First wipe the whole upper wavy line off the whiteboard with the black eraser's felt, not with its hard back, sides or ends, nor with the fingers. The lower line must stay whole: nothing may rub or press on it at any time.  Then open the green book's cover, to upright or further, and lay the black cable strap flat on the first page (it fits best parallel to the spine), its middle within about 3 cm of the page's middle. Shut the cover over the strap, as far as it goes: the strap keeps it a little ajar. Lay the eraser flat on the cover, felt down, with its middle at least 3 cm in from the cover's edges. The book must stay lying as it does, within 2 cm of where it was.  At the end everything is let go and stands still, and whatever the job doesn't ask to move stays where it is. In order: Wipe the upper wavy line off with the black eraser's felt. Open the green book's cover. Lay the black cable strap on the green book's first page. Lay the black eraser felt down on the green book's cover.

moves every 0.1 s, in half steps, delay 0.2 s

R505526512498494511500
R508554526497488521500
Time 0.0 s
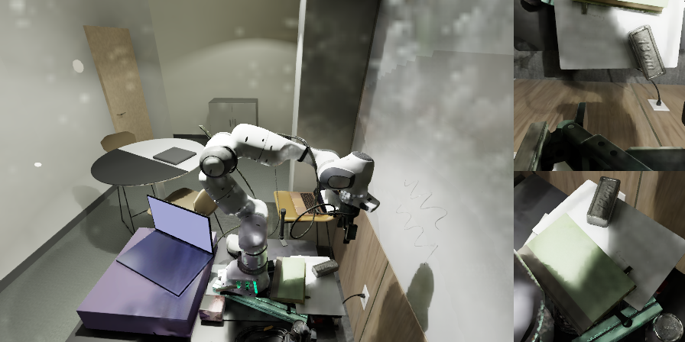C528 R579671431497600500504501600088e463584439

R511568532496486528500
R517580538494482534500
R525582537493480535500
R529574533493482535500
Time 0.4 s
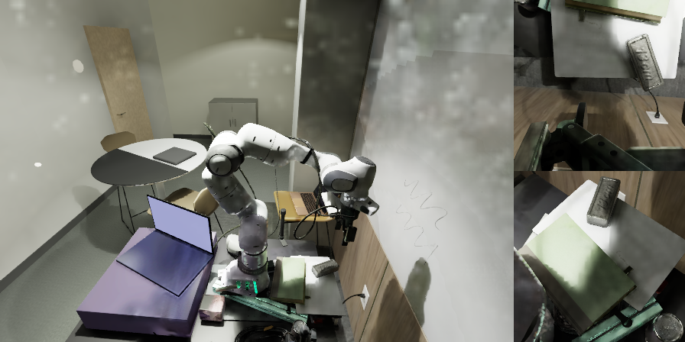C528 R579678434489599499500501600088e469582439

R530574531493480535500
R530576531492480537500
R527568529493480535500
R528572532492480537500
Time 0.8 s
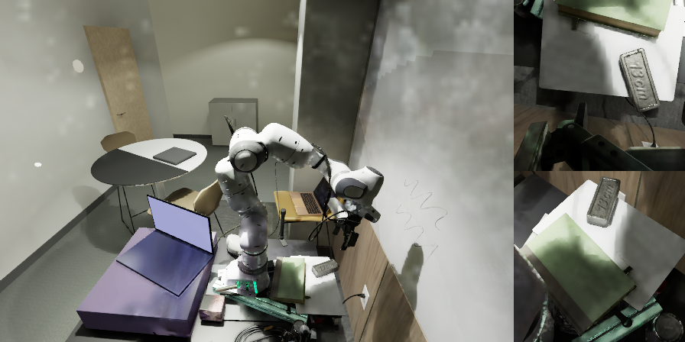C528 R580690440473596495491502600088e487579438

R529574533492478537500
R529568530492480534500
R529572533492480537500
R530572531492480537500
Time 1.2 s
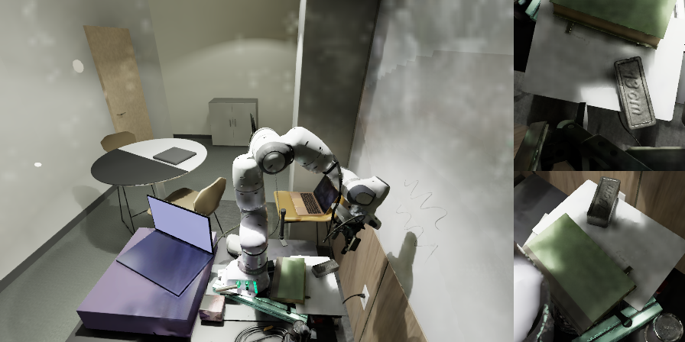C528 R582702446458590490482502598088e507580439

R530568529492482534500
R527548521493486524500
R525540517494488522500
R522530513494490518500
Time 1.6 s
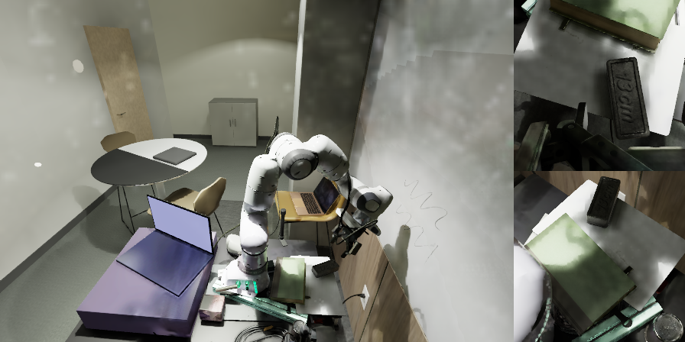C528 R584713451445582484473501596088e525586440

R521522512494490515500
R519520511495490513500
R516516509495492513500
R515514506496492511500
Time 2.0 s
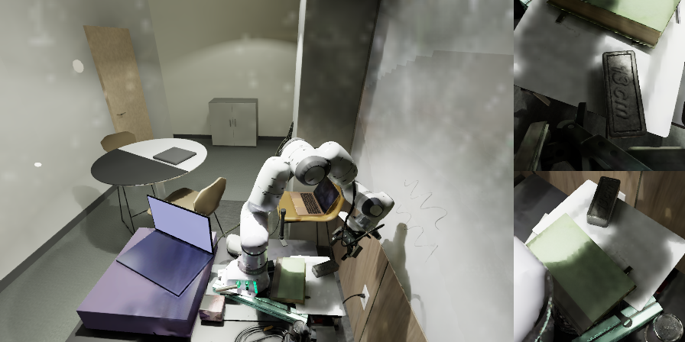C528 R585719453439577480469499595088e536592442

R516512505496492511500
R514510504495492509500
R513510505495492509500
R512506503496494507500
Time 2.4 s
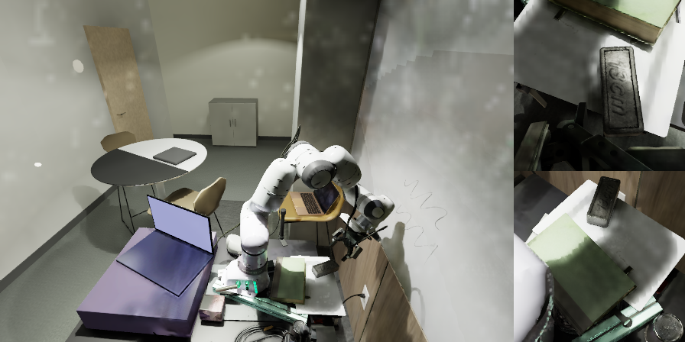C528 R586722455436573478467499594088e541595443

R511502502497494505500
R511496497498496503500
R509492496
R507490495
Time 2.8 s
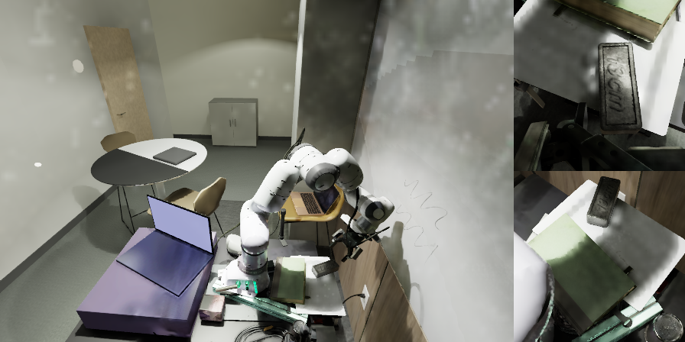C528 R587725456434572477465498594088e544598444

R507490495
R506492497
R504496498
hold
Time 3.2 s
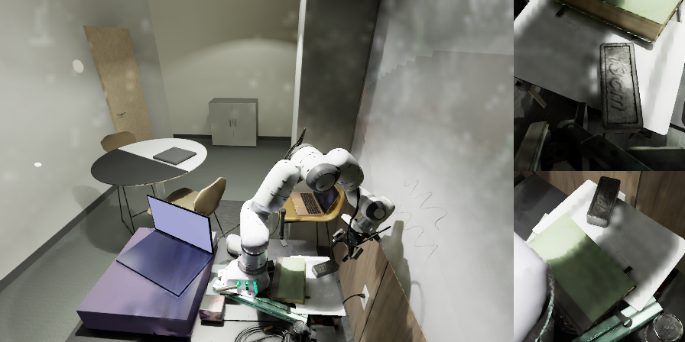C528 R587724456434571476464499593088e545598444

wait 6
R480520491498500503500
R463540481497500505500
R450554475496500507500
R455550478
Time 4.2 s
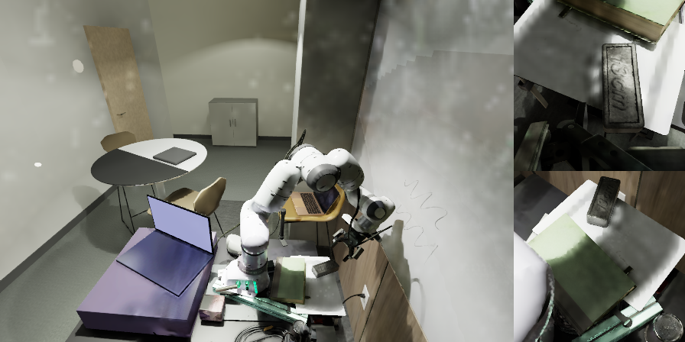C528 R587724455433570475463499593088e545599444

R460548481499500502500
R466542483497500501500
R470536485
R473534487
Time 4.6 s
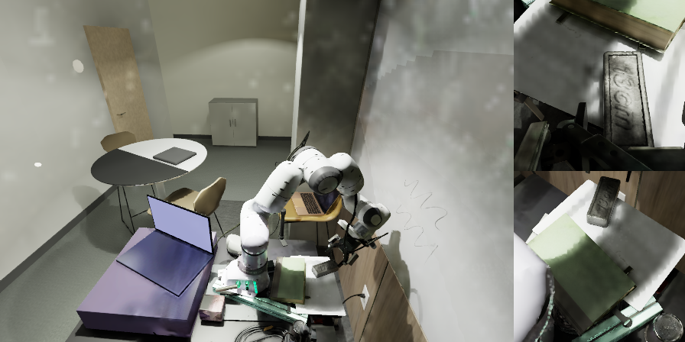C528 R581730452430566473462498593088e547601444

R479528488
R482524487498504496500
R484522488
R484522488
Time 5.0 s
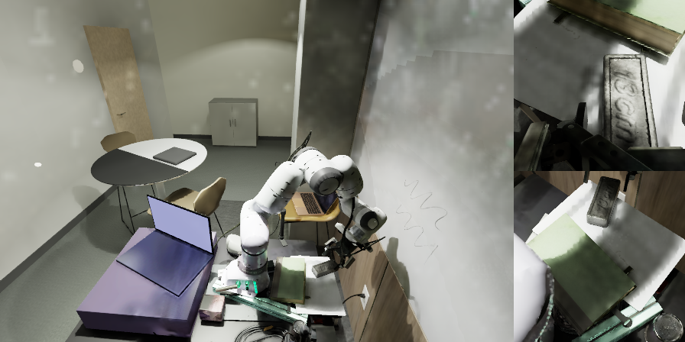C528 R577734451429565472462498592088e548602444

R484524488498504496500
R485524489
R485522489
R489518491
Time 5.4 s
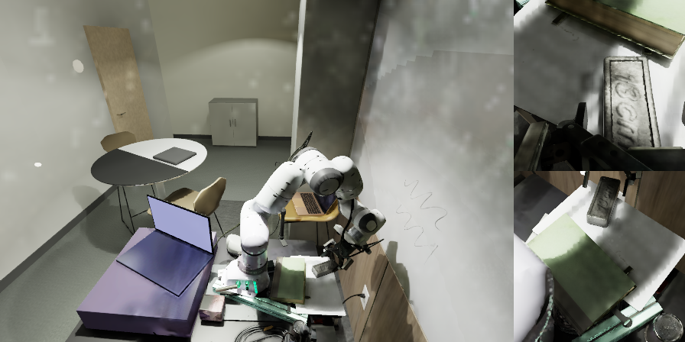C528 R575736451428564472462497592088e548602443

R493514492498504496500
R495512493498504496500
R497510494496504495500
R497510494496504495460
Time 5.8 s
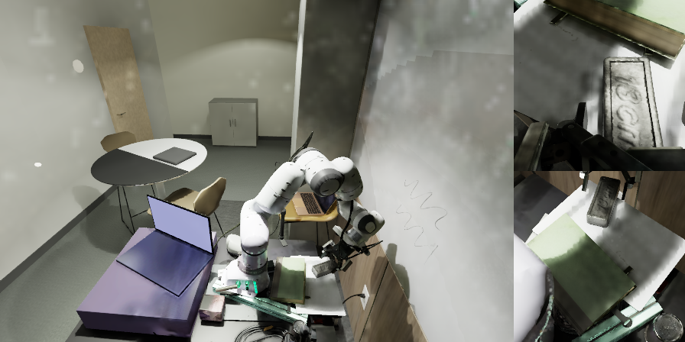C528 R574737450428564472462497592088e549602443

R497510494497504494460
R497508494499502495460
R496506495499502497460
R497500498499500497460
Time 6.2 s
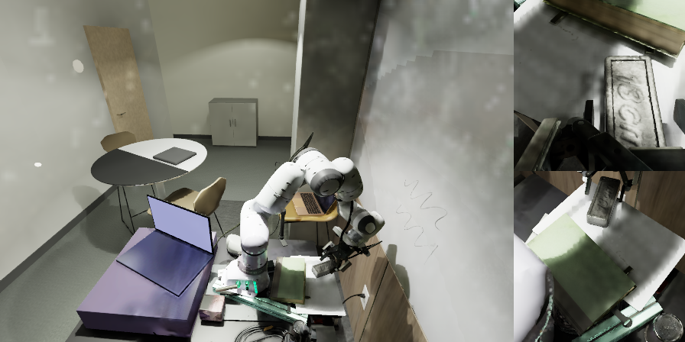C528 R574738450428564473463498593072e549602443

R500498500498500499460
R501496503498500499460
R501496503498498499460
R501496503500498500460
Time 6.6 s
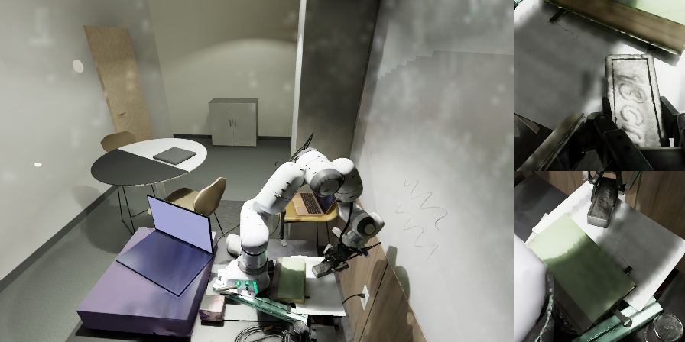C528 R574739449428564473464499593047e549602443

R499496502500498500460
R500496500
R499496497
hold
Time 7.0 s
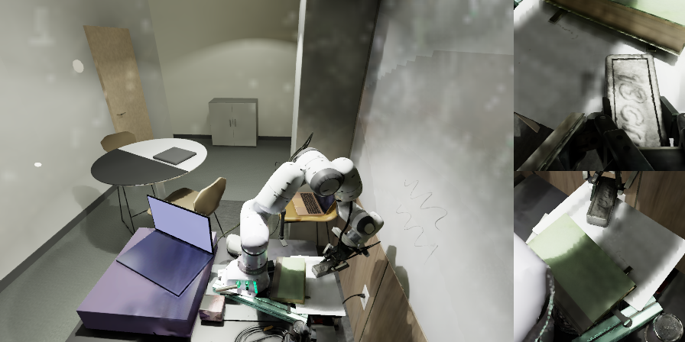C528 R574739450429565472463499593047e549602444

hold
hold
hold
hold
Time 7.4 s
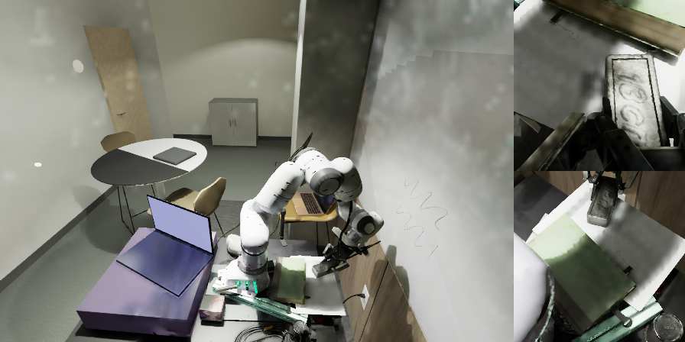C528 R574738449429565472463500593047e548602444

hold
R508454498502500497490
R515410495501502494490
R535378483504504481490
R550360474506508469490
R559366462510510459490
R557378457512512456490
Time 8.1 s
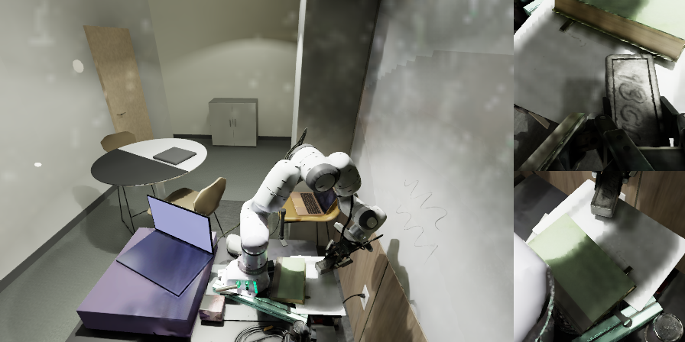C528 R578729448433568472463502593047e542597443

R560394456514514452490
R562406457513514450490
R564412461514514448490
R565412464514514448490
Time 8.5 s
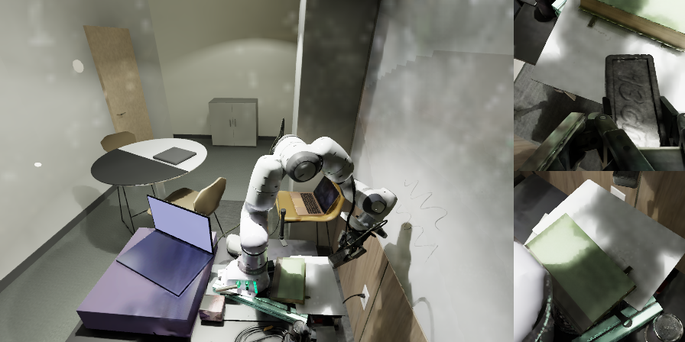C528 R589710441449583477469507595047e526586440

R567412465514514448490
R568410463514512448490
R570410462513512450490
R570410462513512450490
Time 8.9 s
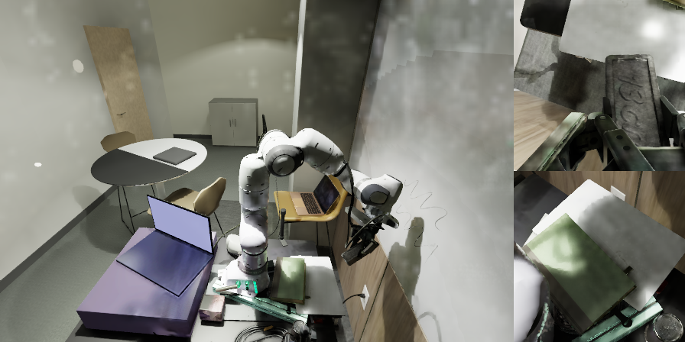C528 R600696434472594483477511597047e511581438

R573410462513512450490
R573410462513512450490
R574410460513512450490
R575410458513512450490
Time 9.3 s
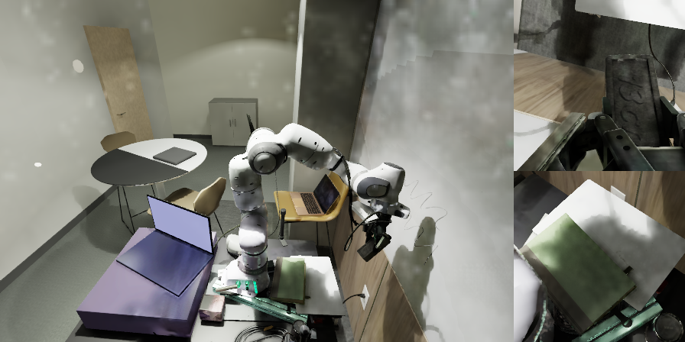C528 R612682428497599488486512598047e499579437

R575410458513510450490
R576410456511510449490
R576412456511510449490
R577412455510512450490
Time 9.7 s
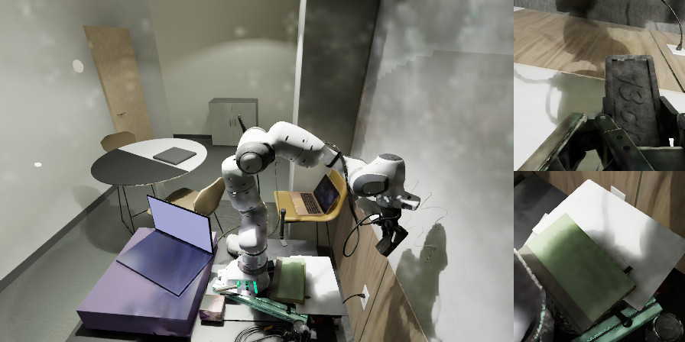C528 R623668422523597492495510599047e491578436

R577412455510512450490
R578410453510512450490
R581410452509510449490
R580410449509510449490
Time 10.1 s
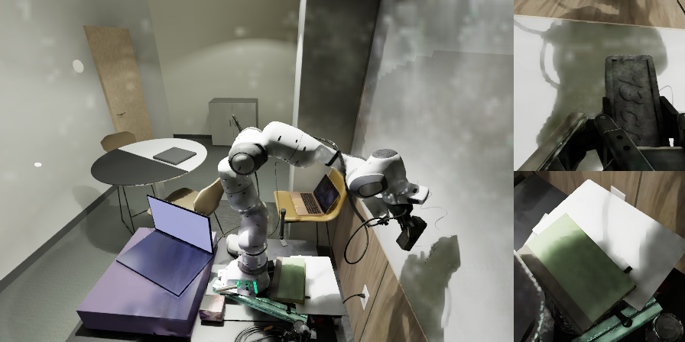C528 R635653415547588494503505600047e487579435

R558440464506508466490
R537470480504504481490
R525494493504500493490
R520502498
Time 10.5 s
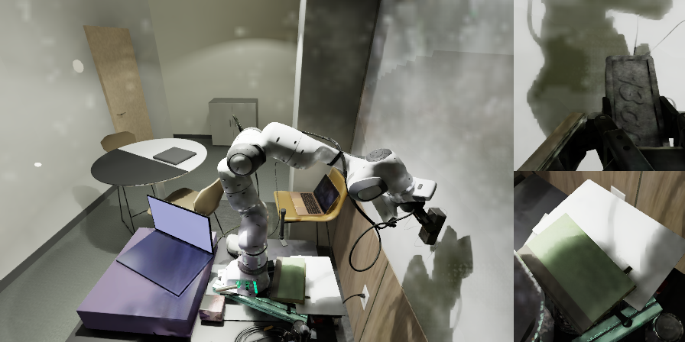C528 R644640409566575494509501600047e487579435

R517506498
R517506498
R517506498
R514504499
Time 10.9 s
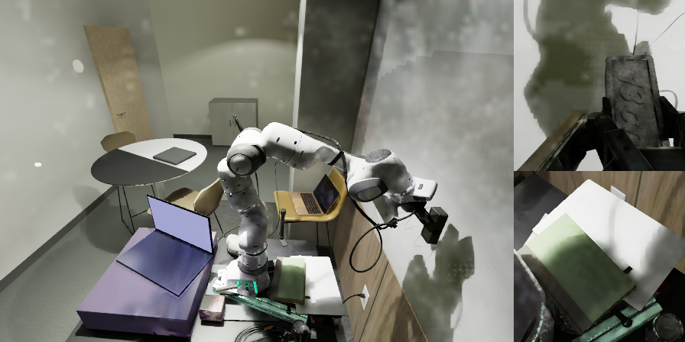C528 R645639409567574494509499600047e487579434

R513500498
R508496498
R505494499
R503496499
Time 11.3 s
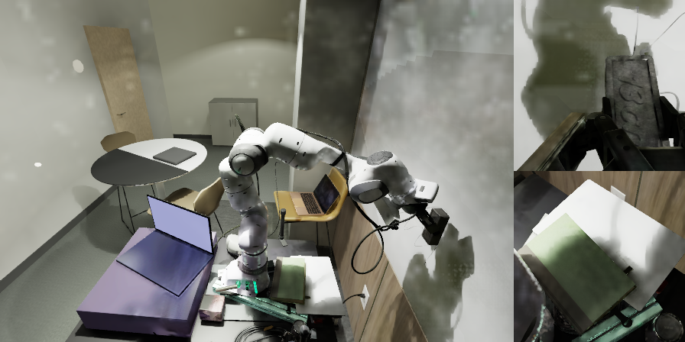C528 R646640409567574495508499600047e489579434

hold
hold
R497502501
R497502501
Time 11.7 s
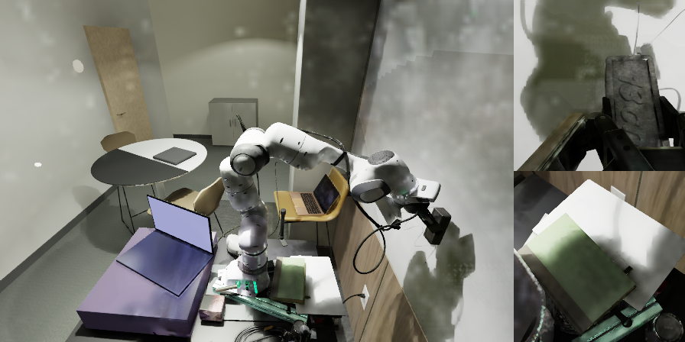C528 R647640408568574495508499600047e489579434

R497502501
R497502501
R497502501
R497502501
R497502501
R497502501
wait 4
R504500500
R510500499
R512500500
R517500498
R523500497
R524498498
R527498497
R527498497
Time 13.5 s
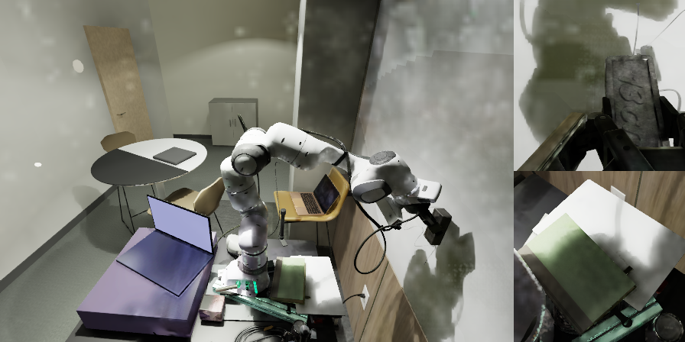C528 R648640408567574495508499600047e491579434

R525498496
R525498496
R525498496
R523496497
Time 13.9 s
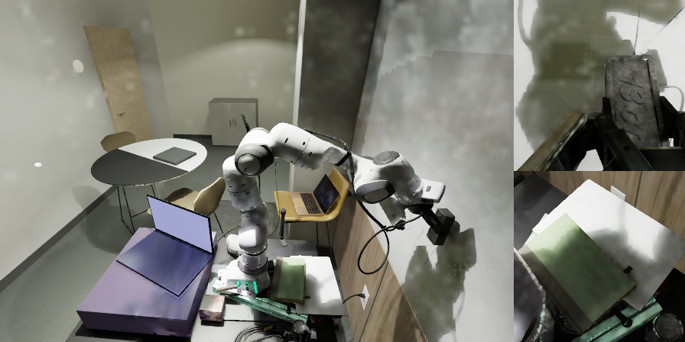C528 R650640408567574495508499600047e493579434

R525496496
R525496496
R524498495
R525498496
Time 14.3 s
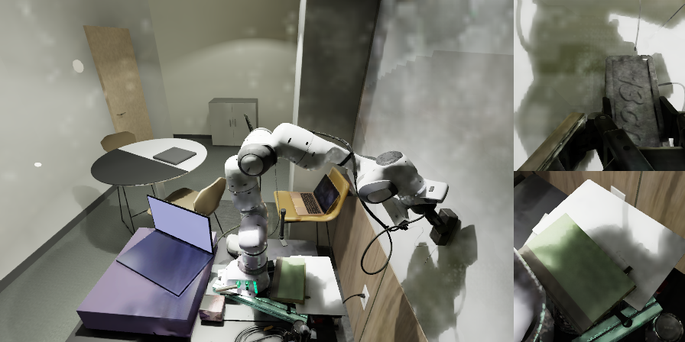C528 R653640408567574495508499600047e495579434

R525498496
R523498497
R525498496
R528496495
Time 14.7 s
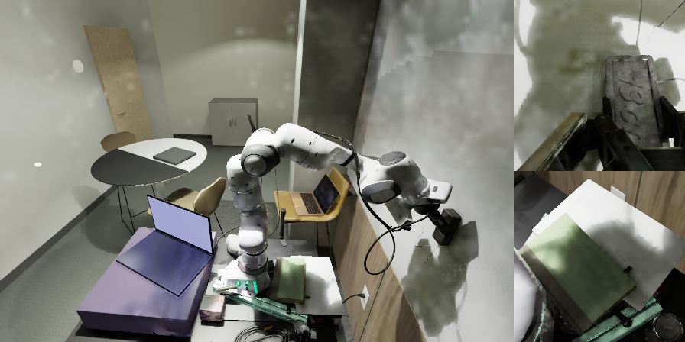C528 R655640408567574495508499600047e498579433

R530496496
R500500500500500500490
hold
hold
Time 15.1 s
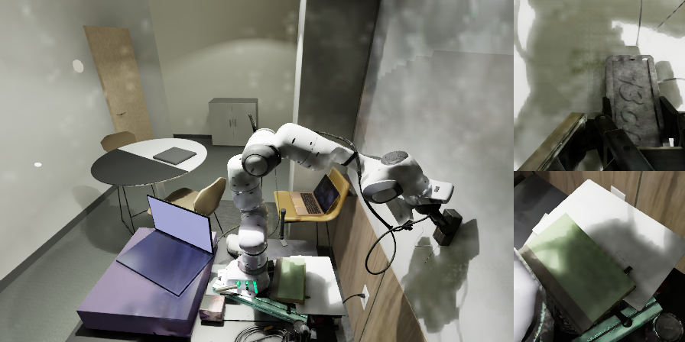C528 R655640408567574495508499600047e498579433

hold
R505500519
R511500537498500496490
R512498563
R515498585
R518496596
R518494596
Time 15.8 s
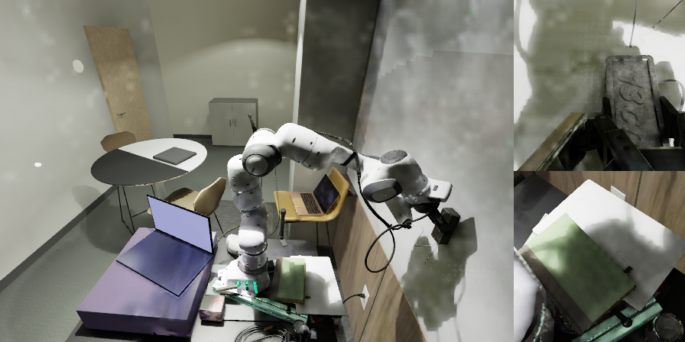C528 R656641411566575496508499600047e498579434

R519490594499502495490
R519490592499504495490
R519490587499504495490
R519492583499504495490
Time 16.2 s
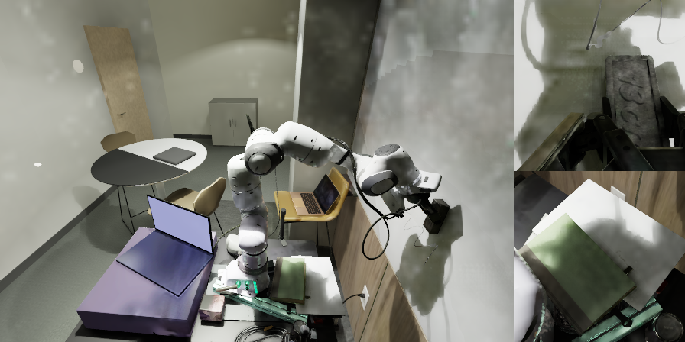C528 R657641426566575496507499600048e499579436

R519494578499504495490
R520496577499504495490
R523498576
R523498576
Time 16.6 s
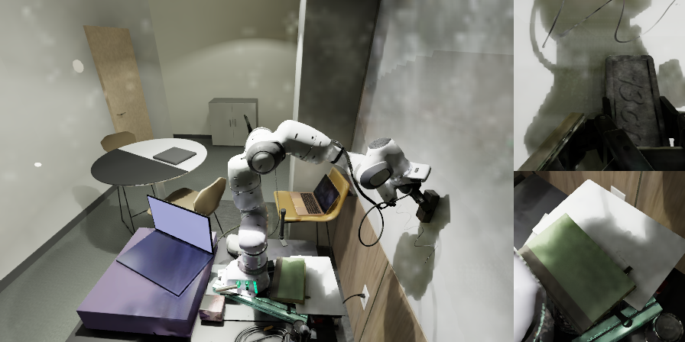C528 R658641440566575496507499600047e499579437

R523498576
R522496578
R522496578
R524496579
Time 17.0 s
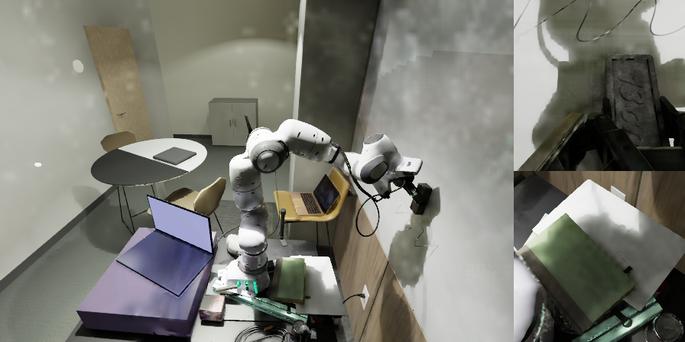C528 R659641452567574496507499600047e501579439

R524496579
R526496580
R526496582
R527496585
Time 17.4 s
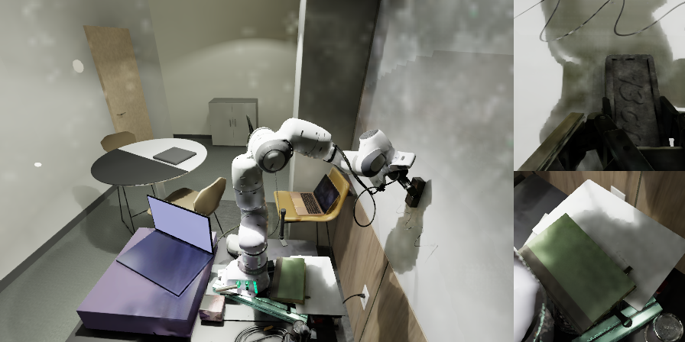C528 R661641464567574496507500600047e504579440

R528496588
R528496588
R528496588
R528496588
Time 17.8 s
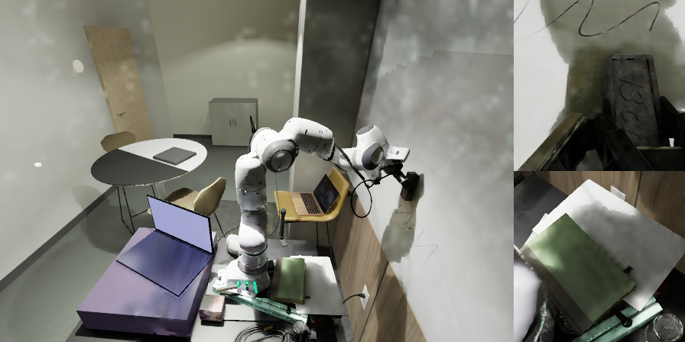C528 R662641477567574495507500600047e508580442

R529496589
R529494589
R520492581
R512488572
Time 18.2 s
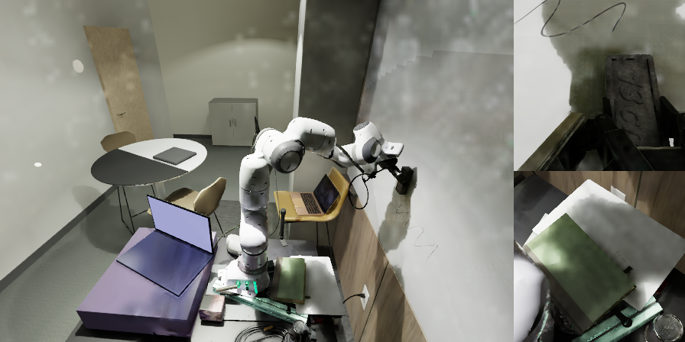C528 R663641489567574495507500600047e512581443

R507488552
R494488534
R487486518
R482488511
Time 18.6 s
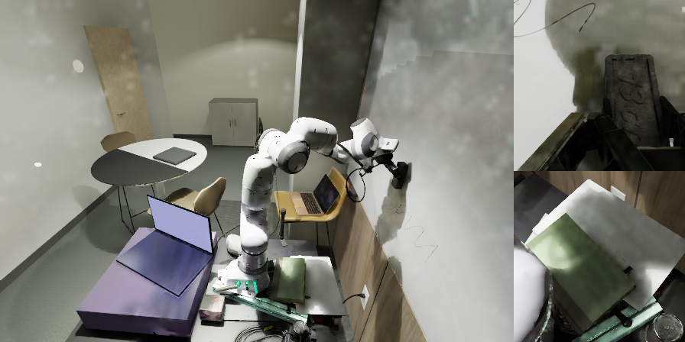C528 R663640500567574496507500600047e516583445

R481486505
R476486502
R474486501
R470488499
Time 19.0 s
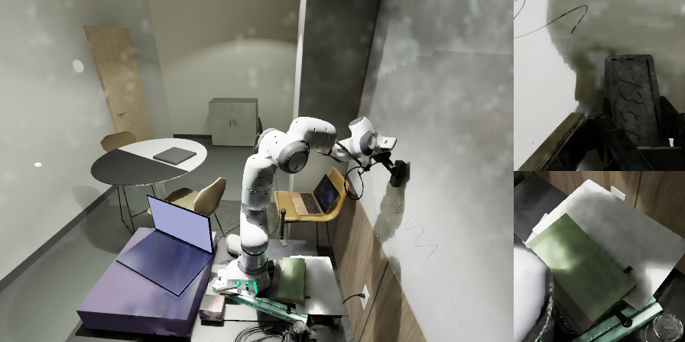C528 R662639502567574496507499600047e516583445

R466490499
R470494496
R474496497
R480498495
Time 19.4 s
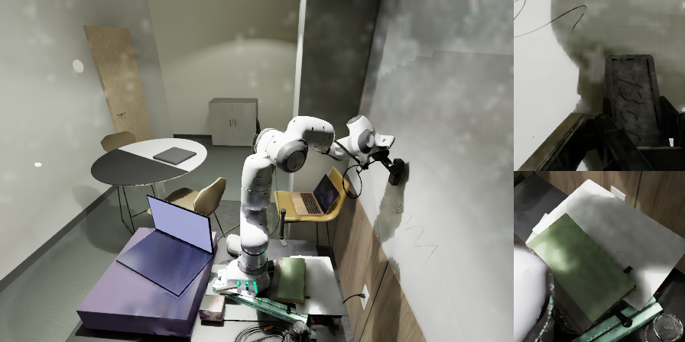C528 R660638503567574496507499600047e514582446

R482500494
R484500495
R484500495
R487498495
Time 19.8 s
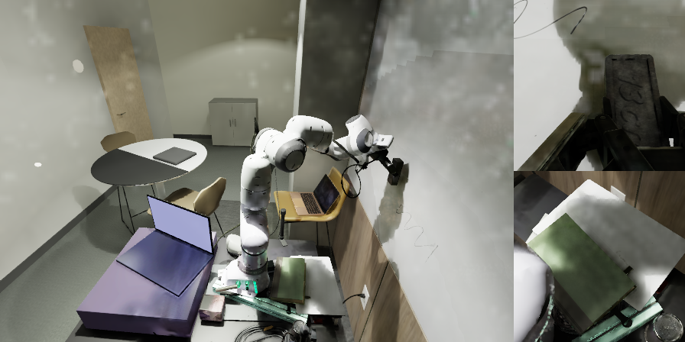C528 R659638503567574496507500600047e513582446

R491496495
R497496494
R501498494
R505500496
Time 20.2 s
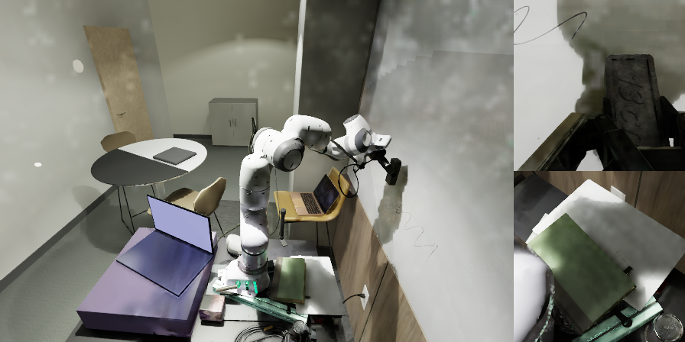C528 R657638503567574495508499600047e511581446

R505502499
R504502500
R503500502
R504500505
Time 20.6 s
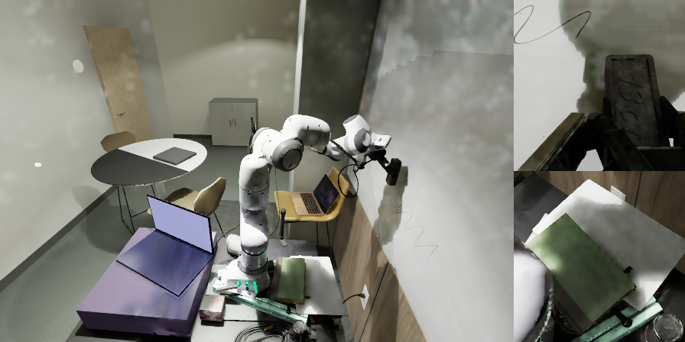C528 R657637502568573494509500600047e511581445

R504500505
R504500505
R505500503
R505500503
R505500503
R503500502
R503500502
R505500503
R503500502
R503500502
R503498502
R503498502
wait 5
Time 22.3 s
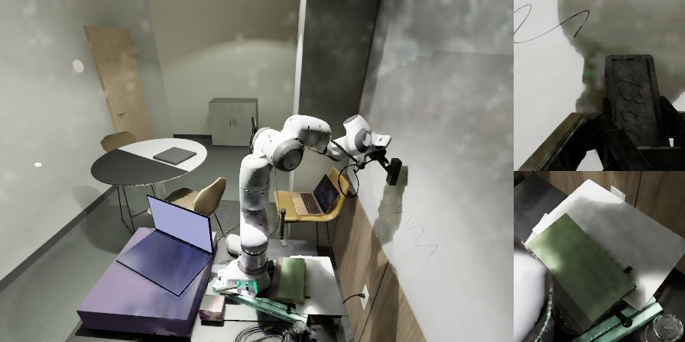C528 R657637502568573494509500600047e511581445

R474512489500500504490
R448522479500500507490
R421534468501500510490
R423528469500500507490
R417536459500500516490
R415546451499498525490
R415556446501498531490
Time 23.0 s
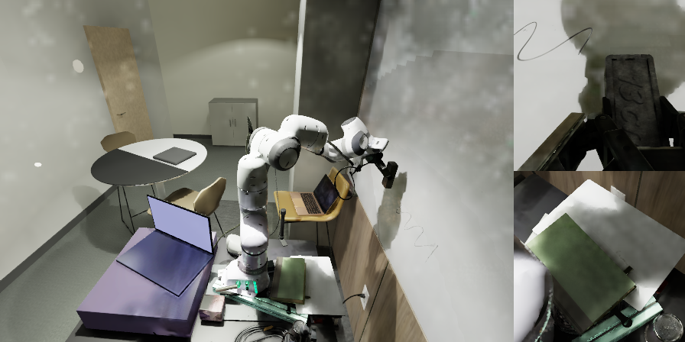C528 R652642501565576495509499600047e507580445

R415564444500498537490
R412570444500500539490
R412566452500498539490
R413566454502498540490
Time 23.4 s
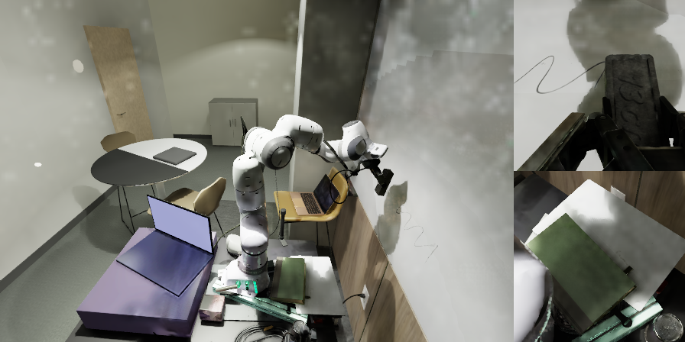C528 R644650495554584496509499600047e503580444

R409566457502498540490
R412562461503498539490
R412564461503496539490
R409564461504496541490
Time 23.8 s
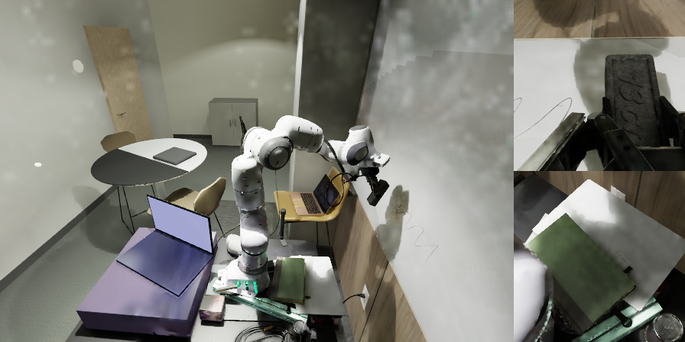C528 R635660488538592497509500600047e502579444

R413560463505496540490
R412562465505496540490
R413564466505496542490
R418564471505498540490
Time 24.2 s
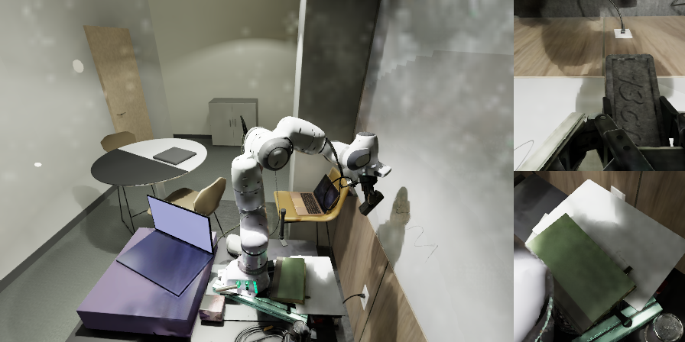C528 R626669482521598497509501600047e502579443

R420566470506498541490
R420568470507498543490
R422564471506496541490
R423564469508496542490
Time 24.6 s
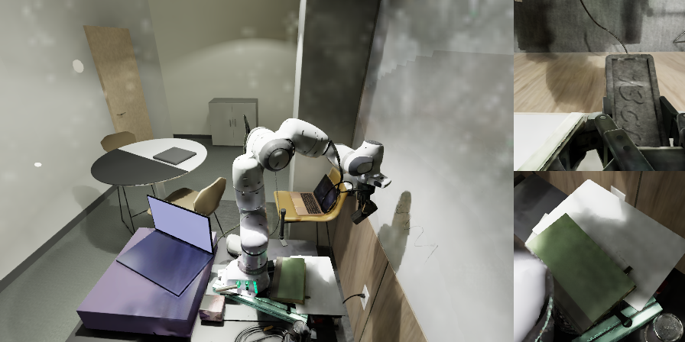C528 R617679476503600498509502600047e504580442

R423566469508498542490
R425562470508498542490
R425562470508498542490
R422562471510498543490
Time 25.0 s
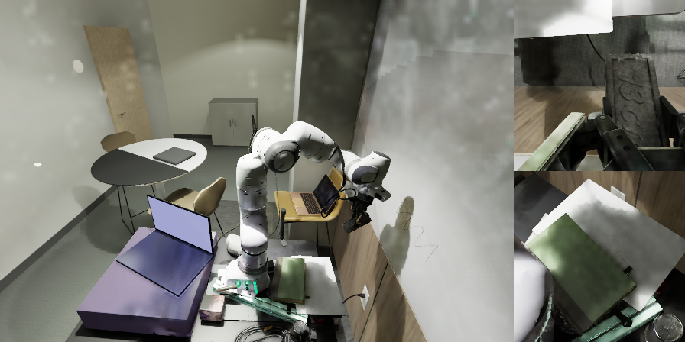C528 R608689470484599499508502600047e509581441

R425558473509498540490
R425558473508500542490
R424558472510500543490
R426554476508500542490
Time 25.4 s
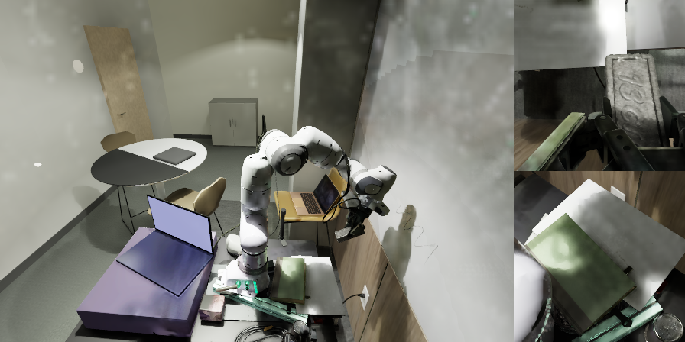C528 R599699465467594500507503600047e516582441

R426556476510500543490
R427556474510500543490
R432552477511500541490
R434554478509502540490
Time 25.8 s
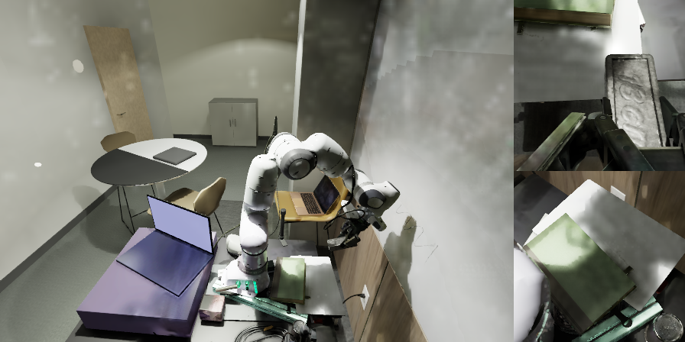C528 R590709459450586501506503600047e524585440

R438556480510502538490
R438560480508502537490
R453540489509500528490
R461542496506500522490
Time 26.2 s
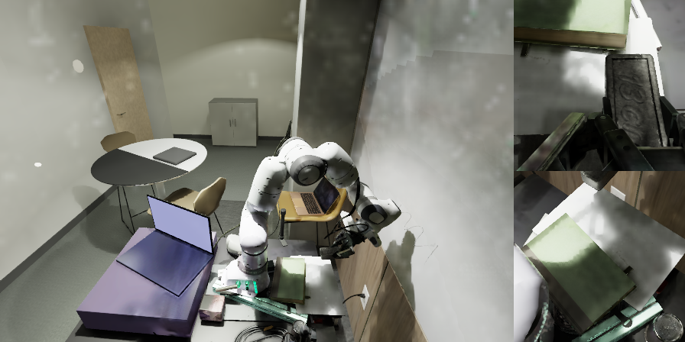C528 R581719454436577502506502600047e533590438

R469540501504500516490
R471540502504500514490
R474540501504500509490
R479536500505500507490
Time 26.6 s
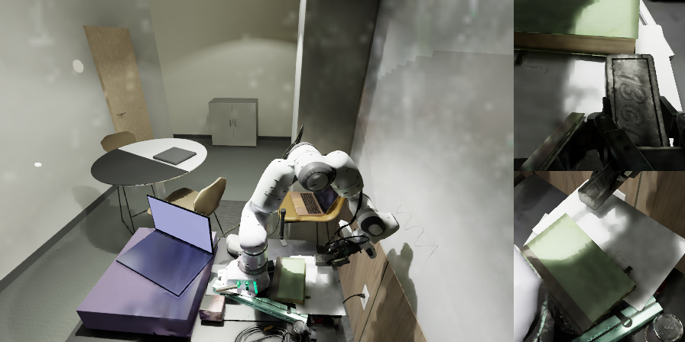C528 R575727452429570504506501600047e540594437

R482528499503500506490
R487522499
R491516499
R494514499
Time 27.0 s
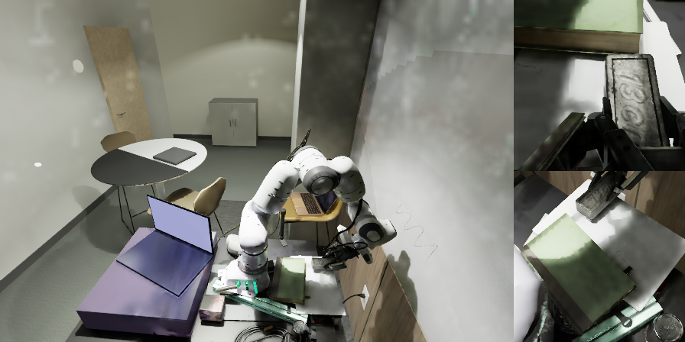C528 R573733452426567504506501600047e544597437

R496514500
R496508500
R496508500
R494508499
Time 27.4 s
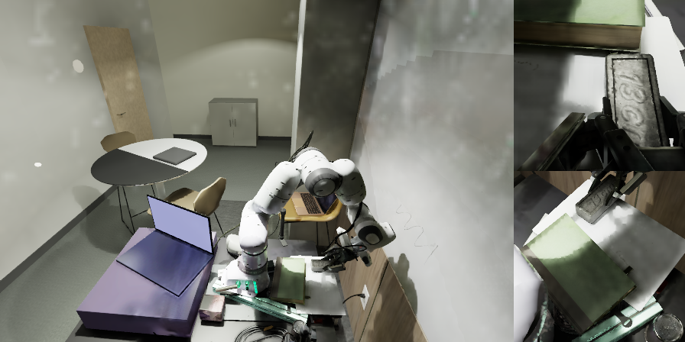C528 R573736452426567505507500600047e546599437

R494506499
R494502499
R495498497
R495496497
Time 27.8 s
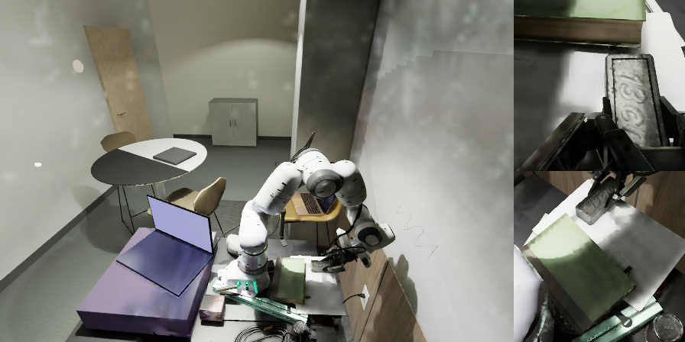C528 R573738452426567505507500600047e547600437

R495496497502498501520
R494496499502498501520
R496496500502498501520
R495496501500500500514
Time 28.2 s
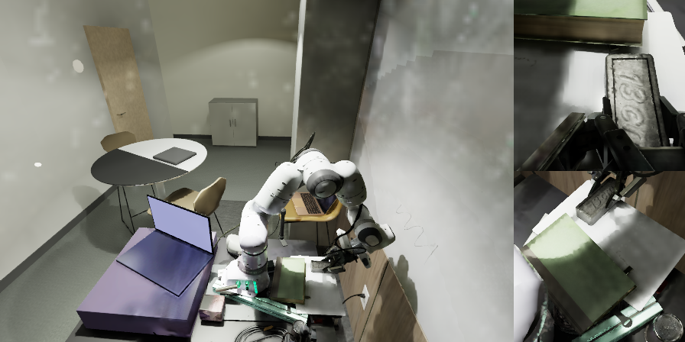C528 R573738452426567505507500600049e547600437

R495496501500500500506
R495496504
R495496504
R495496504
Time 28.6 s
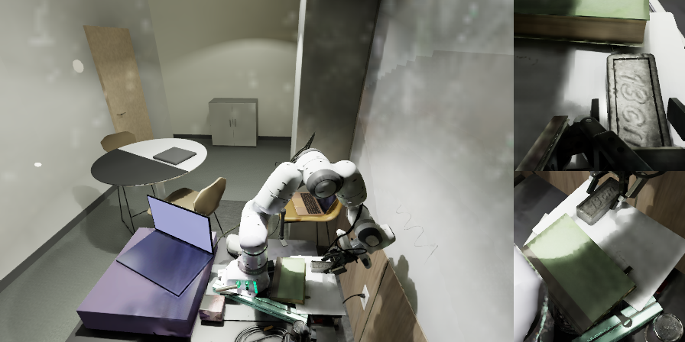C528 R573738452426567505506499600067e547600437

R495496501
R496496500
R497496501
R499496502
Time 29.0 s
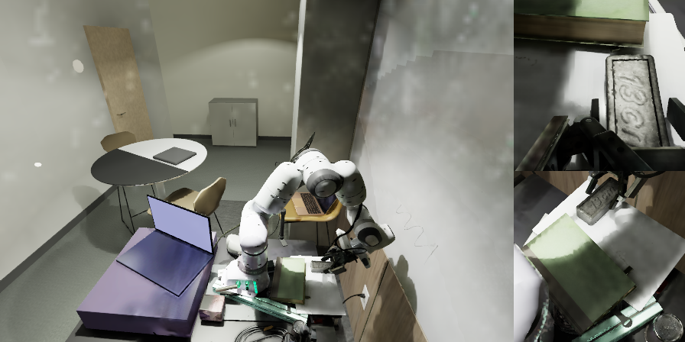C528 R572738452426567504506500600067e547600437

R501496503
R501496503
hold
hold
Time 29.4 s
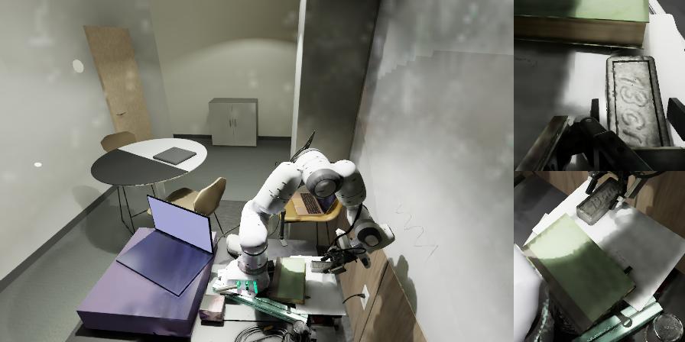C528 R572738452426567505506500600067e547600437

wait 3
R503476499
R507452500
R496430484501502503500
R487418467501502505500
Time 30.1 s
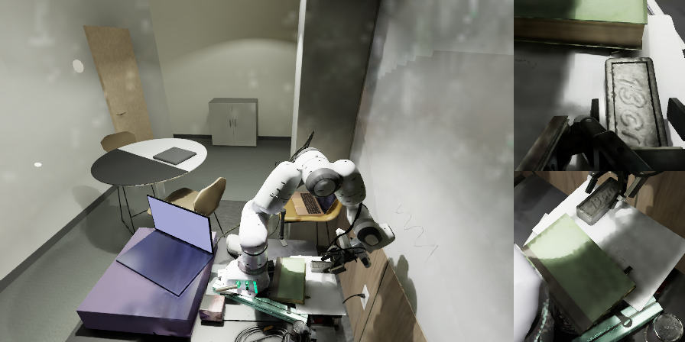C528 R572737452426567505506499600067e545599437

R469434445502506508500
R454456427503508511500
R447478423505508512500
R440492419504508514466
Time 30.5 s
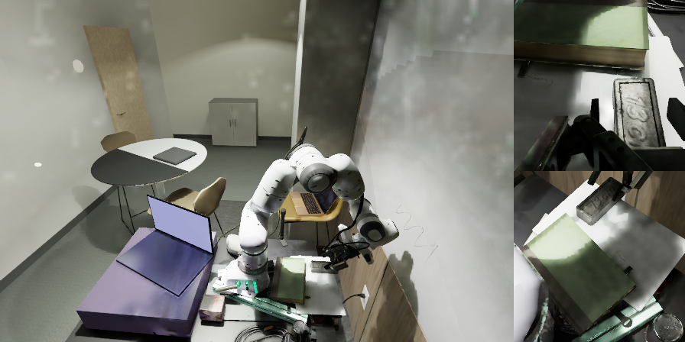C528 R571727448425565506508499600067e541595436

R439498418504508514466
R445498424502506513469
R452514442501504510478
R461526459499502509487
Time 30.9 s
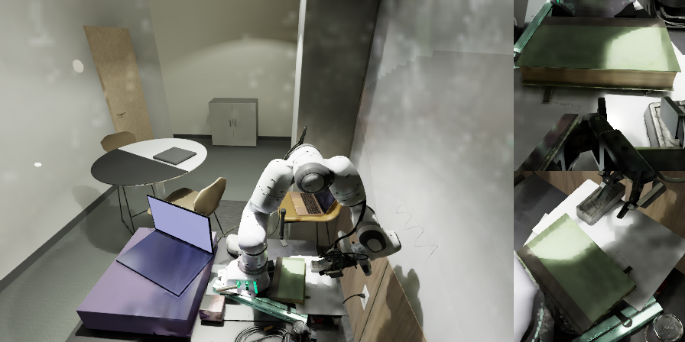C528 R563726438421560513514497599050e538593432

R468534475499498509500
R481534482499496506500
R488538484
R494540483498498503500
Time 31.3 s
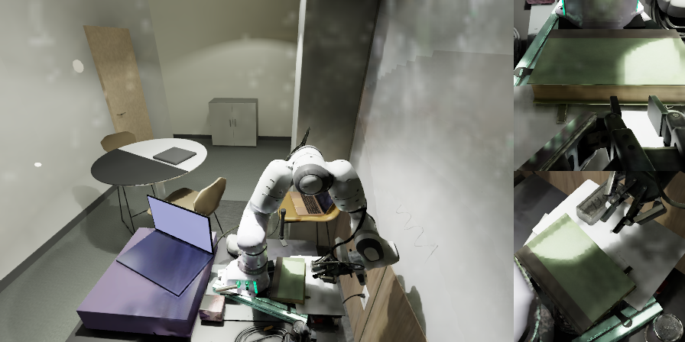C528 R556727433419557517518496598033e538593430

R494538483
R496538484
R496536484
R497534485499498502500
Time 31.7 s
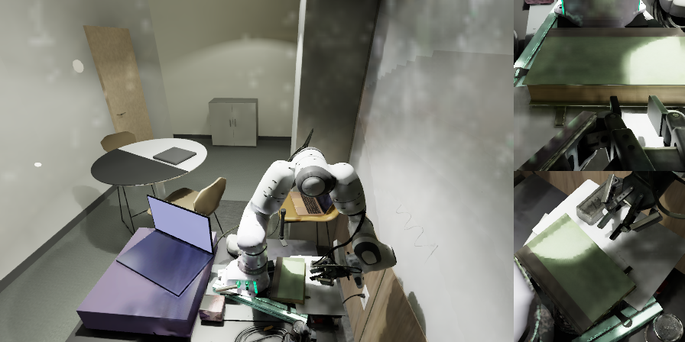C528 R554731433418555517518496598033e540595430

R497534485
R497530485
R499526486
R502520485
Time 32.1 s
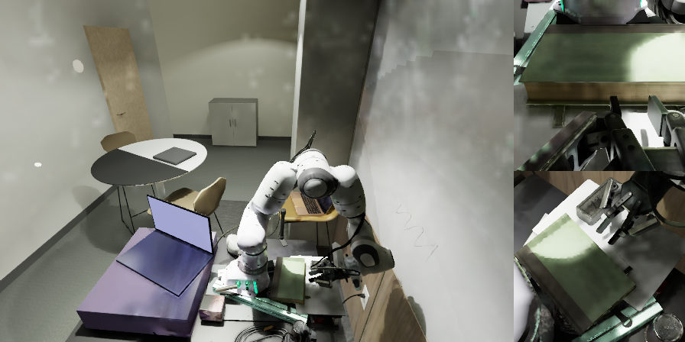C528 R553734433418555518519496598033e542596429

R504518486
R506516485
R505514487
R503510490
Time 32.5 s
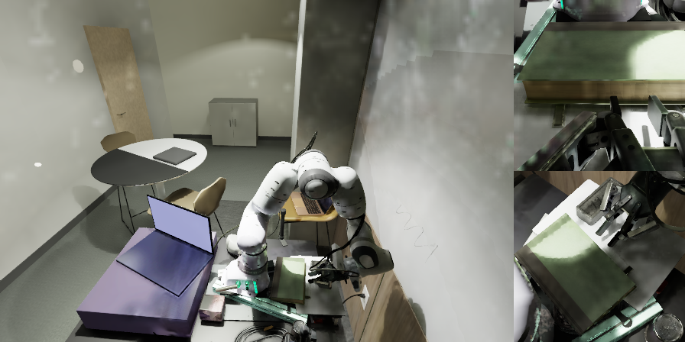C528 R552735433418555518519496598033e543597429

R505506496
R507502500
R506500501
R503498502
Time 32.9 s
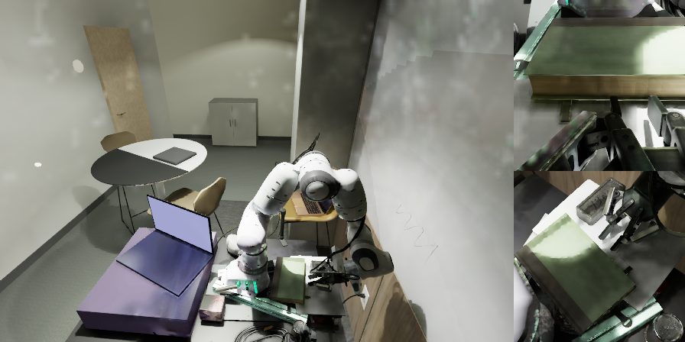C528 R552737431418555517518497598033e544598428

R501496503
R499496502
R497496501
R497496501
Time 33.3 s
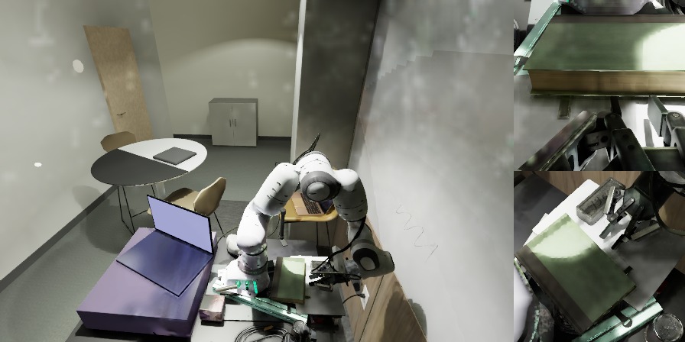C528 R553737431418555516517496598033e544598428

R497496501
R497496501
R497496501
R497496501
R497496501
R497496501
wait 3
R489502503499502502500
R480504507
R475504507
R473502507
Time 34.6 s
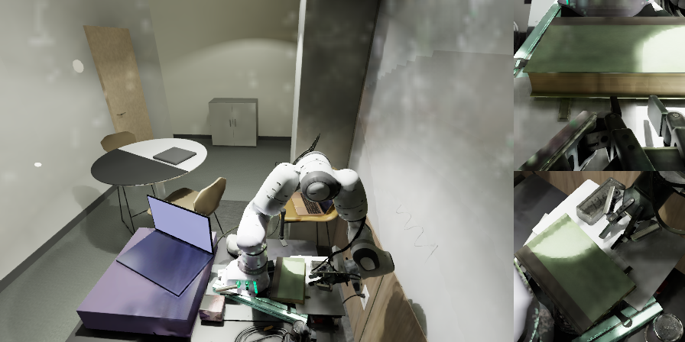C528 R553737432418554516517497598033e544598428

R477500508
R481498505
R485494505
R485490505
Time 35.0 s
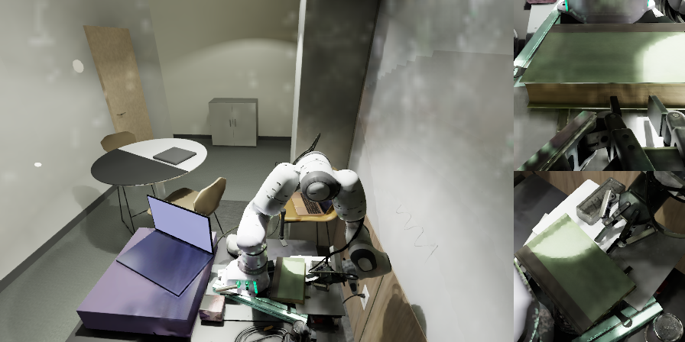C528 R549737432416552517518497598033e544598428

R488486505499502495500
R488484505499502495500
R488480505
R485476505
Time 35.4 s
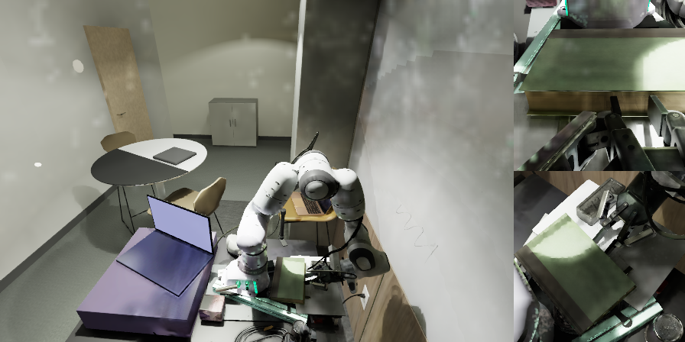C528 R548735432416552517518497598033e543597428

R480468507
R475462507
R458444508
R445430512
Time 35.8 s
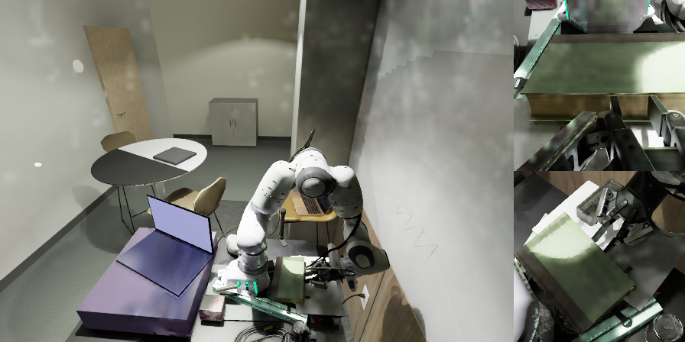C528 R547733432417553516518498598033e539594429

R428418509
R415412506
R406420503500502493500
R401430500500502493500
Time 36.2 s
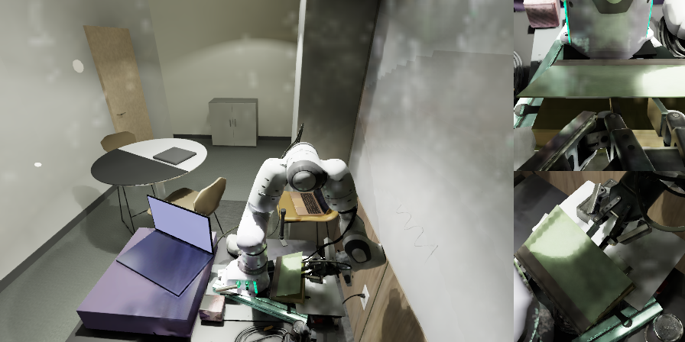C528 R541724433416552516518498598033e531589430

R415448499500500493500
R413460498501500494500
R415470499501500494500
R419476499501500494500
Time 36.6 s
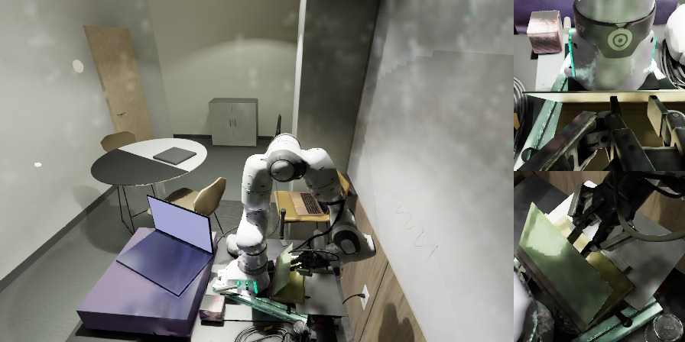C528 R529714433416552516518498598033e516582432

R440484500503500495500
R449490500504500493500
R456494500504502493500
R459496499504502493500
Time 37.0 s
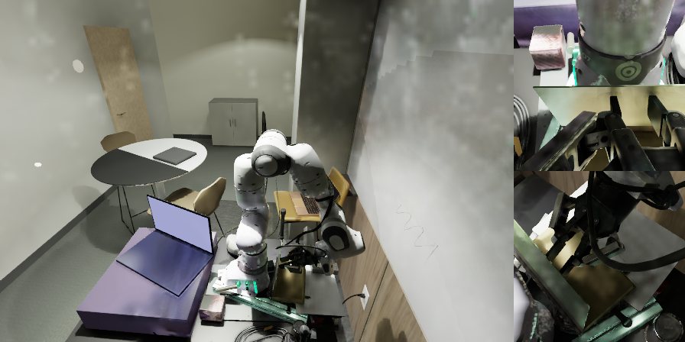C528 R518711433416552516518499598033e505580434

R463498500504502493500
R469500501506500494500
R474500501506500494500
R477500500506500494500
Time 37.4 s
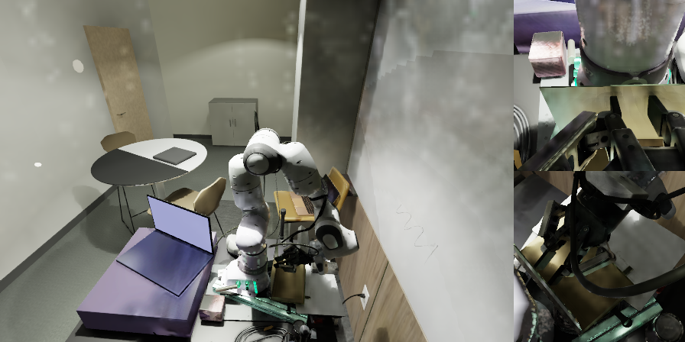C528 R513710433416552516518500598033e499579435

R478500501506500494500
R478502501506500494500
R484502500506500494500
R491502499506500494500
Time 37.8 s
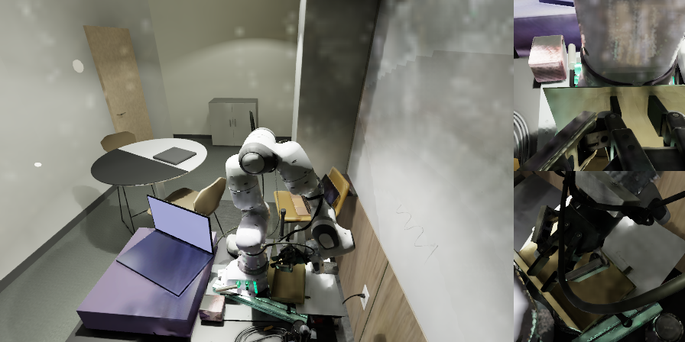C528 R509710433416552515518500598033e496579436

R496502500506500494500
R498502499506502494500
R500502500506502494500
R500502500506502494500
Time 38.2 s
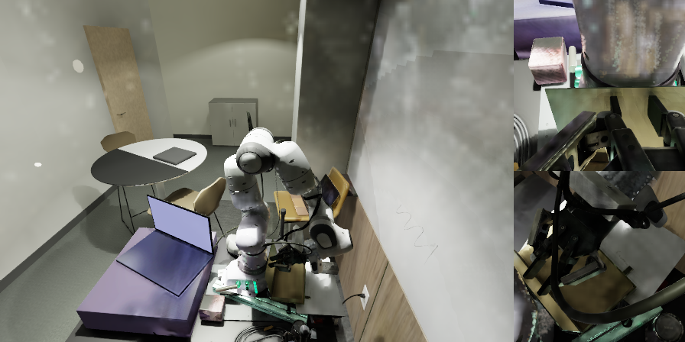C528 R508710433416552515518500598033e494578436

R500502500506500494500
R500502500505500496500
hold
R502504501
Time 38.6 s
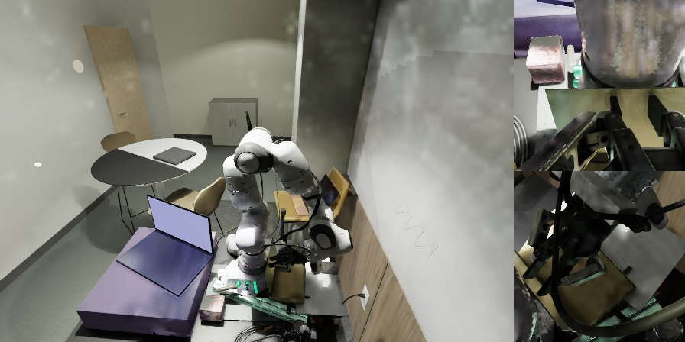C528 R508710433417553517519498598033e493578436

R502504501
R502504501
R502504501
hold
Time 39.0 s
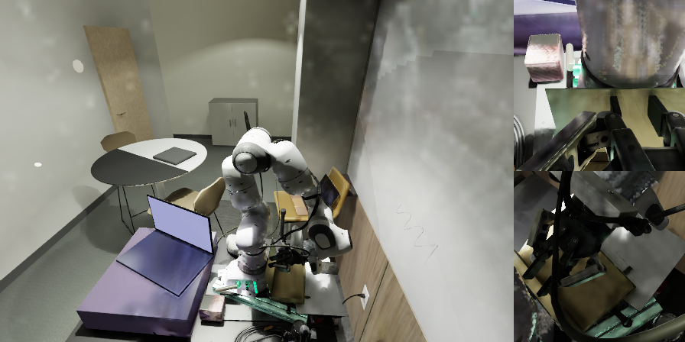C528 R508710433418554518519497598033e491578436

hold
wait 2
R524506482492512498500
R548510465486524496500
R553510461486528496500
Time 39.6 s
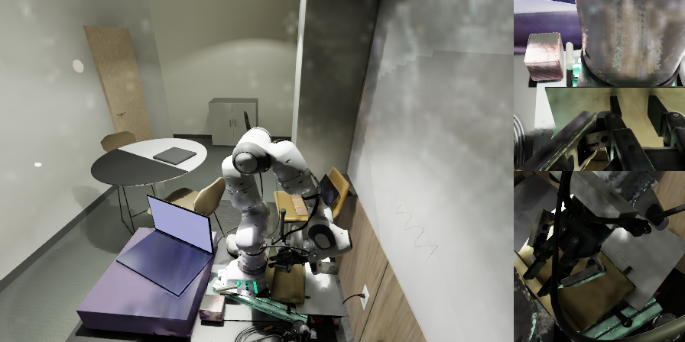C528 R508710433418555518519497598033e492578436

R559510451483538497500
R558514444480544495500
R551516440478550494500
R542516439477552491500
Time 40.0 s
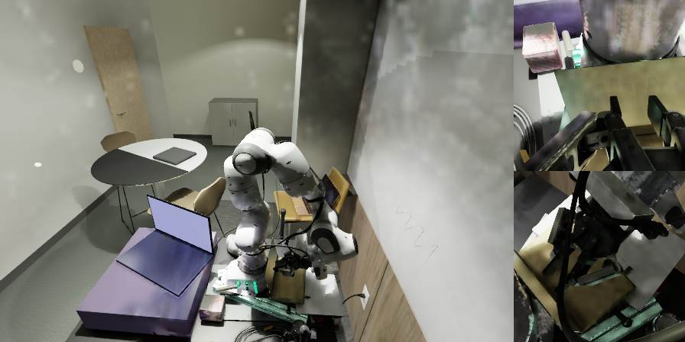C528 R515712429423560524531502595033e493579434

R532516440478554490500
R527516442477554489500
R523514444478554487500
R522512446476552486500
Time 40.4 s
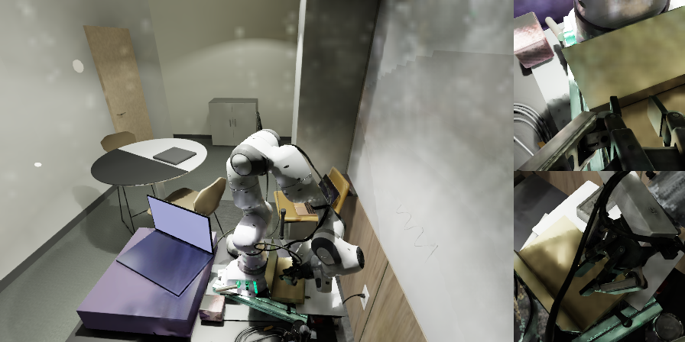C528 R521715421435567535554508584033e494579432

R521510448476554486500
R520510449474554485500
R518512453475554483500
R516514456477554484500
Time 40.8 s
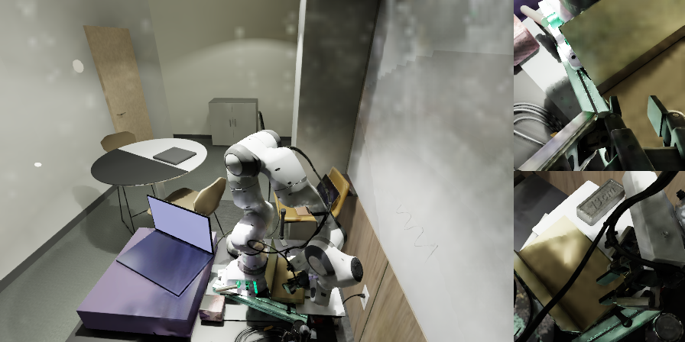C528 R524718412449575542573512567033e492579431

R514520460478556482505
R514526464478556482505
R511540469479558481500
R507550476481558482500
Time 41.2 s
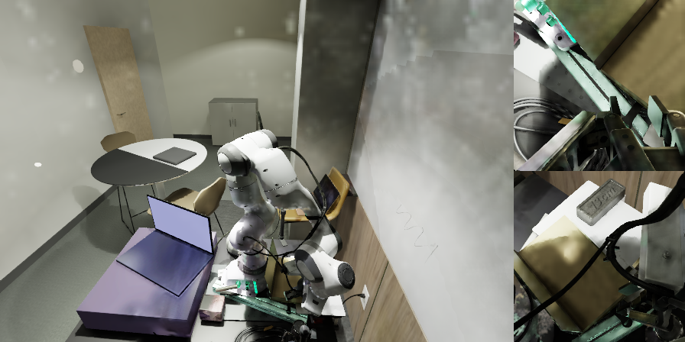C528 R527722404466584543588512546036e487579432

R504538489486544488500
R499538497491534492500
R499538502492528493500
R498540503494526494500
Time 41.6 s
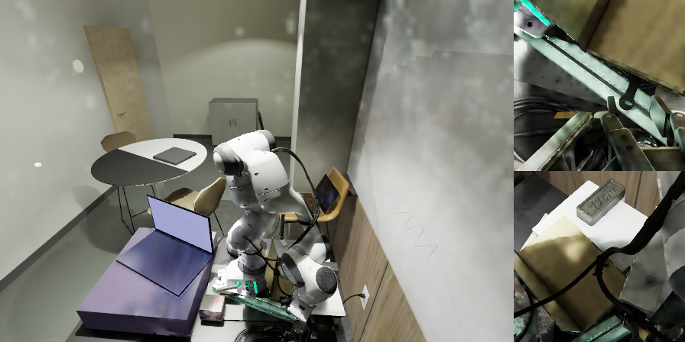C528 R528729400483590540597507525038e485579432

R494540503496524495500
R492536502497520498500
R494530499498518499500
R494526499500516500500
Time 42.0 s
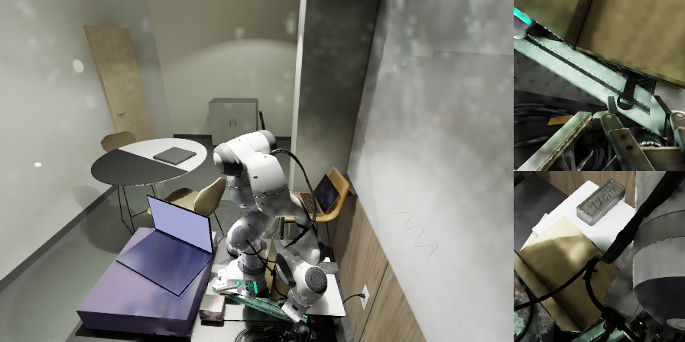C528 R528734400490592537599504516038e486579431

R495524497500514500500
R495524497500514500500
R494524499498512499500
R494518499500510500500
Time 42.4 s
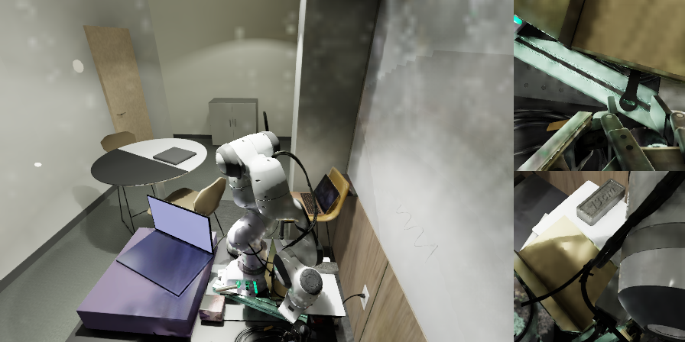C528 R527737400493593536599504511038e488579429

R496514500500506500500
R498508499
R500506500
R500504500
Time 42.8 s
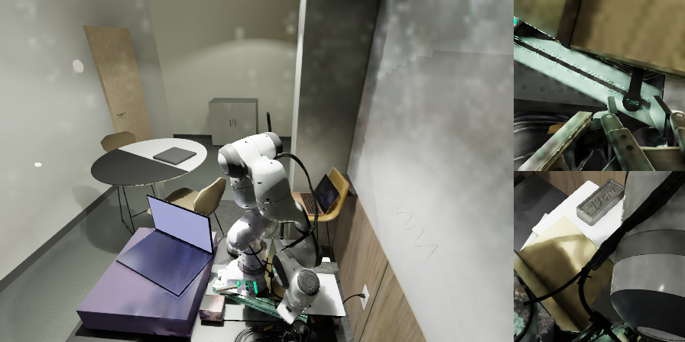C528 R527739400494593535600504508038e490579428

R499504502
R499504502
hold
hold
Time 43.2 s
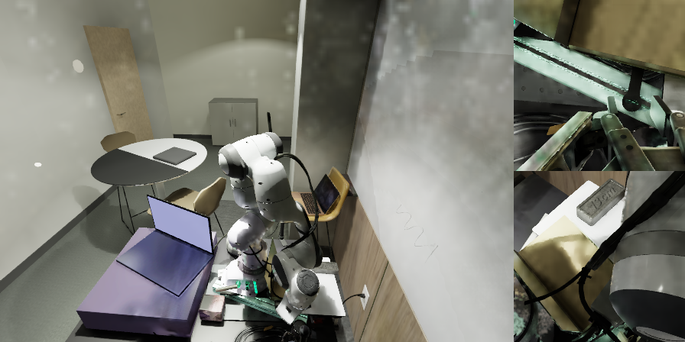C528 R527739400494593536600504507038e490579428

hold
hold
hold
hold
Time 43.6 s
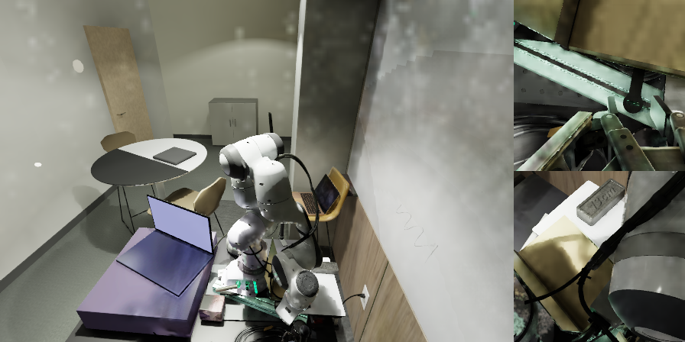C528 R527740400494593536600504506038e491579427

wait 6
R501502503500502500491
R500506507500502500491
R500508512500502500493
R500512516
R498514520
R499516522
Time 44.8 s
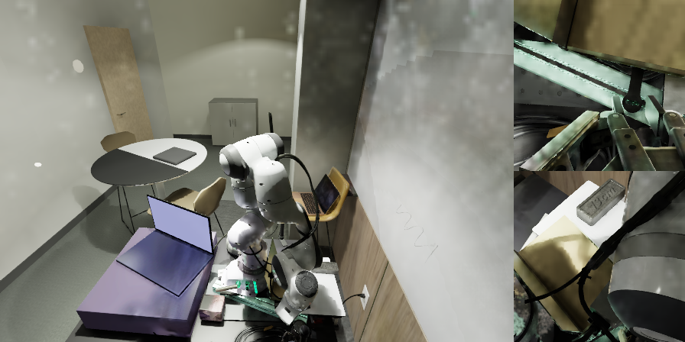C528 R527740400495593536600503505028e491579427

R500516521
R502516517
R502514513
R503514511
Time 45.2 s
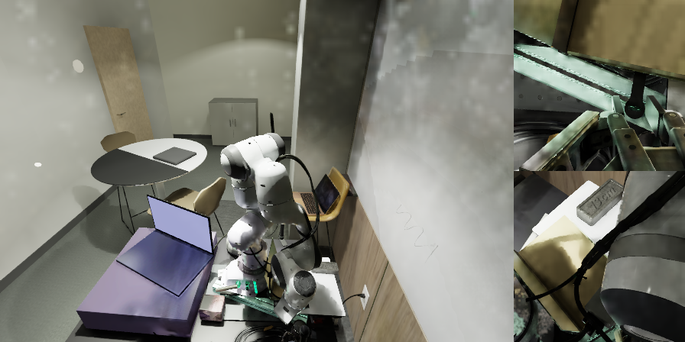C528 R526741401496593536600503504028e492579426

R501514510
R501516510
R502516508
R502516508
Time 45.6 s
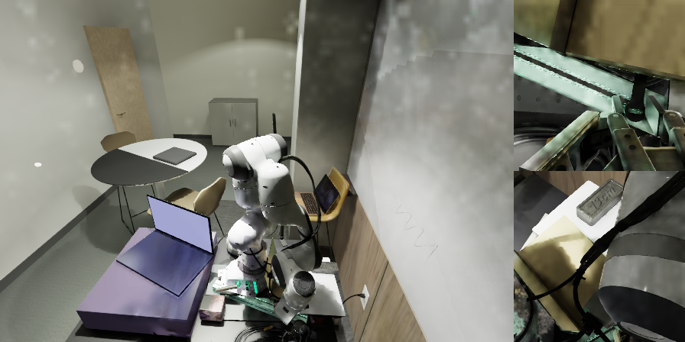C528 R526743402496593536600503504028e494579425

R502516508
R500500500500500500500
hold
hold
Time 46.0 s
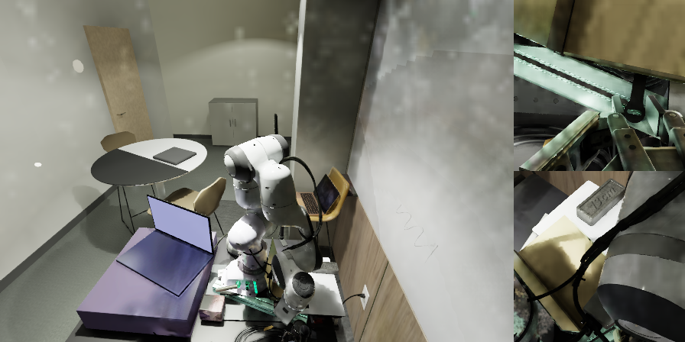C528 R527743402497593536600502504028e495579425

hold
R500500500500500500471
R500500500500500500471
R499500502500500500474
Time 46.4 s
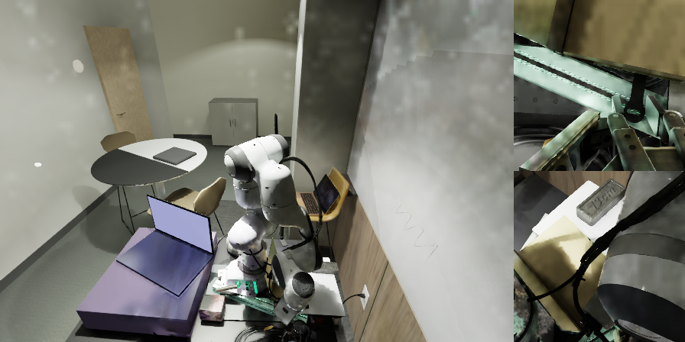C528 R527743402497593536600502504027e495579425

R499500502500498500481
R499500502500498500481
R499500502500498500481
hold
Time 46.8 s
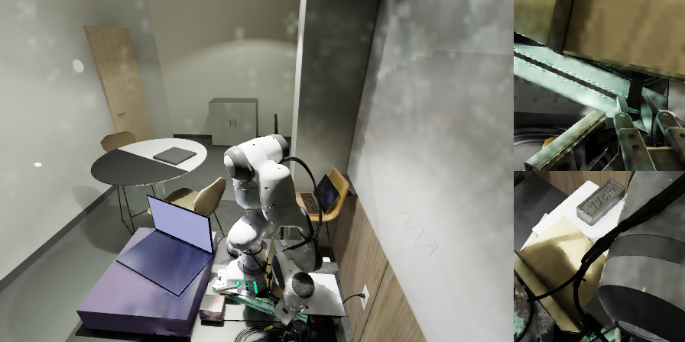C528 R527743402498593536600501504019e495579424

hold
R496496491498502503490
R494492478495504504490
R490484462488508509490
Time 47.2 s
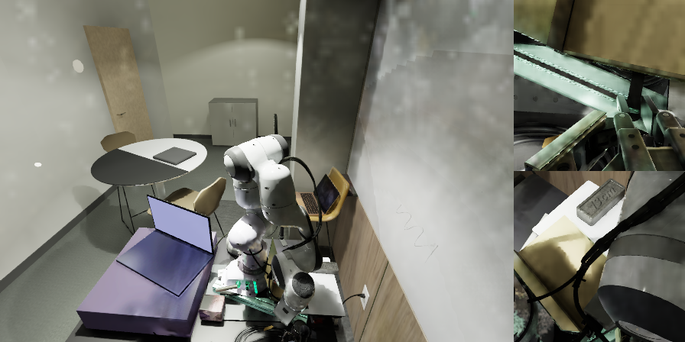C528 R527743401497593536600501504019e494579424

R485476445479514513490
R486466436472516516490
R490456437468516516490
R495448441467514518490
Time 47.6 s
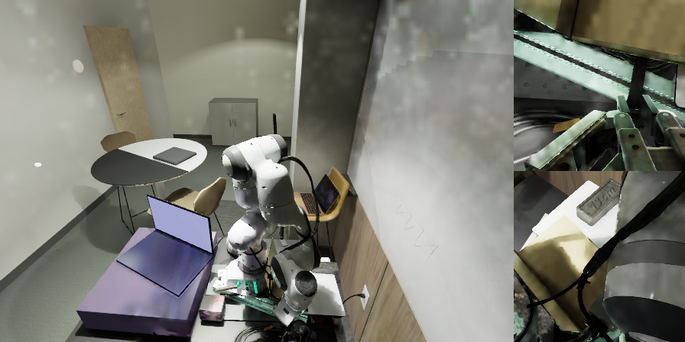C528 R525742397492595531600507503019e493579426

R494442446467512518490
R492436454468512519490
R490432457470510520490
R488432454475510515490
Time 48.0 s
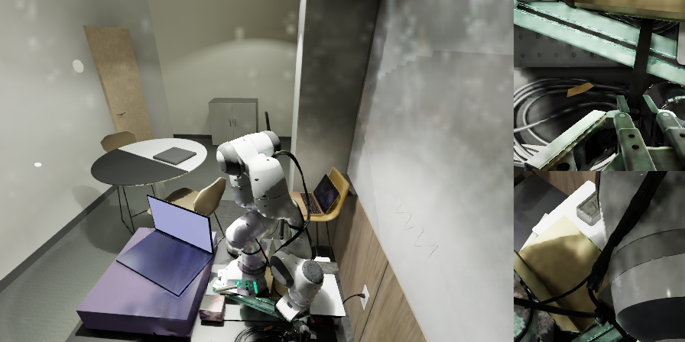C528 R524737388485598515599516497019e487579432

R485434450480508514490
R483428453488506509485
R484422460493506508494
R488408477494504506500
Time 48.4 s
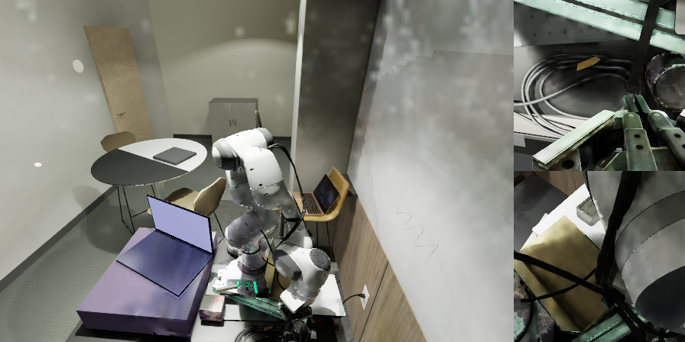C528 R523729382479598505597521492003e482579440

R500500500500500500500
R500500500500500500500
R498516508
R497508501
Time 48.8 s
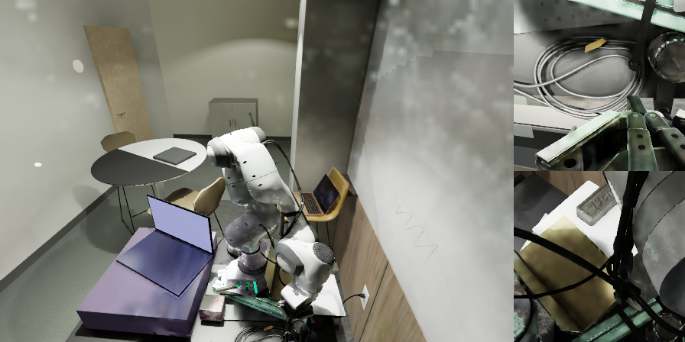C528 R523721378478598502597522490000e478580446

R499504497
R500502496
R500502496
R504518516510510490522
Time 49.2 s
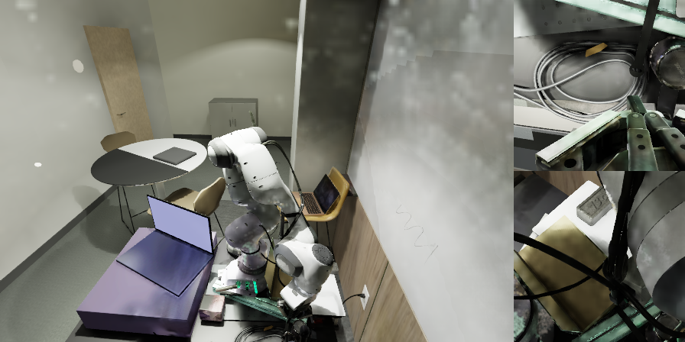C528 R522723379478597503597522490000e478580445

R507536536521518480522
R509552556530526471520
R505558563531528470511
R506544550526522476500
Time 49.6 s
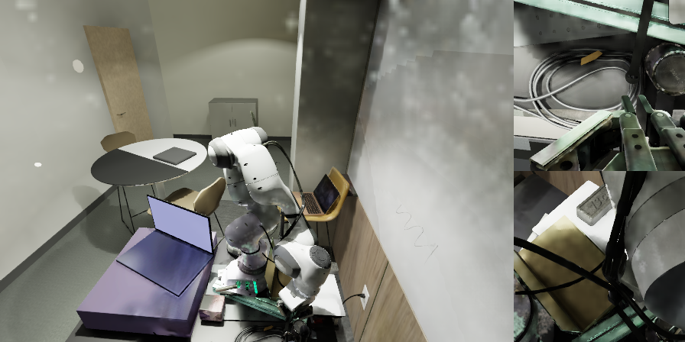C528 R523725381483598509597518486015e479580444

R510542543520516482500
R513540533516514484500
R513540529515512486500
R511536525511510488500
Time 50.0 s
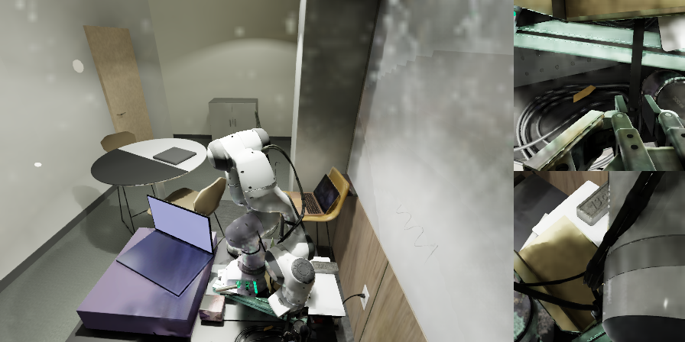C528 R523732388496598522597509477022e480579438

R506532517509506492500
R506528513506504494500
R507526508505504496500
R506524506
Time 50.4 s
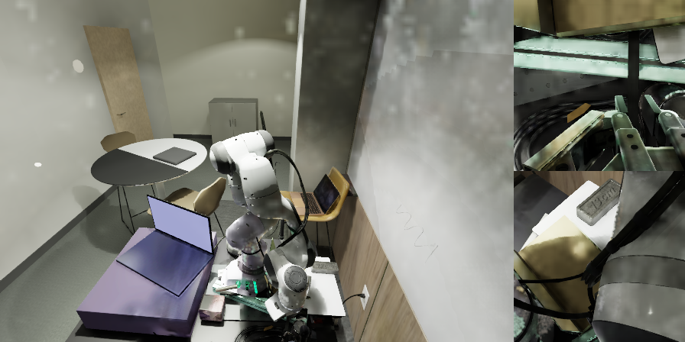C528 R524736391502596527596505473022e483579433

R506524506
R504522505504502498500
R505516503
R503512502
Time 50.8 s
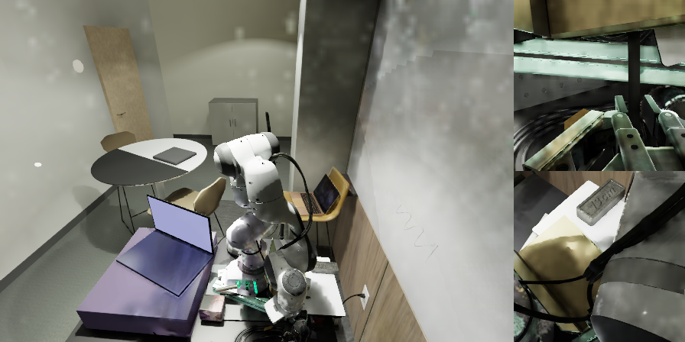C528 R525740392504596528596504472022e487579429

R505506499
R505502499
R507500500
R507500500
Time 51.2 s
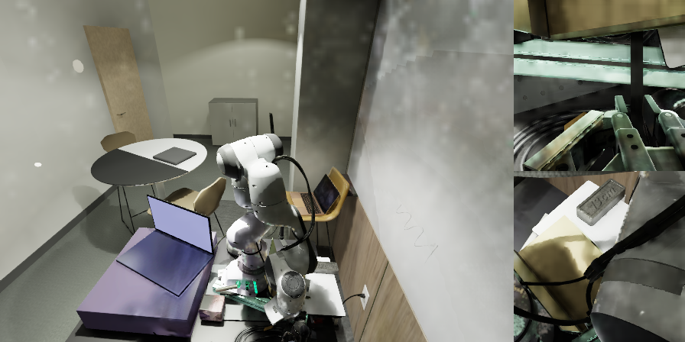C528 R524741392504596529596505472022e489579427

R507500500
R504500500
hold
hold
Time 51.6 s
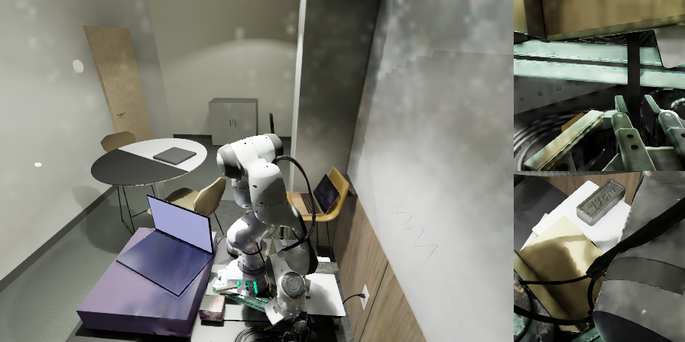C528 R525741392505596529596504471022e489579426

hold
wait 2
R500504500
R502508501501498498500
R503512502
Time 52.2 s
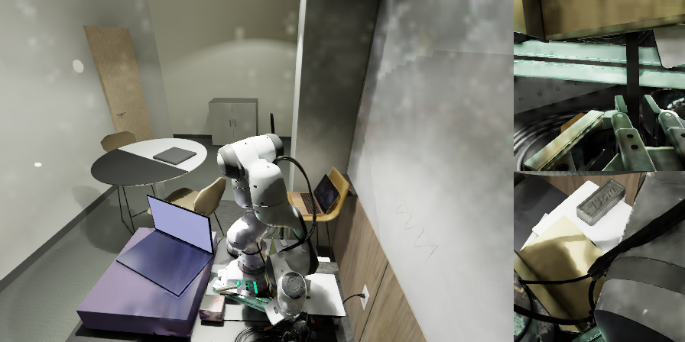C528 R525741392505596529596504471022e490579426

R502514501
R500518500
R498520499
R498522496
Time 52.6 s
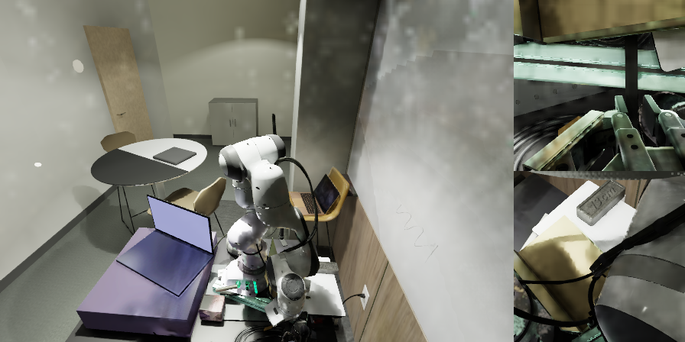C528 R526742393506595530596503472022e492579424

R498524496
R498518496
R496512495
R496508495
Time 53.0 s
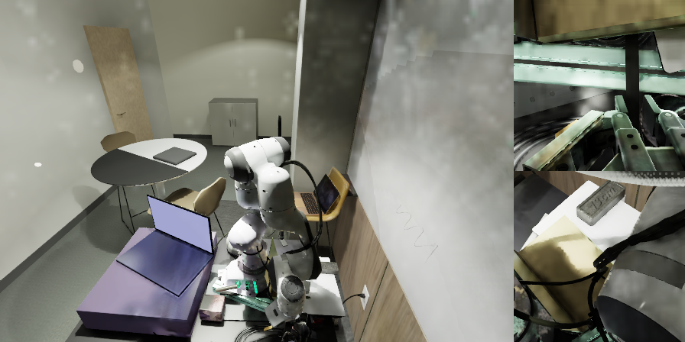C528 R526745393506595530596503472022e496580422

R498504496
hold
hold
hold
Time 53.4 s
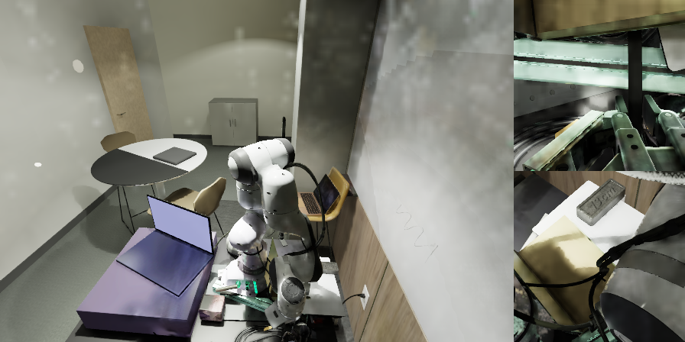C528 R526746393505595530596504472022e498580421

hold
hold
hold
hold
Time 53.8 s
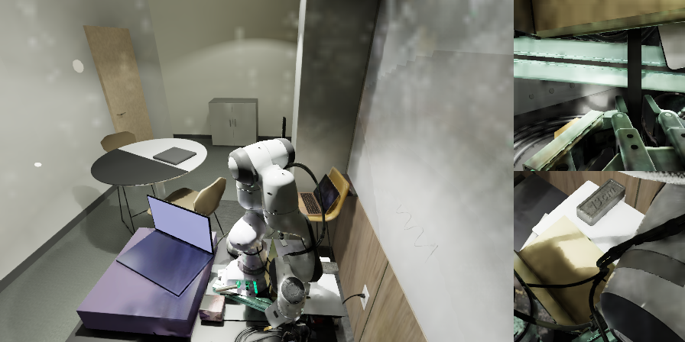C528 R526746392505595530596503472022e499580421

R499500502498500499478
R499498502498500499478
R499498502498500499481
R500498504500500500489
R500498504500500500489
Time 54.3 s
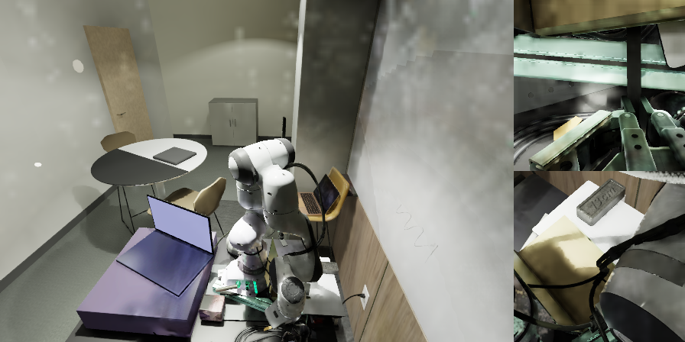C528 R526746392505596529596503472011e499580421

R500498504500500500489
R500498504
R500498504
R500498504
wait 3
R502498497
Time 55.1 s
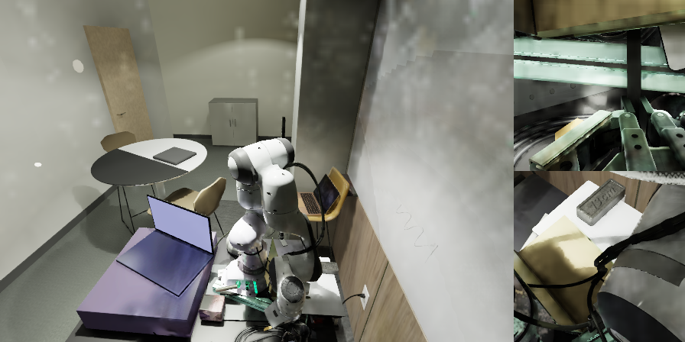C528 R526746393505595529596503472011e498580421

R502498497
R502498497
R502498497
R502498497
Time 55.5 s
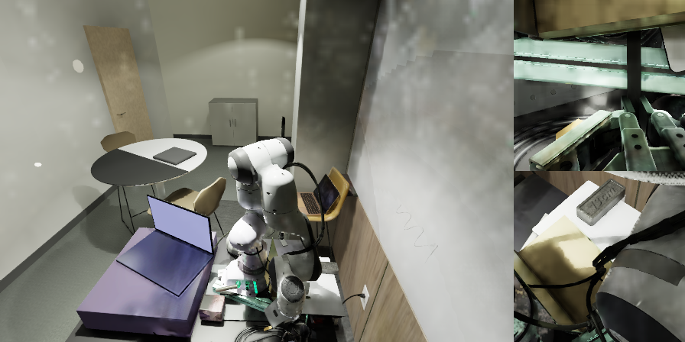C528 R525746393505595529596503473011e498580421

hold
hold
hold
hold
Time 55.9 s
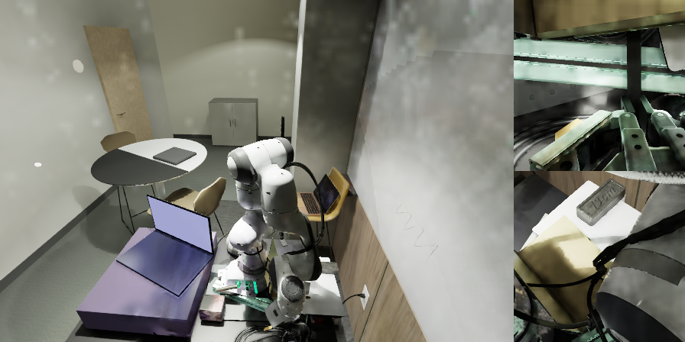C528 R526746393505596529596503472011e498580421

R499498490497500501490
R496494484495500501490
R492490470489500503490
R491486464485500503490
R490482462482500503490
R489478463481502505490
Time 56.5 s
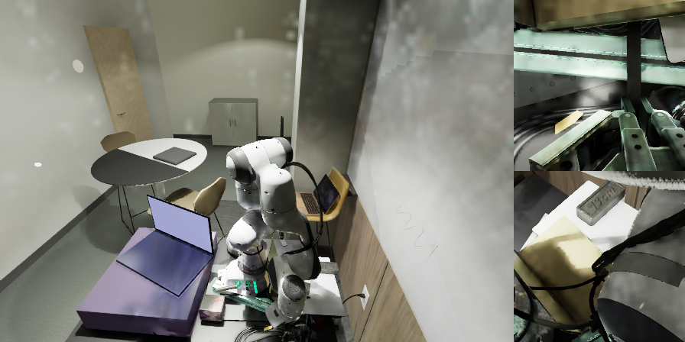C528 R525746390504597526596504473011e496580422

R490476466483502506490
R490476469483502506490
R490458481487502506490
R493440492492502507490
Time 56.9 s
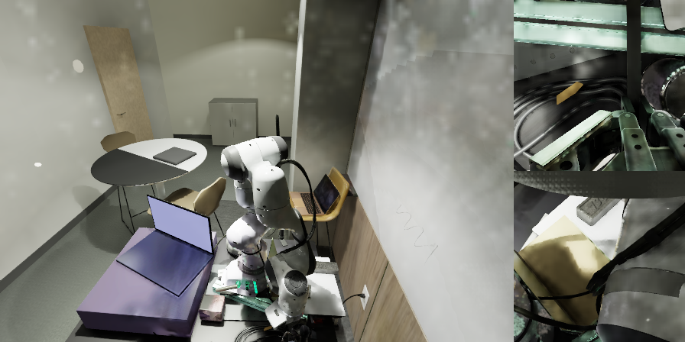C528 R523743383500599517596505472011e492579425

R497420505498502508490
R499404513500502507490
R504416541506500510490
R508432567511498513490
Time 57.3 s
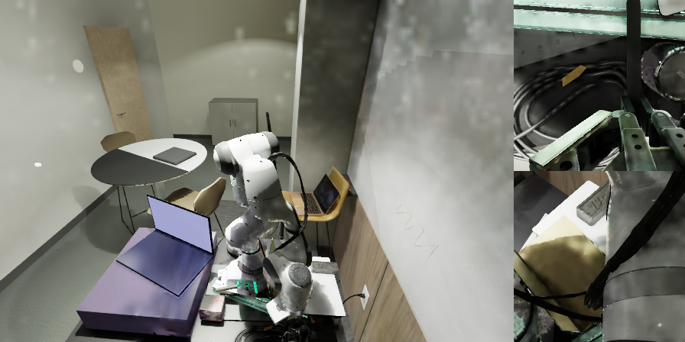C528 R523736380496599513595507471011e485579432

R508454581513498514490e434518561
R513472598515496513490e442516529
R517482607517496514490
R518488612520496514490
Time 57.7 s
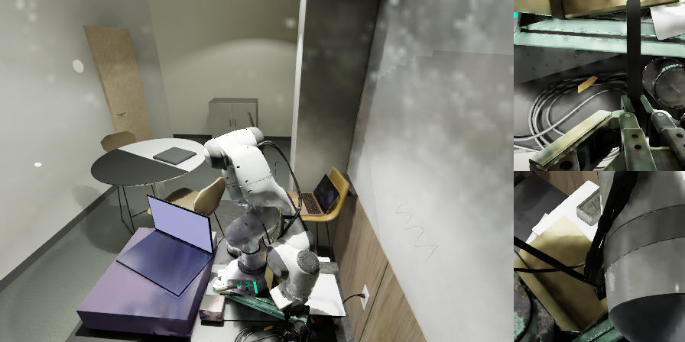C528 R523726387490598516595514471011e474581444

R513492586516496509490
R511492585516496509490
R510490591517496510490
R513488605520496514490
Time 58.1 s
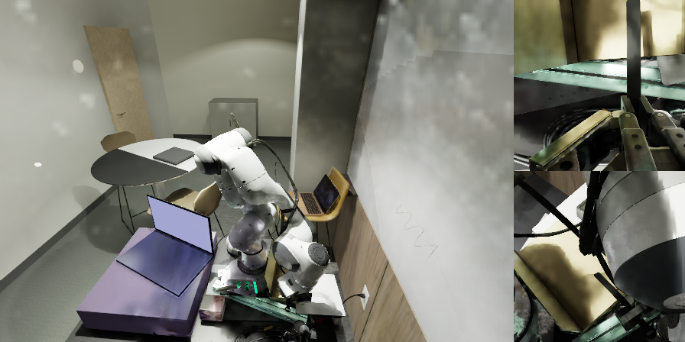C528 R526724400483596523594522474011e465583442

R509490584516496509490
R509494584516496512490e472518433
R507496587518496513490
R509496593518496513490
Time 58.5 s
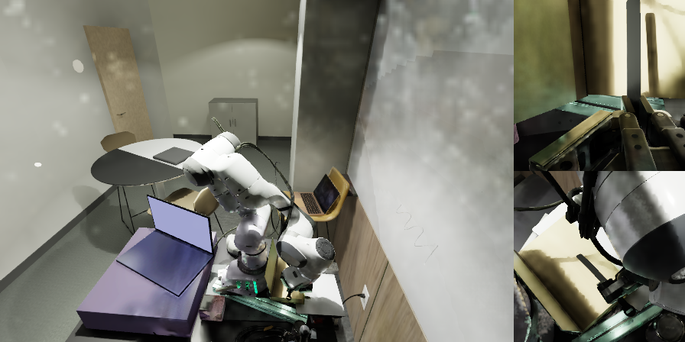C528 R528723411478593529593529476011e458586433

R507496576516498512490
R503510562515498511490
R500520548515500511490
R498530540515500511490
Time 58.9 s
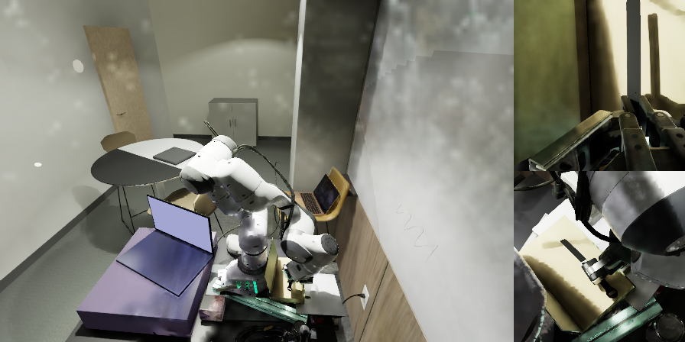C528 R530723421474591533592533480011e457587425

R499534534513500510490
R498534527511500509490
R498528520508500507490
R499526513506500506490
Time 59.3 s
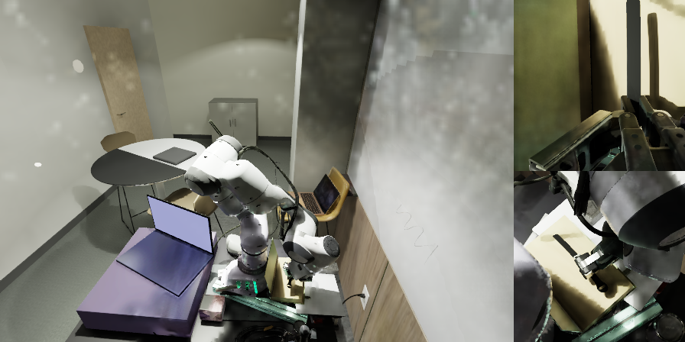C528 R530726427472589537591537481011e462586422

R501524510507498504490
R501524510508498502490
R500520507508498502490
R500518504506498501490
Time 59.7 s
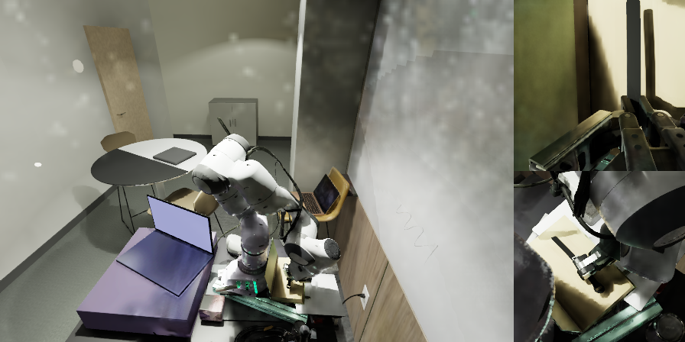C528 R530729428470588537590539481011e468584420

R500516504
R501512505
R500510507
R500508507506500501514
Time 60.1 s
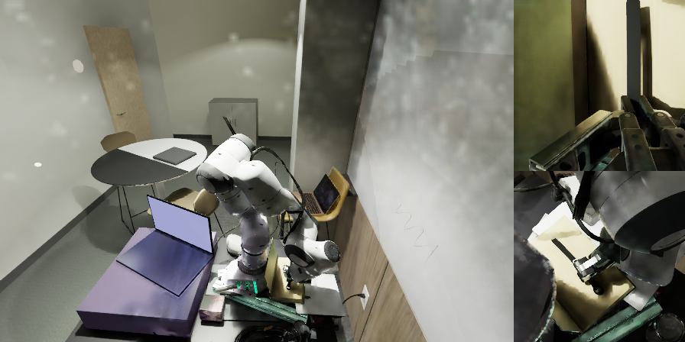C528 R530731428470588537590539482011e471583420

R500506507506500501513e533492503
R501506505506500501513e532492505
R501506505503498502505
R500506500
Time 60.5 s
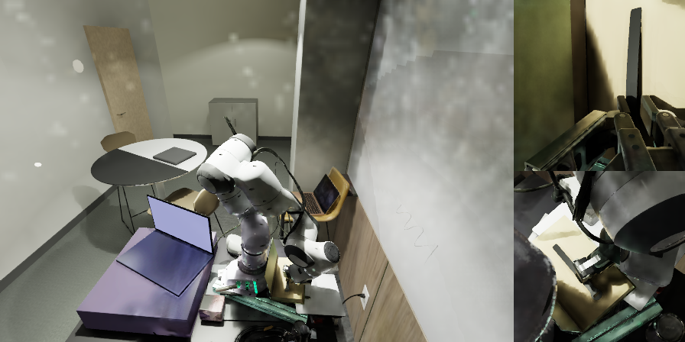C528 R530731428470587538590539482022e472583419

R501504498
hold
R504500498
R503498499
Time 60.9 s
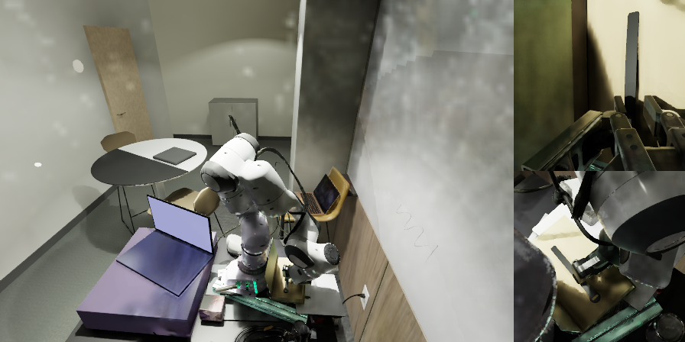C528 R529732429469587539590540483024e475582420

hold
hold
hold
hold
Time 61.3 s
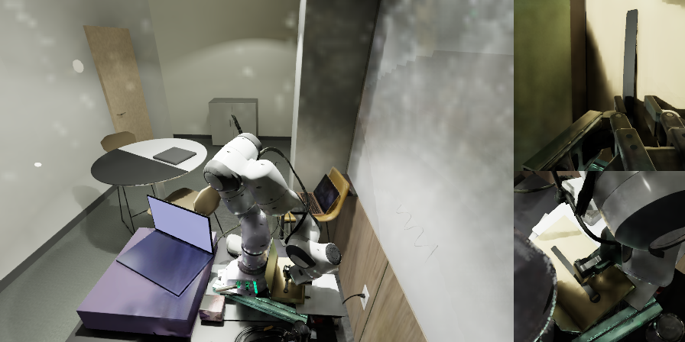C528 R530732428468587539590540483024e476582420

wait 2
R502458492514492496500
R503420483528484495500
R490396469539478493500
R480388458545476489500
R456406452546478488518
R437426449546476488518
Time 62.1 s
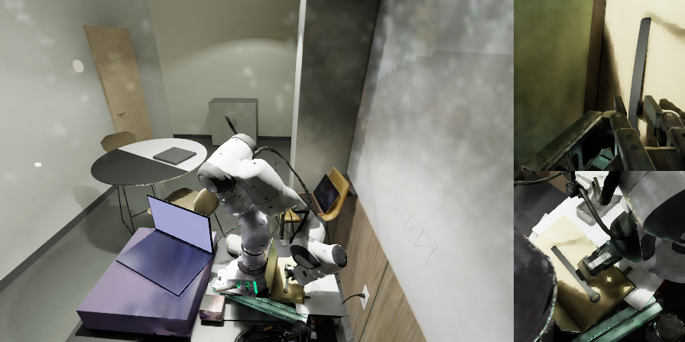C528 R529723426464582545591542496024e471583419

R439452458534482490516
R435464457530480492507
R434468459528480495500
R434470459526480494500
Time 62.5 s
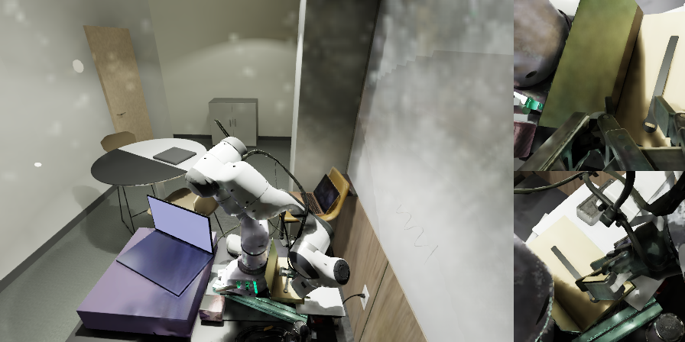C528 R523712421464573558593535514043e464586418

R448478465518486497500
R453482466515488497500e506498501
R455484469514490499500e509496501
R455486469513490501500
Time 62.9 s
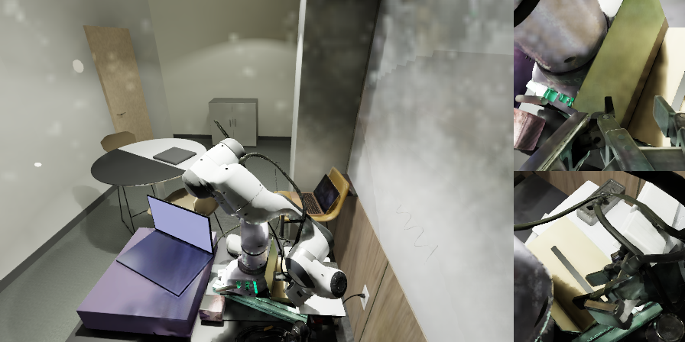C528 R517708417461567564592529526043e462587417

R455490469512490503500
R459492471510492503500
R462492473508492502500
R464492474508492502500
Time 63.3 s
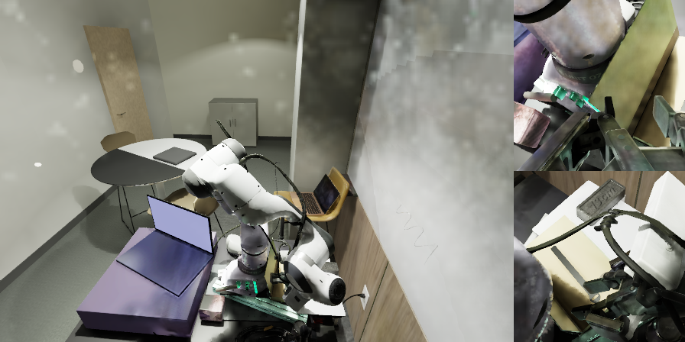C528 R513706415460563566591525532043e462586417

R464492474508492502500
R466492475507494504500
R471494478504496505500
R475496483502496504500
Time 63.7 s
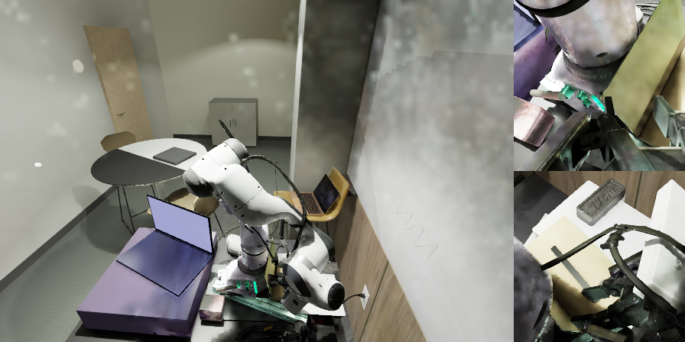C528 R511705413458561568591523535043e463586417

R479498485
R480500486
R480500486
R480500486
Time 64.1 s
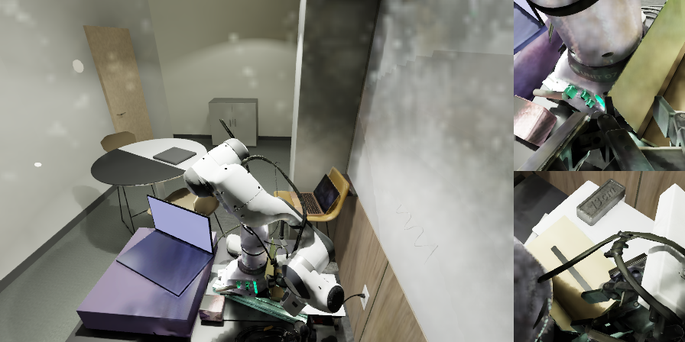C528 R510704412458560568590523536043e464586417

R484500488
R491498492
R496498495
hold
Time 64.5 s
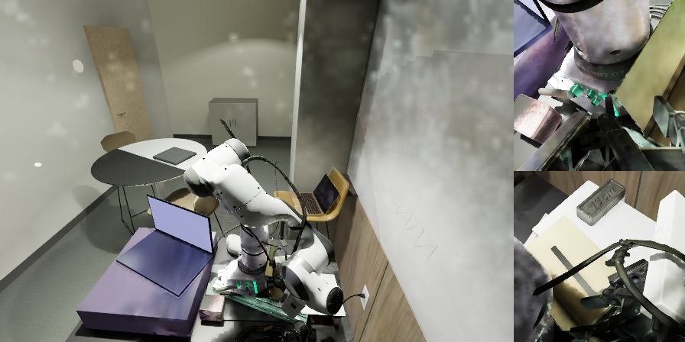C528 R508705411456559568590524537043e464586417

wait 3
R490514517
R480528535
R471540550
R468550560
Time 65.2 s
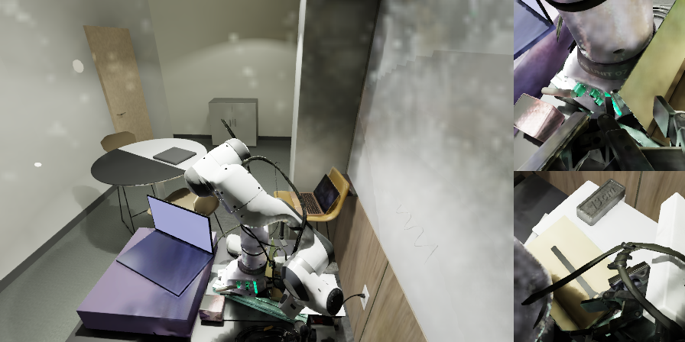C528 R507705411455559568589525538043e464586417

R491544548495508501500
R514532531490514506500
R542520511479524516489
R563514499473530523489
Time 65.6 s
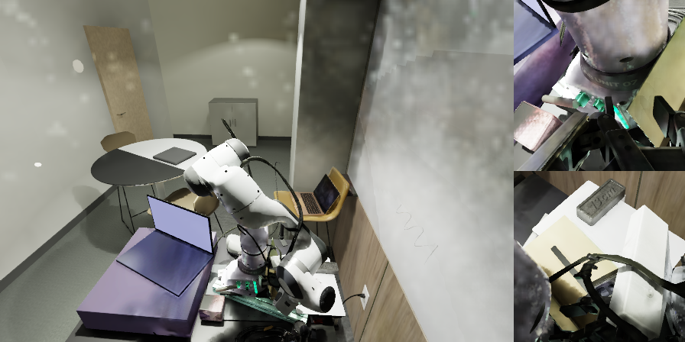C528 R502709417453557568588526539043e464586418

R576512493468534528483
R584512486465536533492
R582516483462534534493
R580520482459532534500
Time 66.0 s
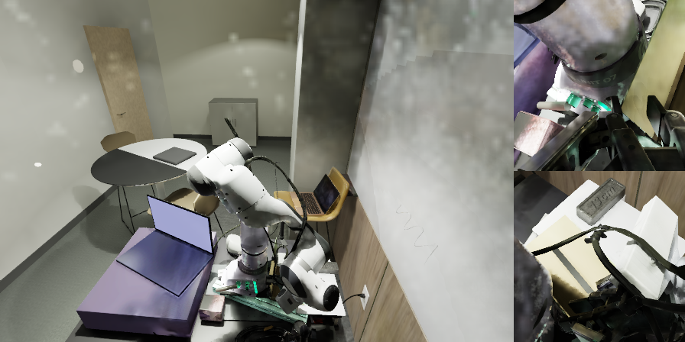C528 R509710416456560567589538524027e468585417

R578528481458528536500
R577536482457524538500
R576546484457516542500
R571556486460508546500
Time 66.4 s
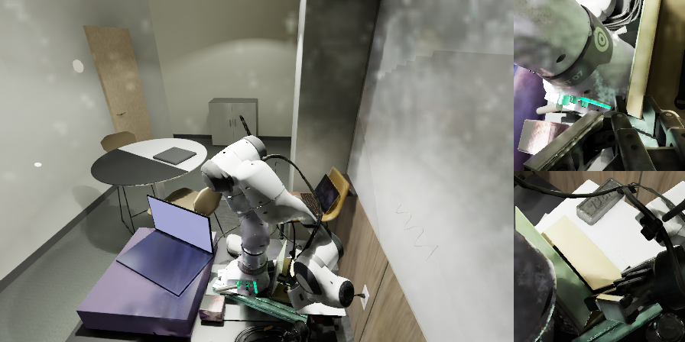C528 R519712413455565561584554503023e480582417

R565568484463502548500
R556576484467500545500
R540566484474500536500
R534560481481500528500
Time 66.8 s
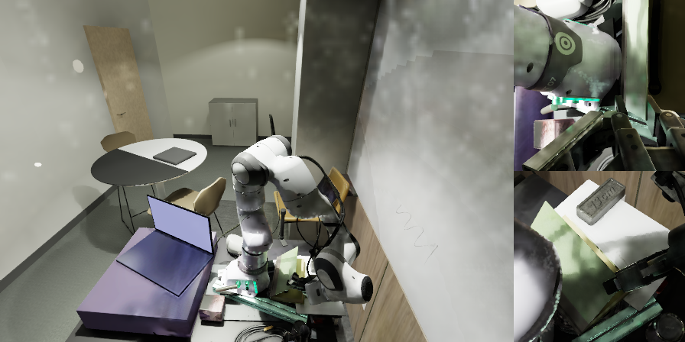C528 R529717412446566553572568489023e502581422

R533548482485502521500
R537540484489504515500
R530528492492504509500
R528516495497504505500
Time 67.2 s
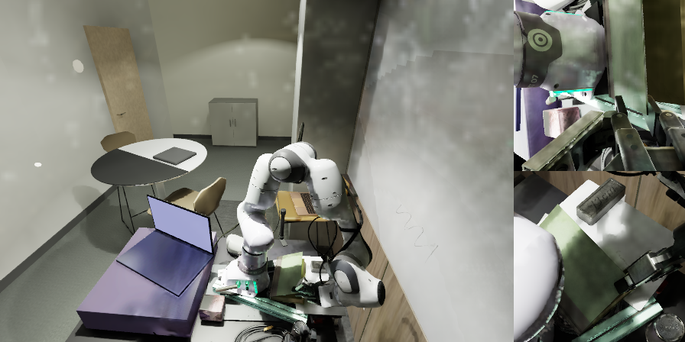C528 R533725409435562545562577483023e526586430

R526506499498506503500
R527500502502506501500
R527500502502508501500
R526500503502508501500
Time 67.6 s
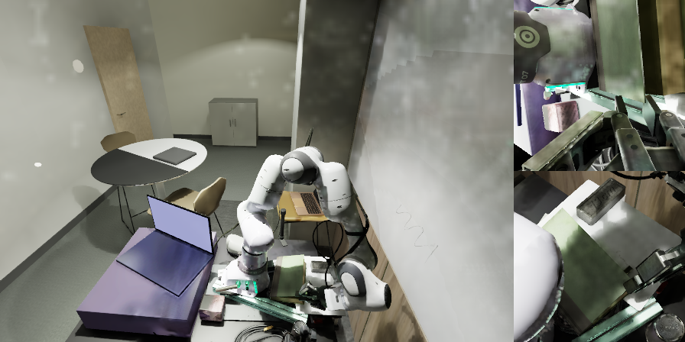C528 R536727406433561542559578480023e533590433

R524500502500508500500e510508490
R520502505500508500500e507506488
R517502507502508501500
R510502510502508501500
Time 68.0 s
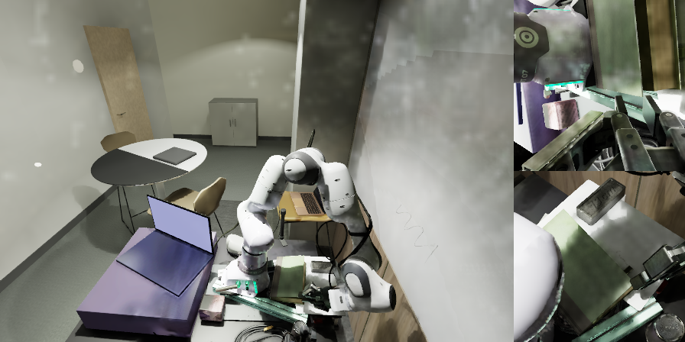C528 R539726405433561542559579480023e535591433

R509504512502508501500
R509504512500506500500
R509504512500506500500
R507504511500506500500
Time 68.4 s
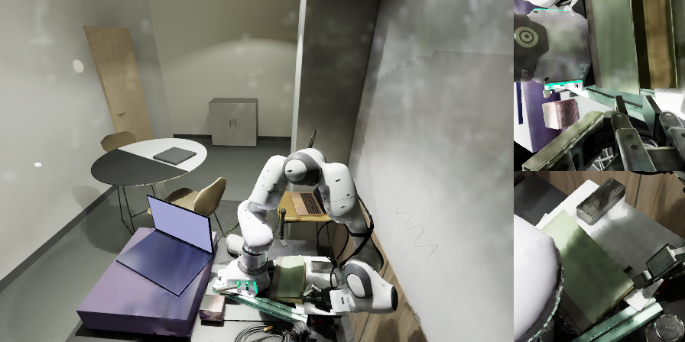C528 R540726405433561543558579480023e536591432

R505502507
R502500504
hold
hold
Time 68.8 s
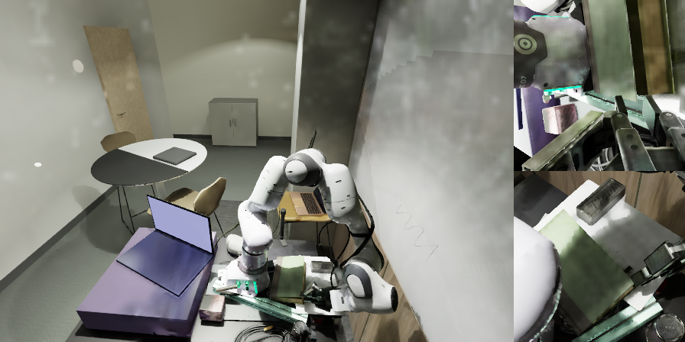C528 R540727406434561544558579479023e536592432

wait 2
R537472500503498499500
R575446502504494498500
R591444514511482493540
R592452525517470487540
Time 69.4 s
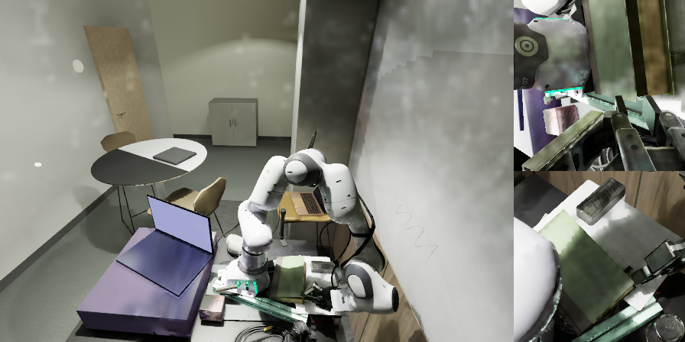C528 R542725406434560545557579479023e536592432

R573472538523460484540
R553488544529456482540
R540498546531454483540
R534502545531454483537
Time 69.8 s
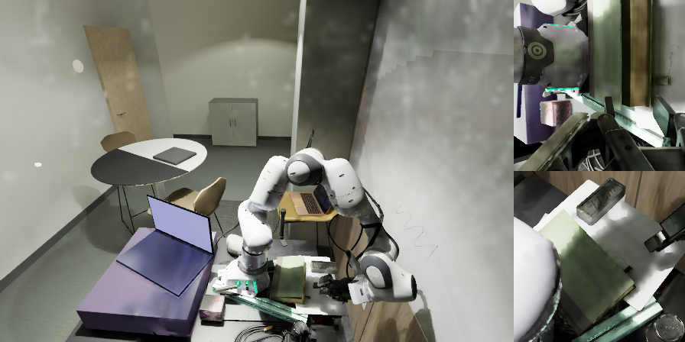C528 R555719410432560541563577493047e536592433

R532504544531454483528
R533506542531452483520
R536506542531452483511
R537508540531452483500
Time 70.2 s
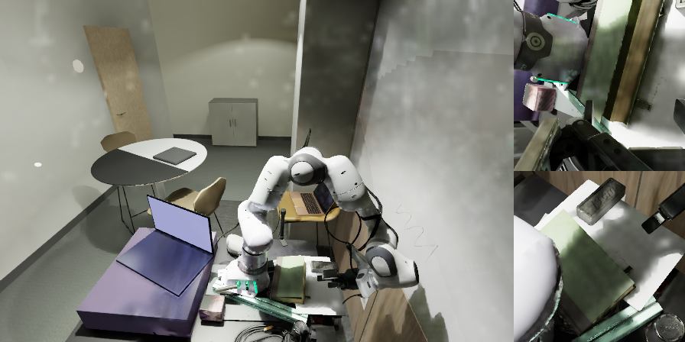C528 R561719417429561535569571518081e537592436

R537508540529452482500
R536510537529450482500
R536512537529450482500
R537514535527450481500
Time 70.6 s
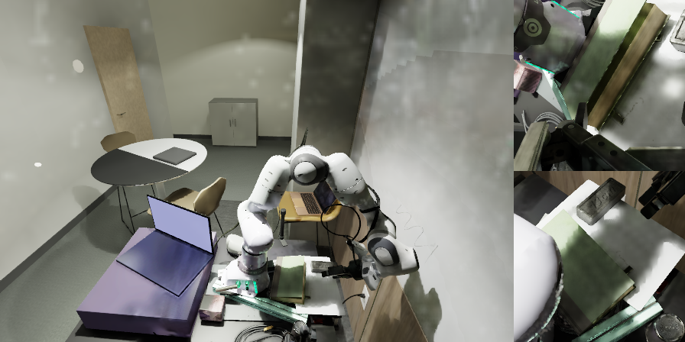C528 R567718425427562529568560543088e538593438

R538518534527450481500
R539518532527450481500
R539520532527448481500
R540520530525448480500
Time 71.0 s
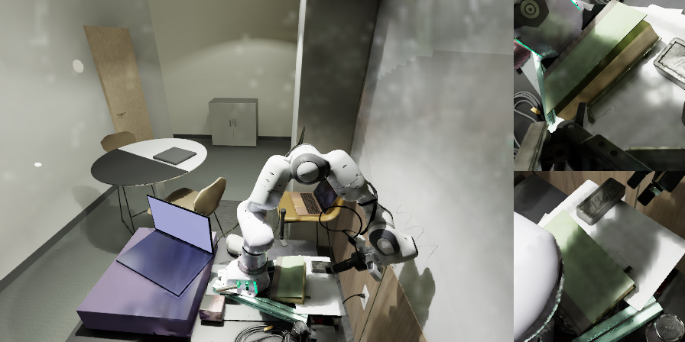C528 R572718432427564523561546565088e538593441

R540520530525448480500
R541520529525448480500
R541520529525448480500
R541520529525446480500
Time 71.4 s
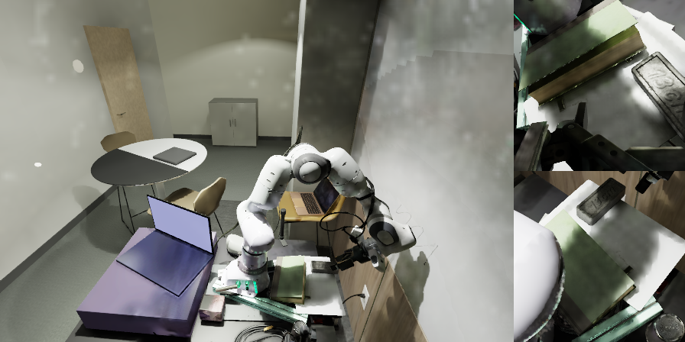C528 R578719439428568517548530582088e538593443

R530518515515460486500
R530518513512462486500
R527520509512464486500
R527520509512464486500
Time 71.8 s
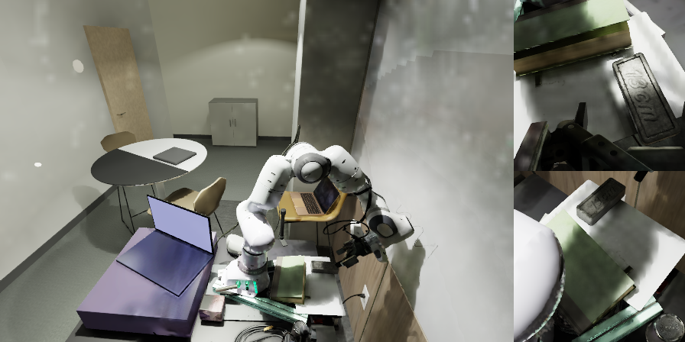C528 R583719445431571512533516593088e538593445

R521518503509472489500
R520518502508474491500
R518518501506476490500
R518518501506476490500
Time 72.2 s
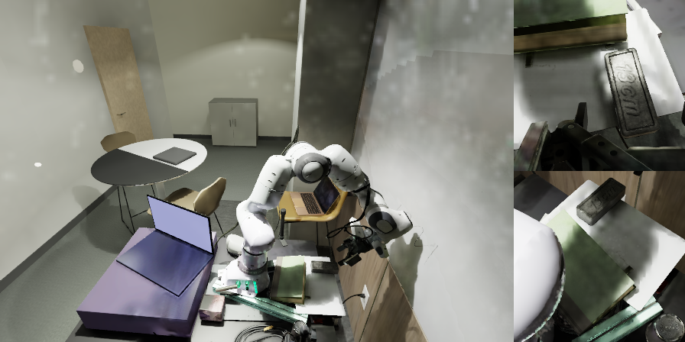C528 R586720449433574510523507597088e538594446

R517518503505476491500
R517518503505476491500
R519516504505476491500
R515518497502480492500
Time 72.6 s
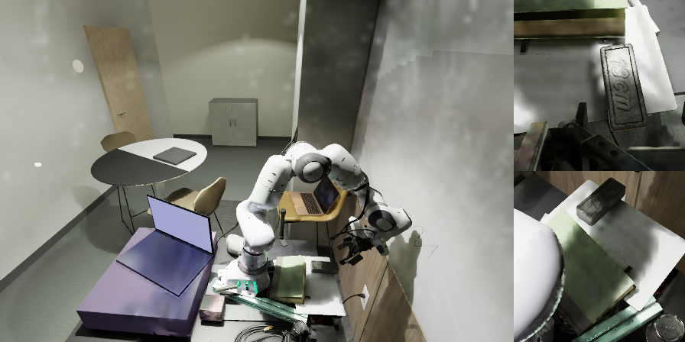C528 R588720451435575509516502599088e538594446

R511516493501484494500
R509518489499486495500
R507518488498488496500
R507518488498490496500
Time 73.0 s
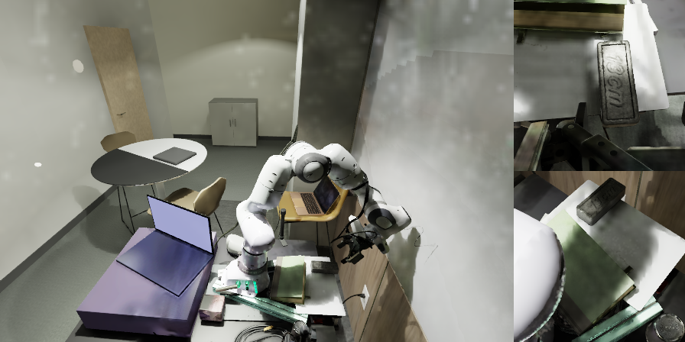C528 R589720452436576508511499599088e538594446

R507516488498490496500
R505514491498492496500
R503510495497494498500
R500504496
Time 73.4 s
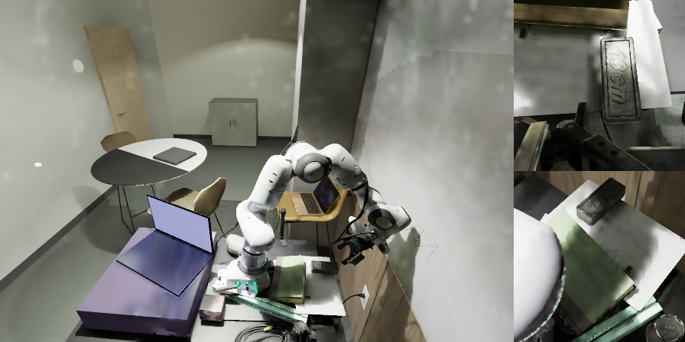C528 R590722451437577506508499600088e538594447

R500500496
R500498496
R500498496
hold
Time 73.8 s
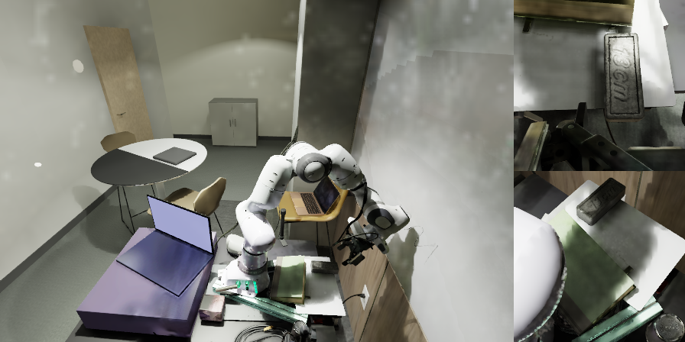C528 R590723451437577503506500600088e539594448

hold
hold
R498498503
R498498503
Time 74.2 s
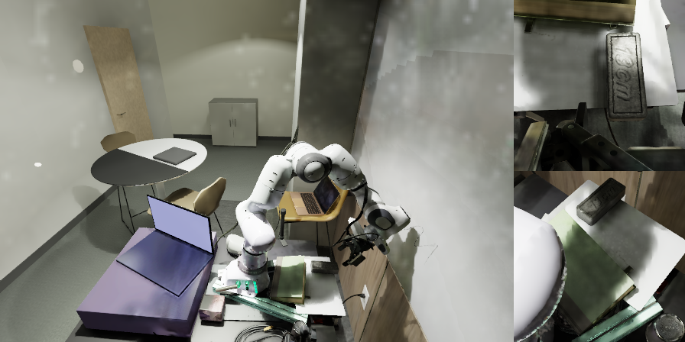C528 R590723450437578504506500600088e539595448

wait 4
R482522503501502510500
R466544506503502518500
R454560508504502525500
R462552510503502523500
R463548511503502523500
R470538512504502521500
R475530515505502519500
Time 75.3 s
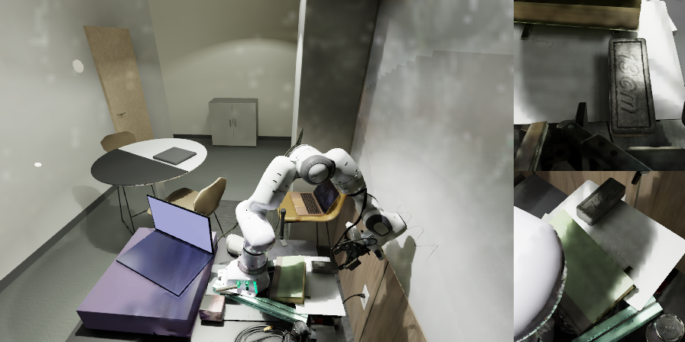C528 R585729450431572503505501600088e543598449

R480526514506502517500
R486520513505504515500
R489516512506504513500
R490514513506504513500
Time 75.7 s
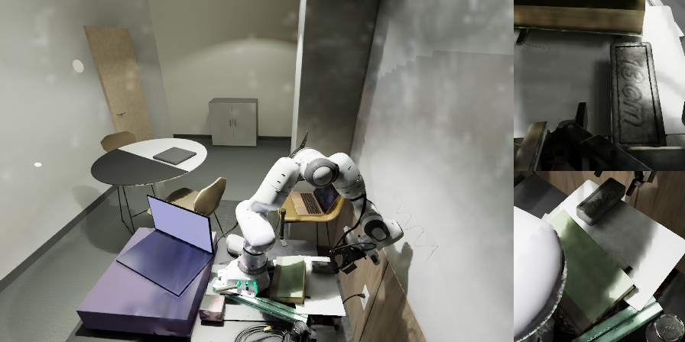C528 R580734450426567502505502600088e547602451

R489514512506504513500
R489514512506504513500
R490514513506504513500
R490512513506506510500
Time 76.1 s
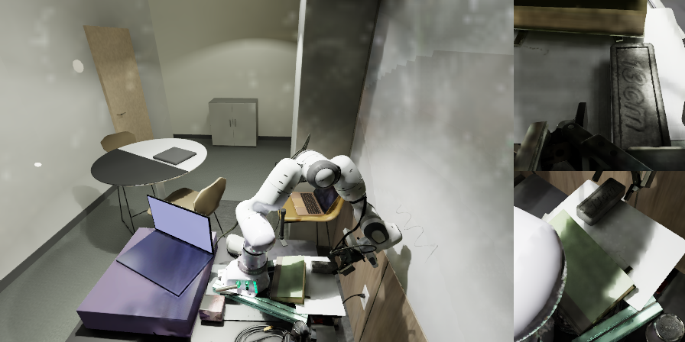C528 R579736450424564502504502600088e549604452

R495508513506506510500
R497504512505506507500
R499500513506504506500
R499500513506504506500
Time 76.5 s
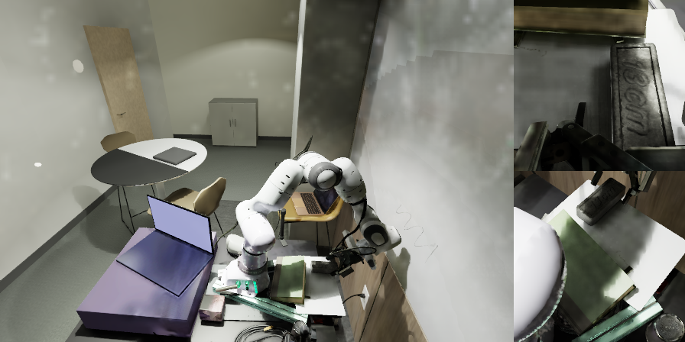C528 R577738450422562502504502600088e551606452

R499498513506504506460
R498498511506506506460
R499500509504504505460
R500502504502504504460
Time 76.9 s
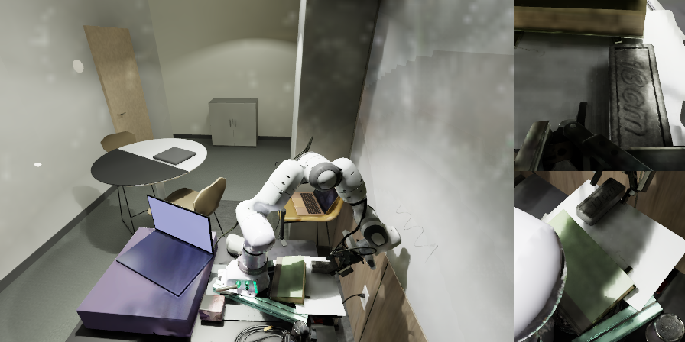C528 R577738451421561503505501600082e551606452

R501502503502502501460
R501502503500500500460
R499500502500500500460
R499500502500500500460
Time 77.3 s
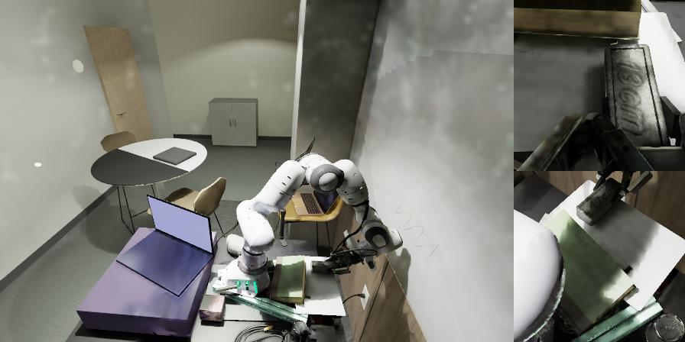C528 R577738452420560506507500600048e552607451

R500500500500500500460
R498500499500500500460
hold
hold
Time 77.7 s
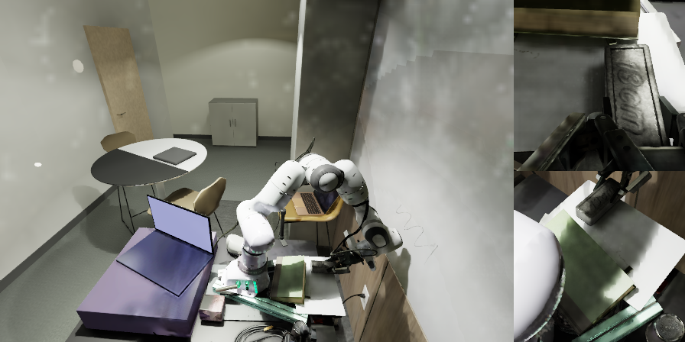C528 R577738452420560506507499600047e552607451

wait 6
R500452500499500497490
R500406500500502493490
R480370491499506486490
R461348480498508480490
R428376470495510476490
R400414461493510475490
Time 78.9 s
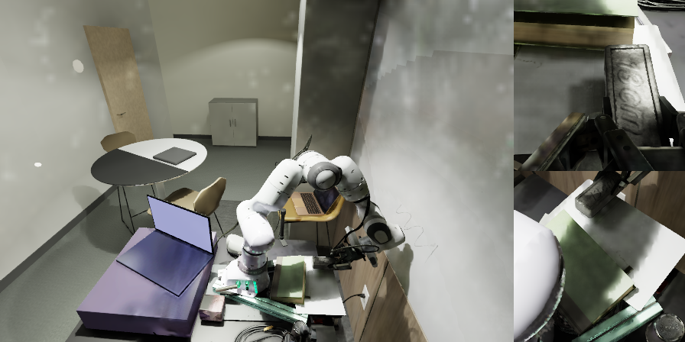C528 R578730452421561508508498600047e547602449

R385452459493508475490
R405482468493506480490
R407492469494506478490
R410494468492506477490
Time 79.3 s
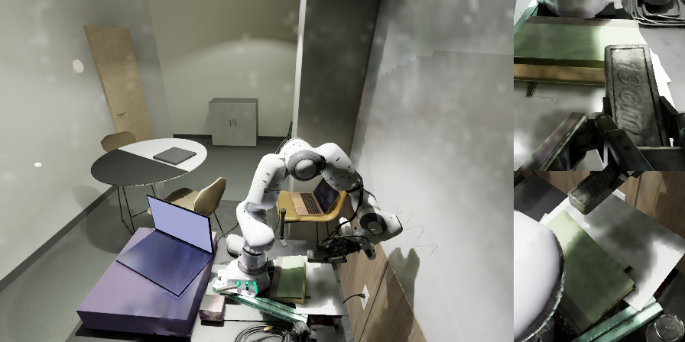C528 R568716448427567512513496599047e530589443

R405494461493506475490
R421492468494506478490
R420490470495506476490
R418490466494508474490
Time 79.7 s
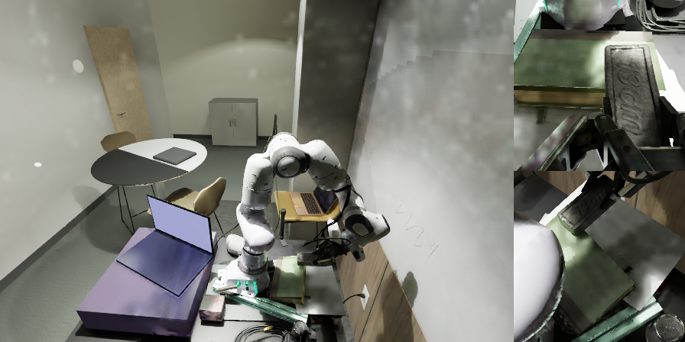C528 R556716443432572514516496599047e517583437

R409492461494510474490
R426492469495508476490
R436512479497508477490
R448530486496506479490
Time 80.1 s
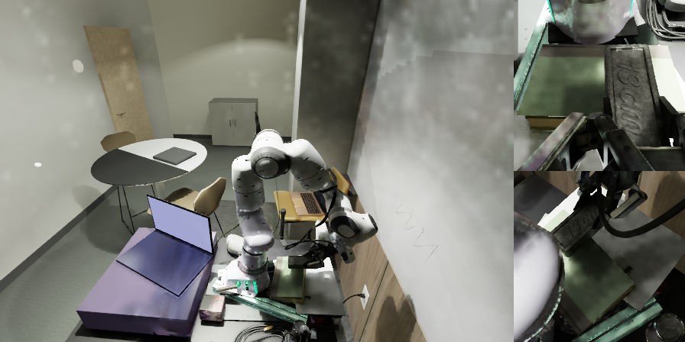C528 R545715438437576515519496598047e502579431

R455544490496504484490
R460546489496504486490
R468540488495502488490
R478530487495502488490
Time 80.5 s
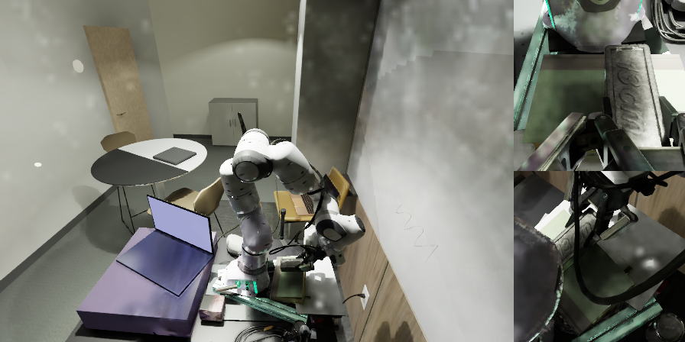C528 R537718437442580517521494598047e490579428

R488524489496502491490
R496522491496502491490
R501522491496500491490
R502524489495500493490
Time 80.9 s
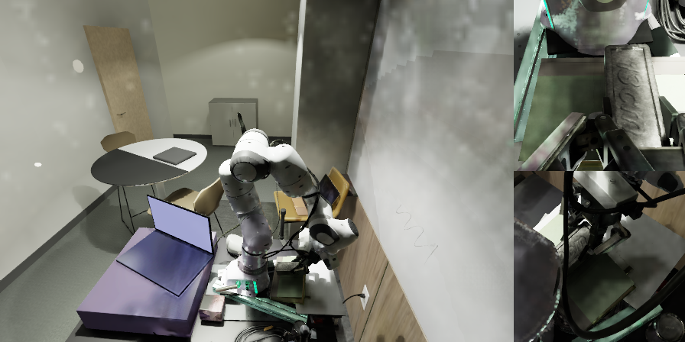C528 R533722437444581517522494597047e490579427

R502522489497500494490
R502522489496500495490
R502524489
R503520490
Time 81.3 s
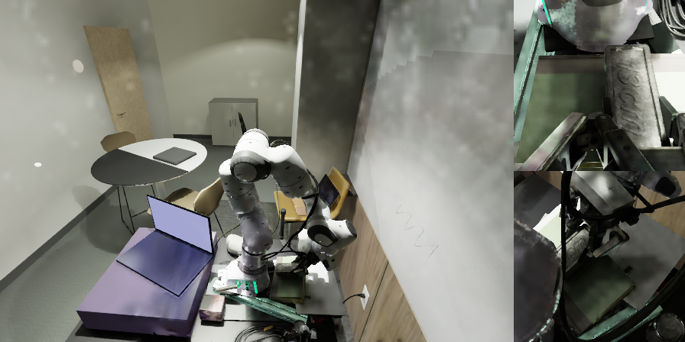C528 R533724437445582517522494597047e490579427

R502518492
R502514492
R503510495
R503508495499498495524
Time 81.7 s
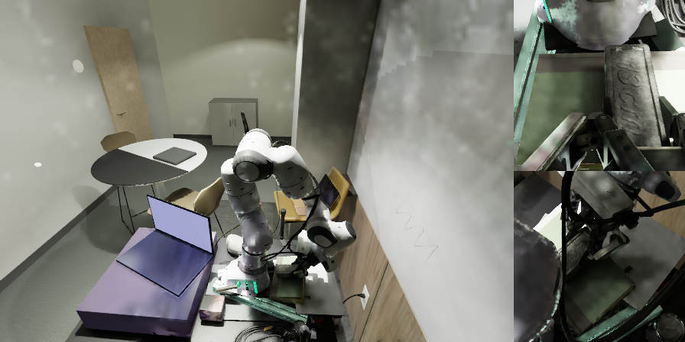C528 R533726436445582517523495597047e492579428

R503508495499498495524
R503508495499498497524
R500504496499498497519
R499502497498498499510
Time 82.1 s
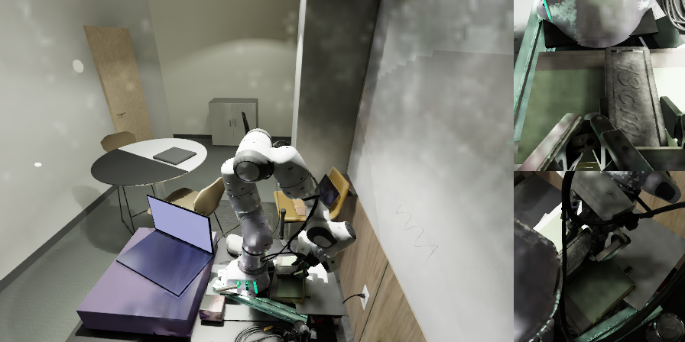C528 R534727436446582517523495597056e492579428

hold
hold
hold
hold
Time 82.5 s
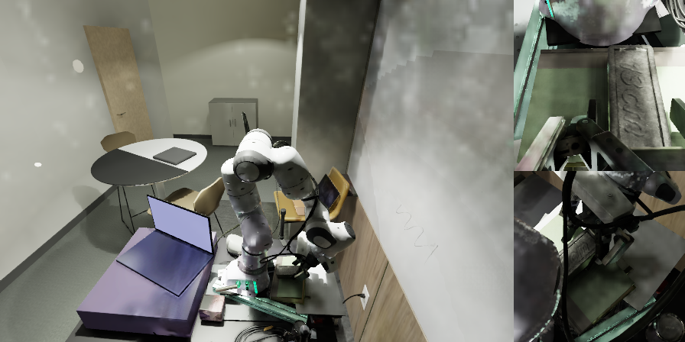C528 R533727435446583516522495597071e492579427

hold
hold
hold
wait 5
R522468499501500505517
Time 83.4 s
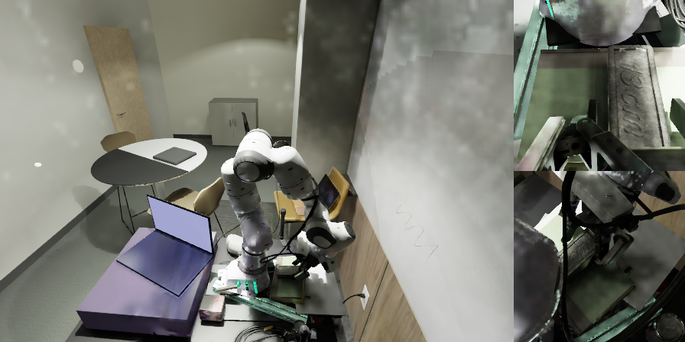C528 R533727436446583516522496597071e492579427

R540436498501500510517
R558404496503500515515
R569386496503500518507
R573380498502500520500
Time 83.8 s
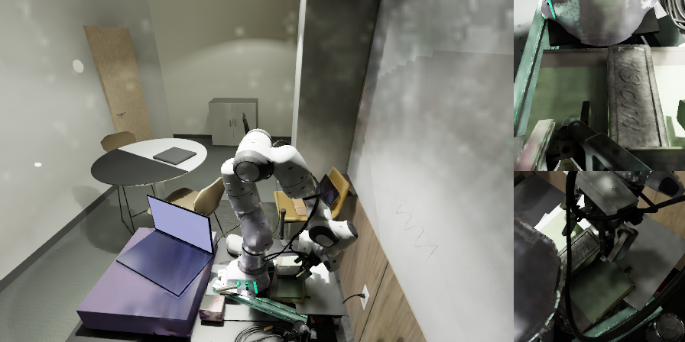C528 R536724435445582515522496598085e492579427

R572382503504502521500
R552416510504502516500
R532452512504502514500
R514482512505500512500
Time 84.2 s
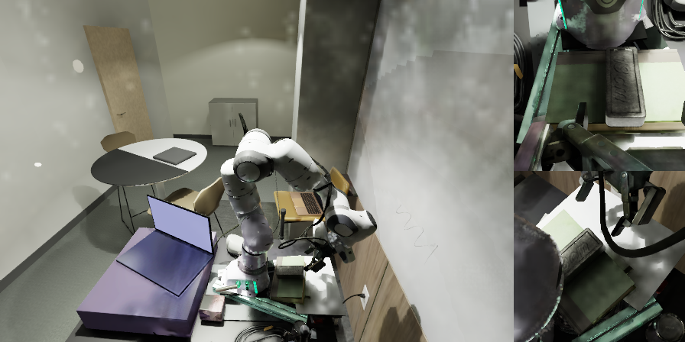C528 R545707433440578515522498598088e492579427

R504496514505500512500
R503498515504500509500
R504496516505502507500
R506496513504500505500
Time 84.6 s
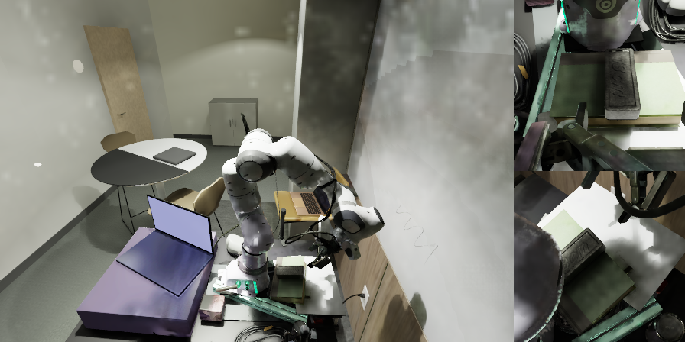C528 R547704433438577515522499598088e494579428

R505496507
R502498504
hold
hold
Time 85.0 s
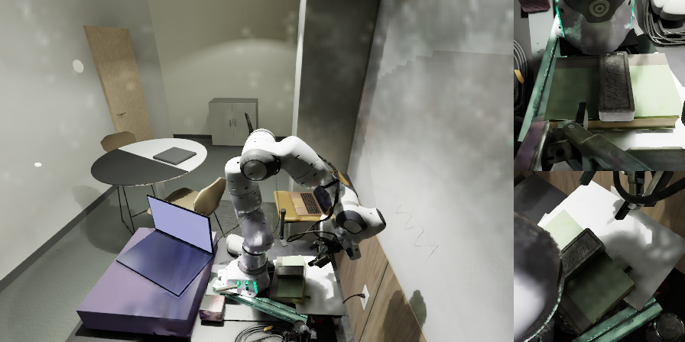C528 R548703434436575517523498597088e496579429

hold
hold
hold
hold
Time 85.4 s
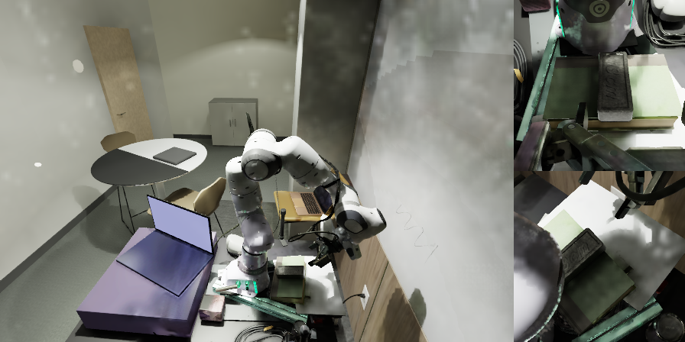C528 R548703435436575516522498598088e497579429

hold
hold
hold
hold
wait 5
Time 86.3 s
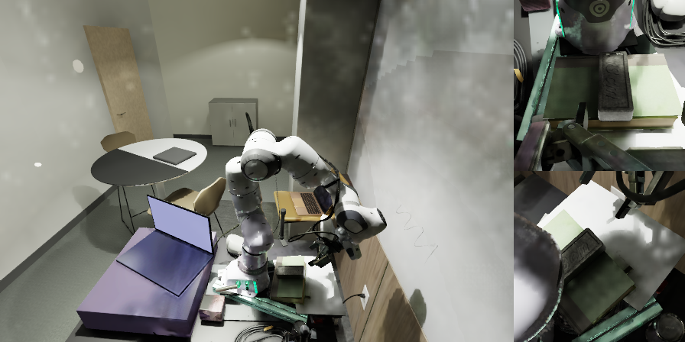C528 R548703434436575517522497597088e497579429

done
